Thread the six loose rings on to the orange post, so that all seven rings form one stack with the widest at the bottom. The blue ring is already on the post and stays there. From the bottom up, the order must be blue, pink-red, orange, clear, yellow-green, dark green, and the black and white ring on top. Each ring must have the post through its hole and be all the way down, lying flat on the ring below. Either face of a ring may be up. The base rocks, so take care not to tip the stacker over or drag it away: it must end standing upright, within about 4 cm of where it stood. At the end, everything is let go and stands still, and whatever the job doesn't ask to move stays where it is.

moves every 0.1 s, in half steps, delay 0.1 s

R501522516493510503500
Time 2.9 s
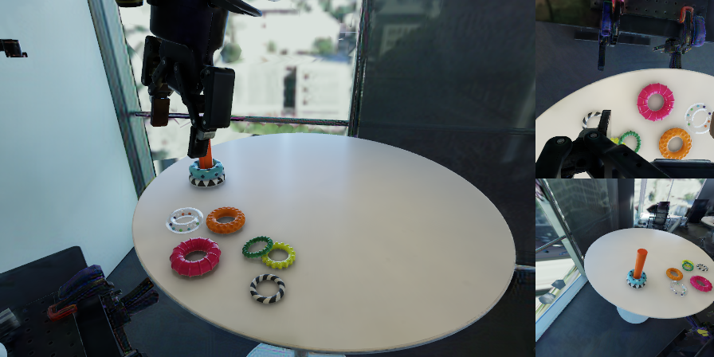C528 R472534336475597500433483572088e382440289

R502544533487518506500
R504568545482528509500
R507586554479532513500
R508578548482530511500
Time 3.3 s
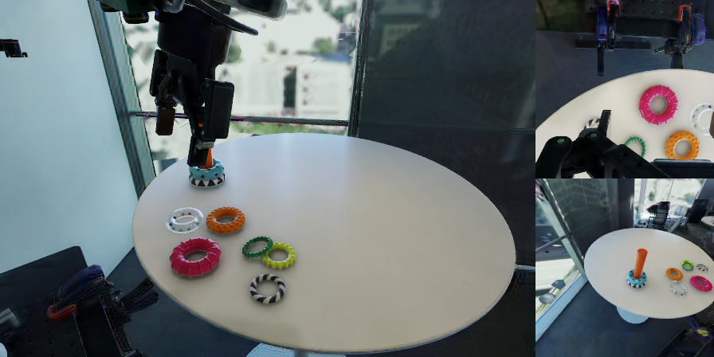C528 R471540339472596496439486578088e386439292

R510580544481532513500
R515580543483534513500
R515566539486530512500
R515572539485530514500
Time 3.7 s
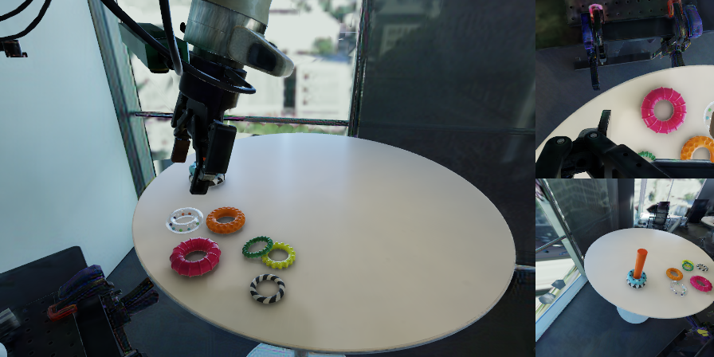C528 R471552344465593492452490587088e397438301

R515578541485532516500
R515570539487530514500
R515578541487532514500
R517582542487534516500
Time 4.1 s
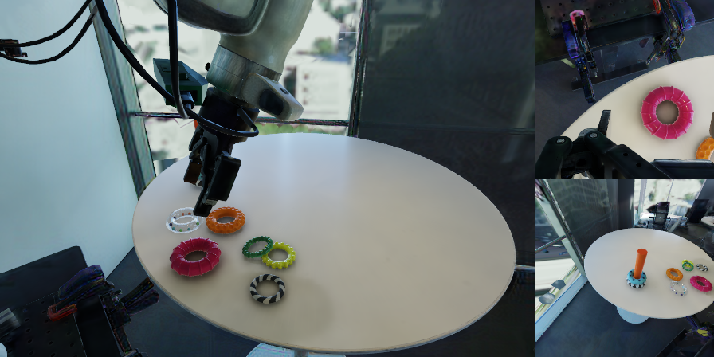C528 R471563348456589491465493593088e408440309

R515574539489530514500
R515580539489530516500
R515580539491530517500
R515576539491530517500
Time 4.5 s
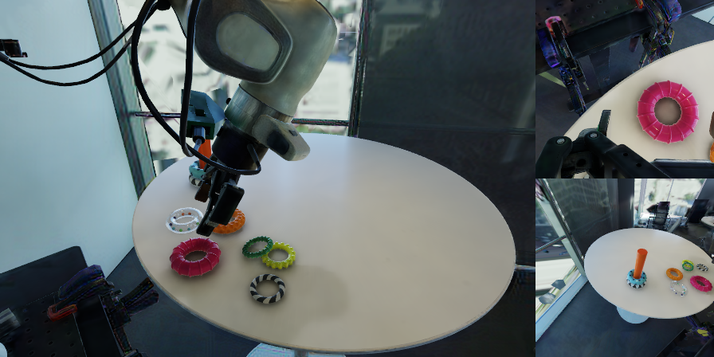C528 R471574352448585493479495598088e419444318

R517554529492522511500
R518546525494520509500
R516536523496518510500
R514532523497518508500
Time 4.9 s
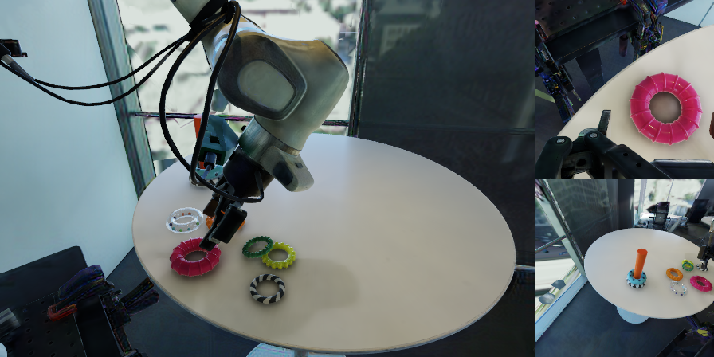C528 R471584355441581495489498599088e428449324

R513528519497516508500
R511524518497516508500
R511520516497514508500
R509516516497514506500
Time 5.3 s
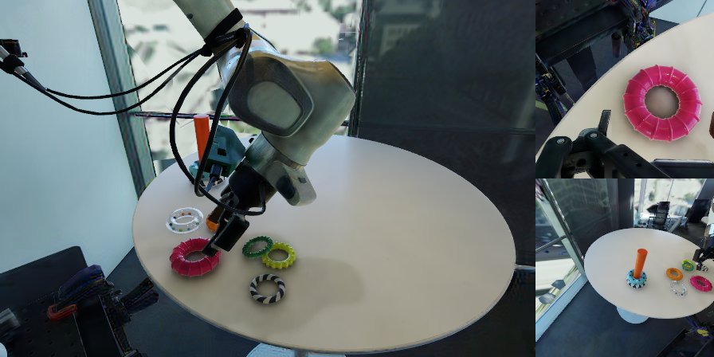C528 R472588357439579497494499600088e432452327

R509514516499512506500
R507514516499512506500
R506508513499510506500
R506504511499508506500
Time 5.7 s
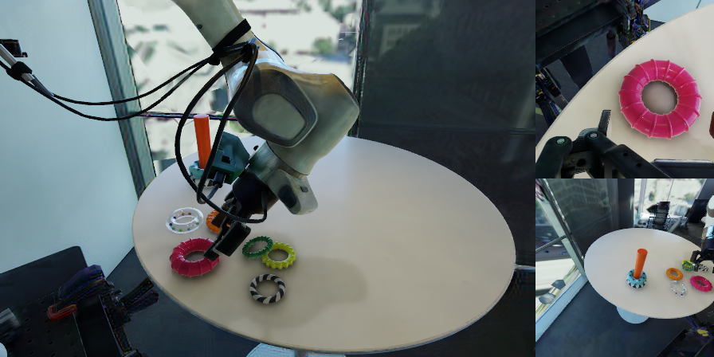C528 R472591358437578499498500600088e434454329

R504498511499506504500
R504494511499506504500
R502492511499506504500
R503492509499506504500
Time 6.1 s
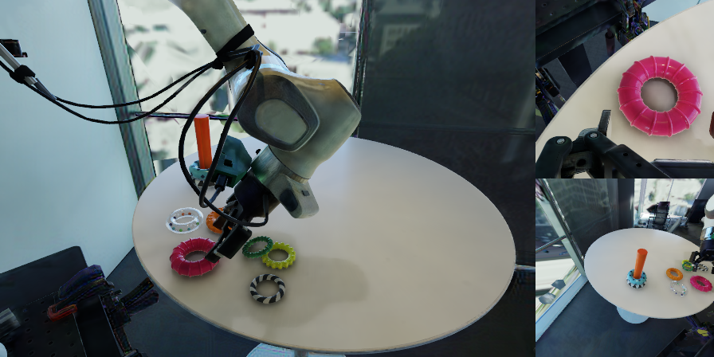C528 R472592358436577499499500600088e436455329

R503494507
R501496504
hold
hold
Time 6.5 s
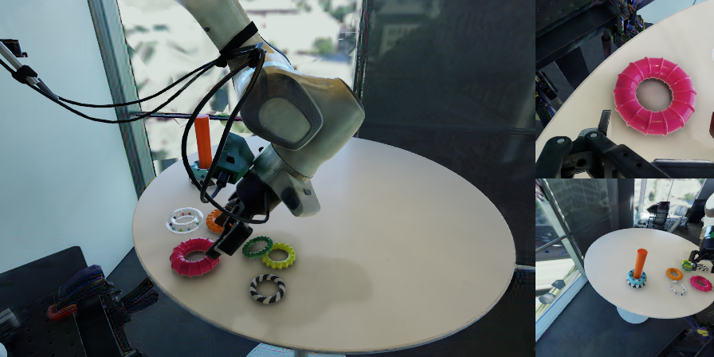C528 R473591359435576501501500600088e436455329

hold
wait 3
R493518503500486498500
R489534506500474498500
R489536506500472498500
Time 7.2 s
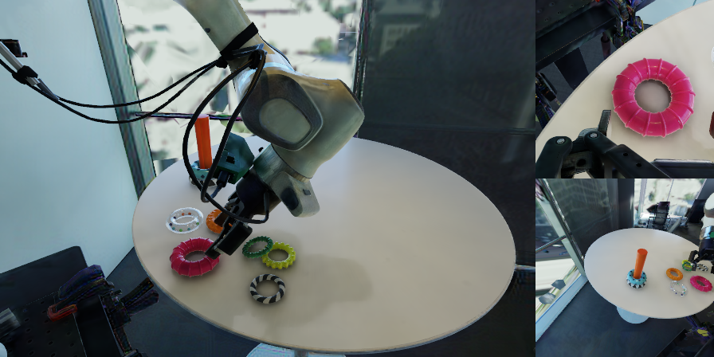C528 R472592360435576500500500600088e437456330

R491544503500470498500
R496544499501472496500
R501544496501472494500
R503540494501474494500
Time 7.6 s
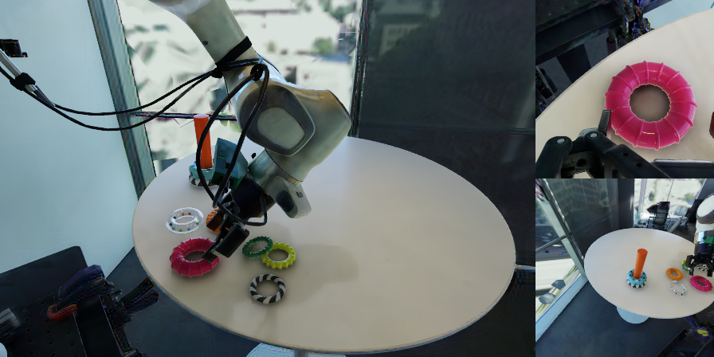C528 R469596362434575493490500599088e438458333

R505530495501480494500
R507526493501484494500
R508526491503486492500
R506526491503488492500
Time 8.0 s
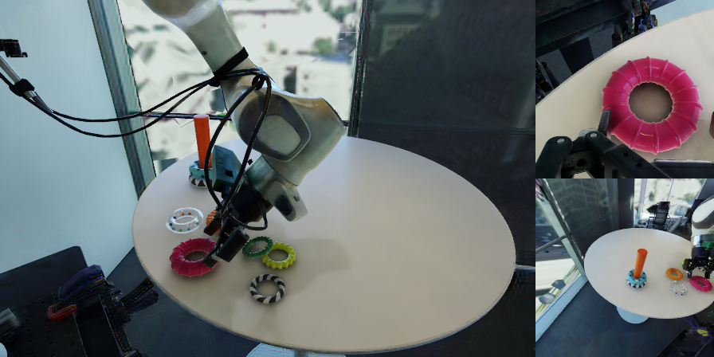C528 R468600362434574489484501599088e439460335

R504528490503488494500
R502524490501490494500
R502520490501490494500
R504516490501490492500
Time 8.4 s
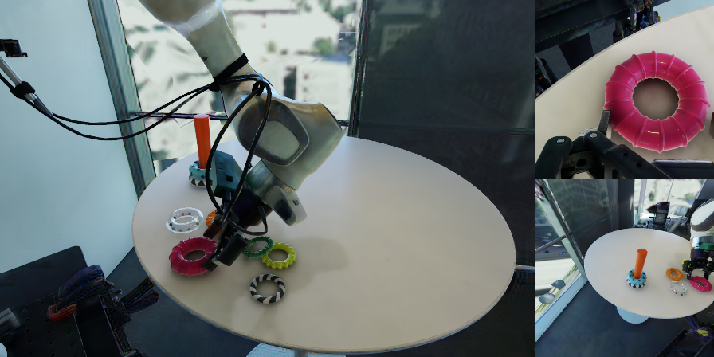C528 R468602362434574489483500599088e440461336

R505512493501490492500
R505510493501490492500
R506510491501490494500
R502508490503492494500
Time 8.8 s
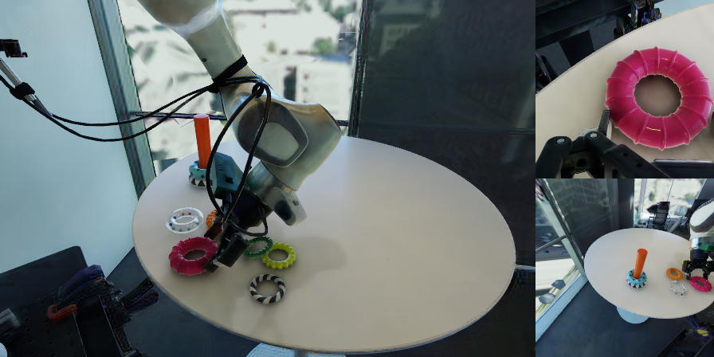C528 R468603362435575488482500598088e440461336

R499506492
R497504491
R499498494
R499496496
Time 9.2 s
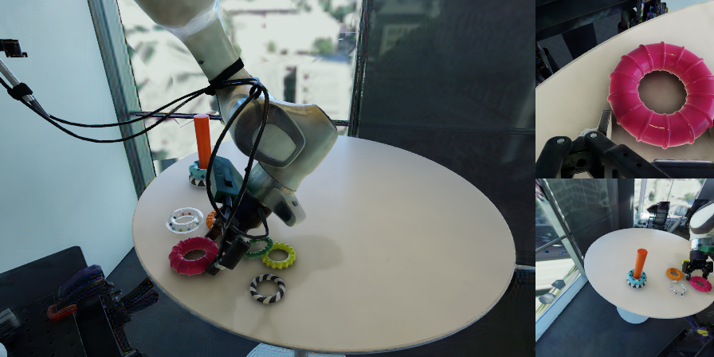C528 R468604361437576487479500598088e440461336

R499496496
R498496498
R498496498
R498496500
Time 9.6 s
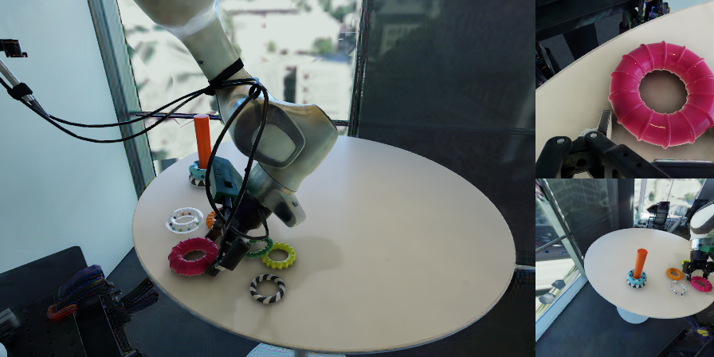C528 R468604361437577486479500598088e440461336

R500496502
R500496502
R501498504
R500498502
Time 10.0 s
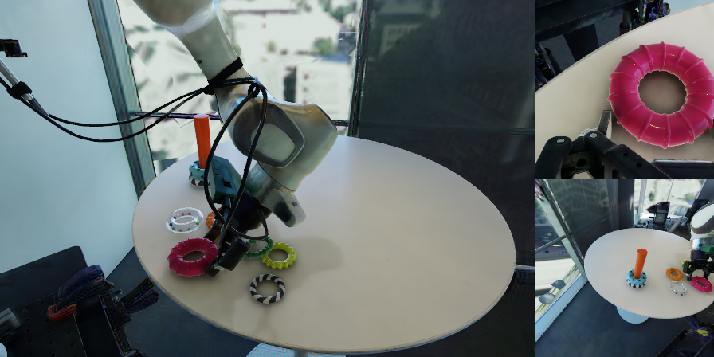C528 R468604360437577487479500598088e439461336

hold
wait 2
R500500502498500502460
R500502502498500502460
R500500502498500502460
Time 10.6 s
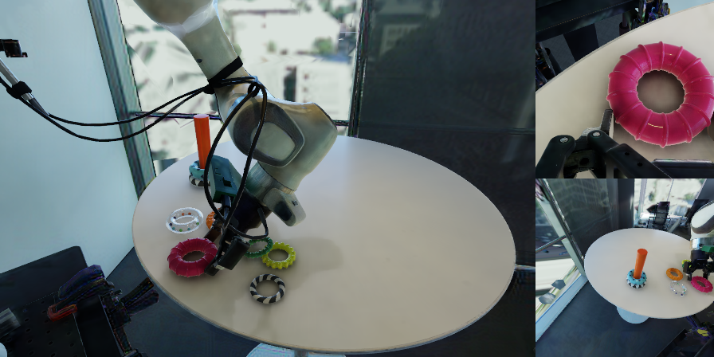C528 R468604361437577487479499598084e439461336

R500500500498502502460
R500500500498502502460
R500500500498502502460
R500480500
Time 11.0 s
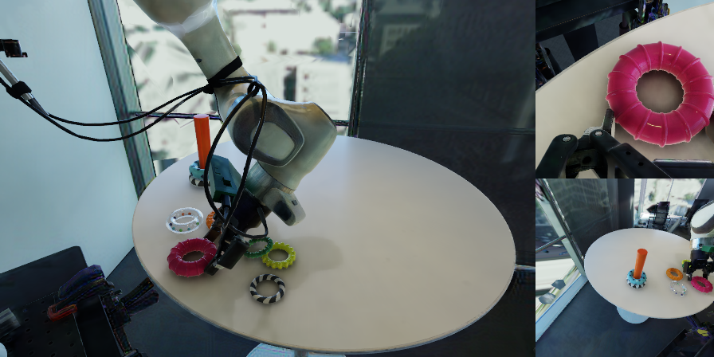C528 R468604361437577487478499598083e439461336

R500460500
R497430504
R497404508500504500490
R494380533500510498490
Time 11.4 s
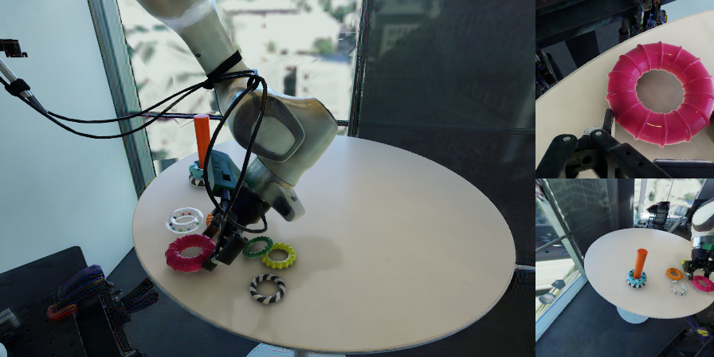C528 R468600361436576486479500598083e437459335

R492366559500512498490
R487366583500514498490
R488370605500516500490
R487380620502518500490
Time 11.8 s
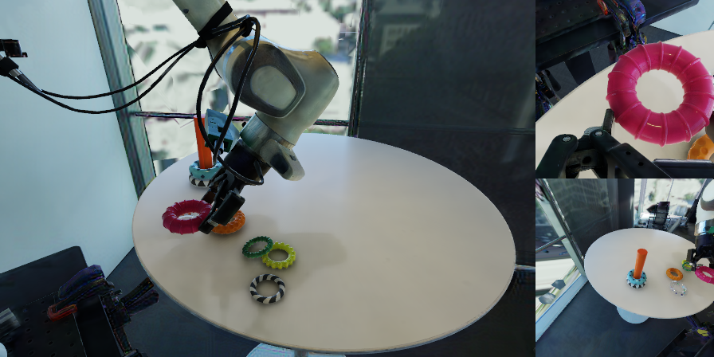C528 R467582369437577489484501599083e430452331

R490388624502518502490
R494396629502518502490
R497400631502518502490
R499416622501516504490
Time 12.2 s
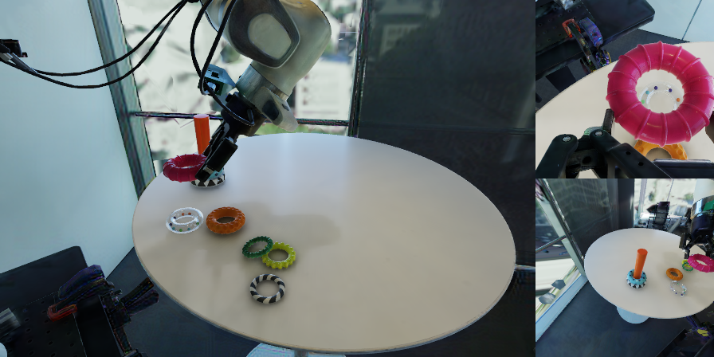C528 R465566386437577494491500600083e425450330

R499428609501516504490
R500440602501514504490
R503462576499510504490
R504470580499510506490
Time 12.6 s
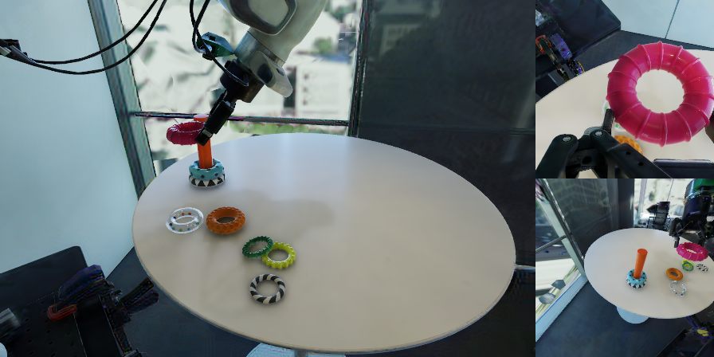C528 R464554401438578499498500600083e424450332

R503472588501512506490
R503470600501514506490
R502476582501510506490
R501482586501510506490
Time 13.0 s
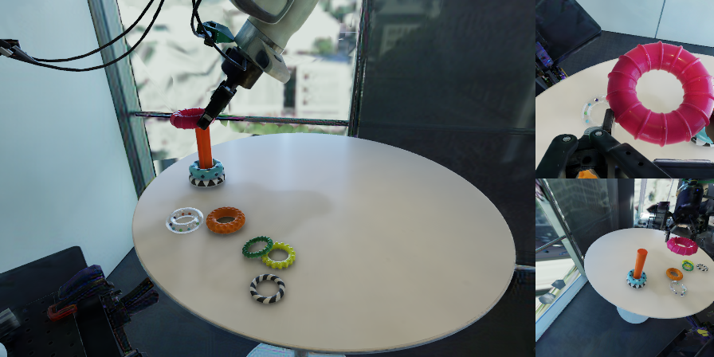C528 R464550411438578502503500600083e425452335

R500486593501512506490
R500490602501514506490
R501492587501510506490
R502502580501510504490
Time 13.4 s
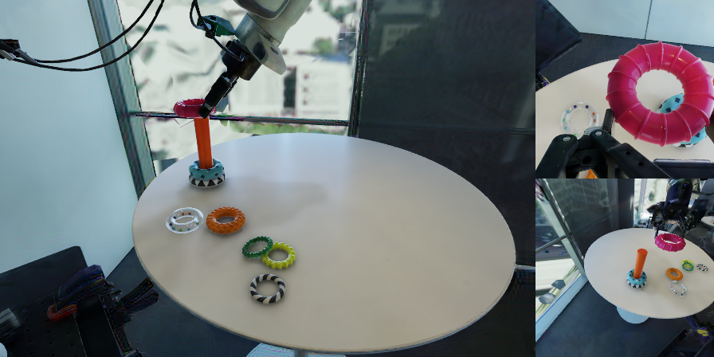C528 R463548422437578505508500600083e427454339

R504510572501510504490
R505512566501510504490
R505514562501510504490
R506514556504508503490
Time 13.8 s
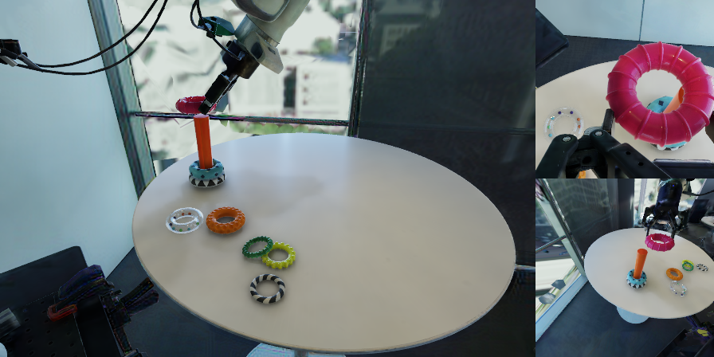C528 R462549430437577506511501599083e428457342

R507512552504508503490
R508510548504508501490
R508508546504508501490
R507508544504508501490
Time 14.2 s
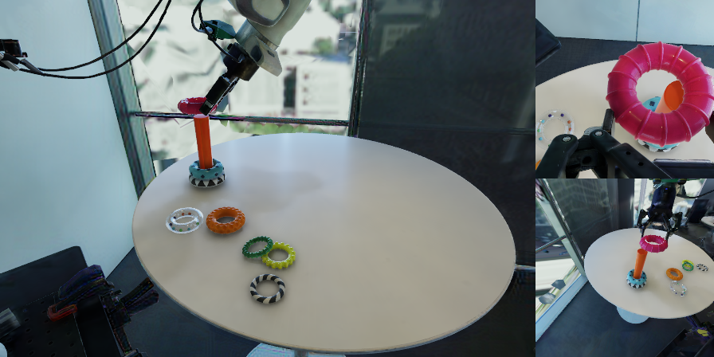C528 R462550434437577507513502599083e429459345

R507508544504508503490
R506506538504506503490
R507504532504506503490
R507504528504504501490
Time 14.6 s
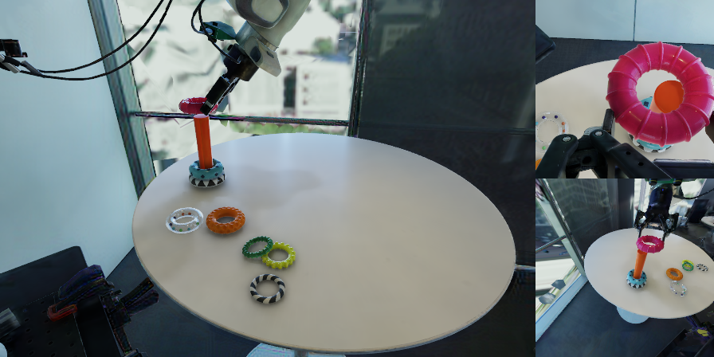C528 R461551436437577508514502599083e430460346

R508502526504504501490
R508502526504504501490
R506502523504504501490
R504504521
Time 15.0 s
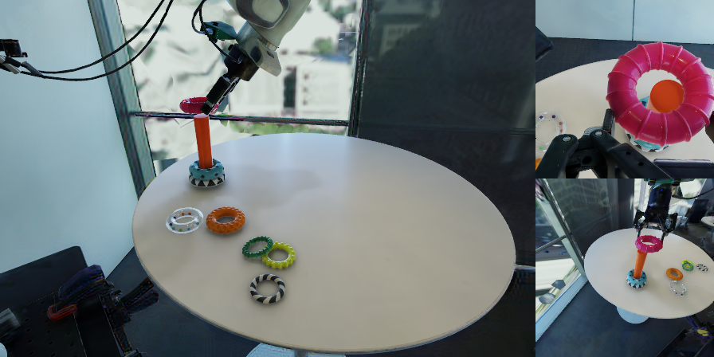C528 R462551438437577508515501599083e430461346

R504504513
R503502507
hold
hold
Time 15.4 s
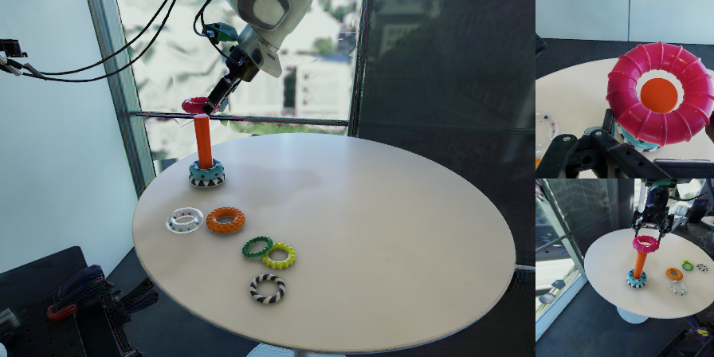C528 R462552440437577510516500599083e431462347

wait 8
R493506503
R486516510
R486522510
R488530508
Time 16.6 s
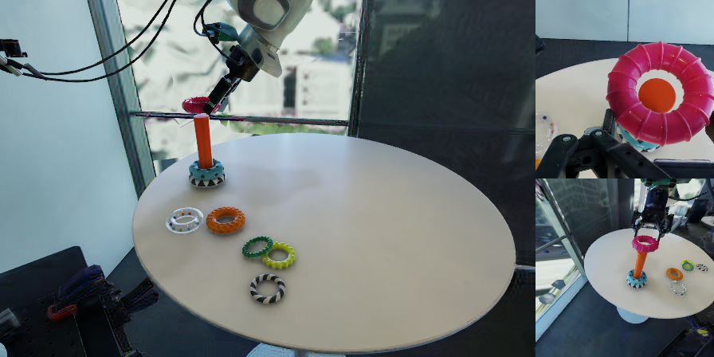C528 R462552441437577510516500599083e431462347

R491536505
R494536501
R494536499
R494534499
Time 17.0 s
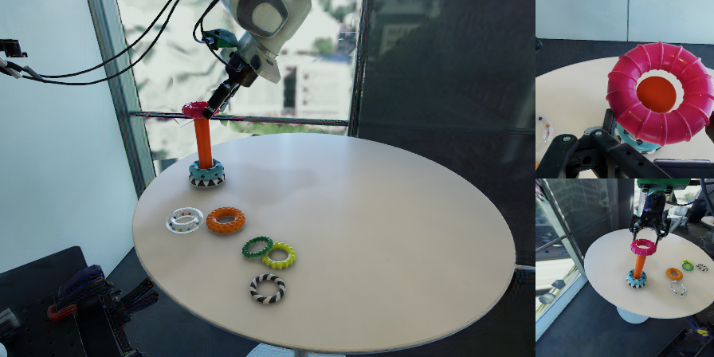C528 R461555441437577510517501599083e432464348

R494552501
R494568501
R494588499
R494602499
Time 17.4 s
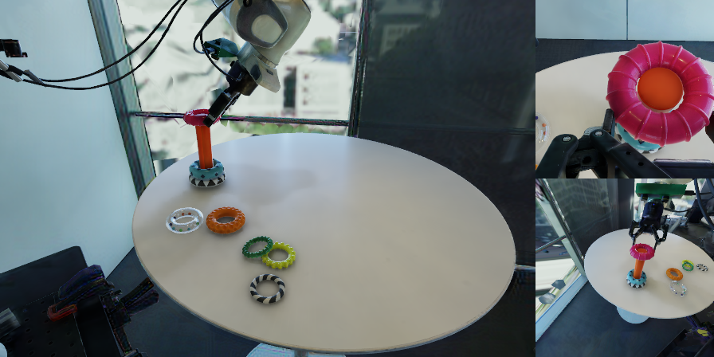C528 R461561441437577510518502598083e432465350

R494584499
R494582499
R494574499504496499490
R496570499504496499490
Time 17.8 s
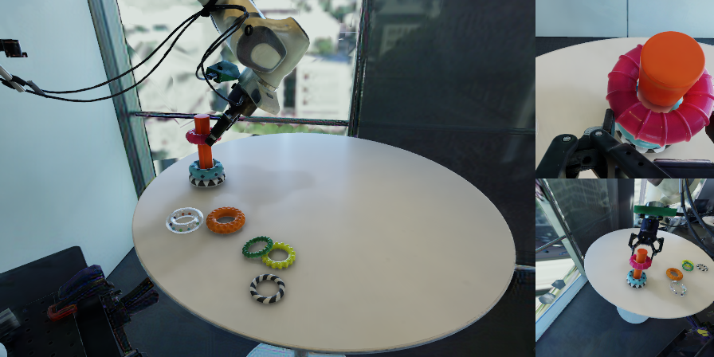C528 R461574441436576510518502598083e435469352

R494552499504496499490
R496546499504494499490
R496542499504494499490
R496540499504494499490
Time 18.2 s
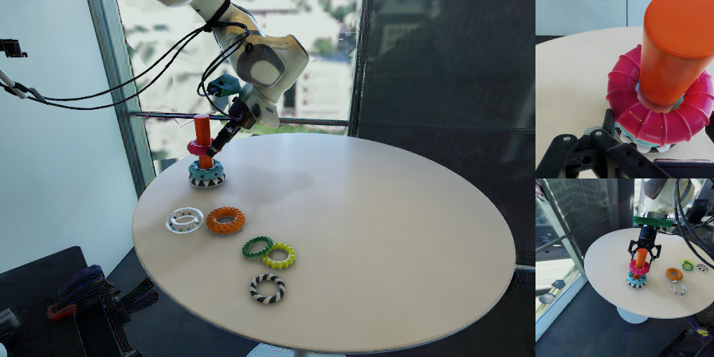C528 R461581441436576510518502598082e436472354

R496538499505496497490
R498534500505496497490
R496530499505496497490
R496530499504494499490
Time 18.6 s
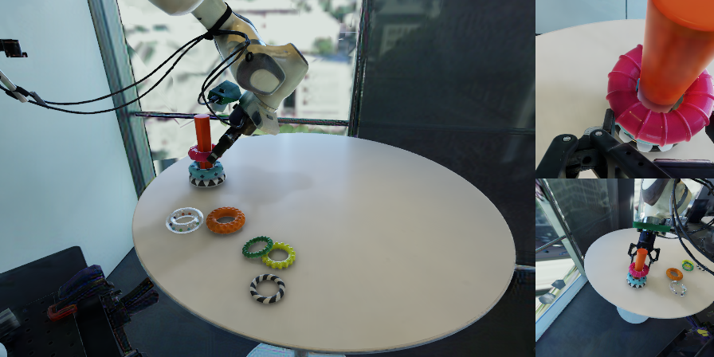C528 R461585441436576511519502598082e437474355

R494530497502494498490
R496528499502494498490
R496522499504494499490
R498516502505494497490
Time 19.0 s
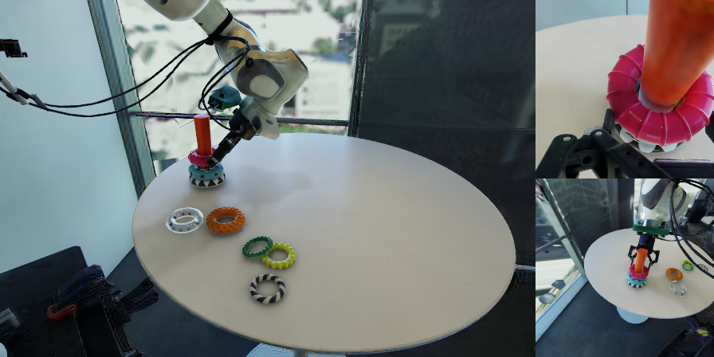C528 R461588441436576511519502598082e437475356

R498510502505494497490
R498508502505496497490
R498508500504496499490
R496508499502494498490
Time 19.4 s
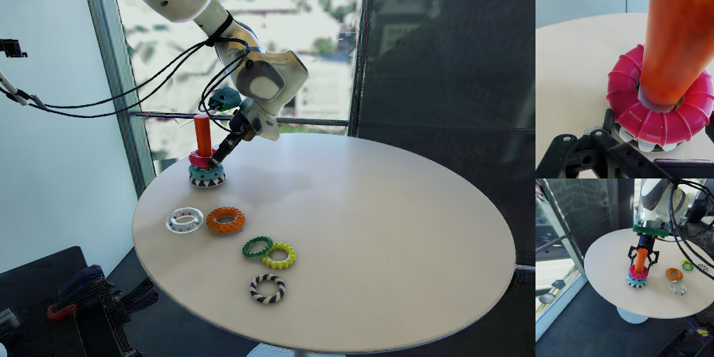C528 R461589441436576511518502598082e437475356

R496508499
R496508497
R500506498
R503504496
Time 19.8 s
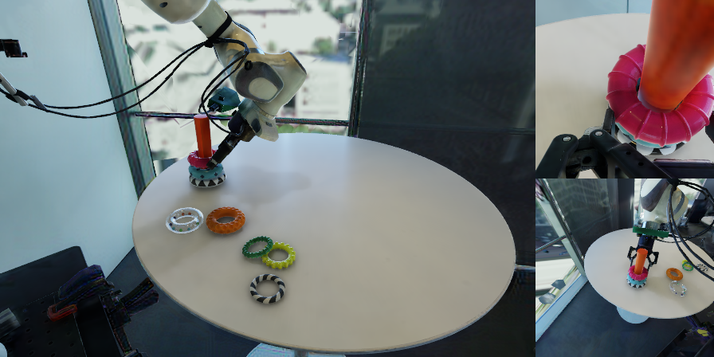C528 R460589442436576510516500599082e437476356

R505502497
R503500496
hold
hold
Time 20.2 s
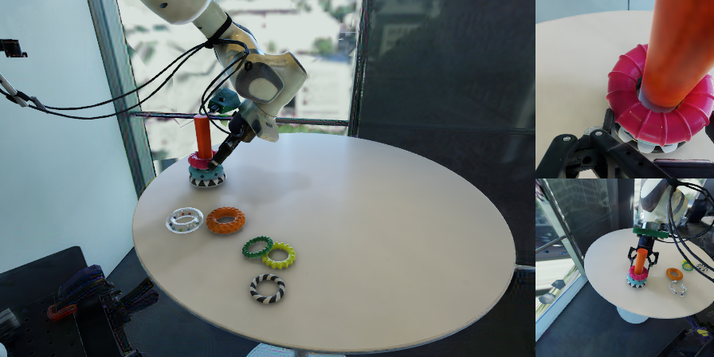C528 R461590441436576510516500599082e437476356

hold
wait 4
R500498500500500500514
R500498500500500500506
R502496500500500500506
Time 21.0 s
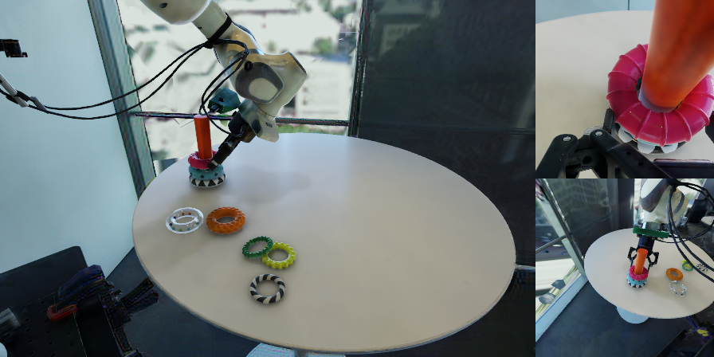C528 R461590441436576510516500599085e437476356

R502496500
R511480498
R521464496
R524458492500504502500
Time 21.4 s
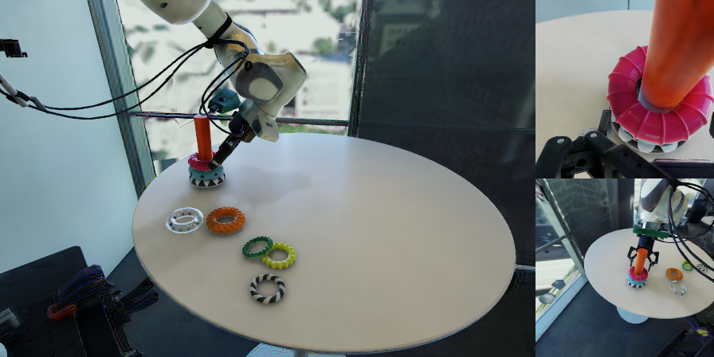C528 R461590441437577510516500599088e437476356

R522454488499508504500
R523460459501514506500
R524466435500518510500
R514474433500518512500
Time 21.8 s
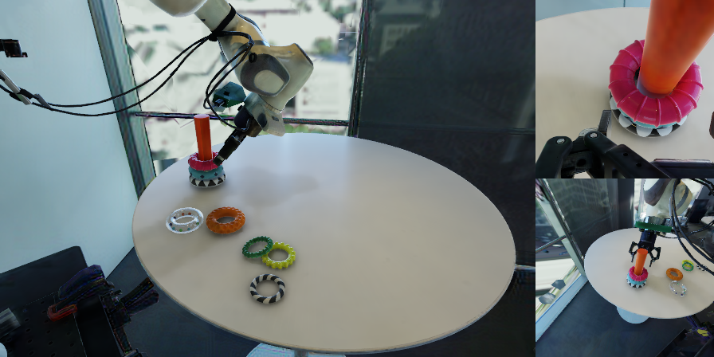C528 R466586439438577513519499598088e437474354

R510482421500514512500
R505488414502508511500
R504492405502506511500
R499490425505504509500
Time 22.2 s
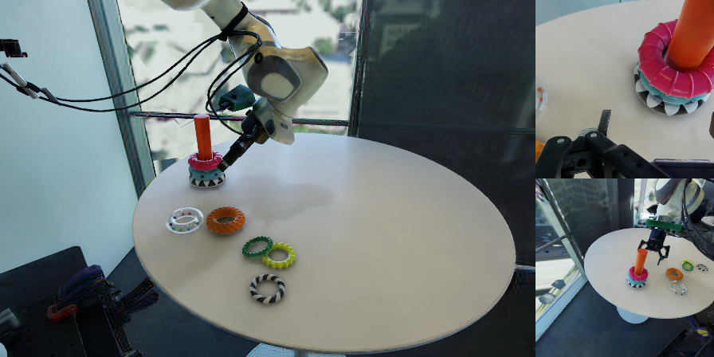C528 R471586429436575516526501597088e439470350

R499492423505504509500
R502494419505504509500
R503498411505504509500
R501494427503504507500
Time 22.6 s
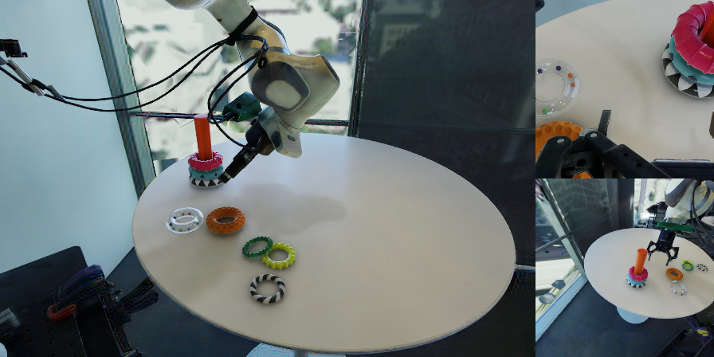C528 R474587417435574518527501596088e440468346

R501496425503504507500
R500498421503502507500
R501502415503502507500
R501500427503502507500
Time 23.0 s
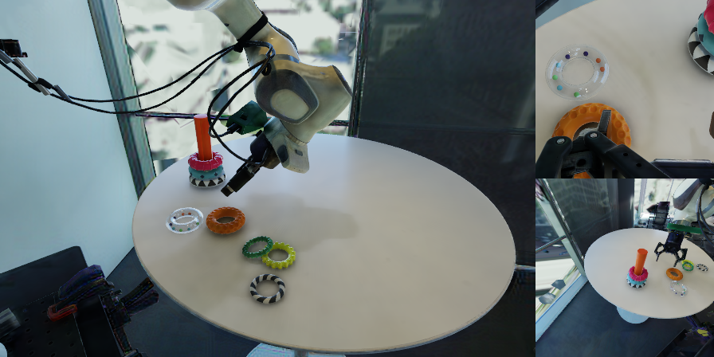C528 R476589406434573519529501596088e441466342

R500500433503502505500
R498496443
R495496448
R496494455
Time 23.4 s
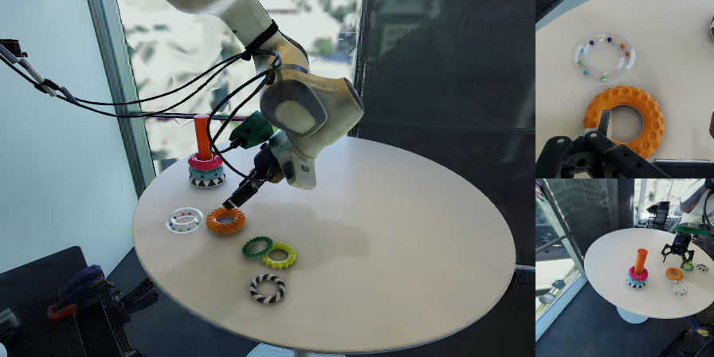C528 R478592397434572521531500595088e442465340

R495494460
R494494464502498502500
R493494468
R495494471
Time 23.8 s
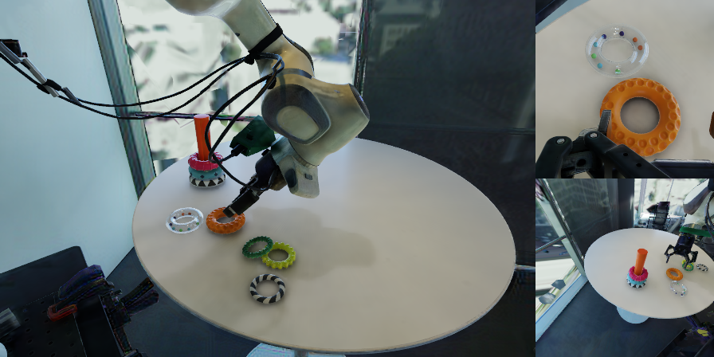C528 R479593392434572522531500595088e443465338

R495492471
R495492471500500502500
R494492477
R493490481
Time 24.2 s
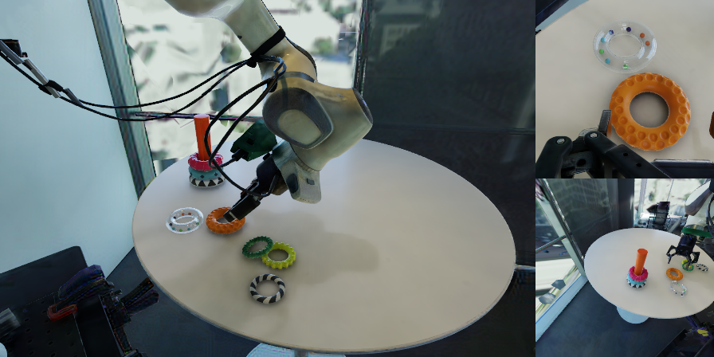C528 R479593389434571522532500595088e443465338

R492488486
R492488488
R492488490
R494488491
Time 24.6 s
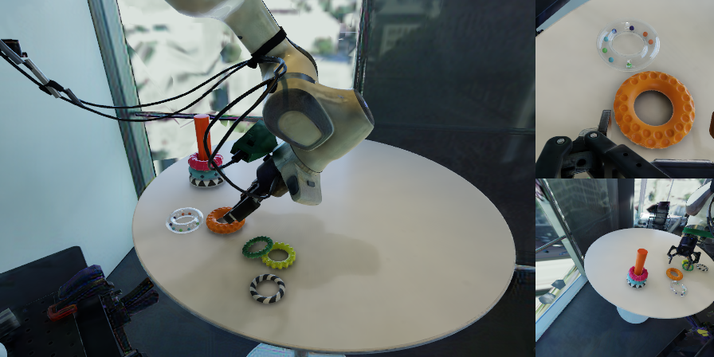C528 R479593388433571522532500595088e443464337

R493490495
R494494499
R496498501
hold
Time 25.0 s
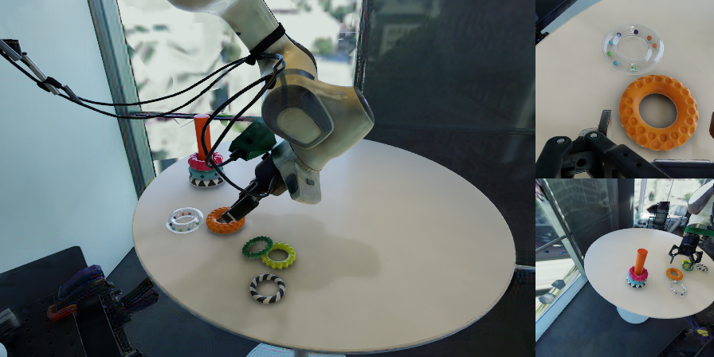C528 R479592387433571522531500595088e442463336

hold
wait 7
R495518507
R488532512
R483542515
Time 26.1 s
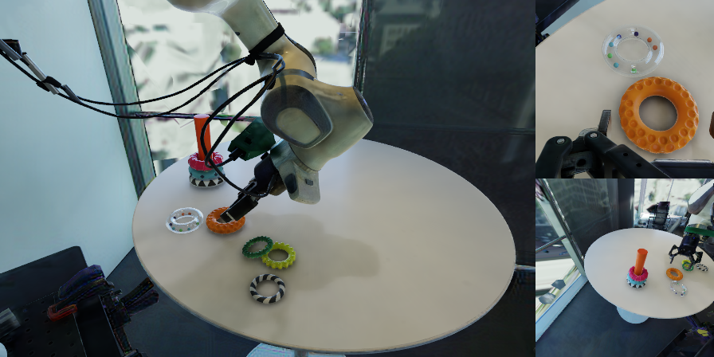C528 R478592387433571522531500595088e443463336

R489538514
R493538515
R498536514
R499534516
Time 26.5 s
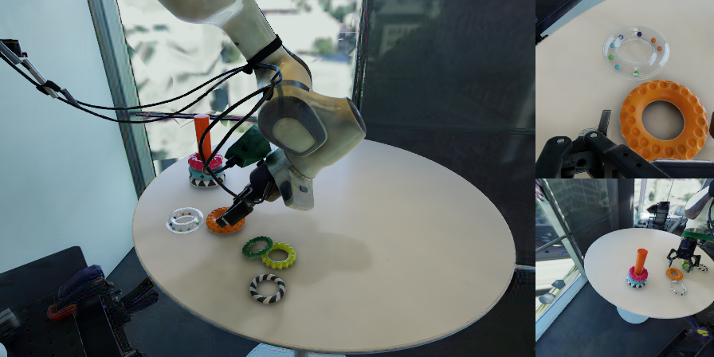C528 R475596388431570520530502595088e444465337

R501532516
R501532516
R501532516503504496500
R502532514503504496500
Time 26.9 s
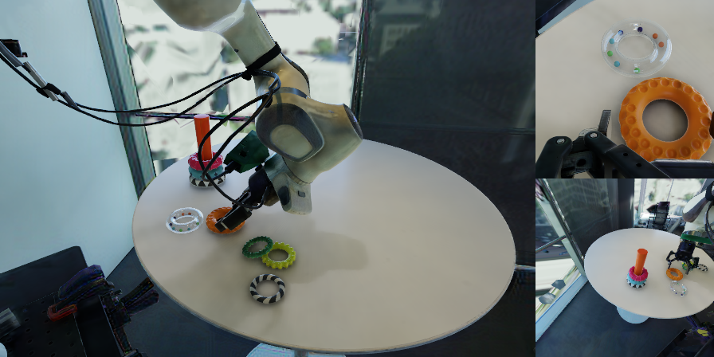C528 R474599388431570520530502596088e445467338

R502530514503504496500
R503526515503504494500
R506520513503502494500
R506518513503502494500
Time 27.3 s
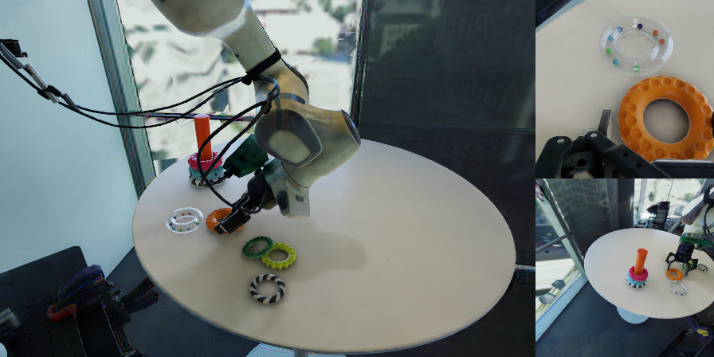C528 R474601389431569520530502595088e445468339

R506516511
R506516511
R502514511
R501510506
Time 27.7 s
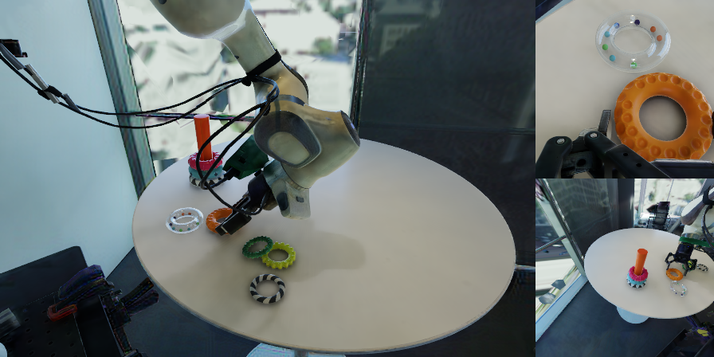C528 R474602390432570521530500595088e445468339

R499504504
hold
hold
R501498496
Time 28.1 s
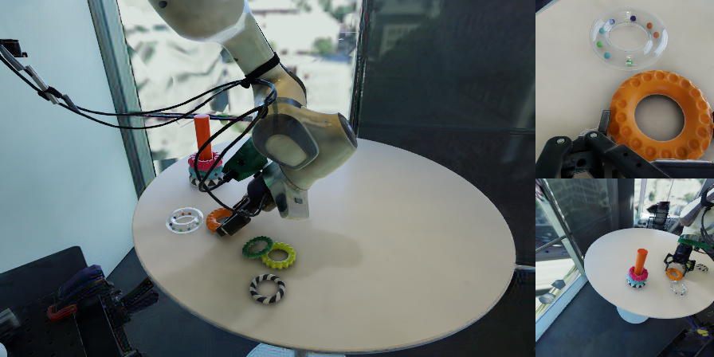C528 R474603391433571522530500595088e445468340

R501498496
hold
hold
hold
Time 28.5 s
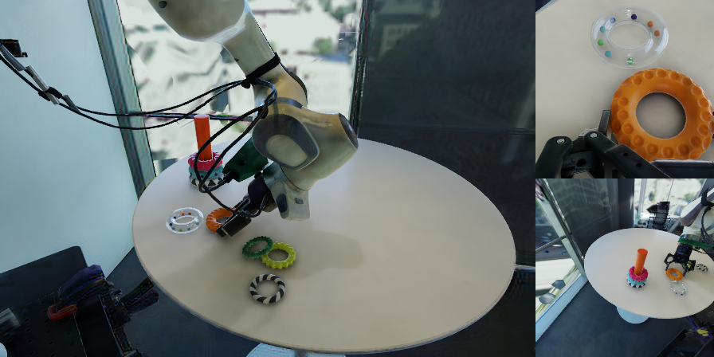C528 R474604390433571522531500595088e445468340

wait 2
R500496500500500500460
R500498500500500500460
R500496500500500500460
R498496500500500502460
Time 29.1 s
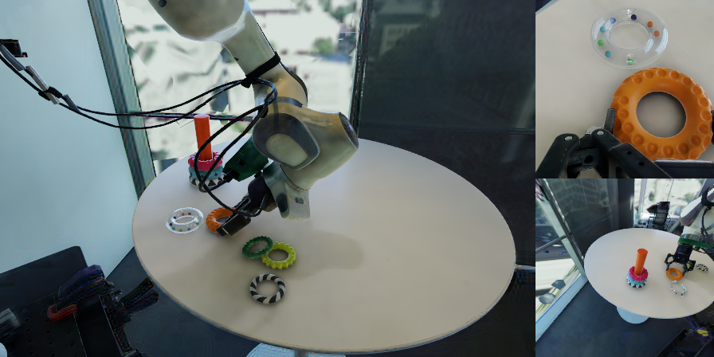C528 R475603390433571522531500595081e445468340

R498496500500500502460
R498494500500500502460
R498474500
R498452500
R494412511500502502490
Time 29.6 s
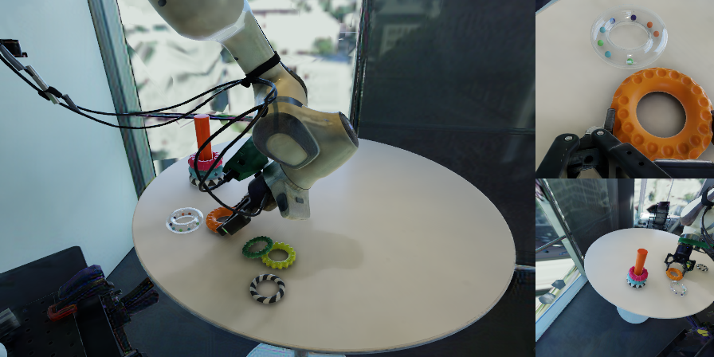C528 R475603390433571522531499595081e445467339

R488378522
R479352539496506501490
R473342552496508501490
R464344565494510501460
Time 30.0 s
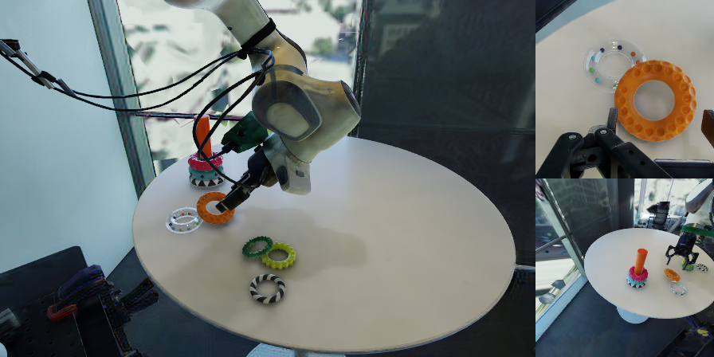C528 R475587395433571524532497595073e439461337

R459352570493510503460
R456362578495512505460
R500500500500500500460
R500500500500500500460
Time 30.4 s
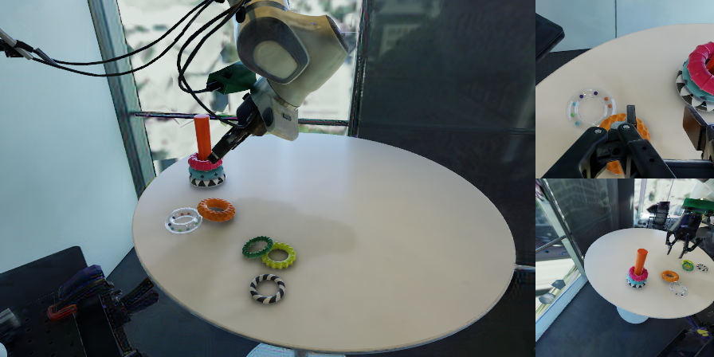C528 R470566407435571526535497594045e430453333

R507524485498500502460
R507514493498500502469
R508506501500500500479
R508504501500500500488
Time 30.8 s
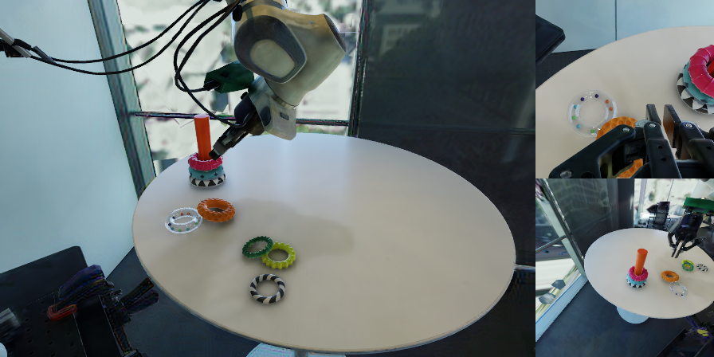C528 R469567405435571526535497594007e430453333

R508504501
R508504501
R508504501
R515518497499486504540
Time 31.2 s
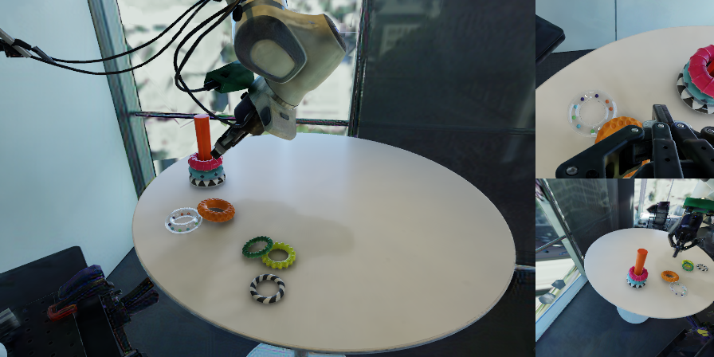C528 R469567405435571526535497594001e430453333

R520532491499472508540
R521546487496460513540
R522554488495454517540
R522560490495452519540
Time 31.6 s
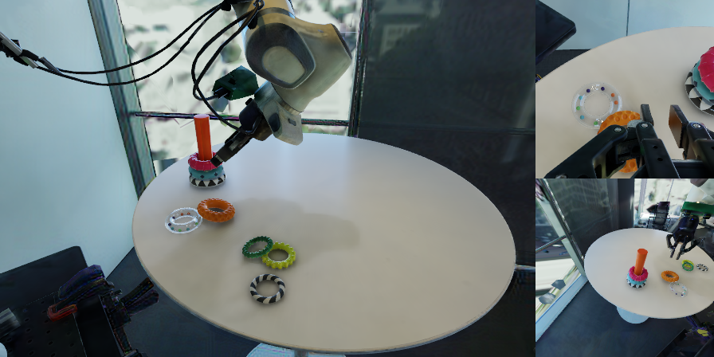C528 R470571404431570519524497597027e434457336

R522560492493452519540
R521560494493450519540
R521558494493450517538
R521540498494464513529
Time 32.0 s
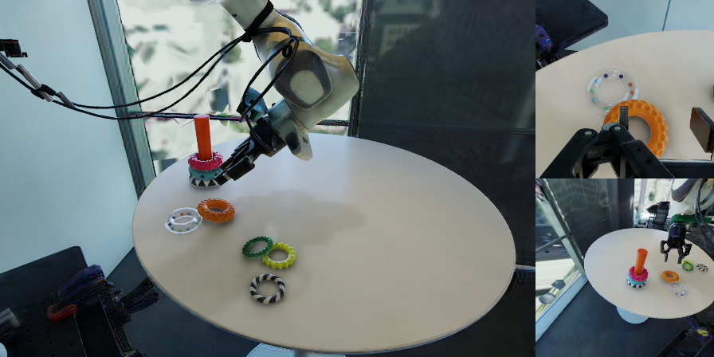C528 R472580402423564501502500600064e444470343

R519536495494466511520
R519530493492468511510
R517526493492468511500
R515520495493476507500
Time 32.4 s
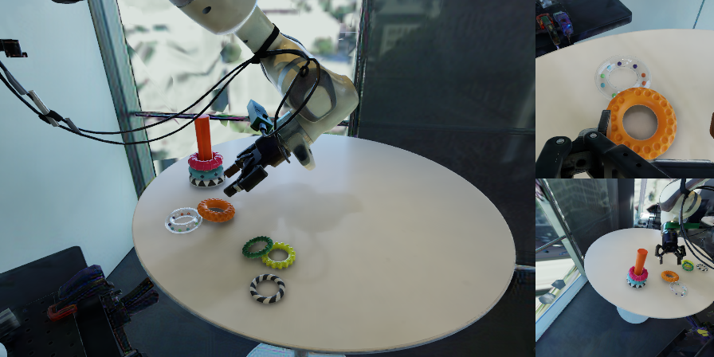C528 R473586402420559488486501599089e449481348

R513520496493478507500
R511516494493480505500
R509514494493478505500
R509516494493478505500
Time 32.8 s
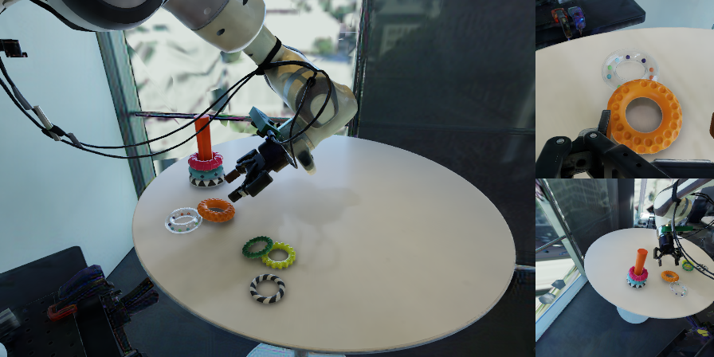C528 R474590401420557480477501597089e452489351

R509516494491478505500
R507516493491480505500
R507510495493484503500
R507504495494488501500
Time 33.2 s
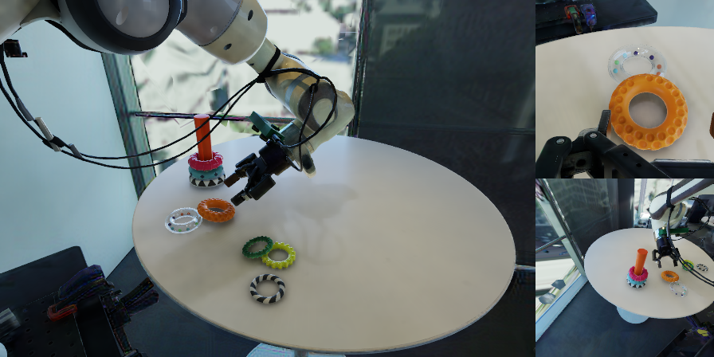C528 R474592401420554474470502595089e453494353

R507498495494492499500
R507494493494492499500
R505494493494494499500
R504494490494494501500
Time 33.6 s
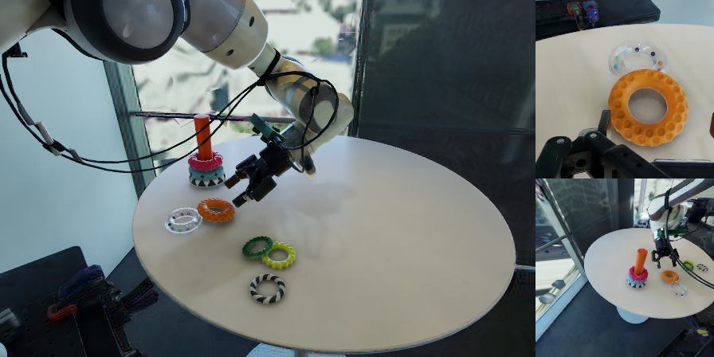C528 R475593401421554472468502595089e453497354

R501498494494494499500
R501500496
hold
hold
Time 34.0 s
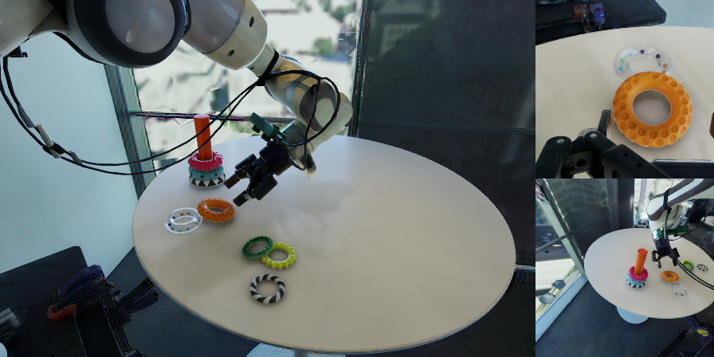C528 R475593401422554469465504594089e453498354

hold
hold
hold
hold
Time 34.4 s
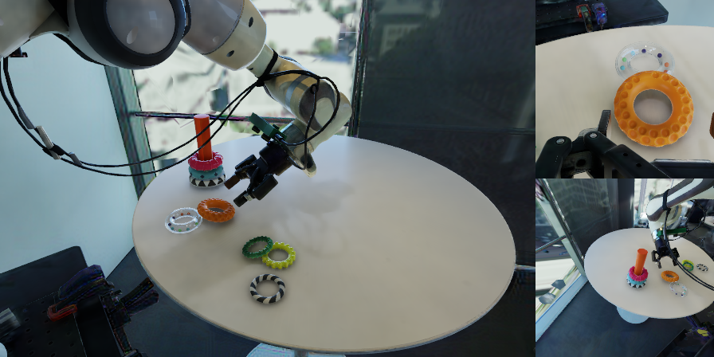C528 R475593400422554468465504593089e453498355

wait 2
R485512495500502502500
R473522489
R466532486499502504500
R471528489
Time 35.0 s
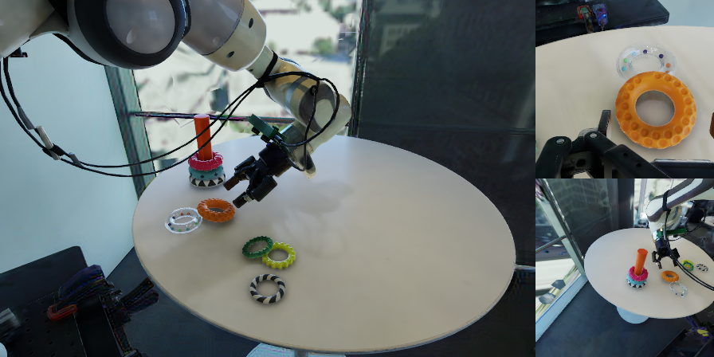C528 R474594400422553468465505593089e453498355

R475530492
R478528496
R480528497
R480524497506502499500
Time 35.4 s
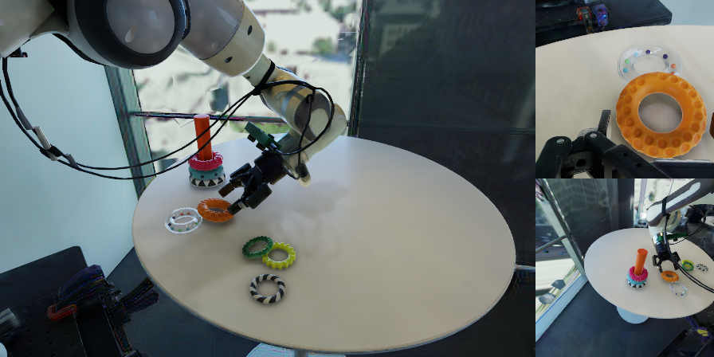C528 R471597398421551467465506593089e452498355

R480522497506502499500
R482522497506502499500
R482522499506502499500
R484518499506502499500
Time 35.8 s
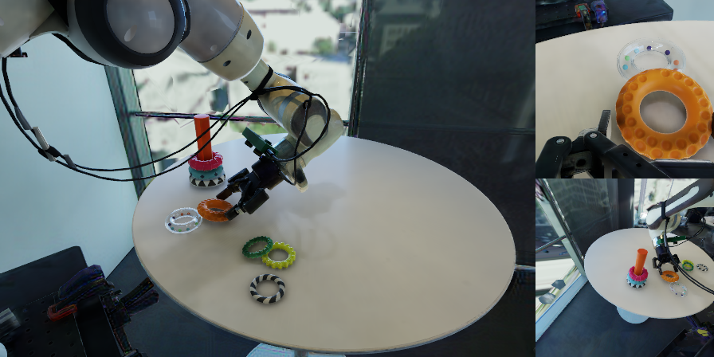C528 R470600397421551467465507593089e452498355

R486514500508502499500
R487510502508502499500
R489508502508502499500
R489506502506502499500
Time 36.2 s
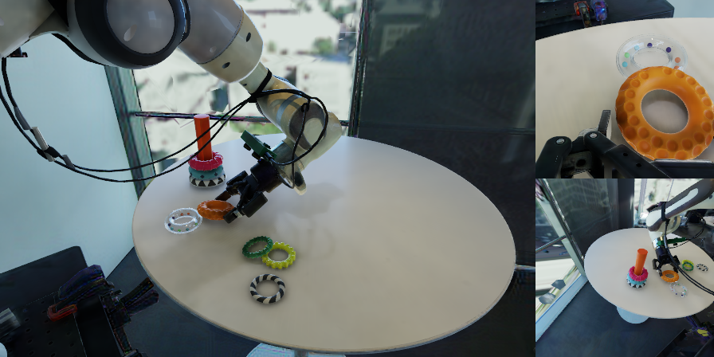C528 R469601397421551467465507593089e452498356

R489504502506502499500
R489500502
R490498500
R492498499
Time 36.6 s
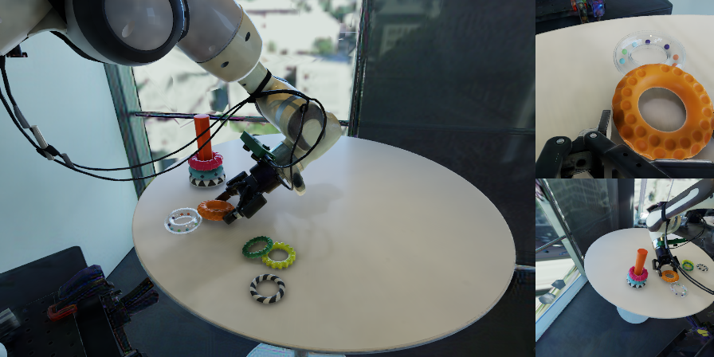C528 R469602397421552468466505594089e452497355

R494498499
hold
hold
hold
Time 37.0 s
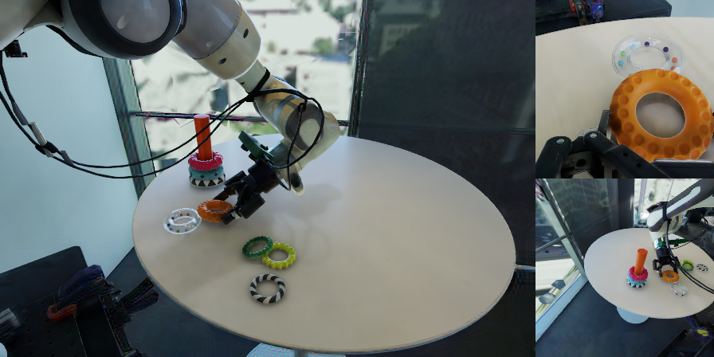C528 R468602397421552469466504594089e452496355

hold
hold
R502502500500500500460
R502502500500500500460
R502502500500500500460
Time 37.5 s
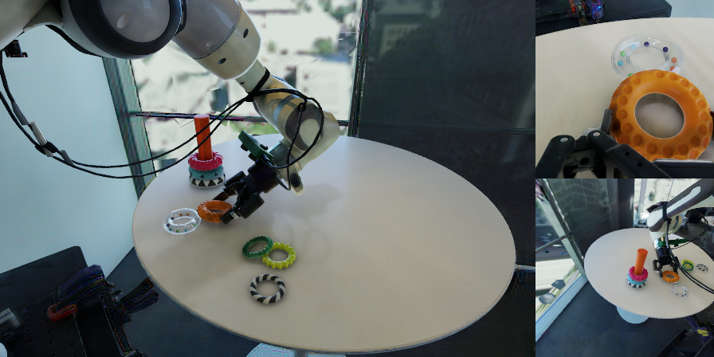C528 R468602397421552469466504594083e451496355

R502502500500500500460
R502500500500500500460
R502500500500500500460
R502480502500502500490
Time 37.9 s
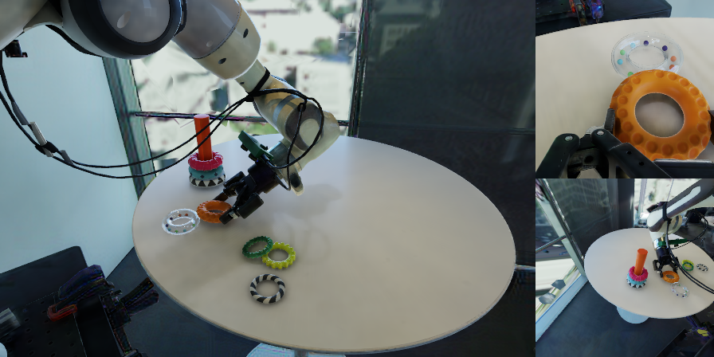C528 R468602397421552469466504594081e451495355

R501462504500506500490
R502424514502518498490
R498390522500530498490
R495360528499542496490
R492344531499548496490
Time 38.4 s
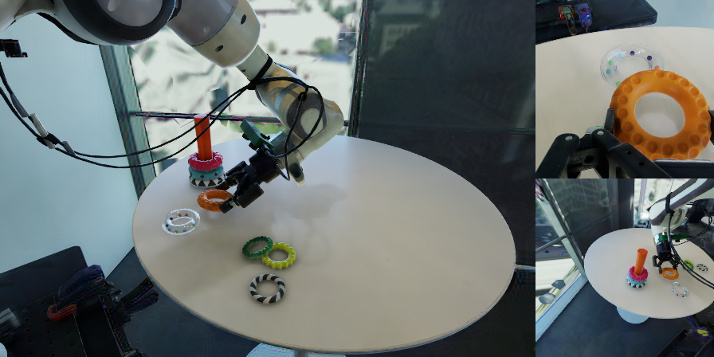C528 R468594401419554476473502596081e450490353

R488340534497550493490
R485344540497550493490
R479354549495550491490
R476362557495550491490
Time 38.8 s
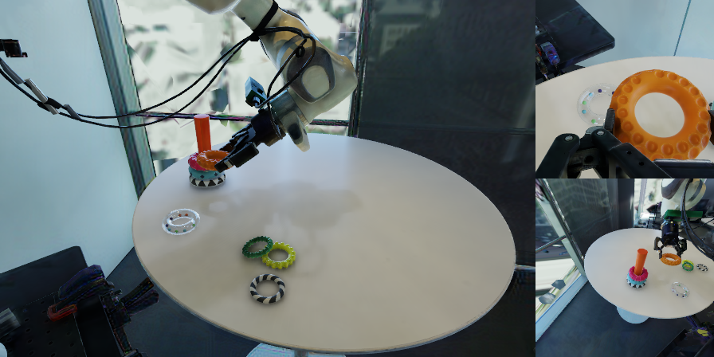C528 R469571409418556496496501600081e446474346

R469376570495550491490
R463386581496550489490
R456422586494546491490
R453452585494542491490
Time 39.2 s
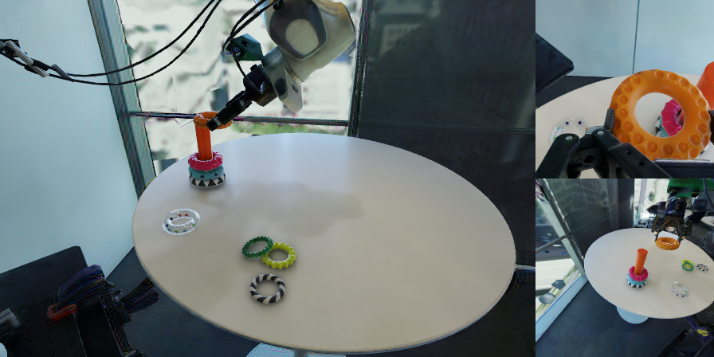C528 R467552421422561516520499598080e437462341

R452478577493536493490
R465492549492526497490
R471506538494522499490
R478514533494520499490
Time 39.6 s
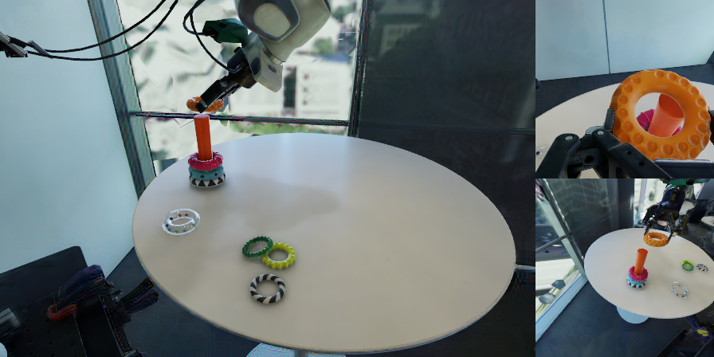C528 R461547433428564527535499594080e430456339

R480516531496520499490
R479514529496516499490
R479510525496514499490
R482504521496512499490
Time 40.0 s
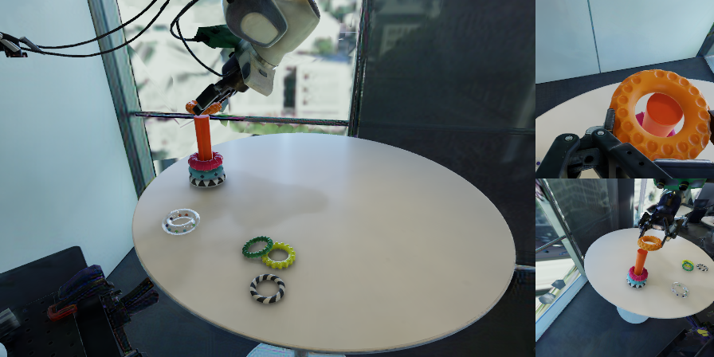C528 R459551438431565532542499591080e428456340

R484502520496512501490
R487500518498512502490
R487500518498510502490
R487502516498510500490
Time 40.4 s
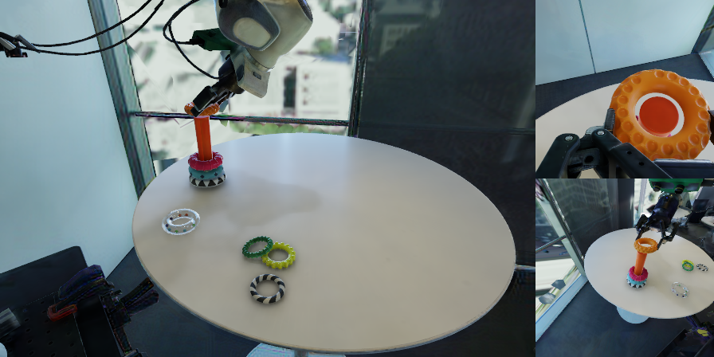C528 R457552441433566534545499589080e427455340

R488500512496508499490
R490496508496506501490
R491492505498506502490
R493492503
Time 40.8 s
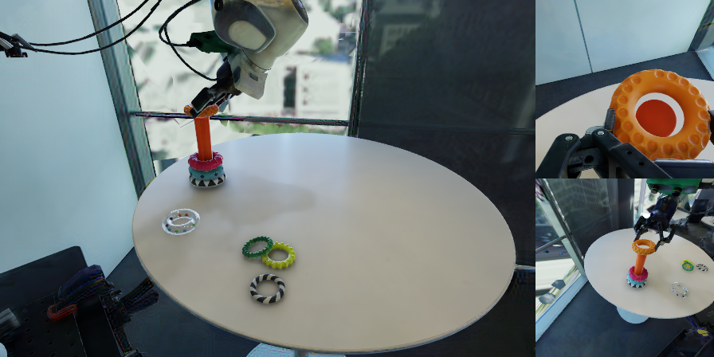C528 R456553442434566536547499588080e427455340

R495492503
R494492501
R496494501
R496496501
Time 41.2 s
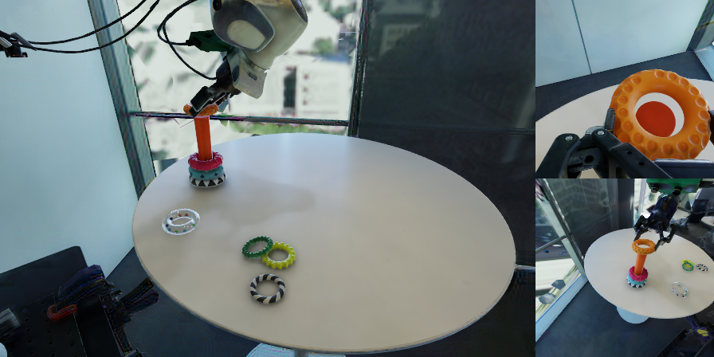C528 R456553442434566536548500588080e426455340

hold
hold
hold
hold
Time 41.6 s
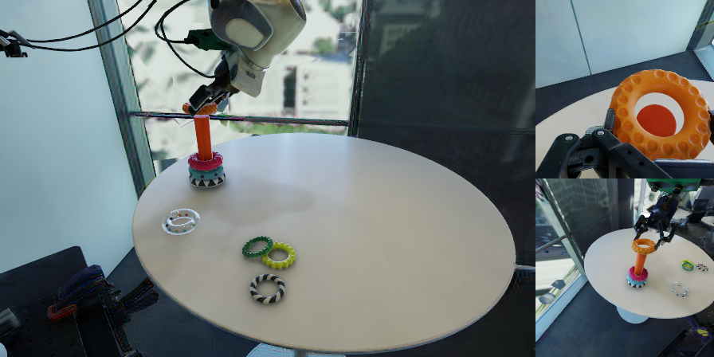C528 R456552442435566537549500587080e426454340

hold
R502512502
R502522502
R502530502
R502536502
R503544505
R503552505
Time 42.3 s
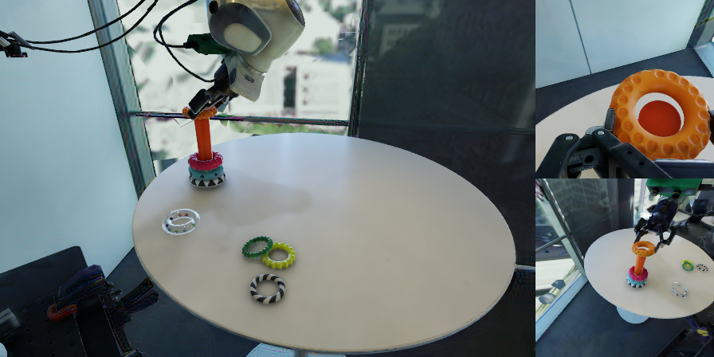C528 R455555442435567537550501586080e426455340

R505572505
R503588505504494501490
R503596505504494501490
R503592507504494501490
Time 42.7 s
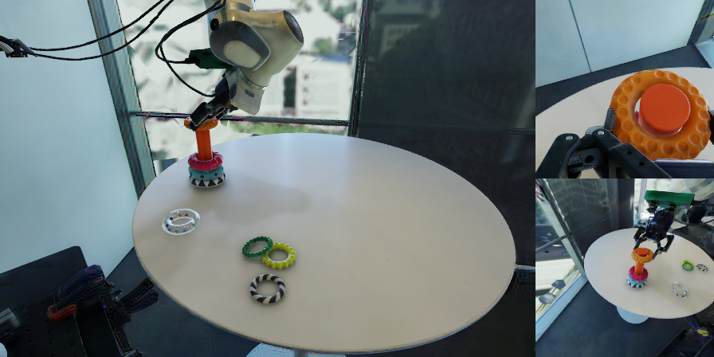C528 R455564442435567537551502586080e428457342

R505580507504494499490
R505554507504494499490
R507542507504494499490
R506534509504496499490
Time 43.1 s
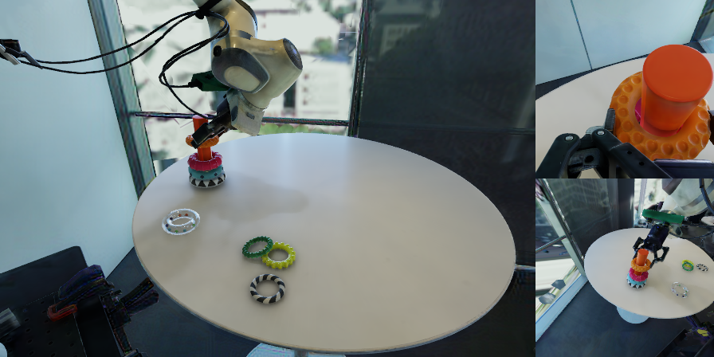C528 R455574441435567536550503586080e431461346

R506534509506496499490
R506534509506494499490
R506534509504494499490
R506532509504494499490
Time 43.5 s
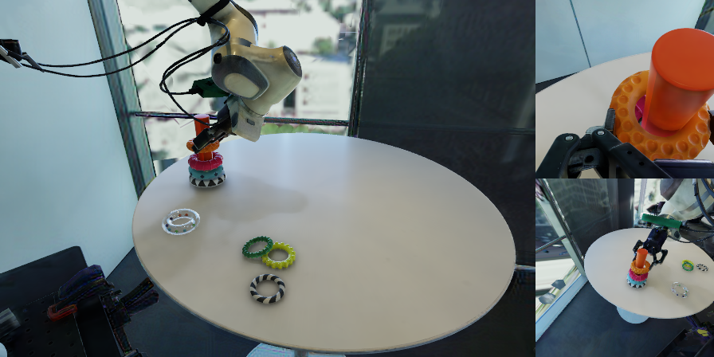C528 R455578441435567536551503586080e432462347

R506530509504494499490
R506530511506494499490
R506524511506494499490
R508520512506496499490
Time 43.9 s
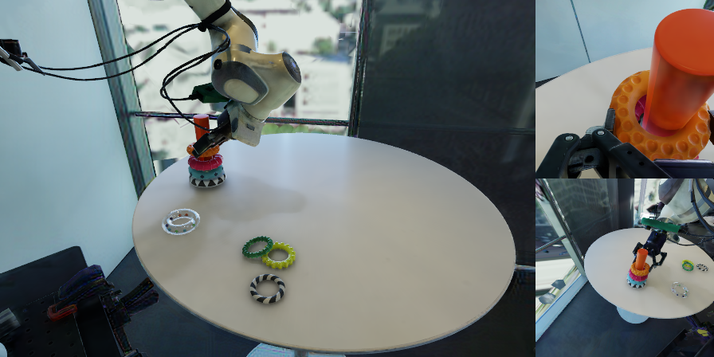C528 R455580441435567536550503586080e432463348

R508514512504496499490
R508512510504494499490
R506510509504494499490
R506510509504494499490
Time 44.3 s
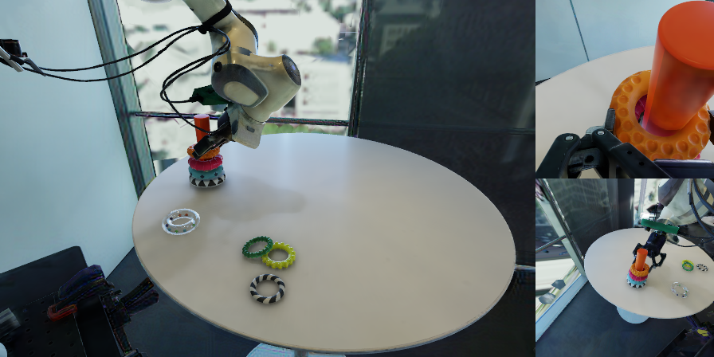C528 R455581441435567536551502586080e433464348

R506510509504496501490
R505508507
R503504505
hold
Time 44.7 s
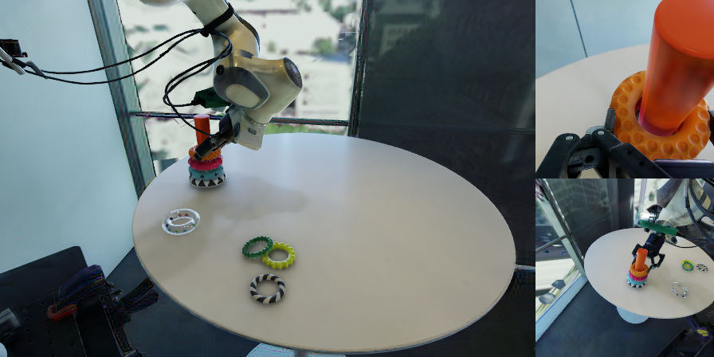C528 R456583442435567536549500587080e433465349

hold
R498496498
R496496497
R496496497
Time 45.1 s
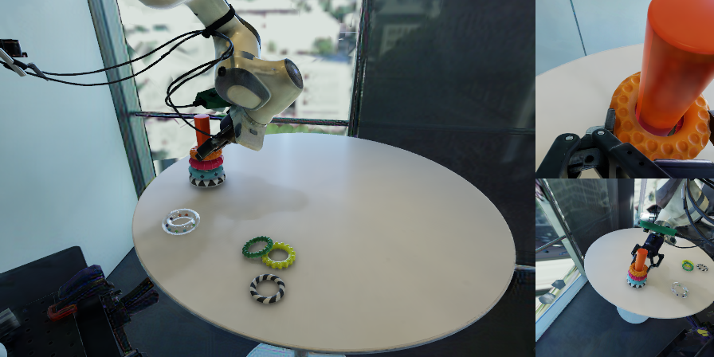C528 R456583443435567536549500587080e434466349

R498496498
R501496496
R501498496
hold
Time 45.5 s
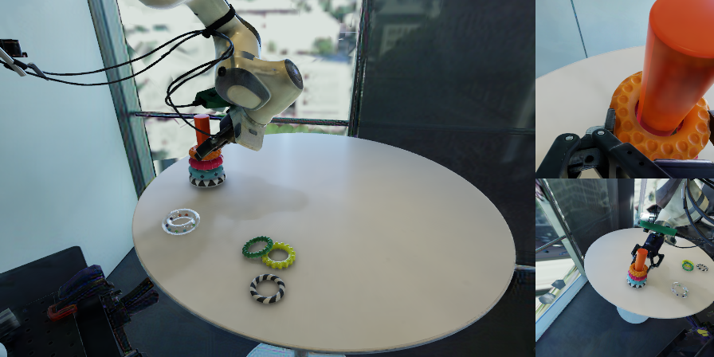C528 R456583443434566536549500587080e434466349

hold
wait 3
R500498500500500500514
R500498500500500500509
R500498500500500500509
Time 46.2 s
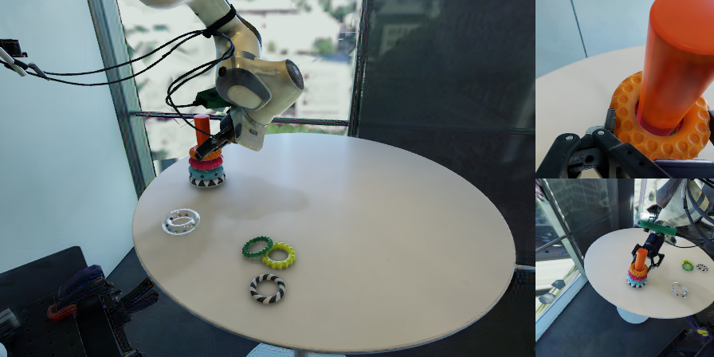C528 R456583443434566536549501587083e434466349

R500496498
R509482494
R520470489
R527458474
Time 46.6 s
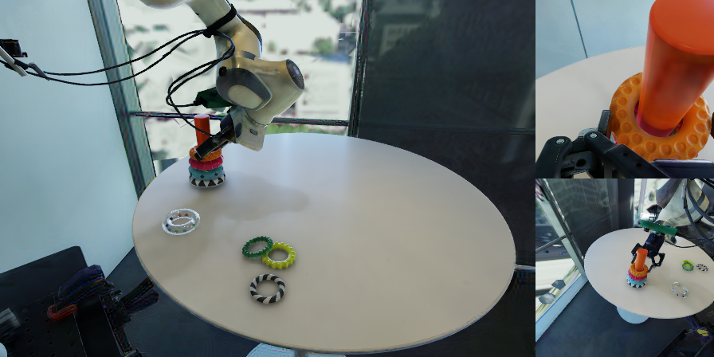C528 R456582442434566537549501587089e434466349

R529454460
R522460435497500495500
R513470413495498493500
R505478393493498493500
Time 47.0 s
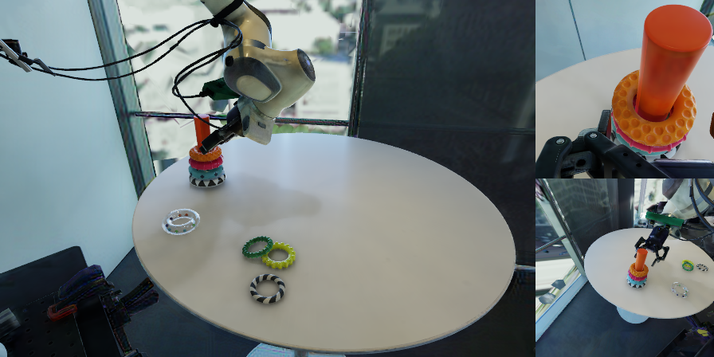C528 R461576439434565538550500587089e434463346

R495486414495498495500
R488496408495498495500
R482506403495498495500
R479514391495498493500
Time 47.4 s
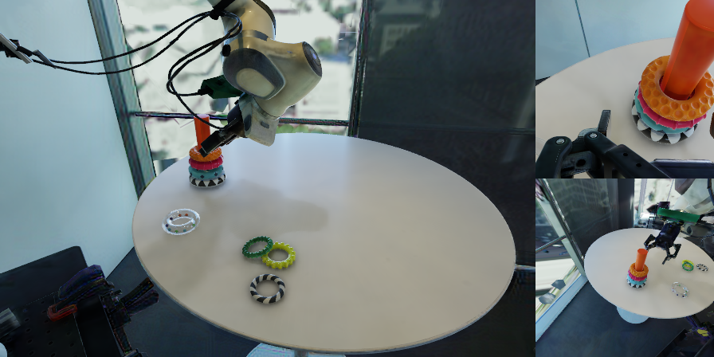C528 R463574428435566538551500586089e432458340

R483510412497498493500
R481518411497500493500
R479524411495502491500
R477536402495502491500
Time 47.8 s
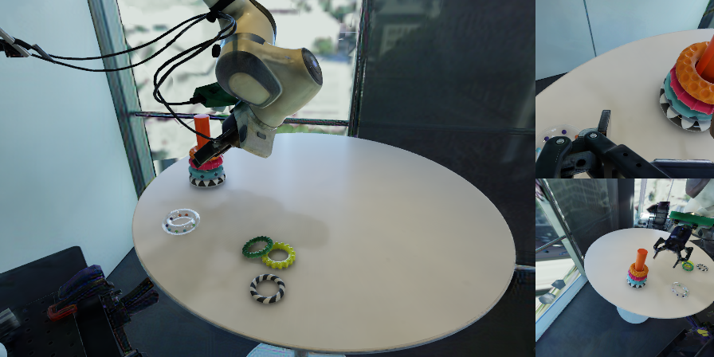C528 R461576416435566538551501586089e430455336

R481530422496502489500
R479534421496502489500
R480540419496502489500
R478546417496502489500
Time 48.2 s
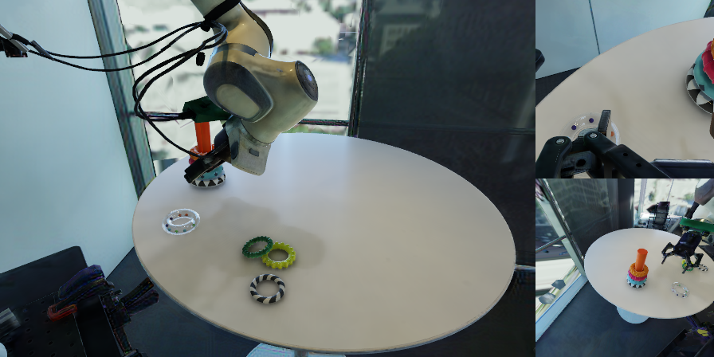C528 R458580406436567538552501585089e429453333

R482538430495502491500
R483534436497502491500
R487530447497502491500
R488528453498502489500
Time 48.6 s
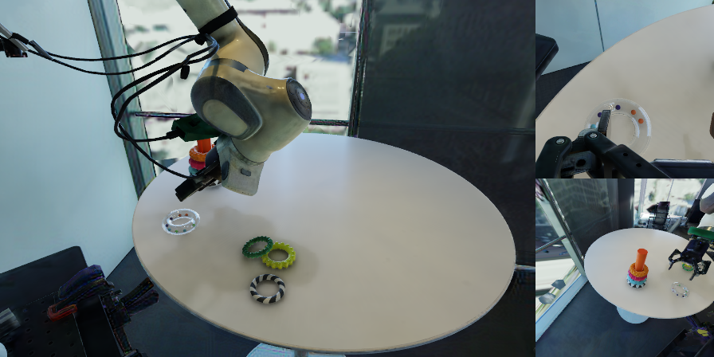C528 R456586396437567538553502585089e428452331

R491524458498502489500
R492520464499502492500
R493516470499502492500
R497514473499502492500
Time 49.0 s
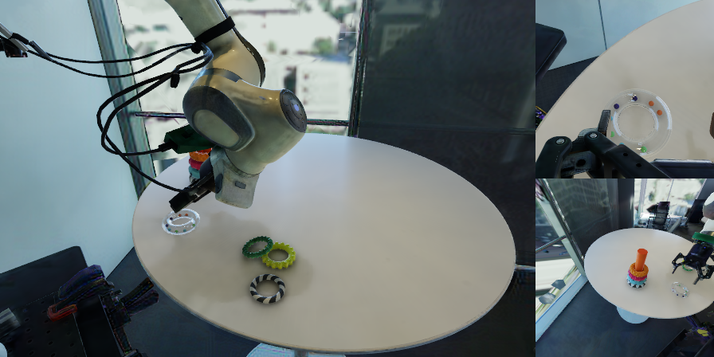C528 R454589391437568538553502585089e428451331

R496514475499502492500
R496514475499504492500
R496514475499504492500
R500510480499502492500
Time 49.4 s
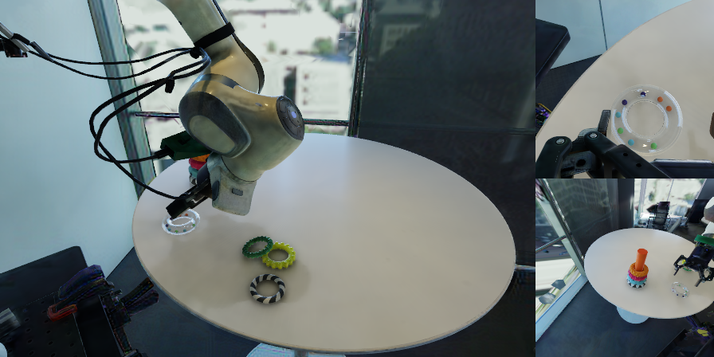C528 R453591389438568538553502585089e429451330

R501506484499502492500
R502504488499502492500
R502502490499502492500
R502502490497502491500
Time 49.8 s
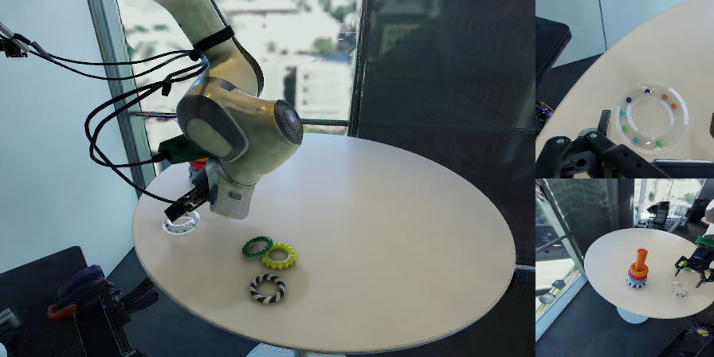C528 R453592388438568538554501584089e429451330

R502502490497502491500
R499500492499500494500
R499500496
hold
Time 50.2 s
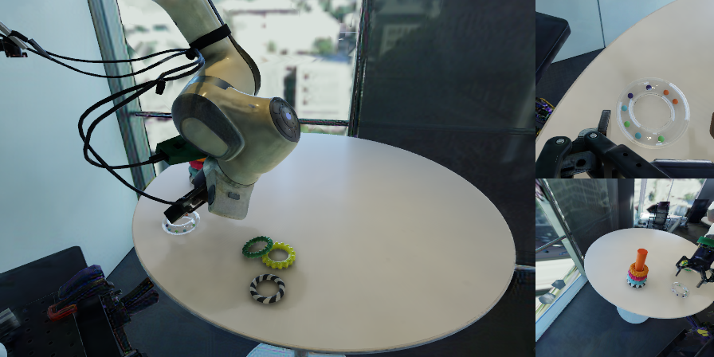C528 R453592387440570539554500584089e428450329

hold
hold
hold
hold
hold
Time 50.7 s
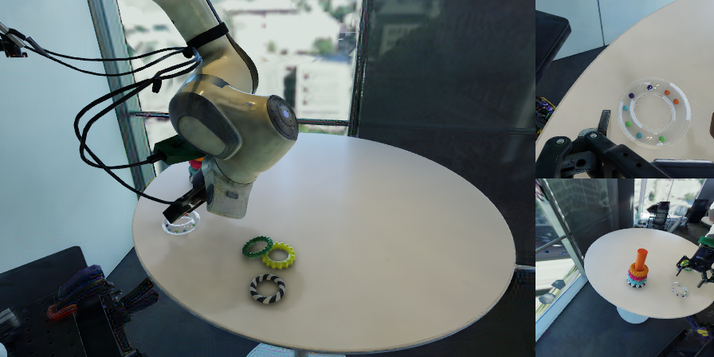C528 R453592387441571538554500584089e427450329

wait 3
R493518507
R488532510
R483542515
R484536511
R486534510
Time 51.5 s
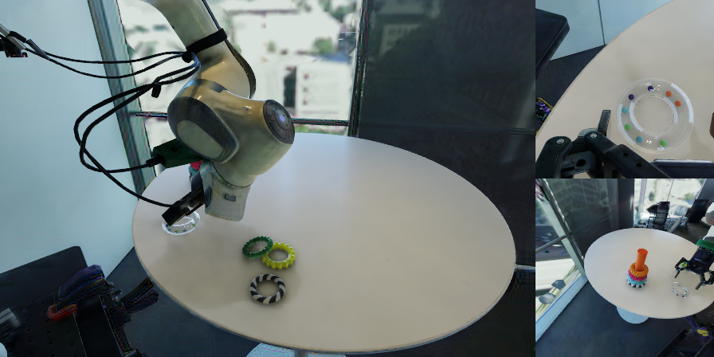C528 R452595388441571538554500584089e428451330

R492530509
R494526509
R496524510
R496524510
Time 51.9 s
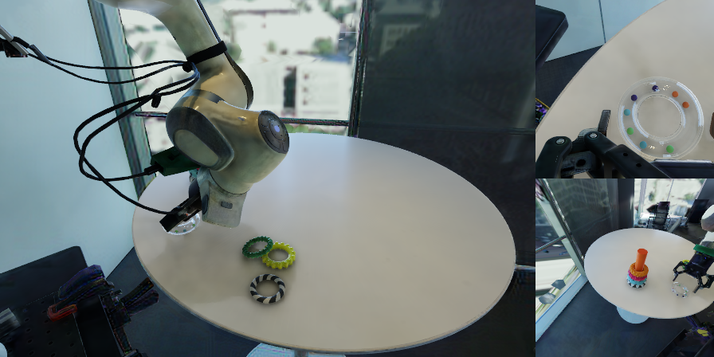C528 R450599388441571538554500584089e429453333

R498524510
R498524510
R498522510
R500516510
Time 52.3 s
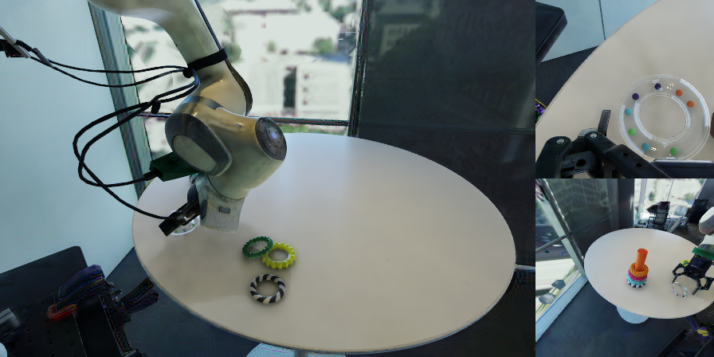C528 R449601388441571538554500584089e430454334

R502512511
R504508511
R506506511
R506506511
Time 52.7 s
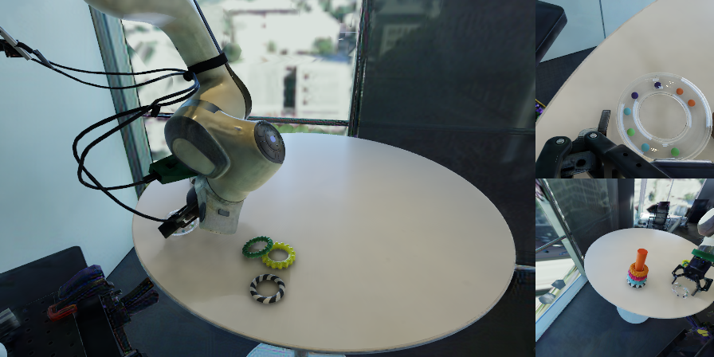C528 R448602388441571538554500584089e431454334

R506506511
R505506509
R503504507
R501502504
hold
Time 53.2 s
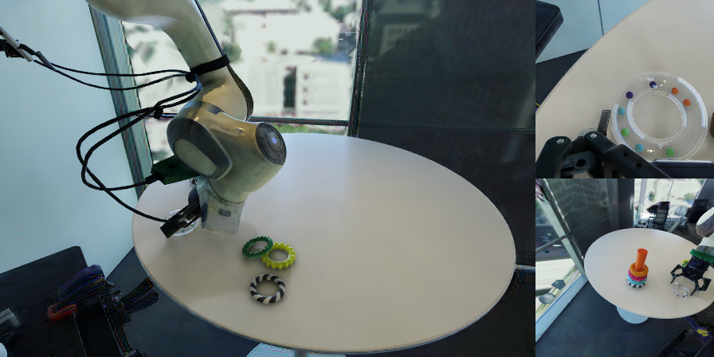C528 R449603390441571538554500584089e432455335

hold
hold
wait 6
R500498498500500500460
R500498498500500500460
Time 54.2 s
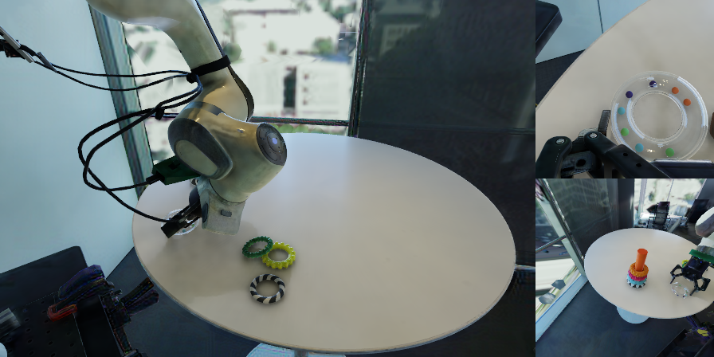C528 R449603390441571538554500584087e432455335

R500498498500500500460
R498498498500500502460
R498498498500500502460
R498498498500500502460
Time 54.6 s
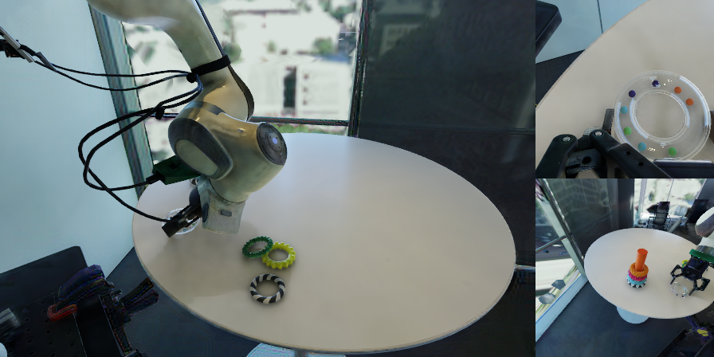C528 R449603390441571538554500584083e432455335

R500478500
R500460502
R501422516
R503388529
R507360544
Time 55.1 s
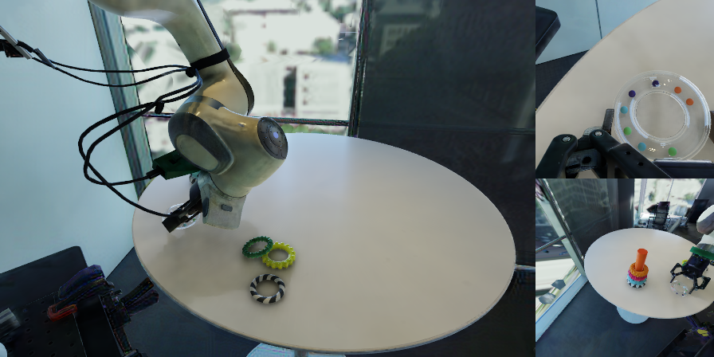C528 R450599392440570539554499584083e430453334

R507346554
R505342564
R504348568494500499490
R503356574494500501490
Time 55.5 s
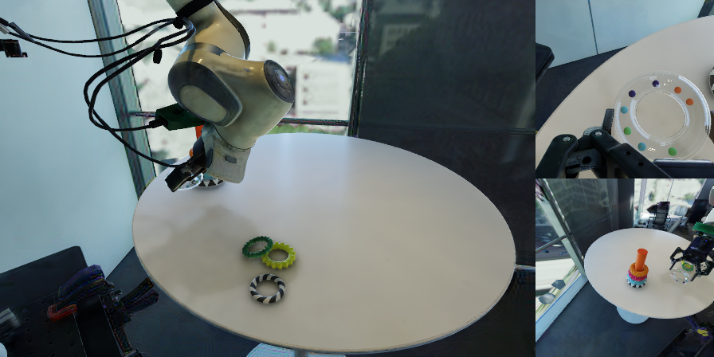C528 R452578401441570540554498584083e421447327

R505362578492500501490
R507374589492500501490
R511384599492498501490
R511416601491498503490
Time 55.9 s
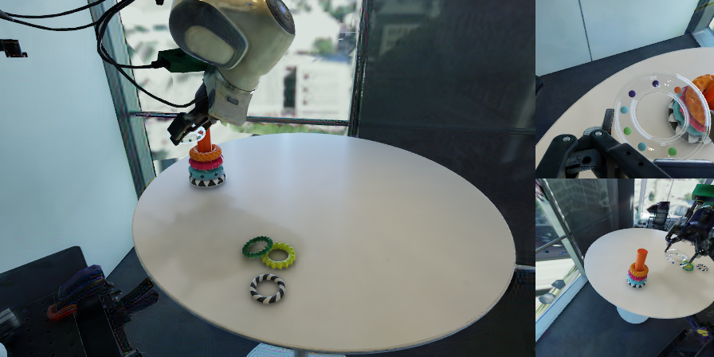C528 R453557414441570541555497584083e415444324

R509448599491498503490
R510476591491498503490
R510496569491498503490
R510516561491498505490
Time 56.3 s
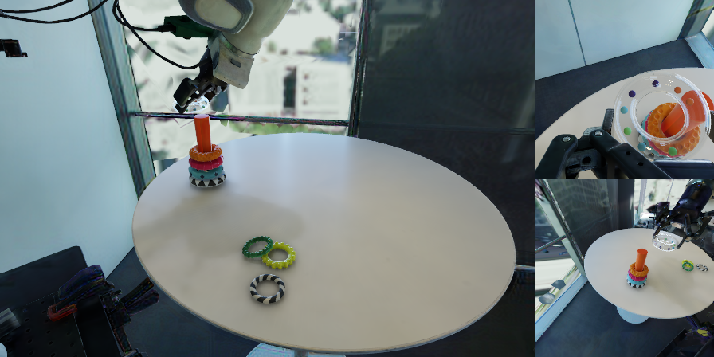C528 R454546428442570541554496584083e416445326

R509524554491500505490
R505526550491500503490
R504526547493500503490
R505522543494500501490
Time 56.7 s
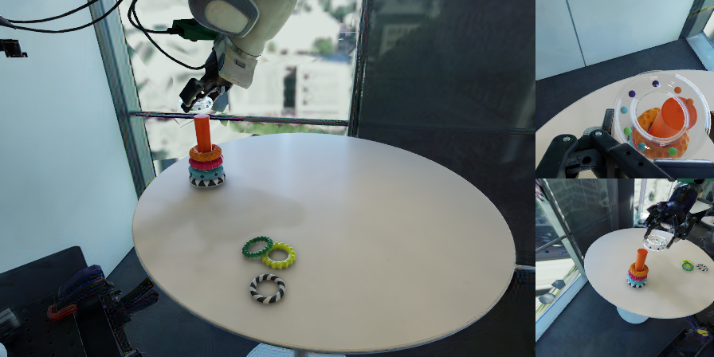C528 R455548434441570539554498584083e419448331

R506518538
R506516536
R506514534
R504514533
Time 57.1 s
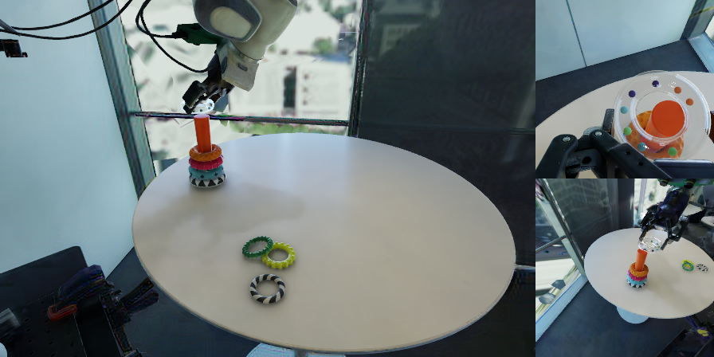C528 R455550438440570539553499585083e421450334

R504516533
R505514529
R504512523
R505510519
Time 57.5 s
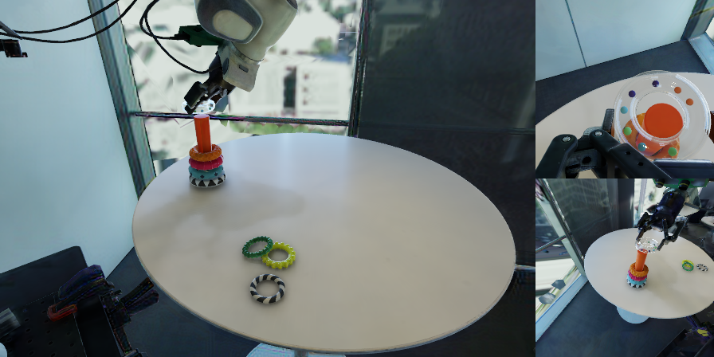C528 R455551440440570538552499585083e422451336

R505510517
R503508515
R503508515
R502508513
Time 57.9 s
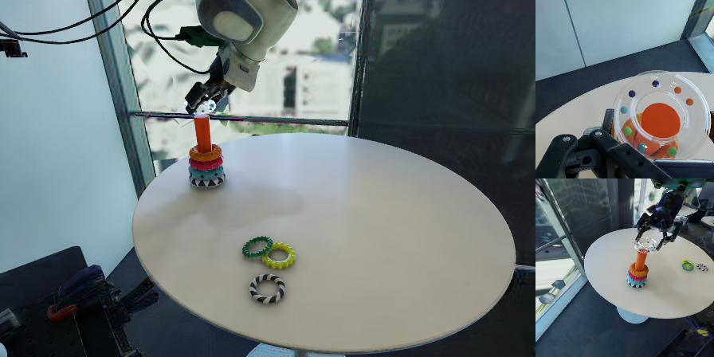C528 R455551441440570538553499585083e422451337

R503506509
R503504505
hold
R503500496
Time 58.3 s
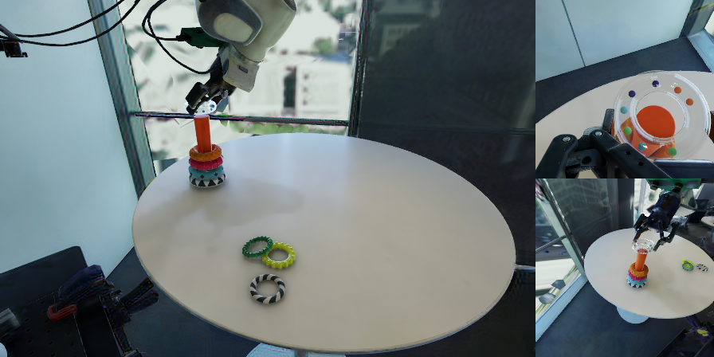C528 R455552443440571538554500584083e423452338

R501500494
R501500494
R501500494
R501500496
hold
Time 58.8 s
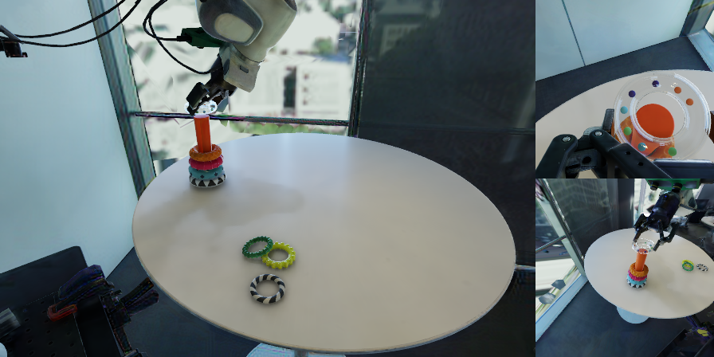C528 R456552443441571538554500584083e423452338

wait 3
R498510498
R499520496
R499530496
R499540496
R498552498
R496562497
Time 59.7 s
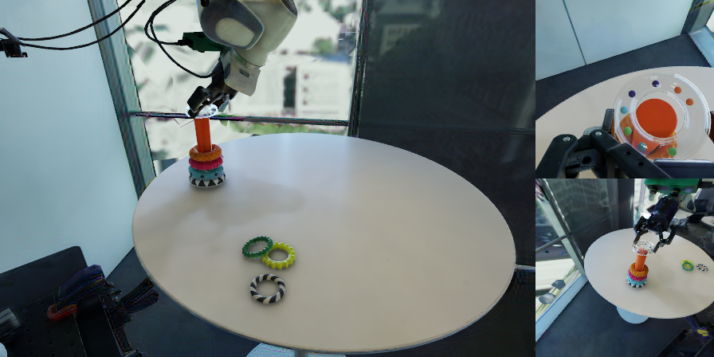C528 R456555443441571537554502584083e424453339

R496574499
R494576499
R494572501506500501490
R493550505508500501490
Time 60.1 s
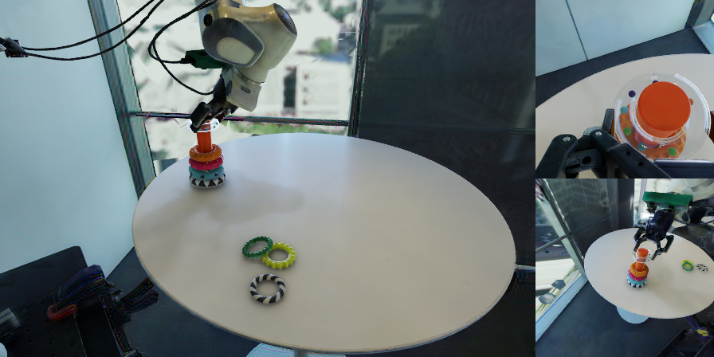C528 R456565442441572536554503584083e426455342

R495542505508500501490
R495534505508500501490
R495530507508500501490
R495528507506500501490
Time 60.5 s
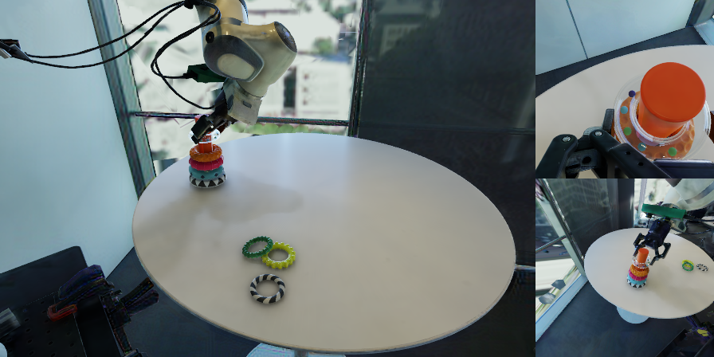C528 R456571441440572536554503584083e428458344

R495526507506500501490
R495524507508500501490
R495524507508500499490
R494524509508500499490
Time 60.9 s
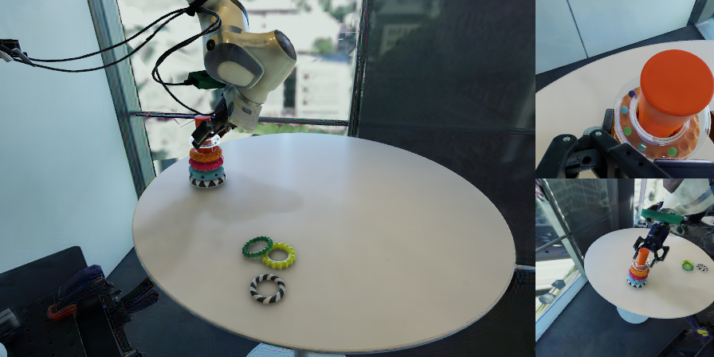C528 R456575441440572536554503584083e428459345

R495520507508500501490
R495514507506500501490
R495508507506500501490
R497506508508500501490
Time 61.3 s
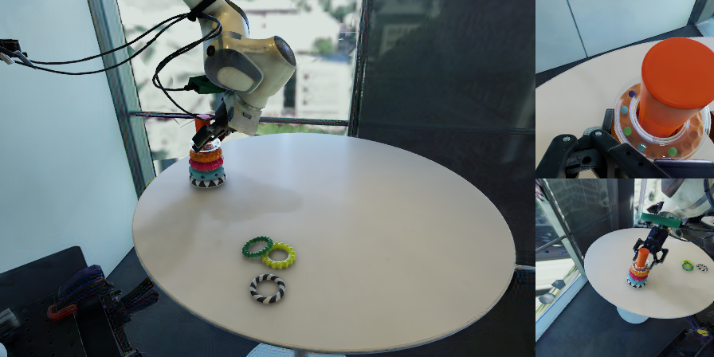C528 R456577441440572536554503584083e429460346

R497504508508500501490
R497504508508500501490
R497504506
R497502504
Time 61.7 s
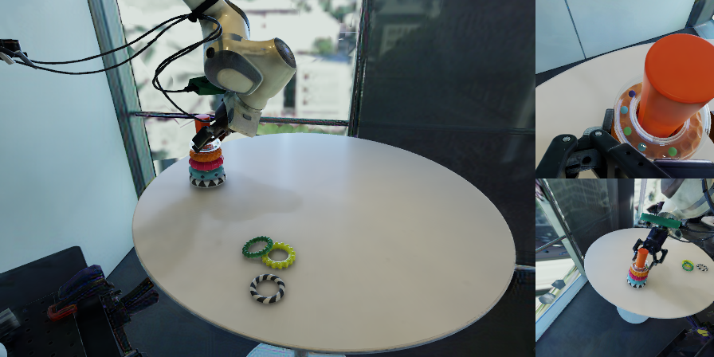C528 R456577442440571537554502584083e429460346

hold
hold
hold
R499498496
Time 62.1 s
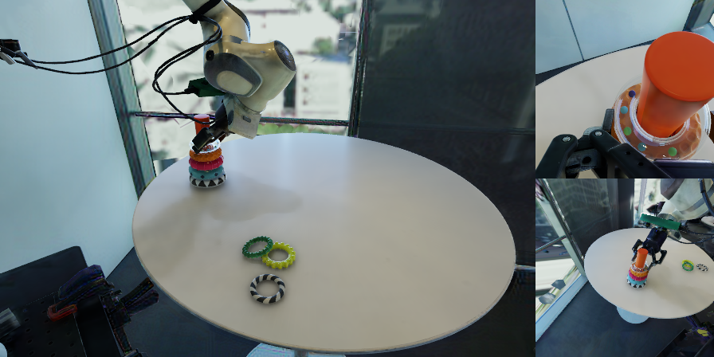C528 R456578443440570538554500584083e430461346

R499498496
hold
hold
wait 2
R498496498498500498514
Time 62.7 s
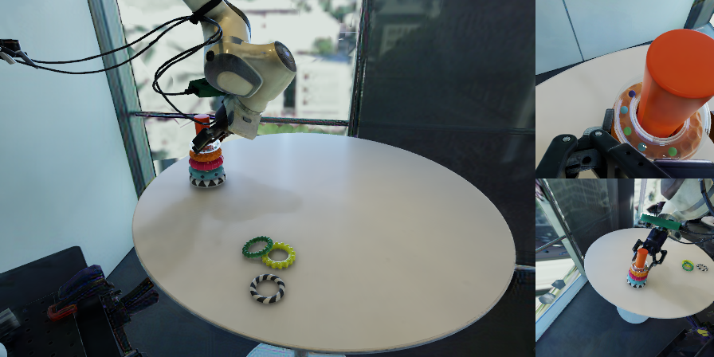C528 R456578442440570538554500584083e430461346

R500496498498500498506
R500496498498500498506
R500496498
R508484491
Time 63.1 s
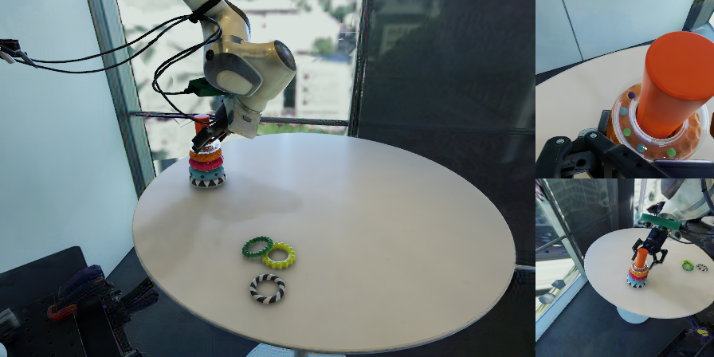C528 R456577442440570538554500584089e430460346

R517472487
R522470479496502497500
R526472470494502497500
R534484445489502492500
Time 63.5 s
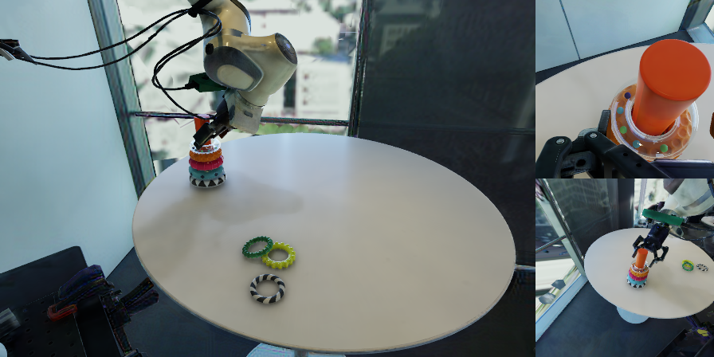C528 R458574442442571540554498584089e429459344

R543492426484502487500
R547498417482504485500
R550504413481506482500
R548508411481506482500
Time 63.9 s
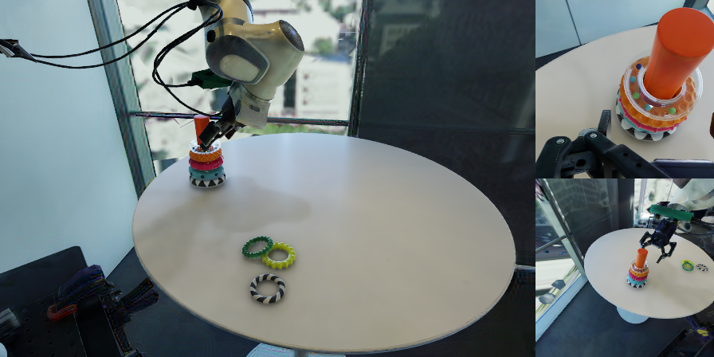C528 R464573433447576537555498584089e427456341

R549512409481506480500
R549516409481506480500
R549518409481506480500
R549520409481506480500
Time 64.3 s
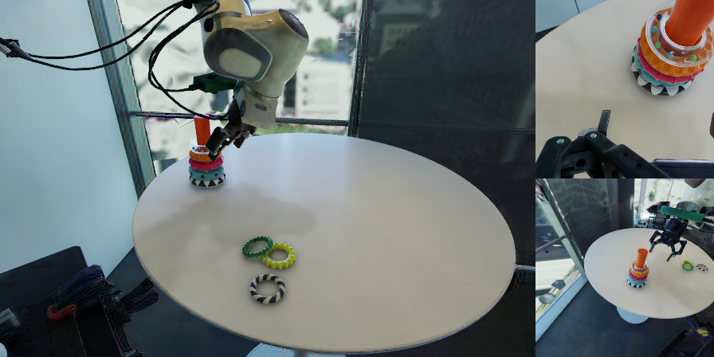C528 R472575421456584532557499582089e425452337

R534514435486506487500
R532514435486506487500
R536516431484506485500
R544520421483506483500
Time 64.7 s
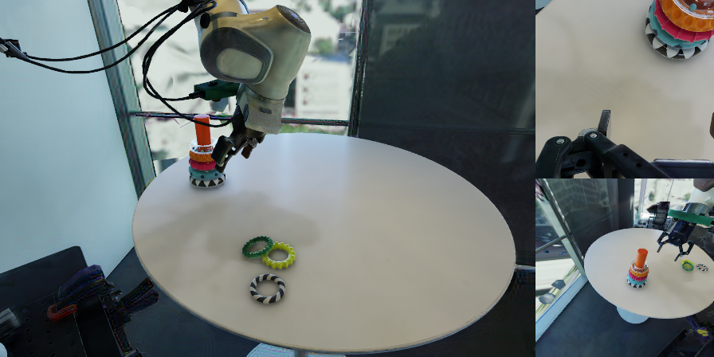C528 R478578410463589528558499581089e423450334

R548522413481506480500
R548522411481506480500
R548524411481506480500
R533514437486506487500
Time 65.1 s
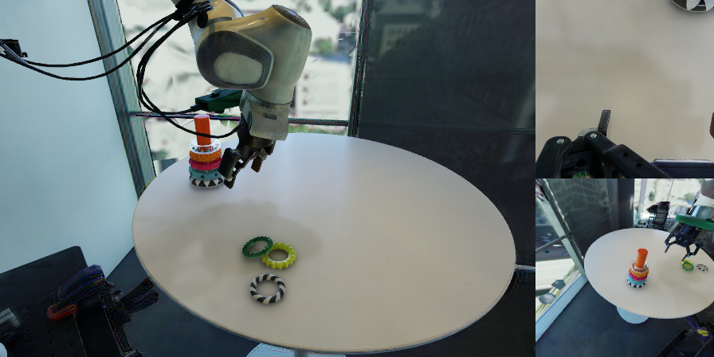C528 R485581398472594522560499580089e423449331

R533516439486506485500
R538518434485506483500
R544524422483506481500
R547526415481506480500
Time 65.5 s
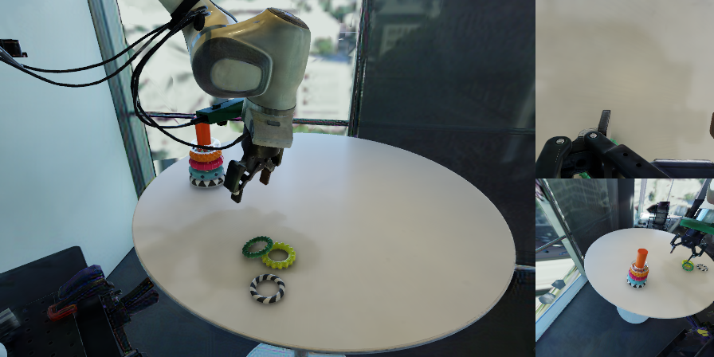C528 R490585388480597517561499579089e422448330

R548526413481508480500
R545524419481506480500
R533516441486506485500
R529512450488504488500
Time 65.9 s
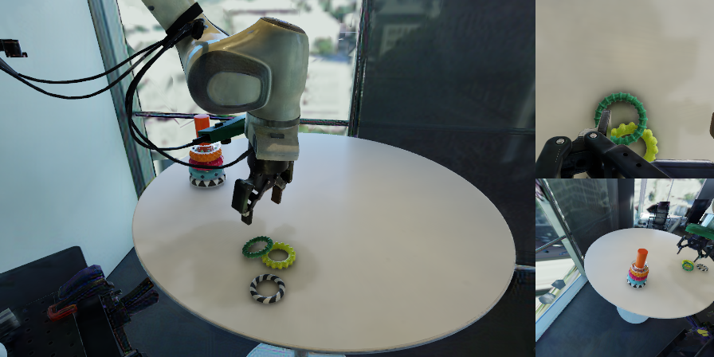C528 R496589375490599509563499578089e423448329

R527508460490504490500
R527508462490504490500
R526508466490504490500
R523508472489504492500
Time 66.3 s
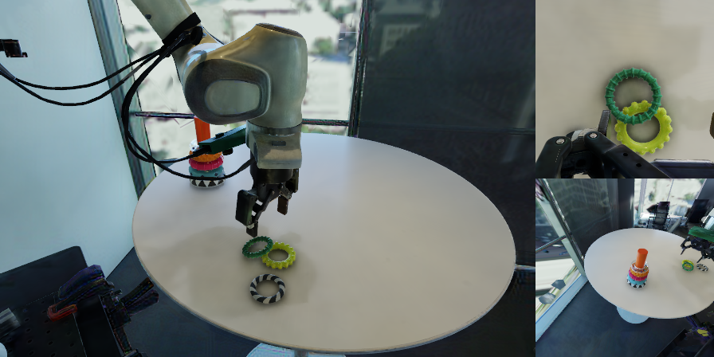C528 R499591369494600506564499577089e423448328

R520506477491502492500
R520506481493502495500
R520506481493502495500
R522506481493502495500
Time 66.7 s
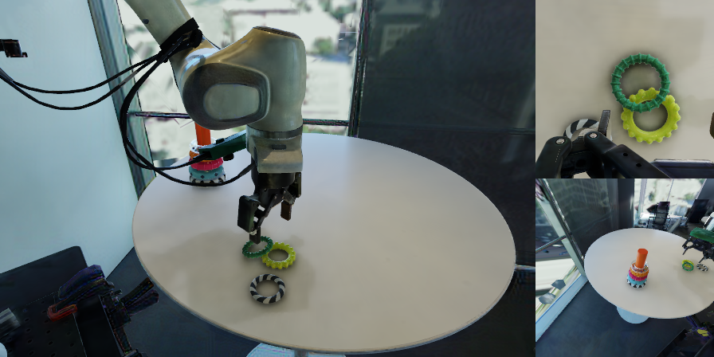C528 R501592365497600504565499576089e423448328

R522508481491502494500
R519506485493502495500
R516506491492502497500
R515506497494502497500
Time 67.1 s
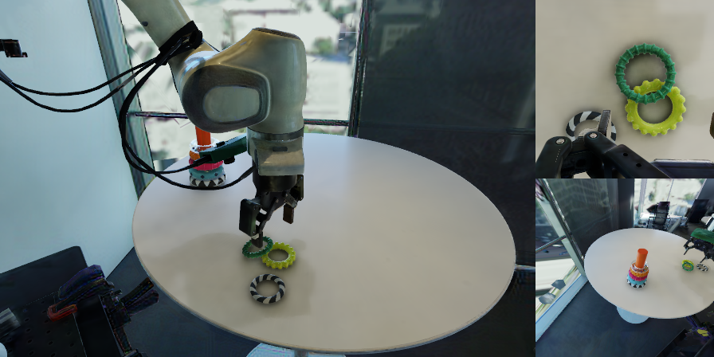C528 R502592363498600502565499576089e423448328

R514504498494502497500
R514504498494502497500
R514504498494502497500
R513506498
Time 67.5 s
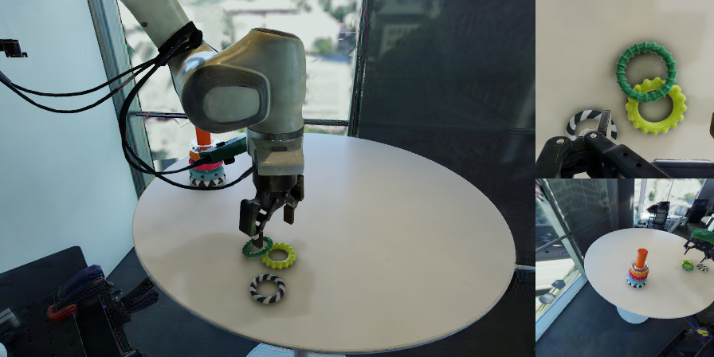C528 R502592363499600502565499576089e423448328

R512506500
R510504500
R510502502
R508500503
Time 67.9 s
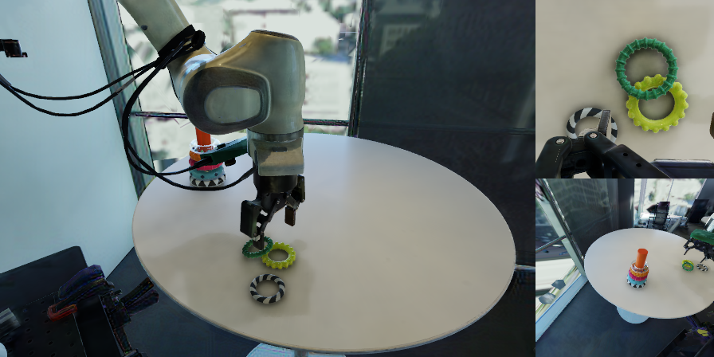C528 R503593362500600500566500576089e423448329

R504500503
hold
hold
hold
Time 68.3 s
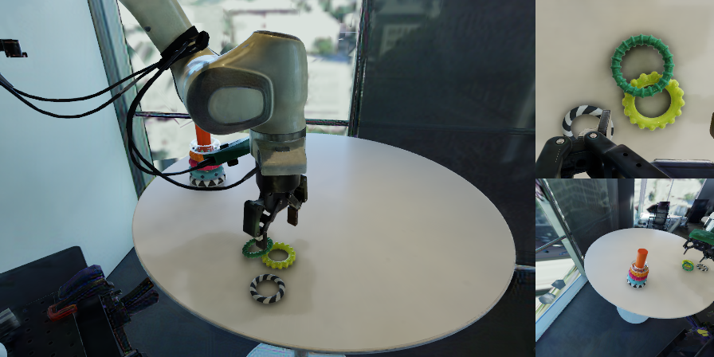C528 R504593363500600500566500576089e424449329

hold
R500516498500500502494
R500530498500500502494
R502540498
R504544499
R506532503
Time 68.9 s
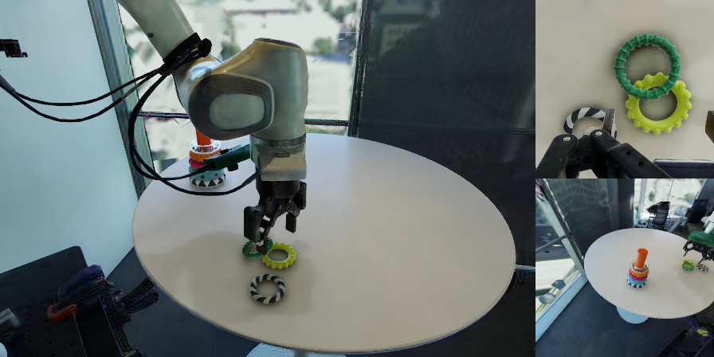C528 R504596362500600498566502575082e425450331

R505528505
R507522505506498499500
R505522505506498499500
R505522505506498499500
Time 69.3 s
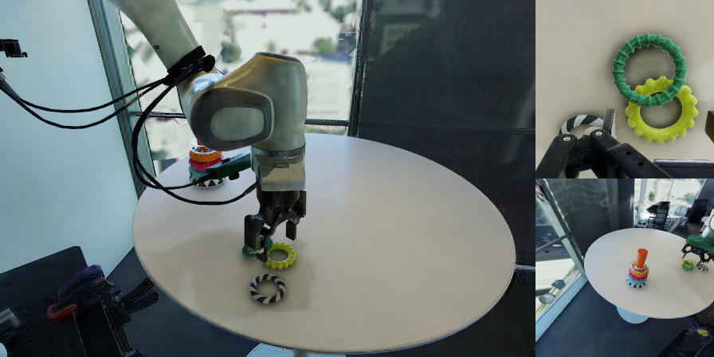C528 R504600362500600497566502575082e427452333

R506522503506498501500
R505522505506496501500
R506516503506496501500
R506512503504496499500
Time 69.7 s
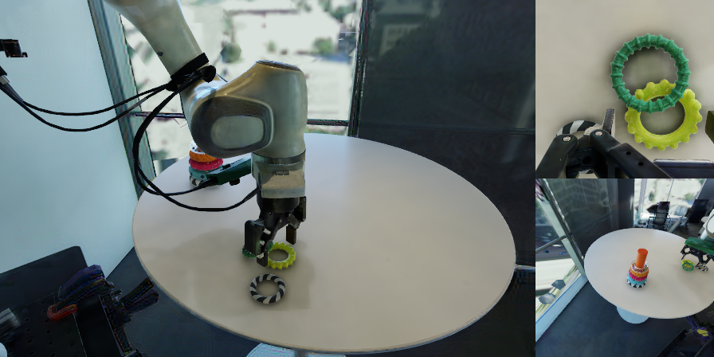C528 R504603362499600498567502575082e429453335

R503506505504498499500
R503504505506498499500
R503502505506498499500
R501502504506498499500
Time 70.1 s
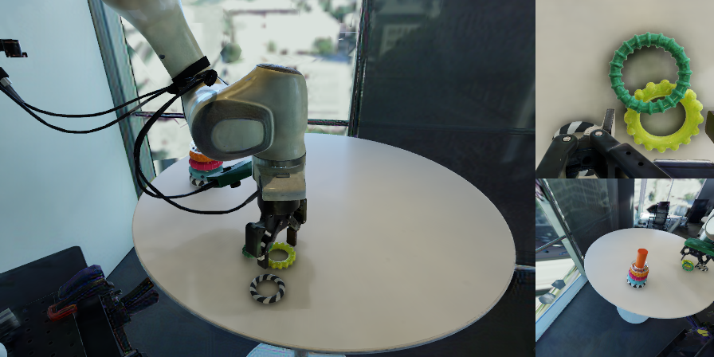C528 R504604362500600498567502575082e429454335

hold
hold
hold
hold
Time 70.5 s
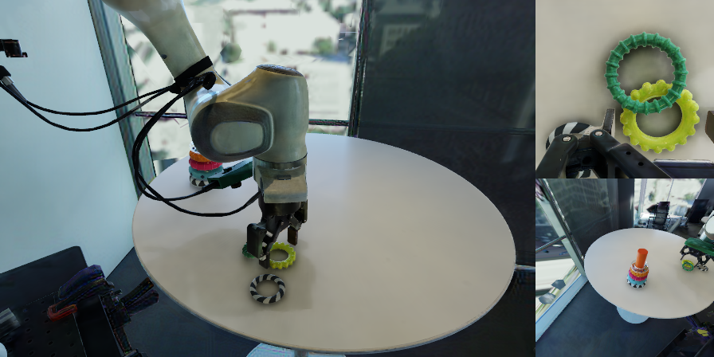C528 R505604362500600500566500575082e430454335

hold
hold
R496500499500500500460
R496500497500500500460
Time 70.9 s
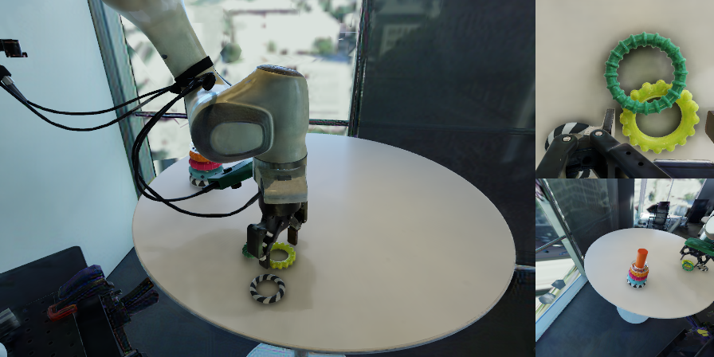C528 R505604362500600500566500575081e430454335

R498500498500500500460
R498500500500500500460
R498498500500500500460
R498498500500500500460
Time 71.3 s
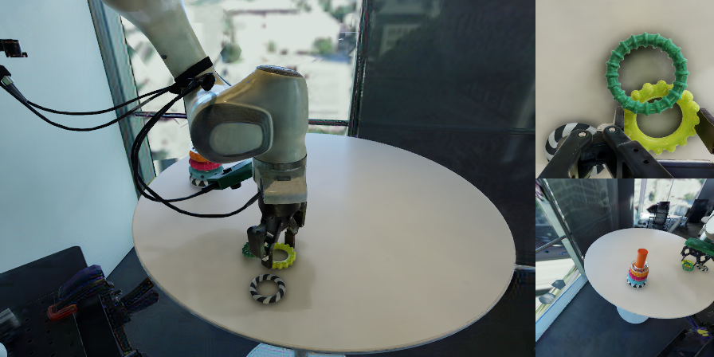C528 R505604362500600500566500575066e430454335

R507498497500500500460
R515498497
R525496494
R536494492
R541494495
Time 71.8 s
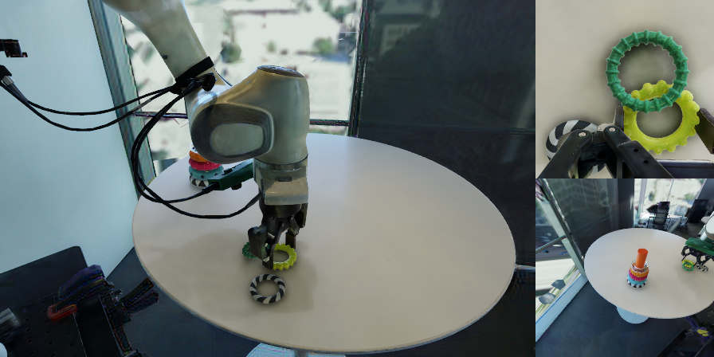C528 R505604361500600500566499575066e430454334

R543496497
R536484500
R530472501
R523444510
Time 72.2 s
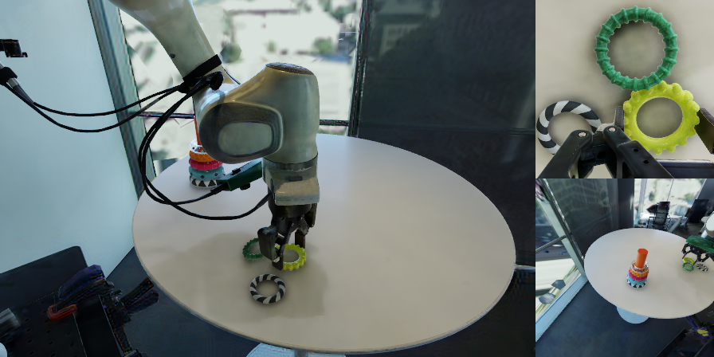C528 R510602360502600501566498575066e431454334

R518418515497498506490
R497392542497498506490
R476376569495500505490
R449376595495502503490
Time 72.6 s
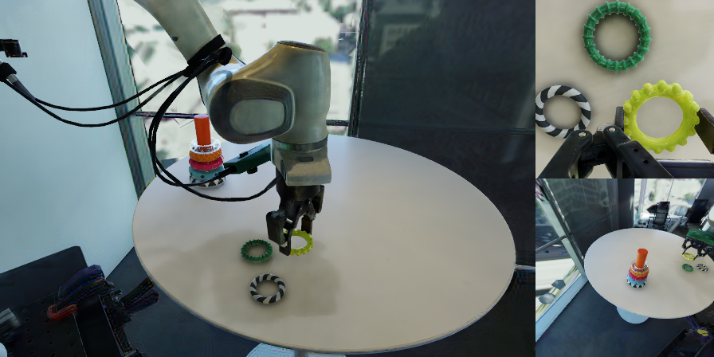C528 R513594364501600502565498576066e429452332

R433380606495504503490
R420390606495504503490
R420398600493506503490
R428412585493506503490
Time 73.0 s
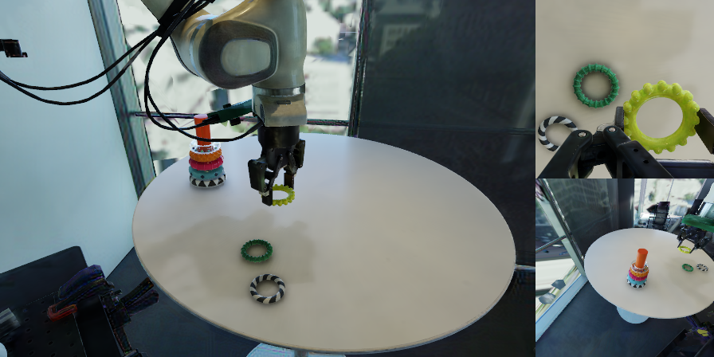C528 R503578381501600503564497577066e419447328

R439424570494506501490
R447434560492506501490
R462450540492506501490
R462452542492506501490
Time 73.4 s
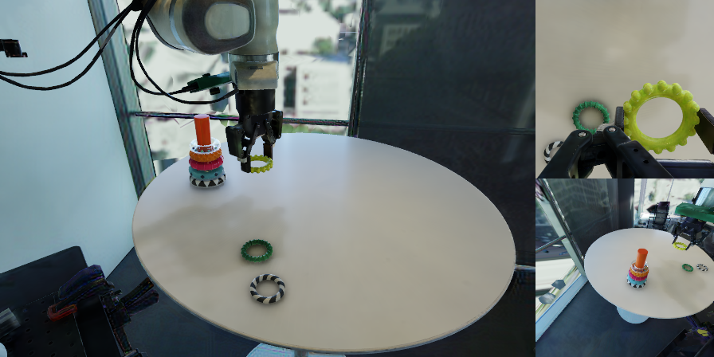C528 R493568394500600503564497577066e414444326

R461452546492506501490
R456446555492506501490
R462452544492504501490
R459452548492504501490
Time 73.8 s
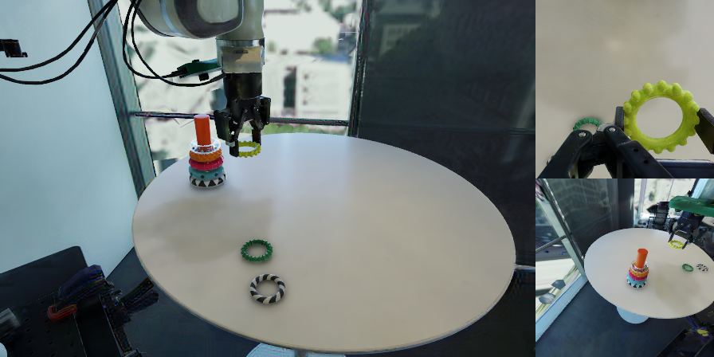C528 R487563403500600503564498577066e411443326

R459454548492506499490
R454452555492506499490
R462458544492506499490
R459458548492506499490
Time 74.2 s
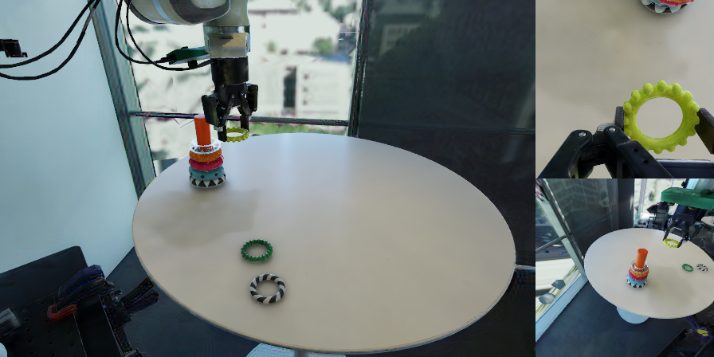C528 R480558412499600504564498577066e410443326

R459460550492506499490
R453458557490506498490
R463464546490506498490
R462470552490506498490
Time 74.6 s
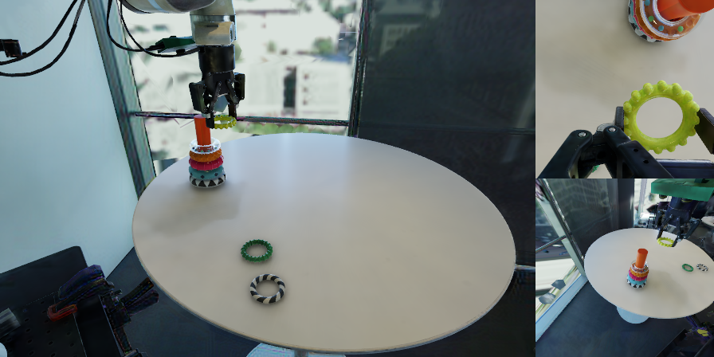C528 R472554420499600504563498577066e408443327

R464478557490506498490
R460482564490506498490
R468488557490506498490
R473496552490506498490
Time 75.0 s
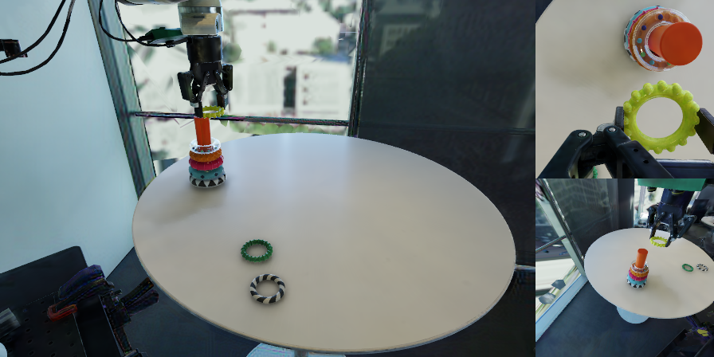C528 R464551429499600504563498577066e407444330

R480502543490508498490
R483504538490508498490
R486504534490508496490
R489502529492506497490
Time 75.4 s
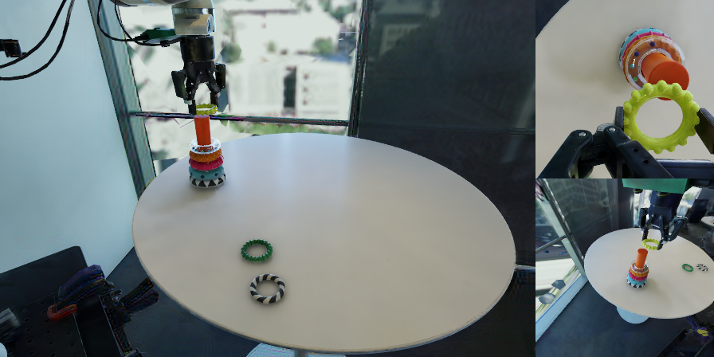C528 R460551436499600503563498577066e407445334

R492500523492506497490
R497498520492506497490
R497496518492506497490
R497498518492508497490
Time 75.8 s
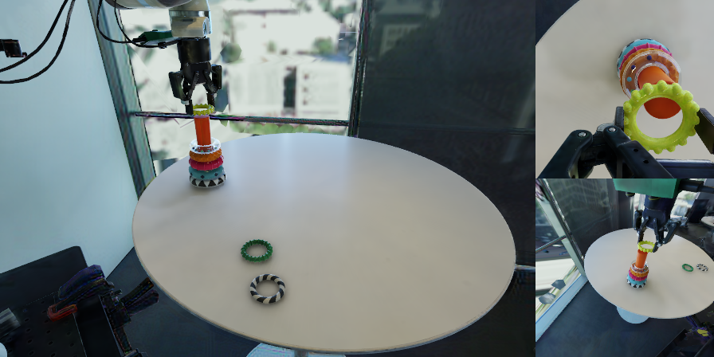C528 R457552439499600503563498577066e407446336

R497498518492508497490
R498498514492506497490
R502496511492506497490
R505496505492506497490
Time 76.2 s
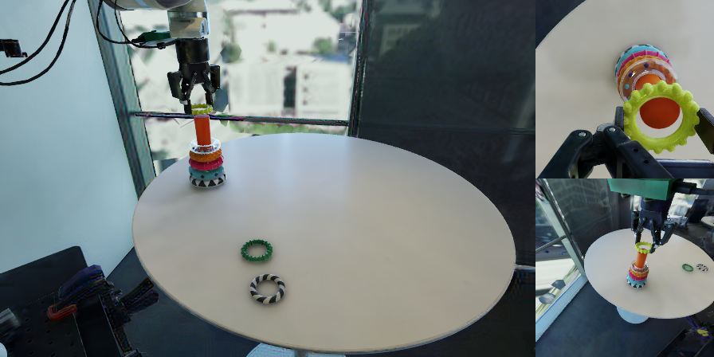C528 R456553441499600503563498577066e407447337

R506494503492506497490
R506494501492506499490
R506494501492506499490
R506496501492506497490
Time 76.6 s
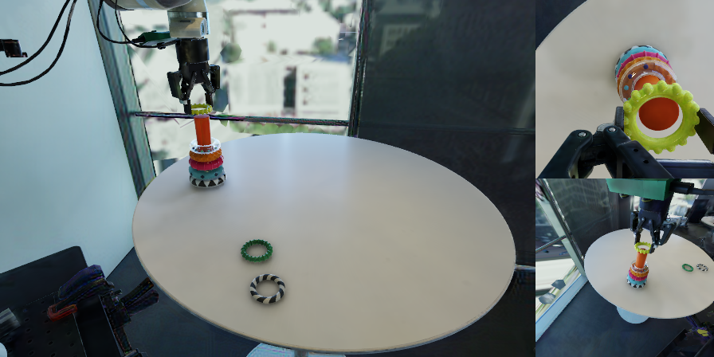C528 R455553442499600503564499577066e407447338

R506498501494504497490
hold
hold
R502500498
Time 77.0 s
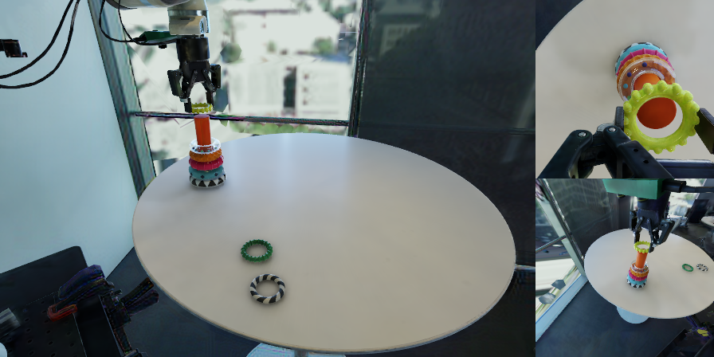C528 R456552442500600500566500575066e407448339

hold
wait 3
R500510498
R501520496
R501530496
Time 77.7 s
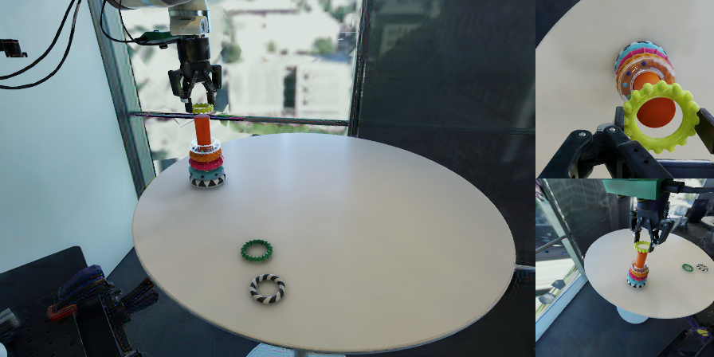C528 R456553442500600499566500575066e407448340

R500536498
R500552500
R502560500
R502560502
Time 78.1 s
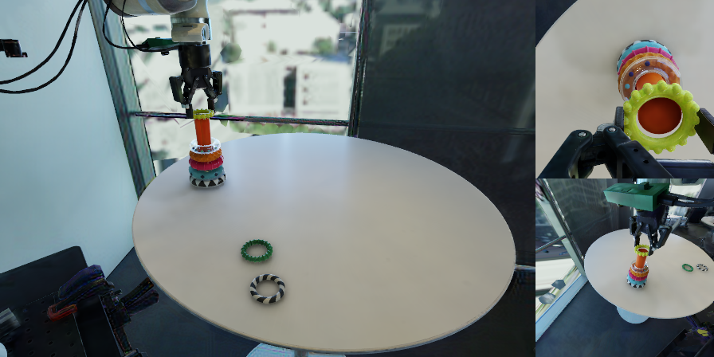C528 R456557442500600498566502575066e408449342

R500556502
R498548502506500499490
R498540502506500501490
R496532501506498501490
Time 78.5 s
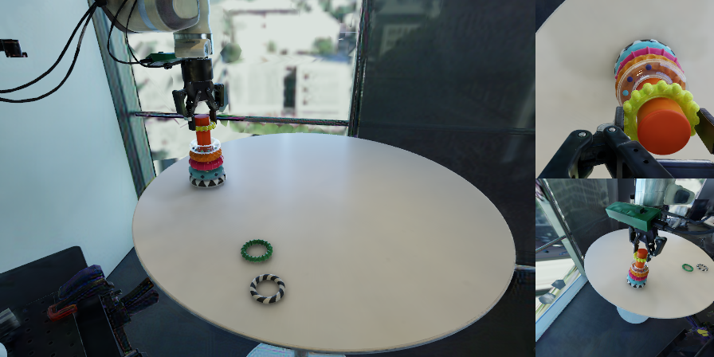C528 R457565441500600497566502575066e409451344

R496528501506498501490
R496526501508498501490
R496526501508500501490
R496528501508498501490
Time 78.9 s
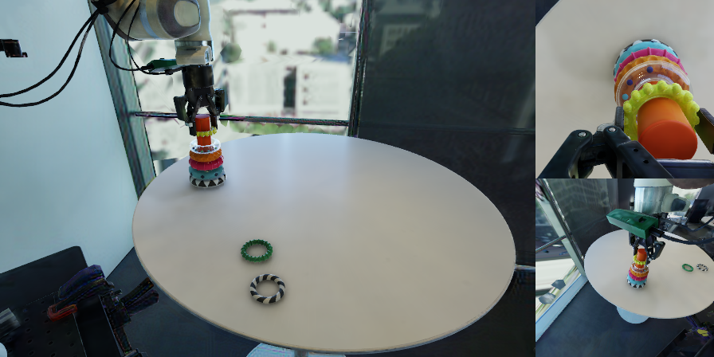C528 R457568441500600497566502575066e409452346

R493522503508498501490
R493516503508498501490
R493510503508498501490
R493508503508500501490
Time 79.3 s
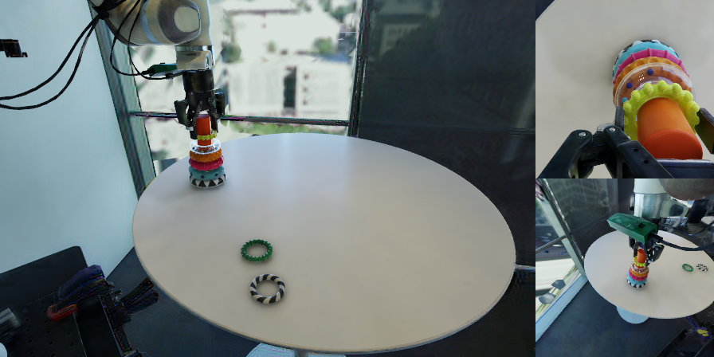C528 R457570441501600497566502575066e409453347

R494508501506500501490
R494508501506500501490
R494506499506500503490
R494502499
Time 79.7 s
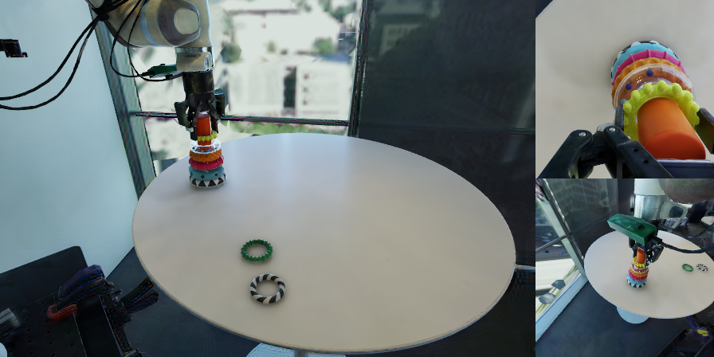C528 R457571442501600498566501575066e409453347

R496498499
R498494498
R498494498
R499494496
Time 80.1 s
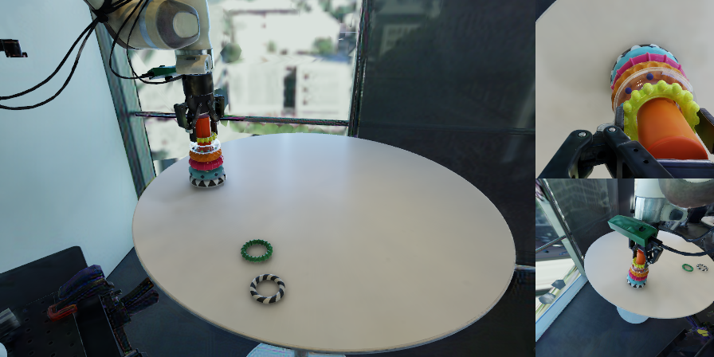C528 R457572442500600500566500575066e409452346

R499496496
hold
hold
hold
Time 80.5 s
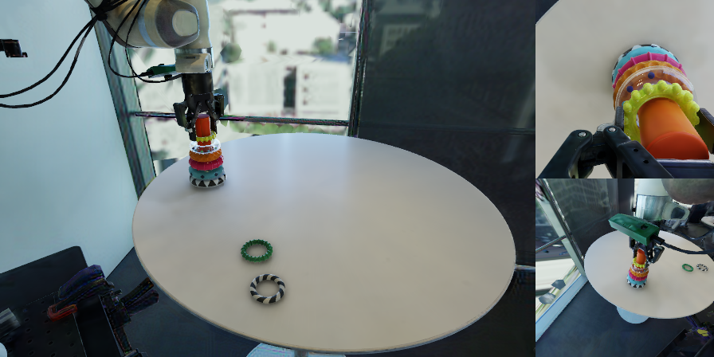C528 R456571442500600500566500575066e409452346

hold
hold
R502500502500500500516
R502500502500500500516
R502498502500500500516
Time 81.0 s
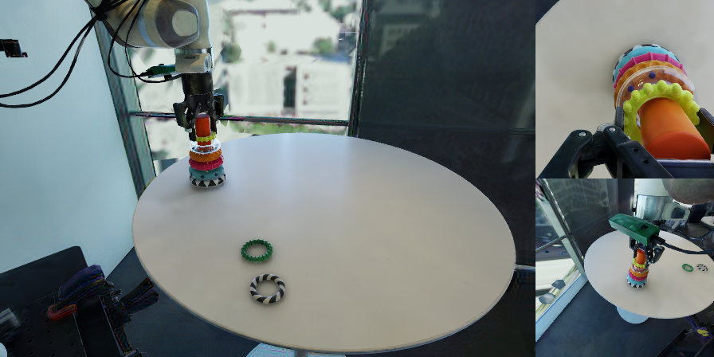C528 R456571442500600500566500575070e409452346

R502498502500500500509
R502480502
R502464502
R502462500
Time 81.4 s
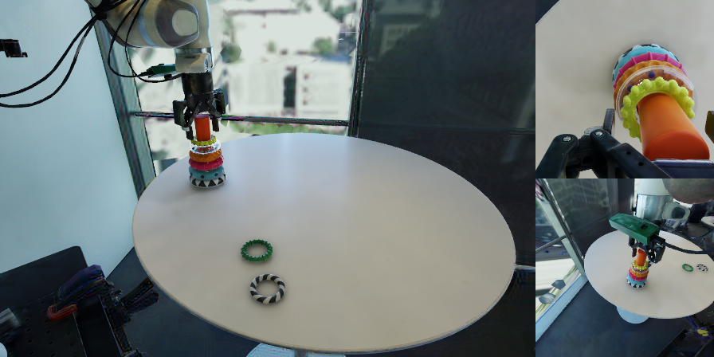C528 R456570442500600500566500575082e409452345

R503468496
R525476476
R544482459
R563490440
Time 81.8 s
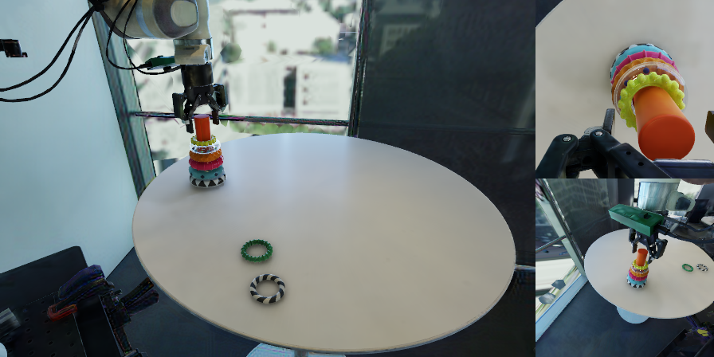C528 R458566442500600502566498575082e409450343

R570496427
R571502421
R550502436
R546506437
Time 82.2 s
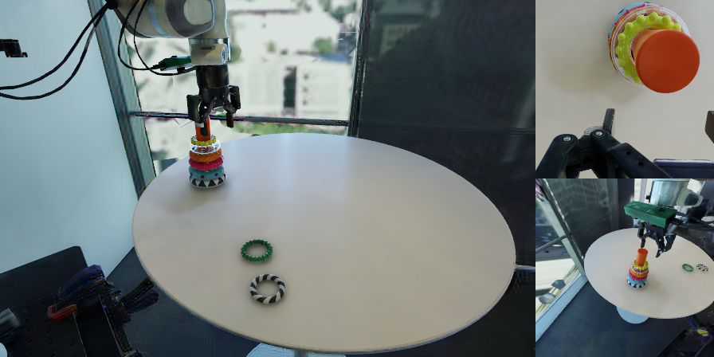C528 R469566432500600501566499575082e411449340

R544510437
R551514430
R545514443
R541518438
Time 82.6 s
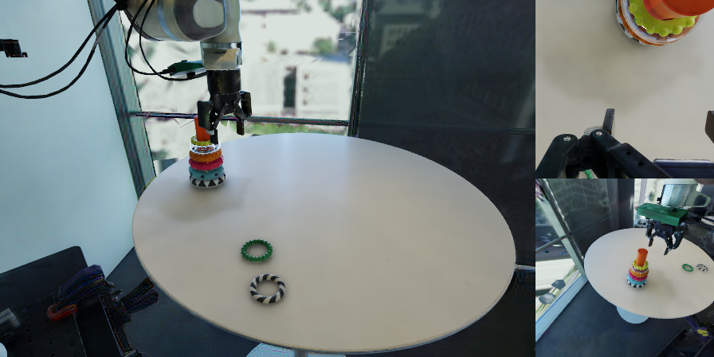C528 R476567423499600500566501575082e413448337

R538522434
R539528426
R533522437
R526526433
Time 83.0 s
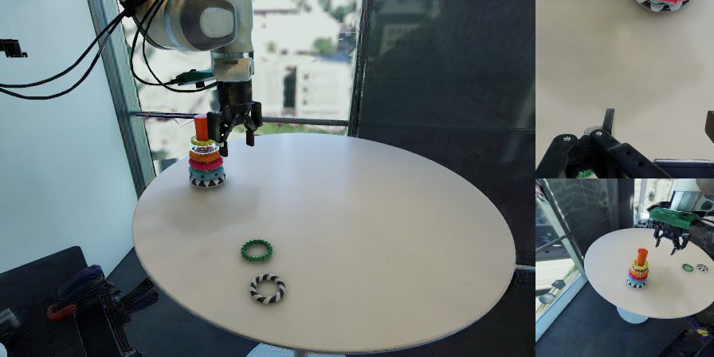C528 R482571413499600499566501575082e414447335

R520530430
R517536424
R513528435
R510530431
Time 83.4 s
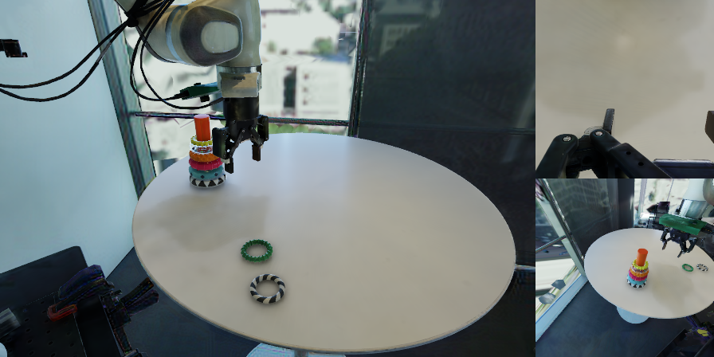C528 R486576402499600499566501575082e415447332

R507532428500502498500
R506536420
R506530434
R510528431
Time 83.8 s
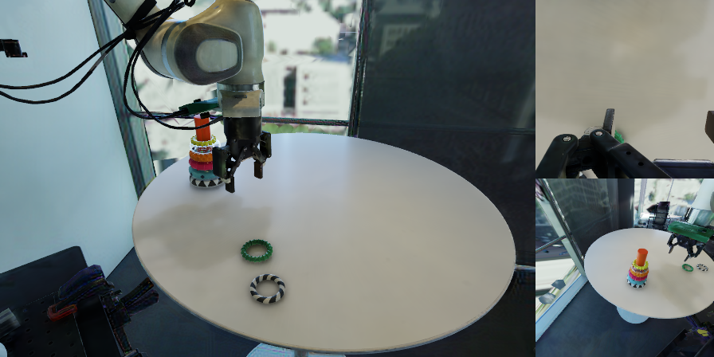C528 R487582391499600499567501575082e416446330

R514526429
R518528422
R516524434
R519520440
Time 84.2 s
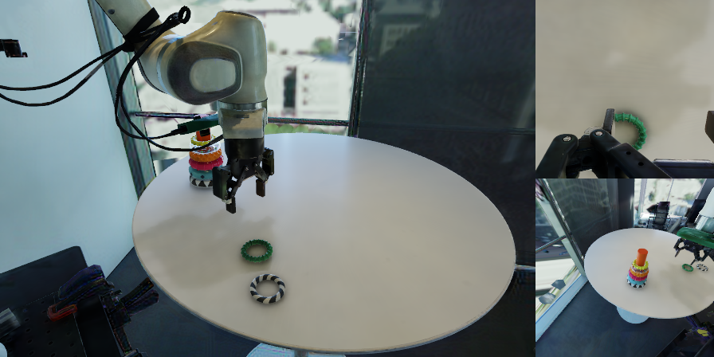C528 R489587381499600499567502574082e417446328

R521514451
R521510459
R522508465
R519508471502502498500
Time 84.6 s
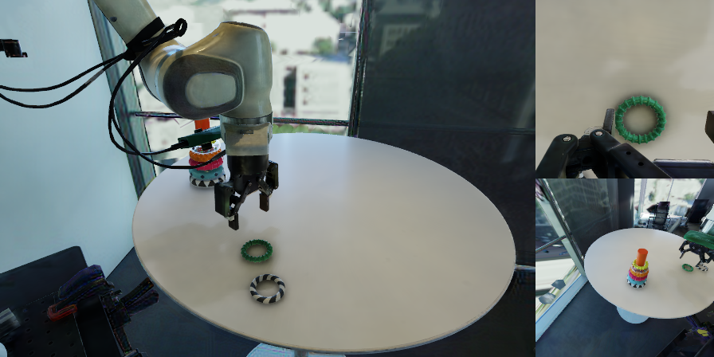C528 R491590373499600499567501574082e418446327

R518506477
R518506479
R518506481
R517506483
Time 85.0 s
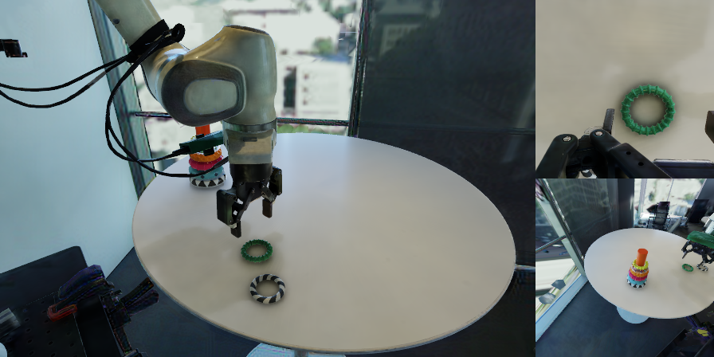C528 R492591369499600500568501574082e419446326

R517508483
R517506487
R516506491
R513504496
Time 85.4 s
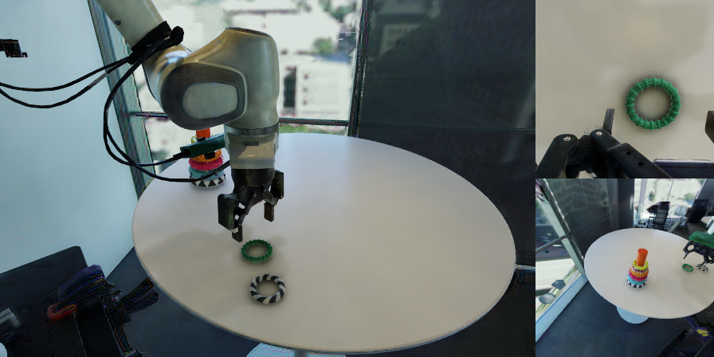C528 R493592367499600501568501574082e419446326

R513504498
R513504498
R513504498
R510504500
R508504501
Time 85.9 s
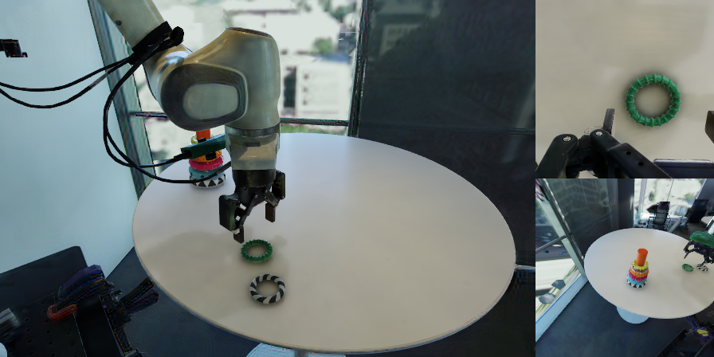C528 R493592366499600501568500574082e420446326

R506504503
R505502505
R503502505
R503500505
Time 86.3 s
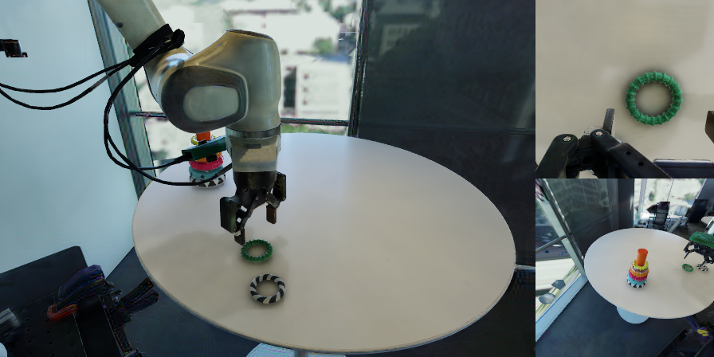C528 R494592366499600500567500574082e420446326

R503498505
R504498503
hold
hold
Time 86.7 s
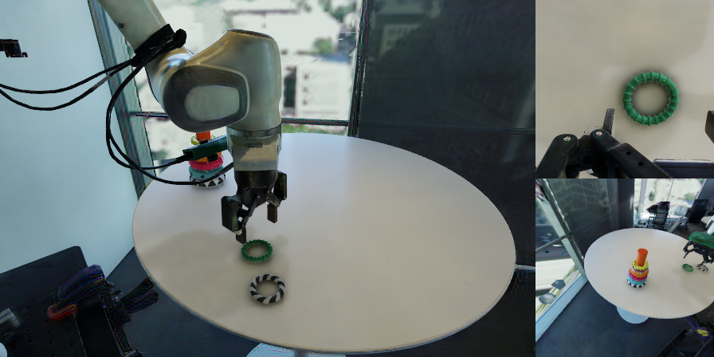C528 R494592366500600500567500574082e420446327

hold
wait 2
R496518497
R494532497
R494542497
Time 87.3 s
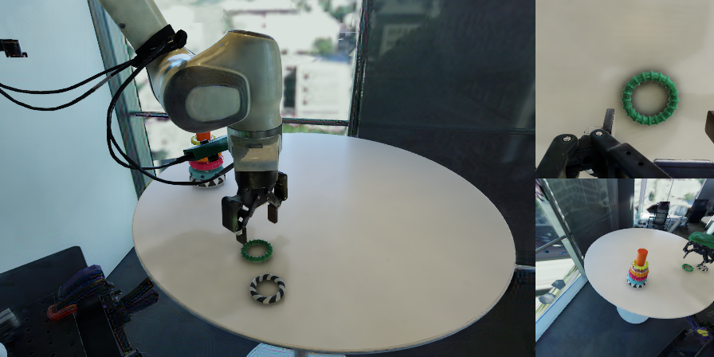C528 R494593366499600500568500574082e420447327

R498544498
R500532502
R502526502
R503520505
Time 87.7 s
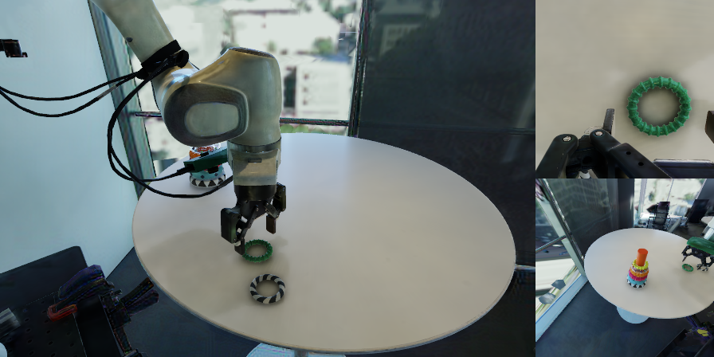C528 R494599365499600499568501573082e423449330

R503518505
R503520505
R504522503
R504522503
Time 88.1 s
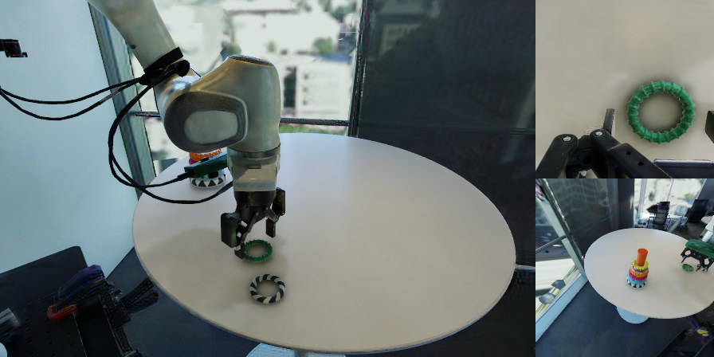C528 R493601365499600499568501573082e424450332

R506516501
R506510501
R506504501
R504502503
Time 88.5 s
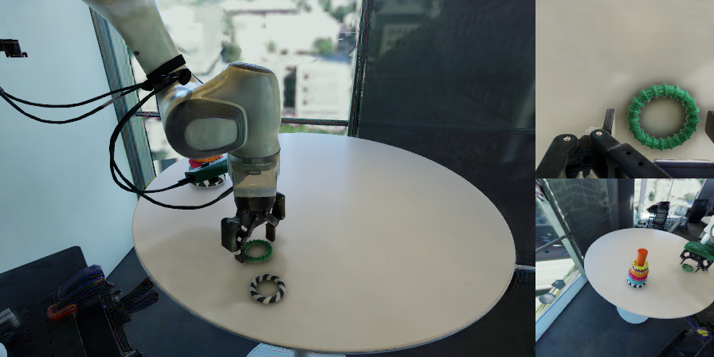C528 R493603365499600499568501573082e425451334

R504500503
hold
hold
hold
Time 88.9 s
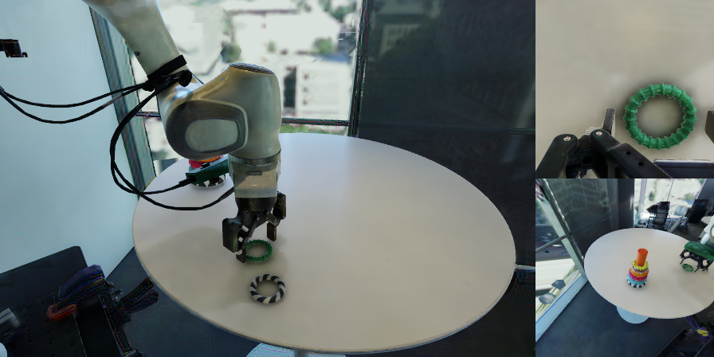C528 R494604366499600500568500574082e426451333

hold
hold
hold
R498500500498500500460
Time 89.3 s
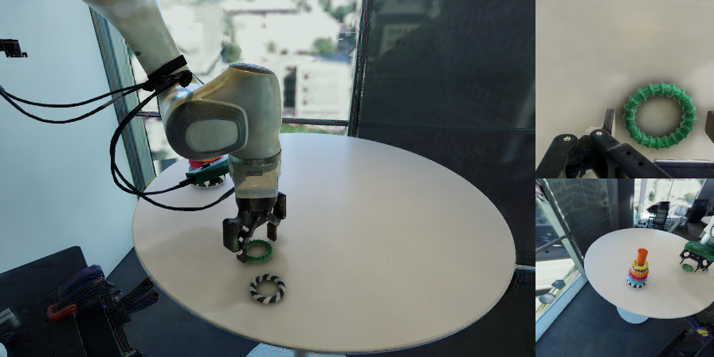C528 R494604366499600500567500574082e426451333

R498500500498500500460
R498500500498500500460
R498500500498500500460
R498500500498500500460
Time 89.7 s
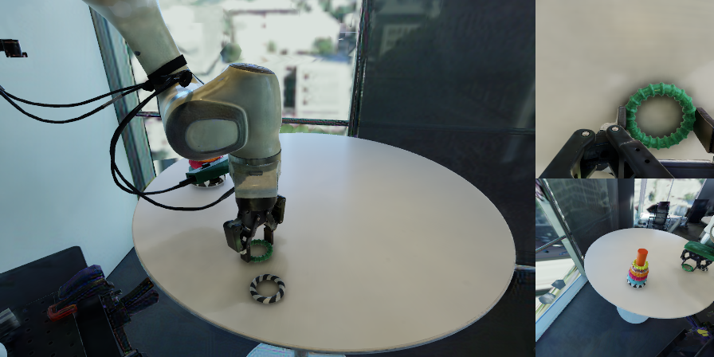C528 R494604366499600500567500574063e426451333

R498500500498500500460
R498488500498500500460
R498476500
R491454517
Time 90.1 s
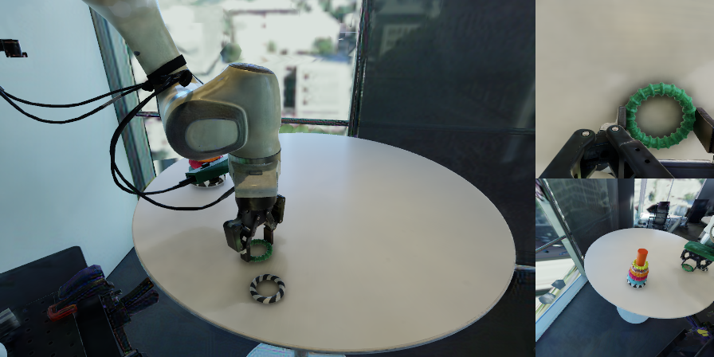C528 R494603366500600500567500574062e425451333

R482432531
R467404561
R455386583
R448376598
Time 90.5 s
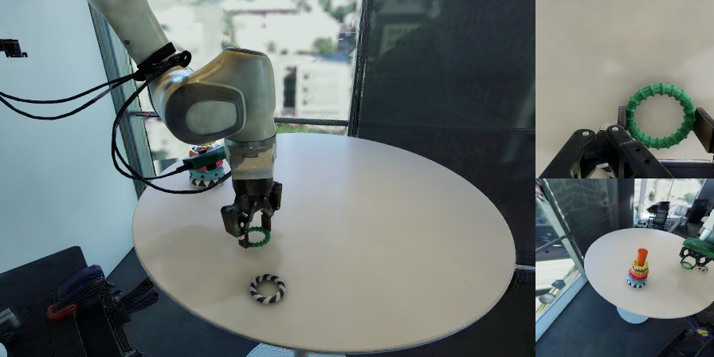C528 R492597372501600499566500575062e421448331

R445374602
R448376600
R450380599
R452384599
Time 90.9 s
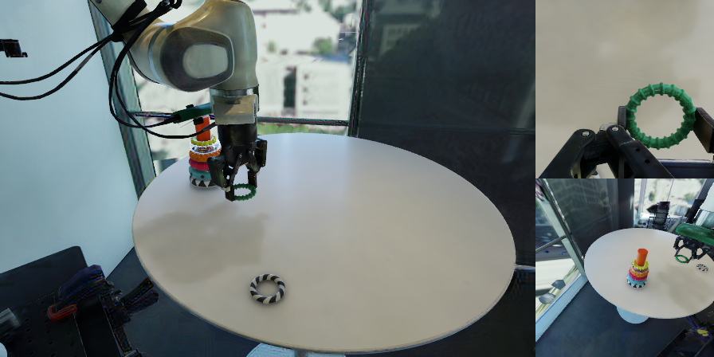C528 R485580389501600501566499575062e413444327

R454386602
R455390604
R455392606
R459408596
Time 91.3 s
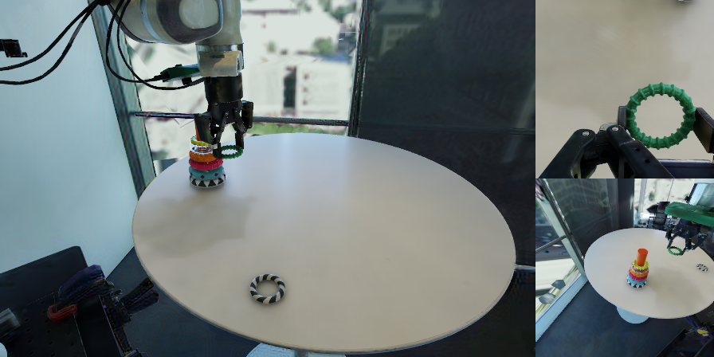C528 R477564406500600501566499575062e409443325

R463424585
R466438575
R480460553496504501490
R478472555496504501490
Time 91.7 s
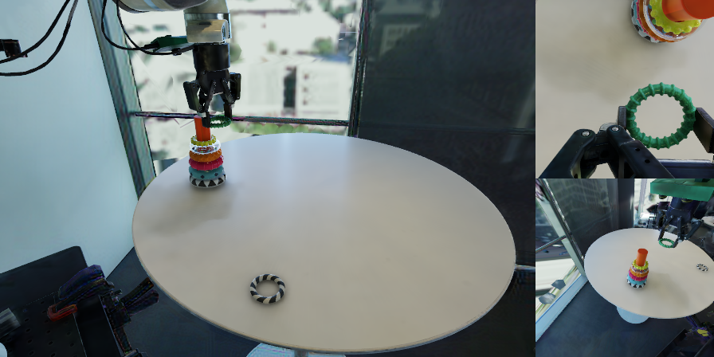C528 R470553420500600502566498575062e407443327

R471482562494504501490
R464484569494504501490
R467486561494504501490
R470494554496504501490
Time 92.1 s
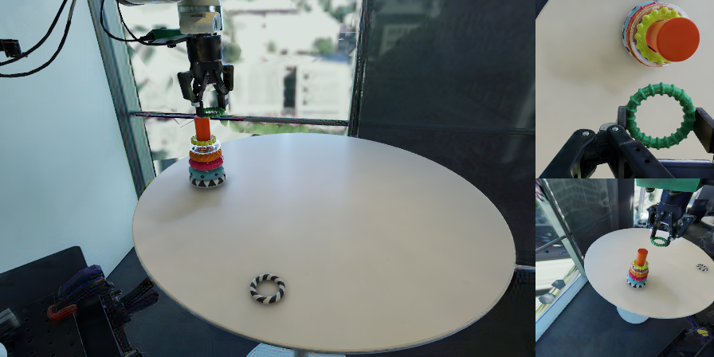C528 R465550429500600502566498575062e407444330

R476500543496504501490
R480504535496504501490
R480504531496504501490
R483502527496504501490
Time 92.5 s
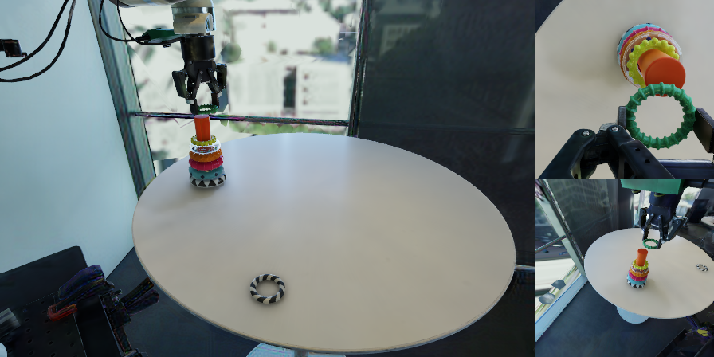C528 R460551436501600502566498575062e407446334

R488500522496504501490
R491498519
R491498517
R491496517
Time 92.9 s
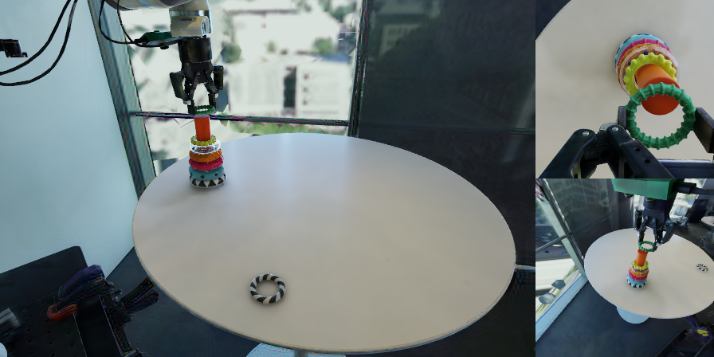C528 R458552439501600502566498575062e407447337

R489498516
R492496511
R495496507
R500494502
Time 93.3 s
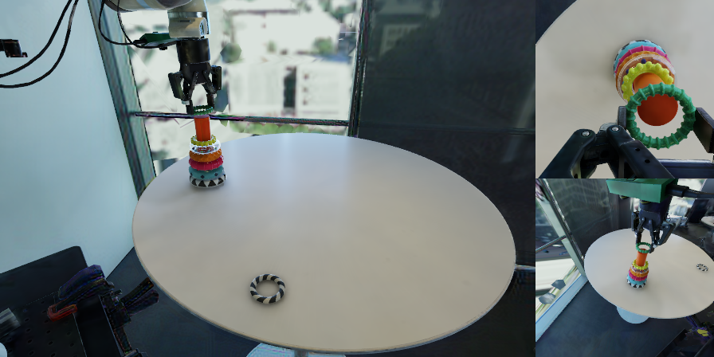C528 R457553441501600502566498575062e407447338

R500492500
R500492500
R500492500
R500492500
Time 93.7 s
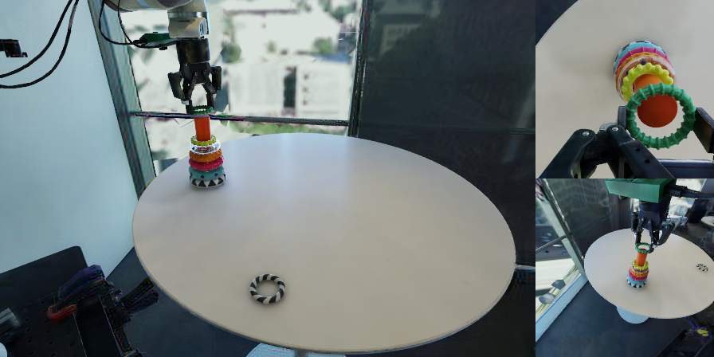C528 R456553441501600501567499575062e407447338

R502496500
hold
hold
hold
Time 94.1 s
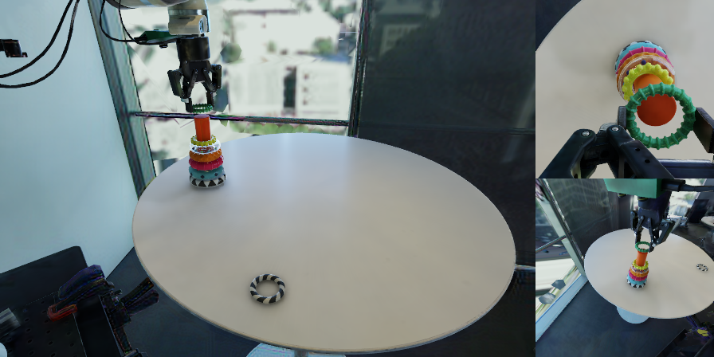C528 R456552442500600500568500574062e407448339

hold
hold
hold
R500508500
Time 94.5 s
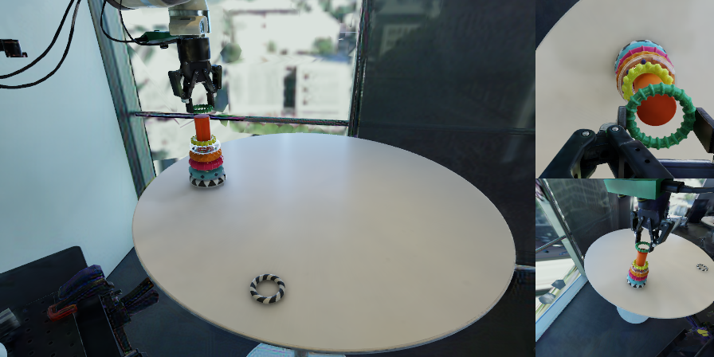C528 R457552442500600500568500574062e407448339

R498520500
R498528500
R500534500
R500546502
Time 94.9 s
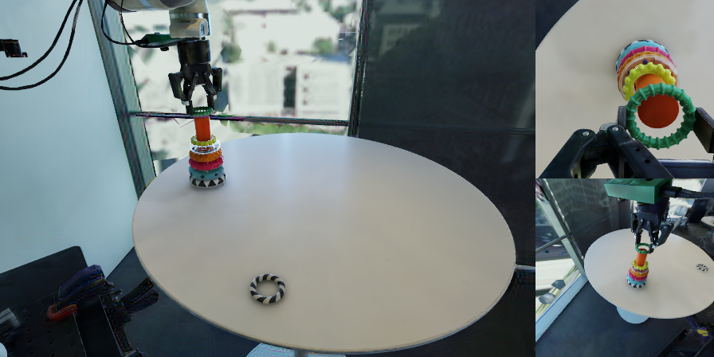C528 R456554441500600499568501574062e408448340

R502552502
R502550502
R500548502
R498542500
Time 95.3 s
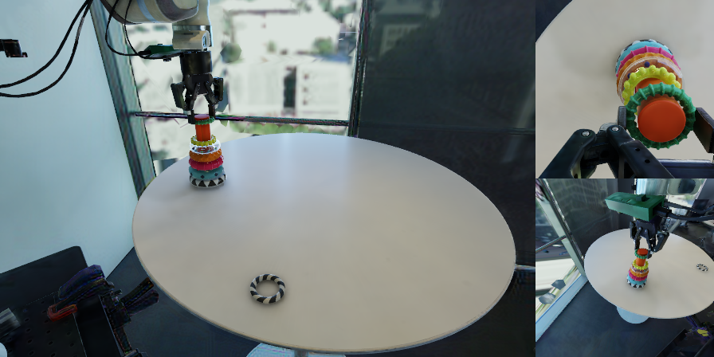C528 R457560441500600498568502574062e409450343

R498534500
R496530499
R498526500
R496526499
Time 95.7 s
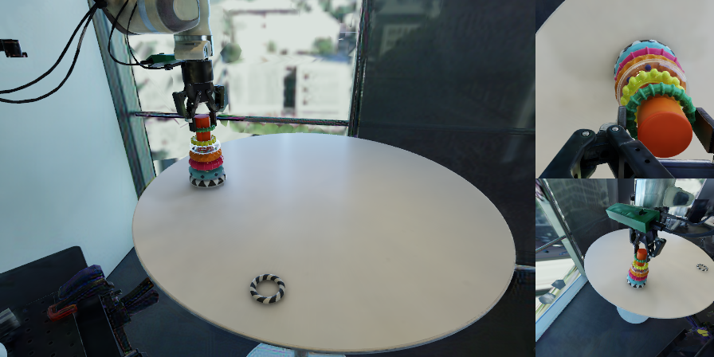C528 R457565442500600497568502574062e409451344

R496526499
R496524499
R496518499
R498512500506500501490
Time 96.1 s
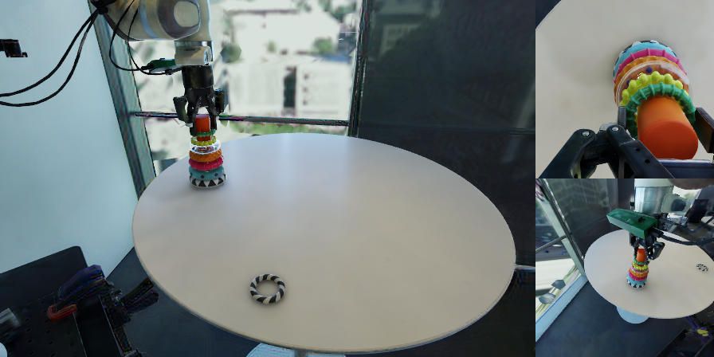C528 R457568442500600497567502574062e410452345

R496508499506500501490
R498506500506500501490
R496506499506500501490
R496506499506500501490
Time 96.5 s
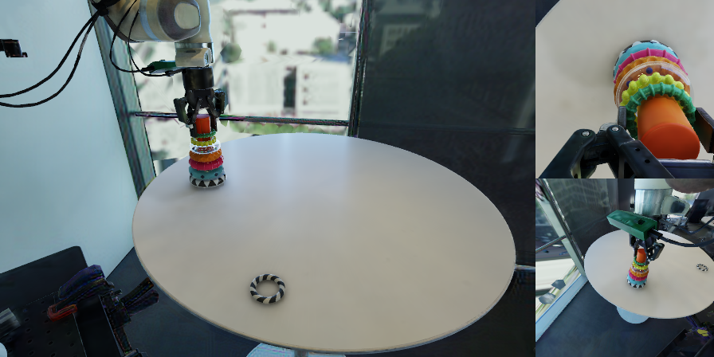C528 R457569442500600497568502574062e410452346

R496504499
R496502497
R496498497
R496496497
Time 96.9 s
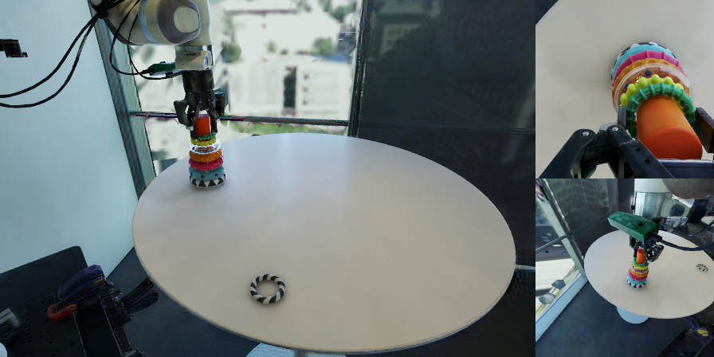C528 R457570442500600499568501573062e410452346

R496494497
R498494498
R498494498
R498496498
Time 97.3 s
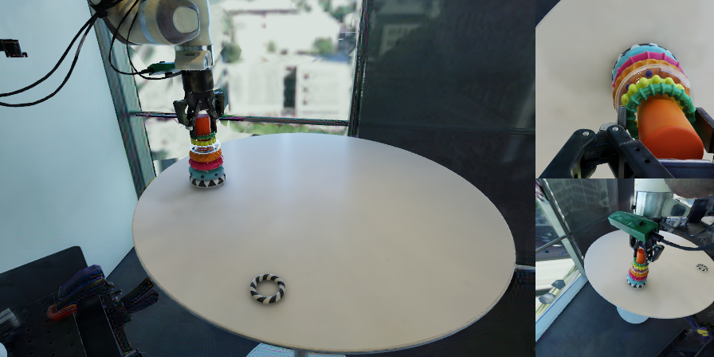C528 R457569442500600500568500574062e410452345

hold
hold
hold
hold
R500500500500500500518
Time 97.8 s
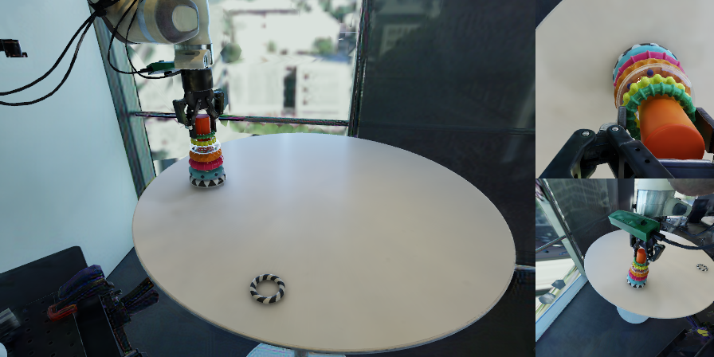C528 R456569441500600500567500574062e409451345

R500500500500500500518
R500500500500500500518
R500498500500500500511
R500482500
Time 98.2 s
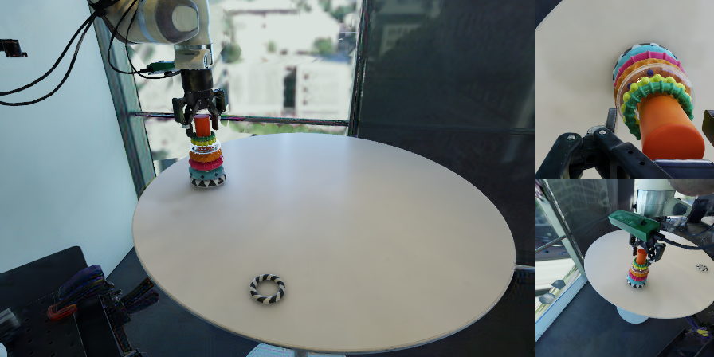C528 R456569441500600500567500574079e409451344

R500464500
R502464498
R503468496
R520478479
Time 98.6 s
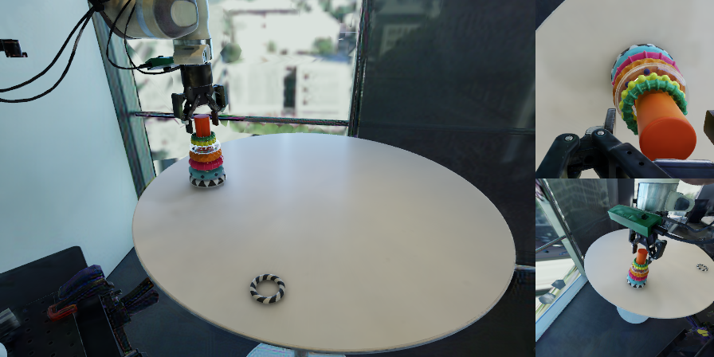C528 R456566442500600501567499574080e409450343

R539484464
R558492445
R569498431
R570502423
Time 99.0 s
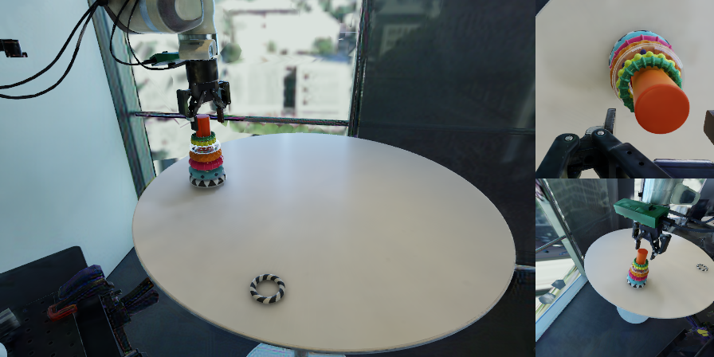C528 R462564438500600501567499574080e410449341

R552502438
R547506439
R545510439
R551514432
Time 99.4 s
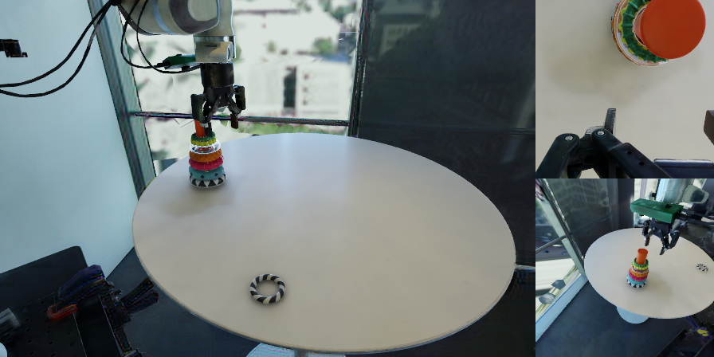C528 R472565428500600500568500574080e412448338

R544512445
R543514441
R542516436
R543520428
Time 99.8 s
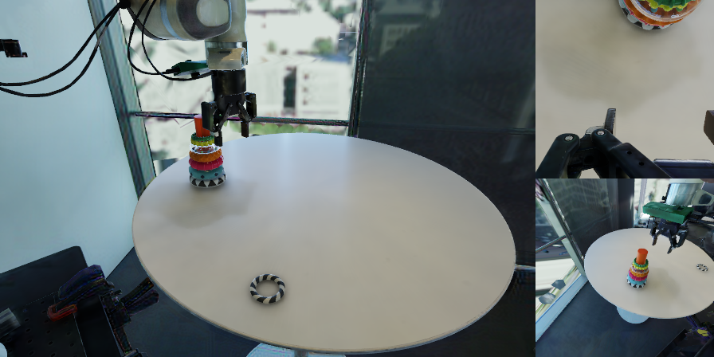C528 R479567419499600499568501574080e413447335

R535516439
R531518436
R526520432
R528524422
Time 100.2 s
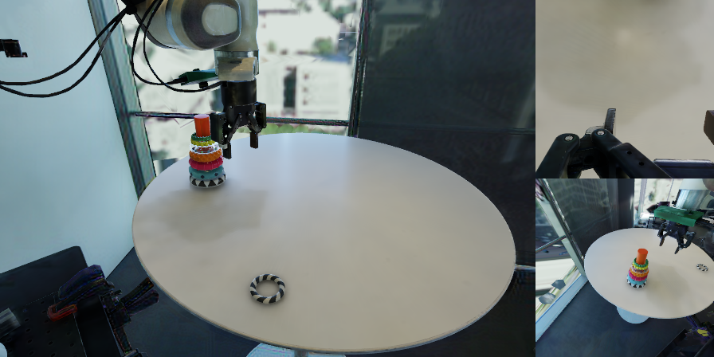C528 R485570408499600499568501574080e414447333

R522520435
R516520432
R512522429
R510526419
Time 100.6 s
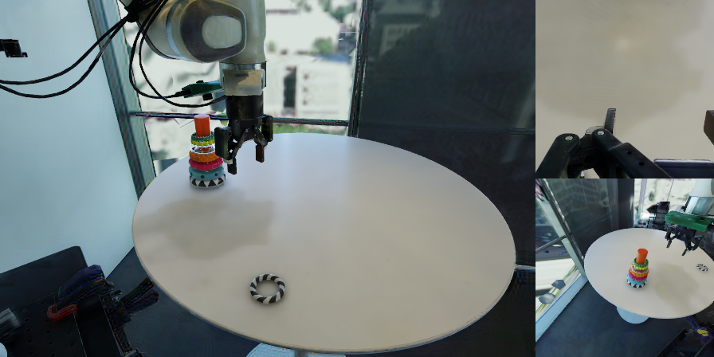C528 R488574397499600499568502574080e415445329

R510522433
R509522428
R507522426502502498500
R506526418
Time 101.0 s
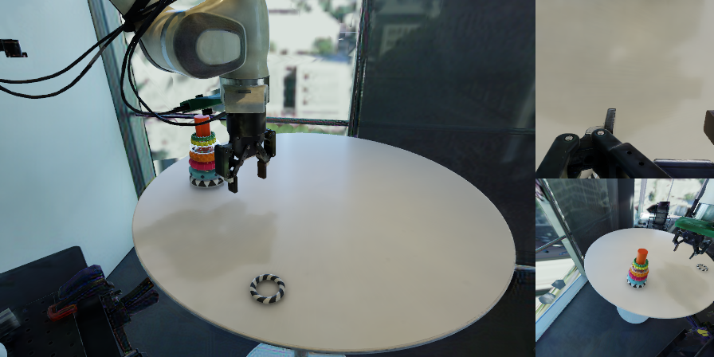C528 R489579386499600499568502574080e415444326

R506520432
R506520430
R509518428
R512522419
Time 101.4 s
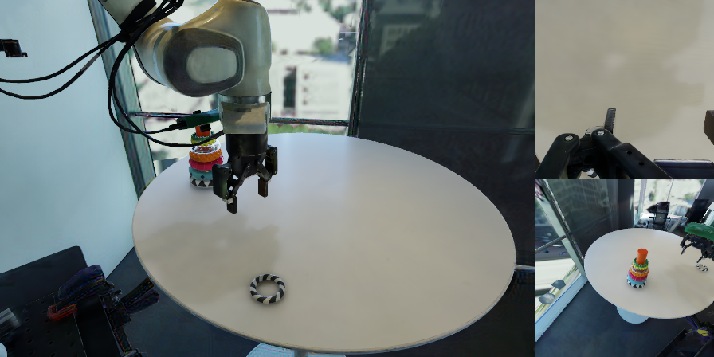C528 R490583374498600499568502573080e415444323

R512516433
R518516430
R523518429
R528520424
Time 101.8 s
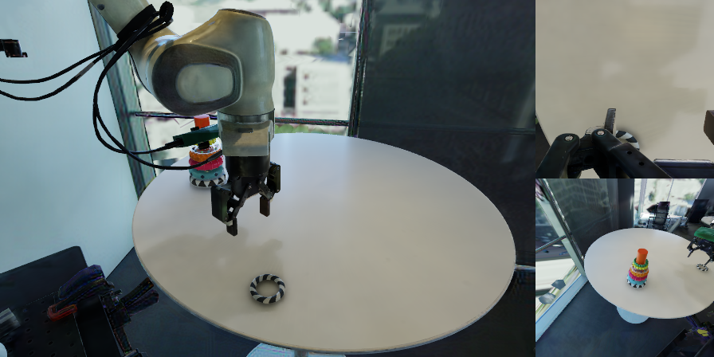C528 R491587363498600499568502573080e416443321

R526516435
R527514442
R529512452
R528512458
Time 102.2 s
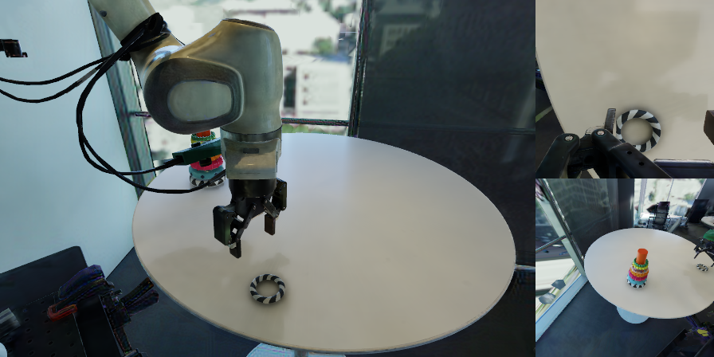C528 R493589353498600500569501573080e417443319

R529512464
R528514470
R525514476
R524514478499500496500
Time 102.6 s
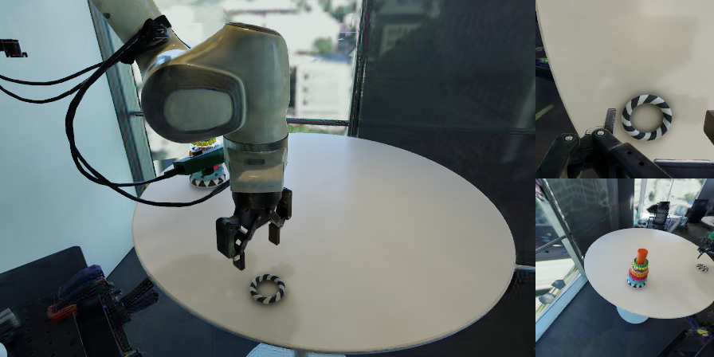C528 R495590347498600501569501573080e418443318

R524512480
R524512480
R524510480
R521510483
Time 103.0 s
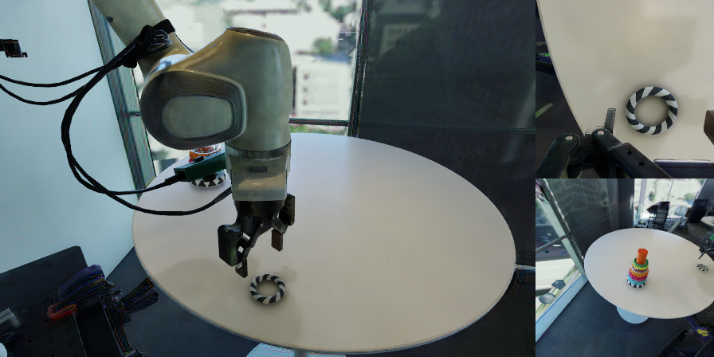C528 R496591345499600501569500573080e419443318

R520508489
R517508493
R517506497
R517506497
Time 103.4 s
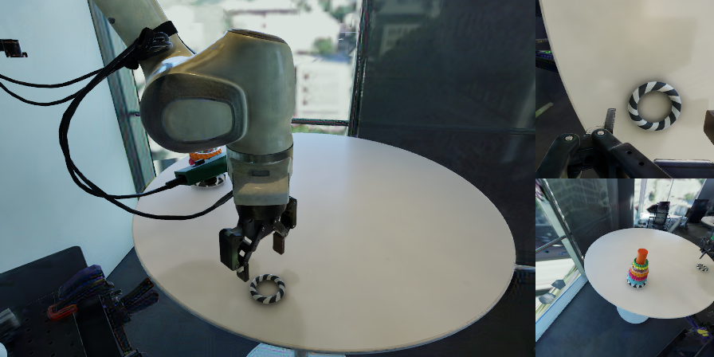C528 R497592343499600501569500573080e419444318

R517506497
R515506497
R513504498
R512502500
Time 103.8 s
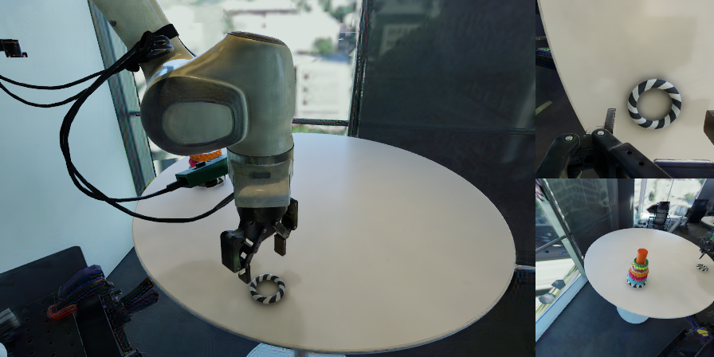C528 R498592343500600501569500573080e420444319

R510500502
R508498501
hold
hold
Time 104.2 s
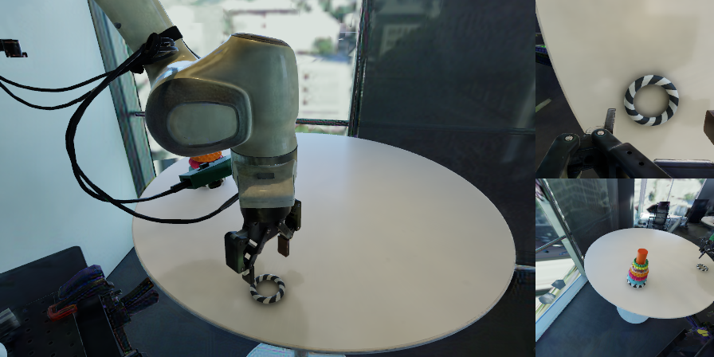C528 R499593343501600500569499573080e420444319

hold
R496498499
R496498499
R496500499
R496500499
R496500499
R496500499
R496500499
R496516497
R498532498
R499542496
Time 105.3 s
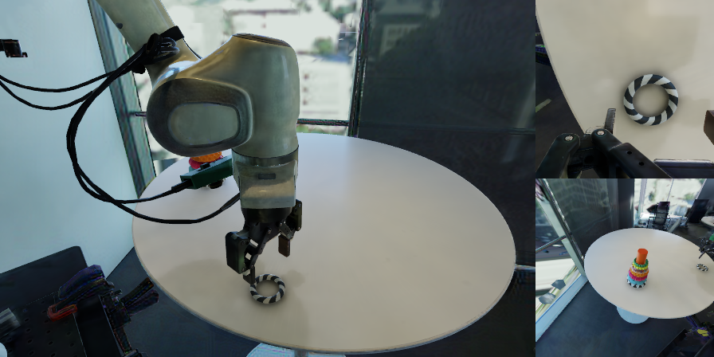C528 R499593343500600501569500573080e421445320

R503544496
R508534499
R511528504
R513524506
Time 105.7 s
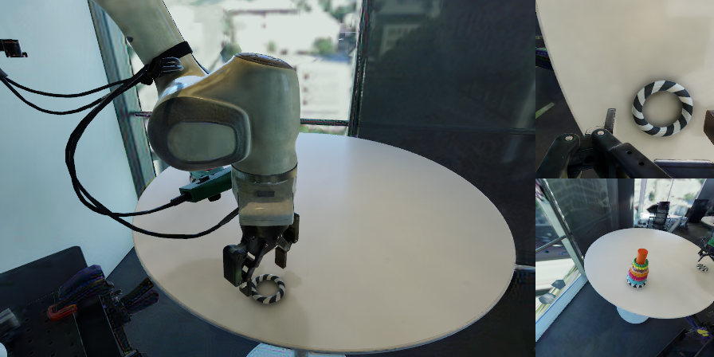C528 R498598341498600500569501573080e424446322

R513522506
R513524506
R511524504
R511524504
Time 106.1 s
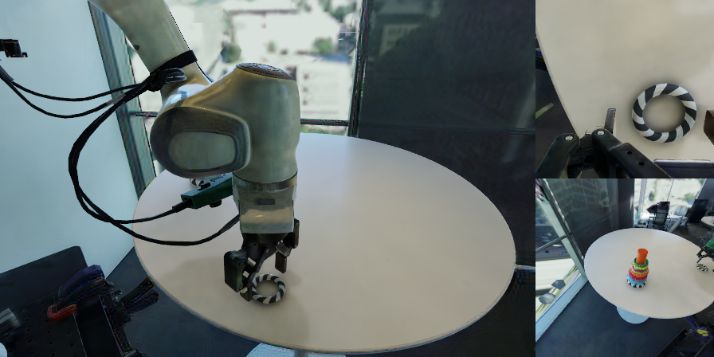C528 R498601341498600500569501573080e426448324

R511518506
R513512506
R513508506
R513504506
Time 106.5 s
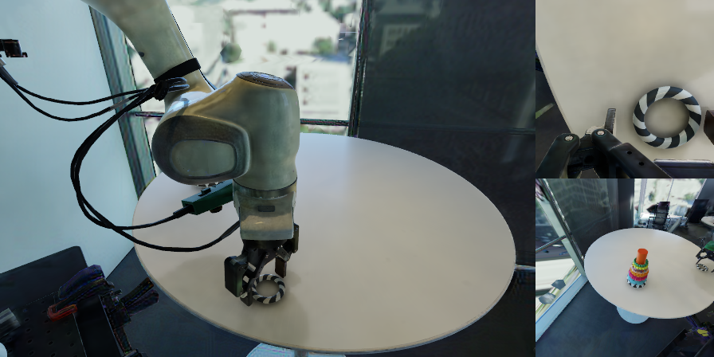C528 R498603341498600500569501573080e427449325

R511504506
R511504506
R507504505
R506504503
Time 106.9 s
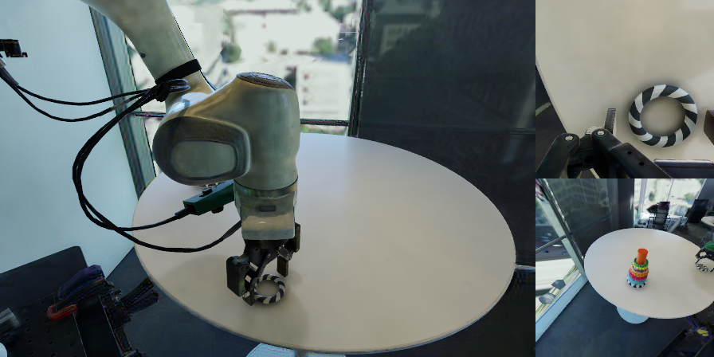C528 R499603342499600500569500573080e428449326

hold
hold
hold
hold
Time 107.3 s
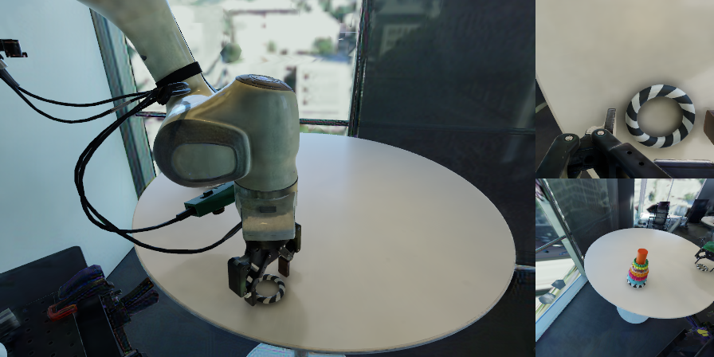C528 R499604342500600500569500573080e428450326

hold
R498498500500502502460
R498500500500502502460
R498498500500502502460
R498498500500500502460
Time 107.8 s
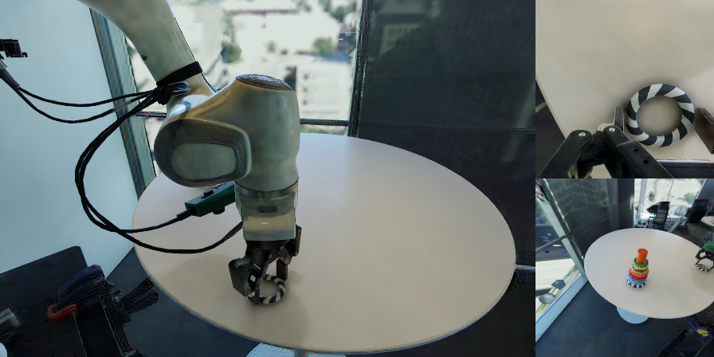C528 R500604342500600500569500573064e428450326

R496498499500500502460
R496498499500500502460
R496488499500500502460
R496476499
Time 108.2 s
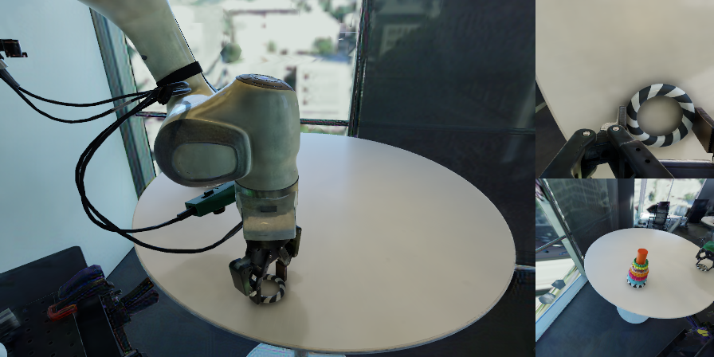C528 R500604342500600500569500573062e428449326

R492462513
R487448528
R471426562
R458410590
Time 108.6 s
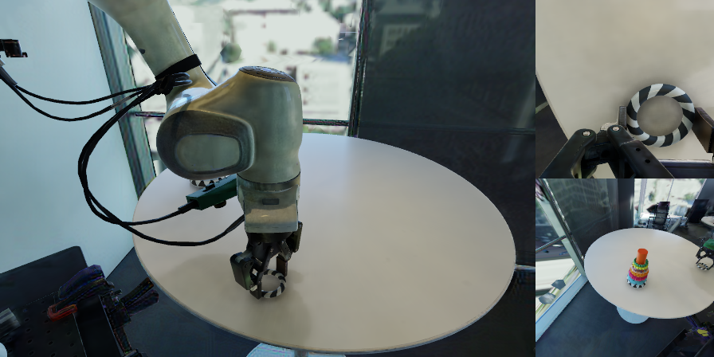C528 R500601344500600500568500573062e426448325

R448400613
R442396620
R441398618
R441402616
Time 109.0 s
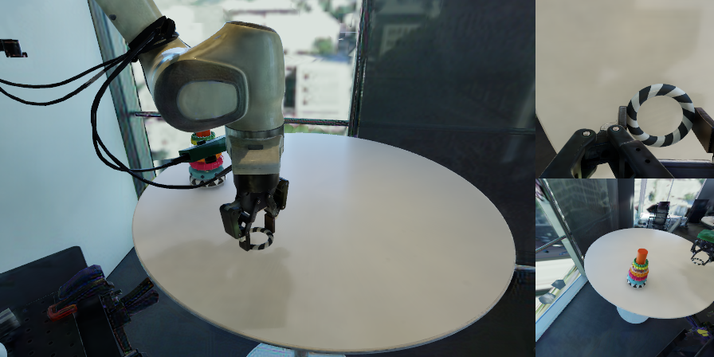C528 R494588361499600501568500573062e417444322

R443406616
R445410616
R451422603
R458434588
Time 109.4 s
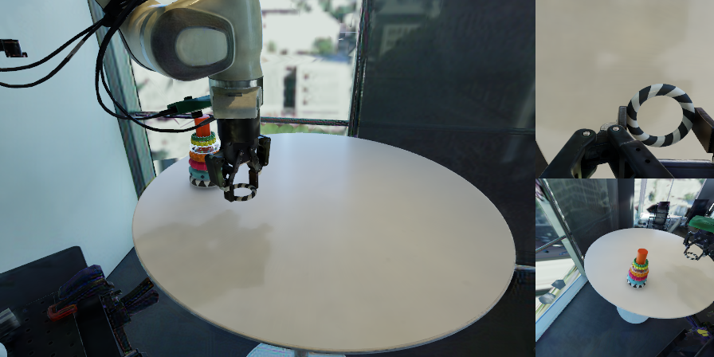C528 R486575380499600502568500573062e411441319

R464442577
R475458550
R475460550
R474458556
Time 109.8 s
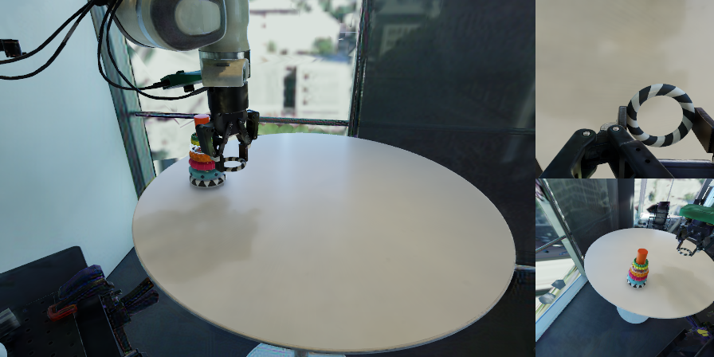C528 R481567392499600502568500573062e408441319

R468454567
R474462554
R473462558494502497490
R473464560494502497490
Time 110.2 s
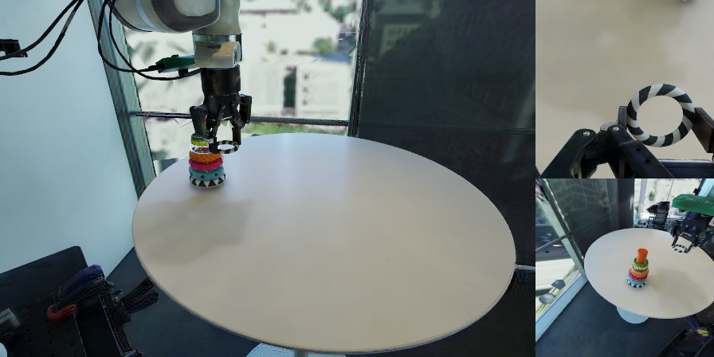C528 R476561401499600502568499573062e407441320

R471462572494502497490
R477472559494502497490
R479474563494502497490
R478476567494502497490
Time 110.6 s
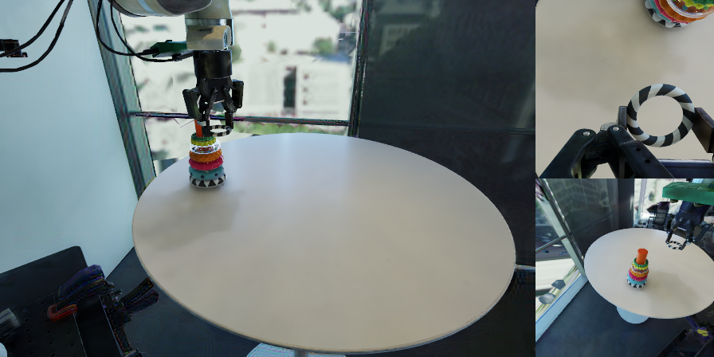C528 R472556411499600502568499573062e407441322

R474472577494502497490
R479478561494502497490
R474482567494504497490
R473486570496504497490
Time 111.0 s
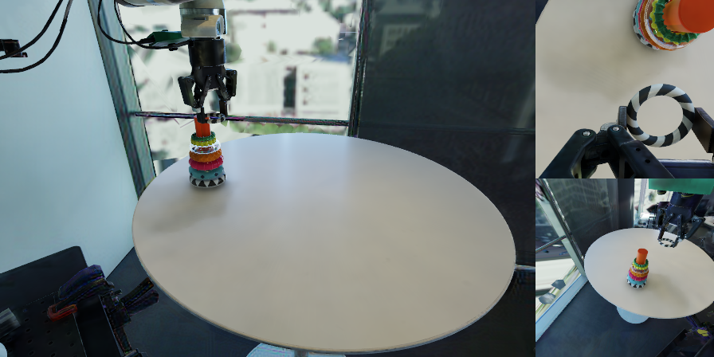C528 R467551421499600502568500573062e407443326

R468486576
R474490565
R474500556
R477508549
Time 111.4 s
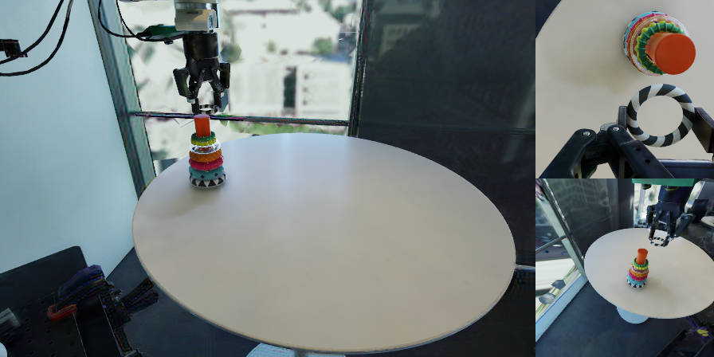C528 R463549431499600502568499573062e407444331

R478512543
R481514537
R482512531
R485508526
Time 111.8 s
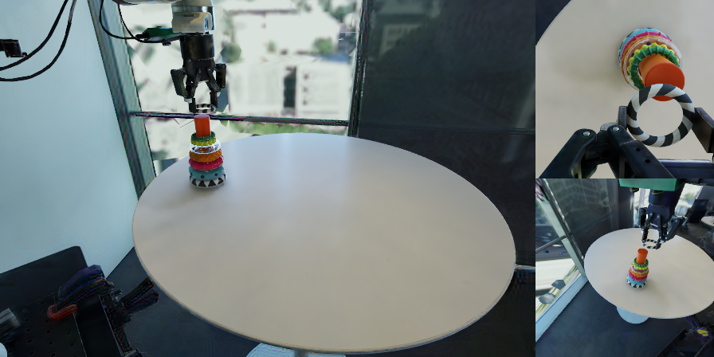C528 R459551436499600502568499573062e408446334

R488506522
R488504520
R488504520
R488506520
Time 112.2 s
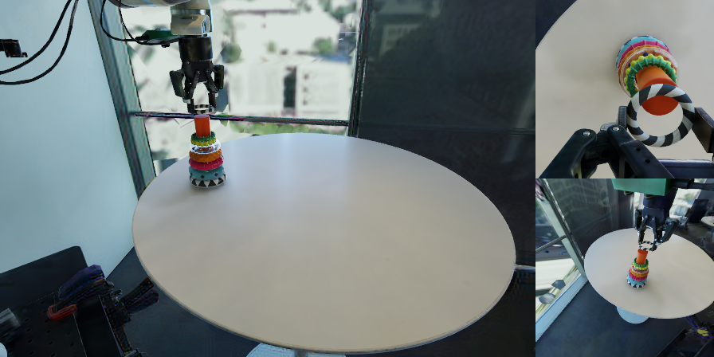C528 R458552439499600502568499573062e408447337

R489504516
R492504511
R495502507
R497500504
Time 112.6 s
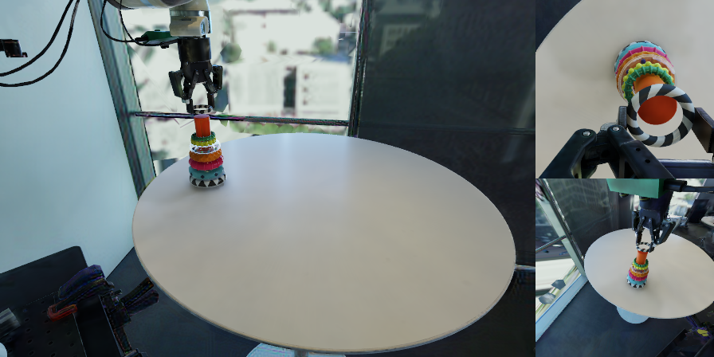C528 R457552441499600502568500573062e408447338

R497500504
hold
hold
hold
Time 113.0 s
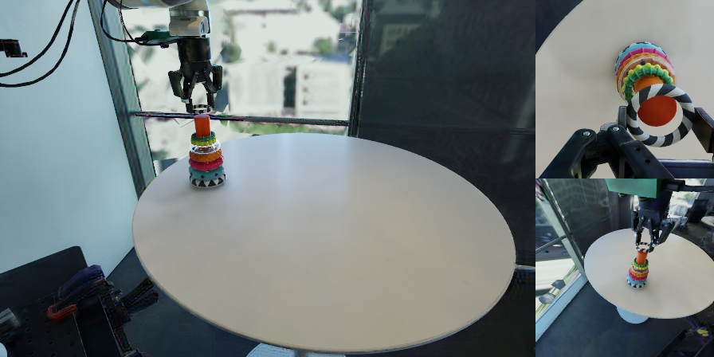C528 R456552442499600501569500573062e408448338

hold
hold
R503500496
hold
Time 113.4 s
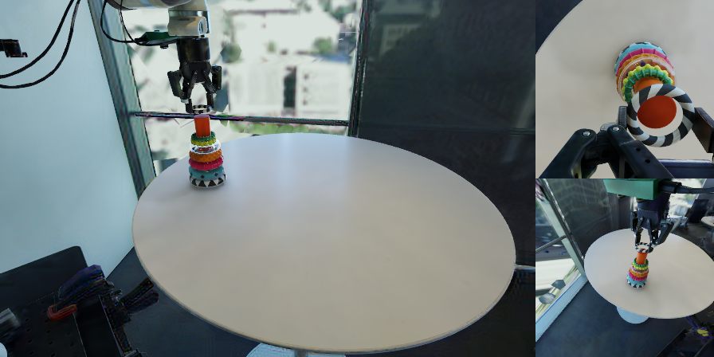C528 R456553442500600500569500572062e408448339

hold
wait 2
R500510498
R501522496
R501536496
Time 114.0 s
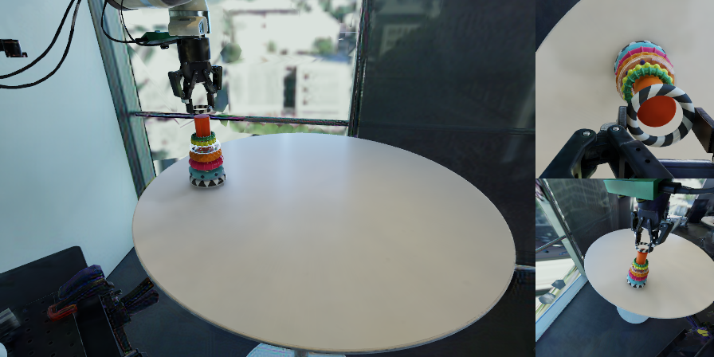C528 R457553442500600500569500572062e408448339

R500546498
R500552500
R502550502
R502546502
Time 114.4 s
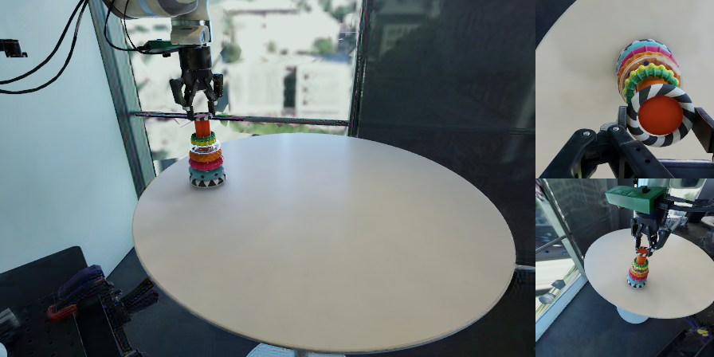C528 R457558441499600498569502572062e409449341

R500538502
R500532502
R500526502
R500526502
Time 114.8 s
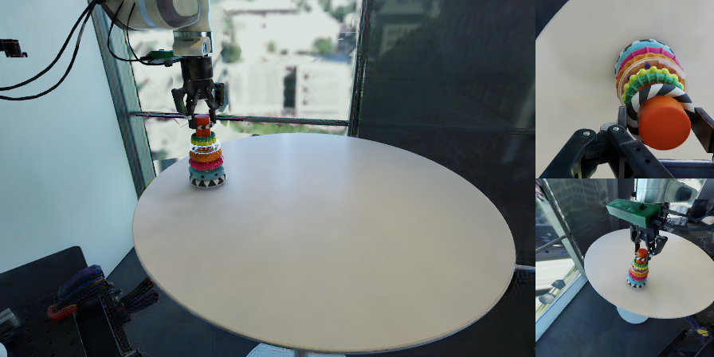C528 R457563441500600498569502572062e410450343

R498526502
R498524502
R498518502
R498512502
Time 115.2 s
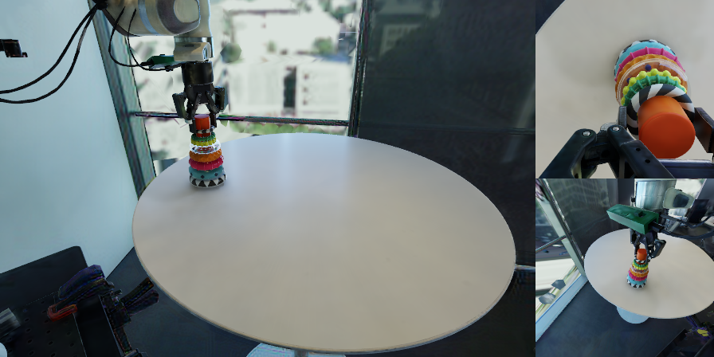C528 R457566441500600498569502572062e410451344

R498508502
R498506502
R496506499
R496502497
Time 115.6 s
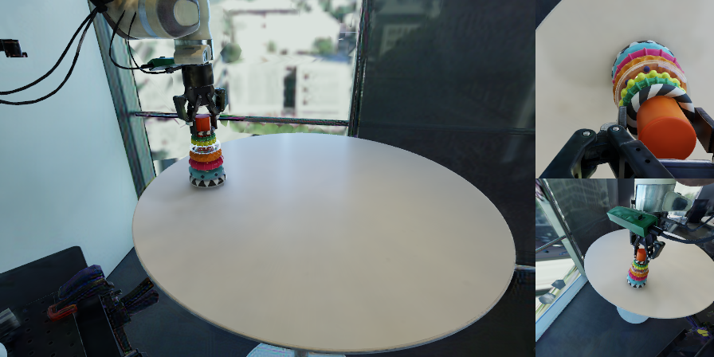C528 R457567442500600499569501572062e410451344

R496498497
R496494497
R496492497
R496494497
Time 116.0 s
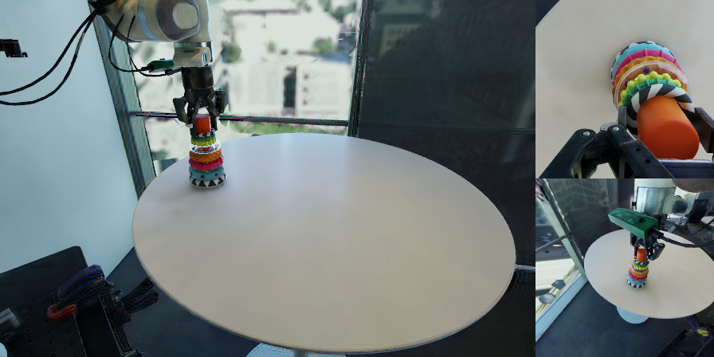C528 R457568442501600500569500572062e410451344

R498496498
hold
hold
hold
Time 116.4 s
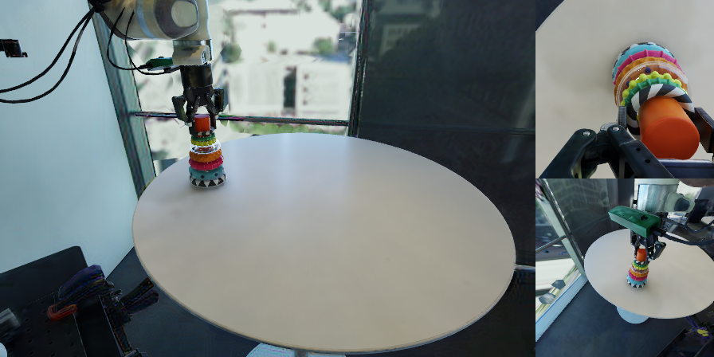C528 R457567441500600500569500572062e410451343

hold
R502500500498500500527
R502500500498500500527
R502500500498500500527
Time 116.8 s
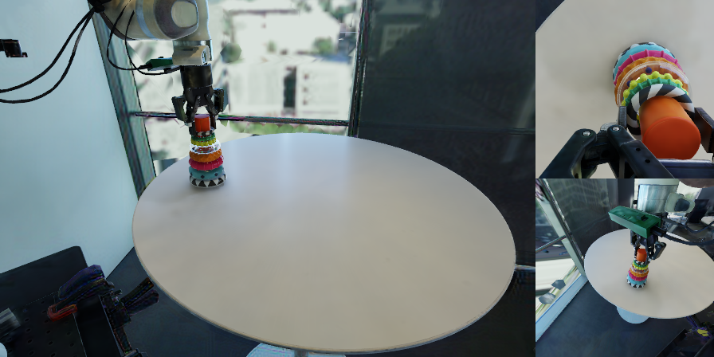C528 R456567441500600500569500572065e410451343

R502498500498500500519
R502486500498500500510
R502474500
R502450500
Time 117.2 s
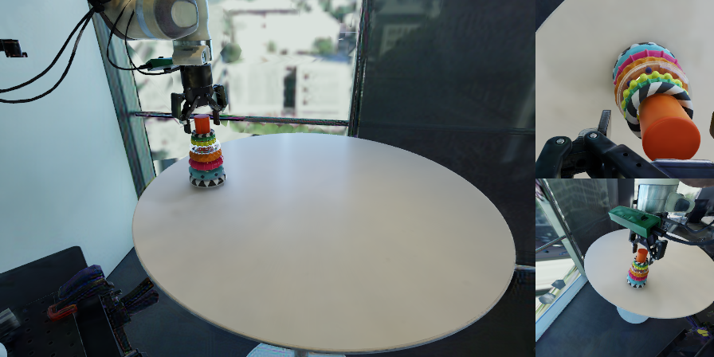C528 R456567441500600501569500572088e410450343

R502430500
R502406500
R502390498
R505416497
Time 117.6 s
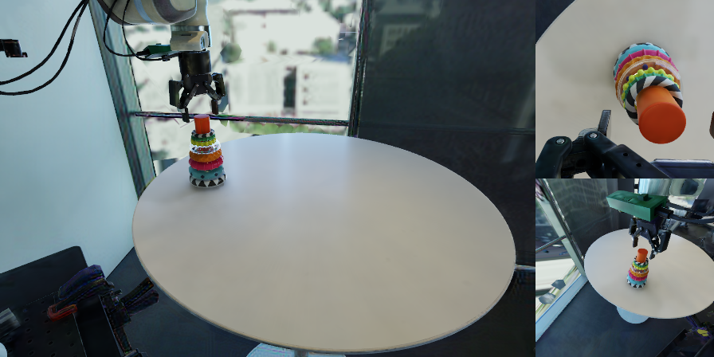C528 R456558442500600501569499573088e409449340

R505448497
R507480497
R507498497
R507502497
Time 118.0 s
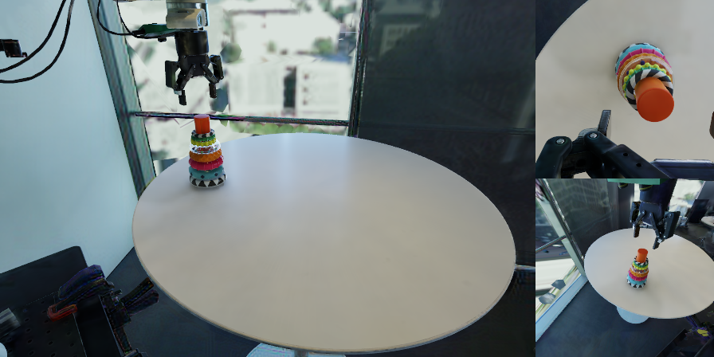C528 R456549442499600502569499573088e407447337

R508502499
R508502501
R508502503
R505502505
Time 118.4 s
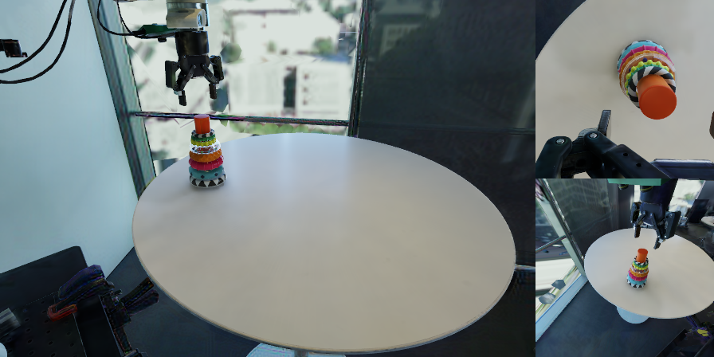C528 R456549441500600500568500573088e407447337

R503500505
hold
hold
hold
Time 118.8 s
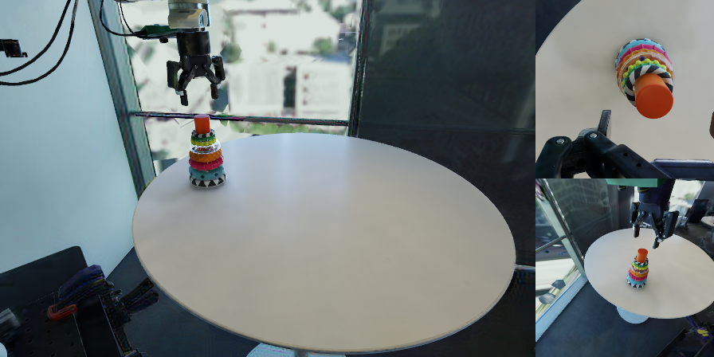C528 R457549441500600500569500573088e408447338

hold
hold
hold
hold
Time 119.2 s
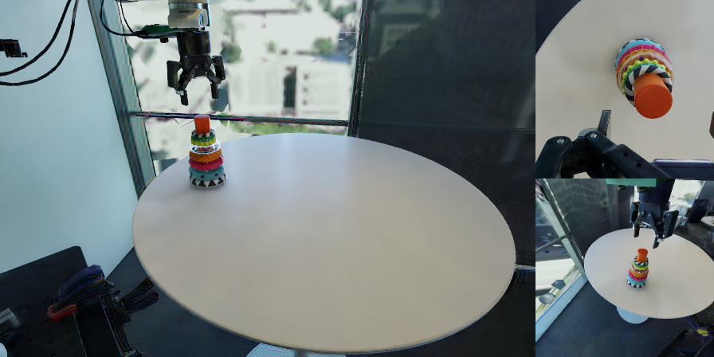C528 R457549442500600500569500572088e408447338

hold
hold
hold
hold
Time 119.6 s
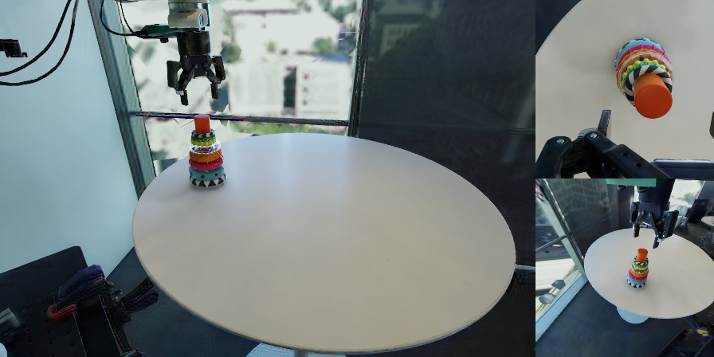C528 R457549442500600500569500572088e408447338

hold
hold
hold
hold
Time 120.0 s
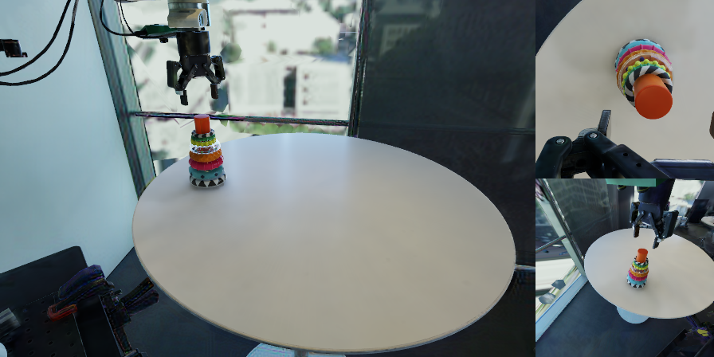C528 R457549442500600500569500572088e408447338

hold
hold
hold
hold
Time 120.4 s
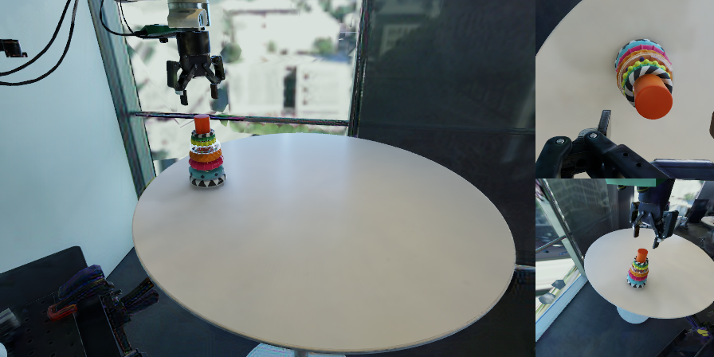C528 R457549442500600500569500572088e408447338

done
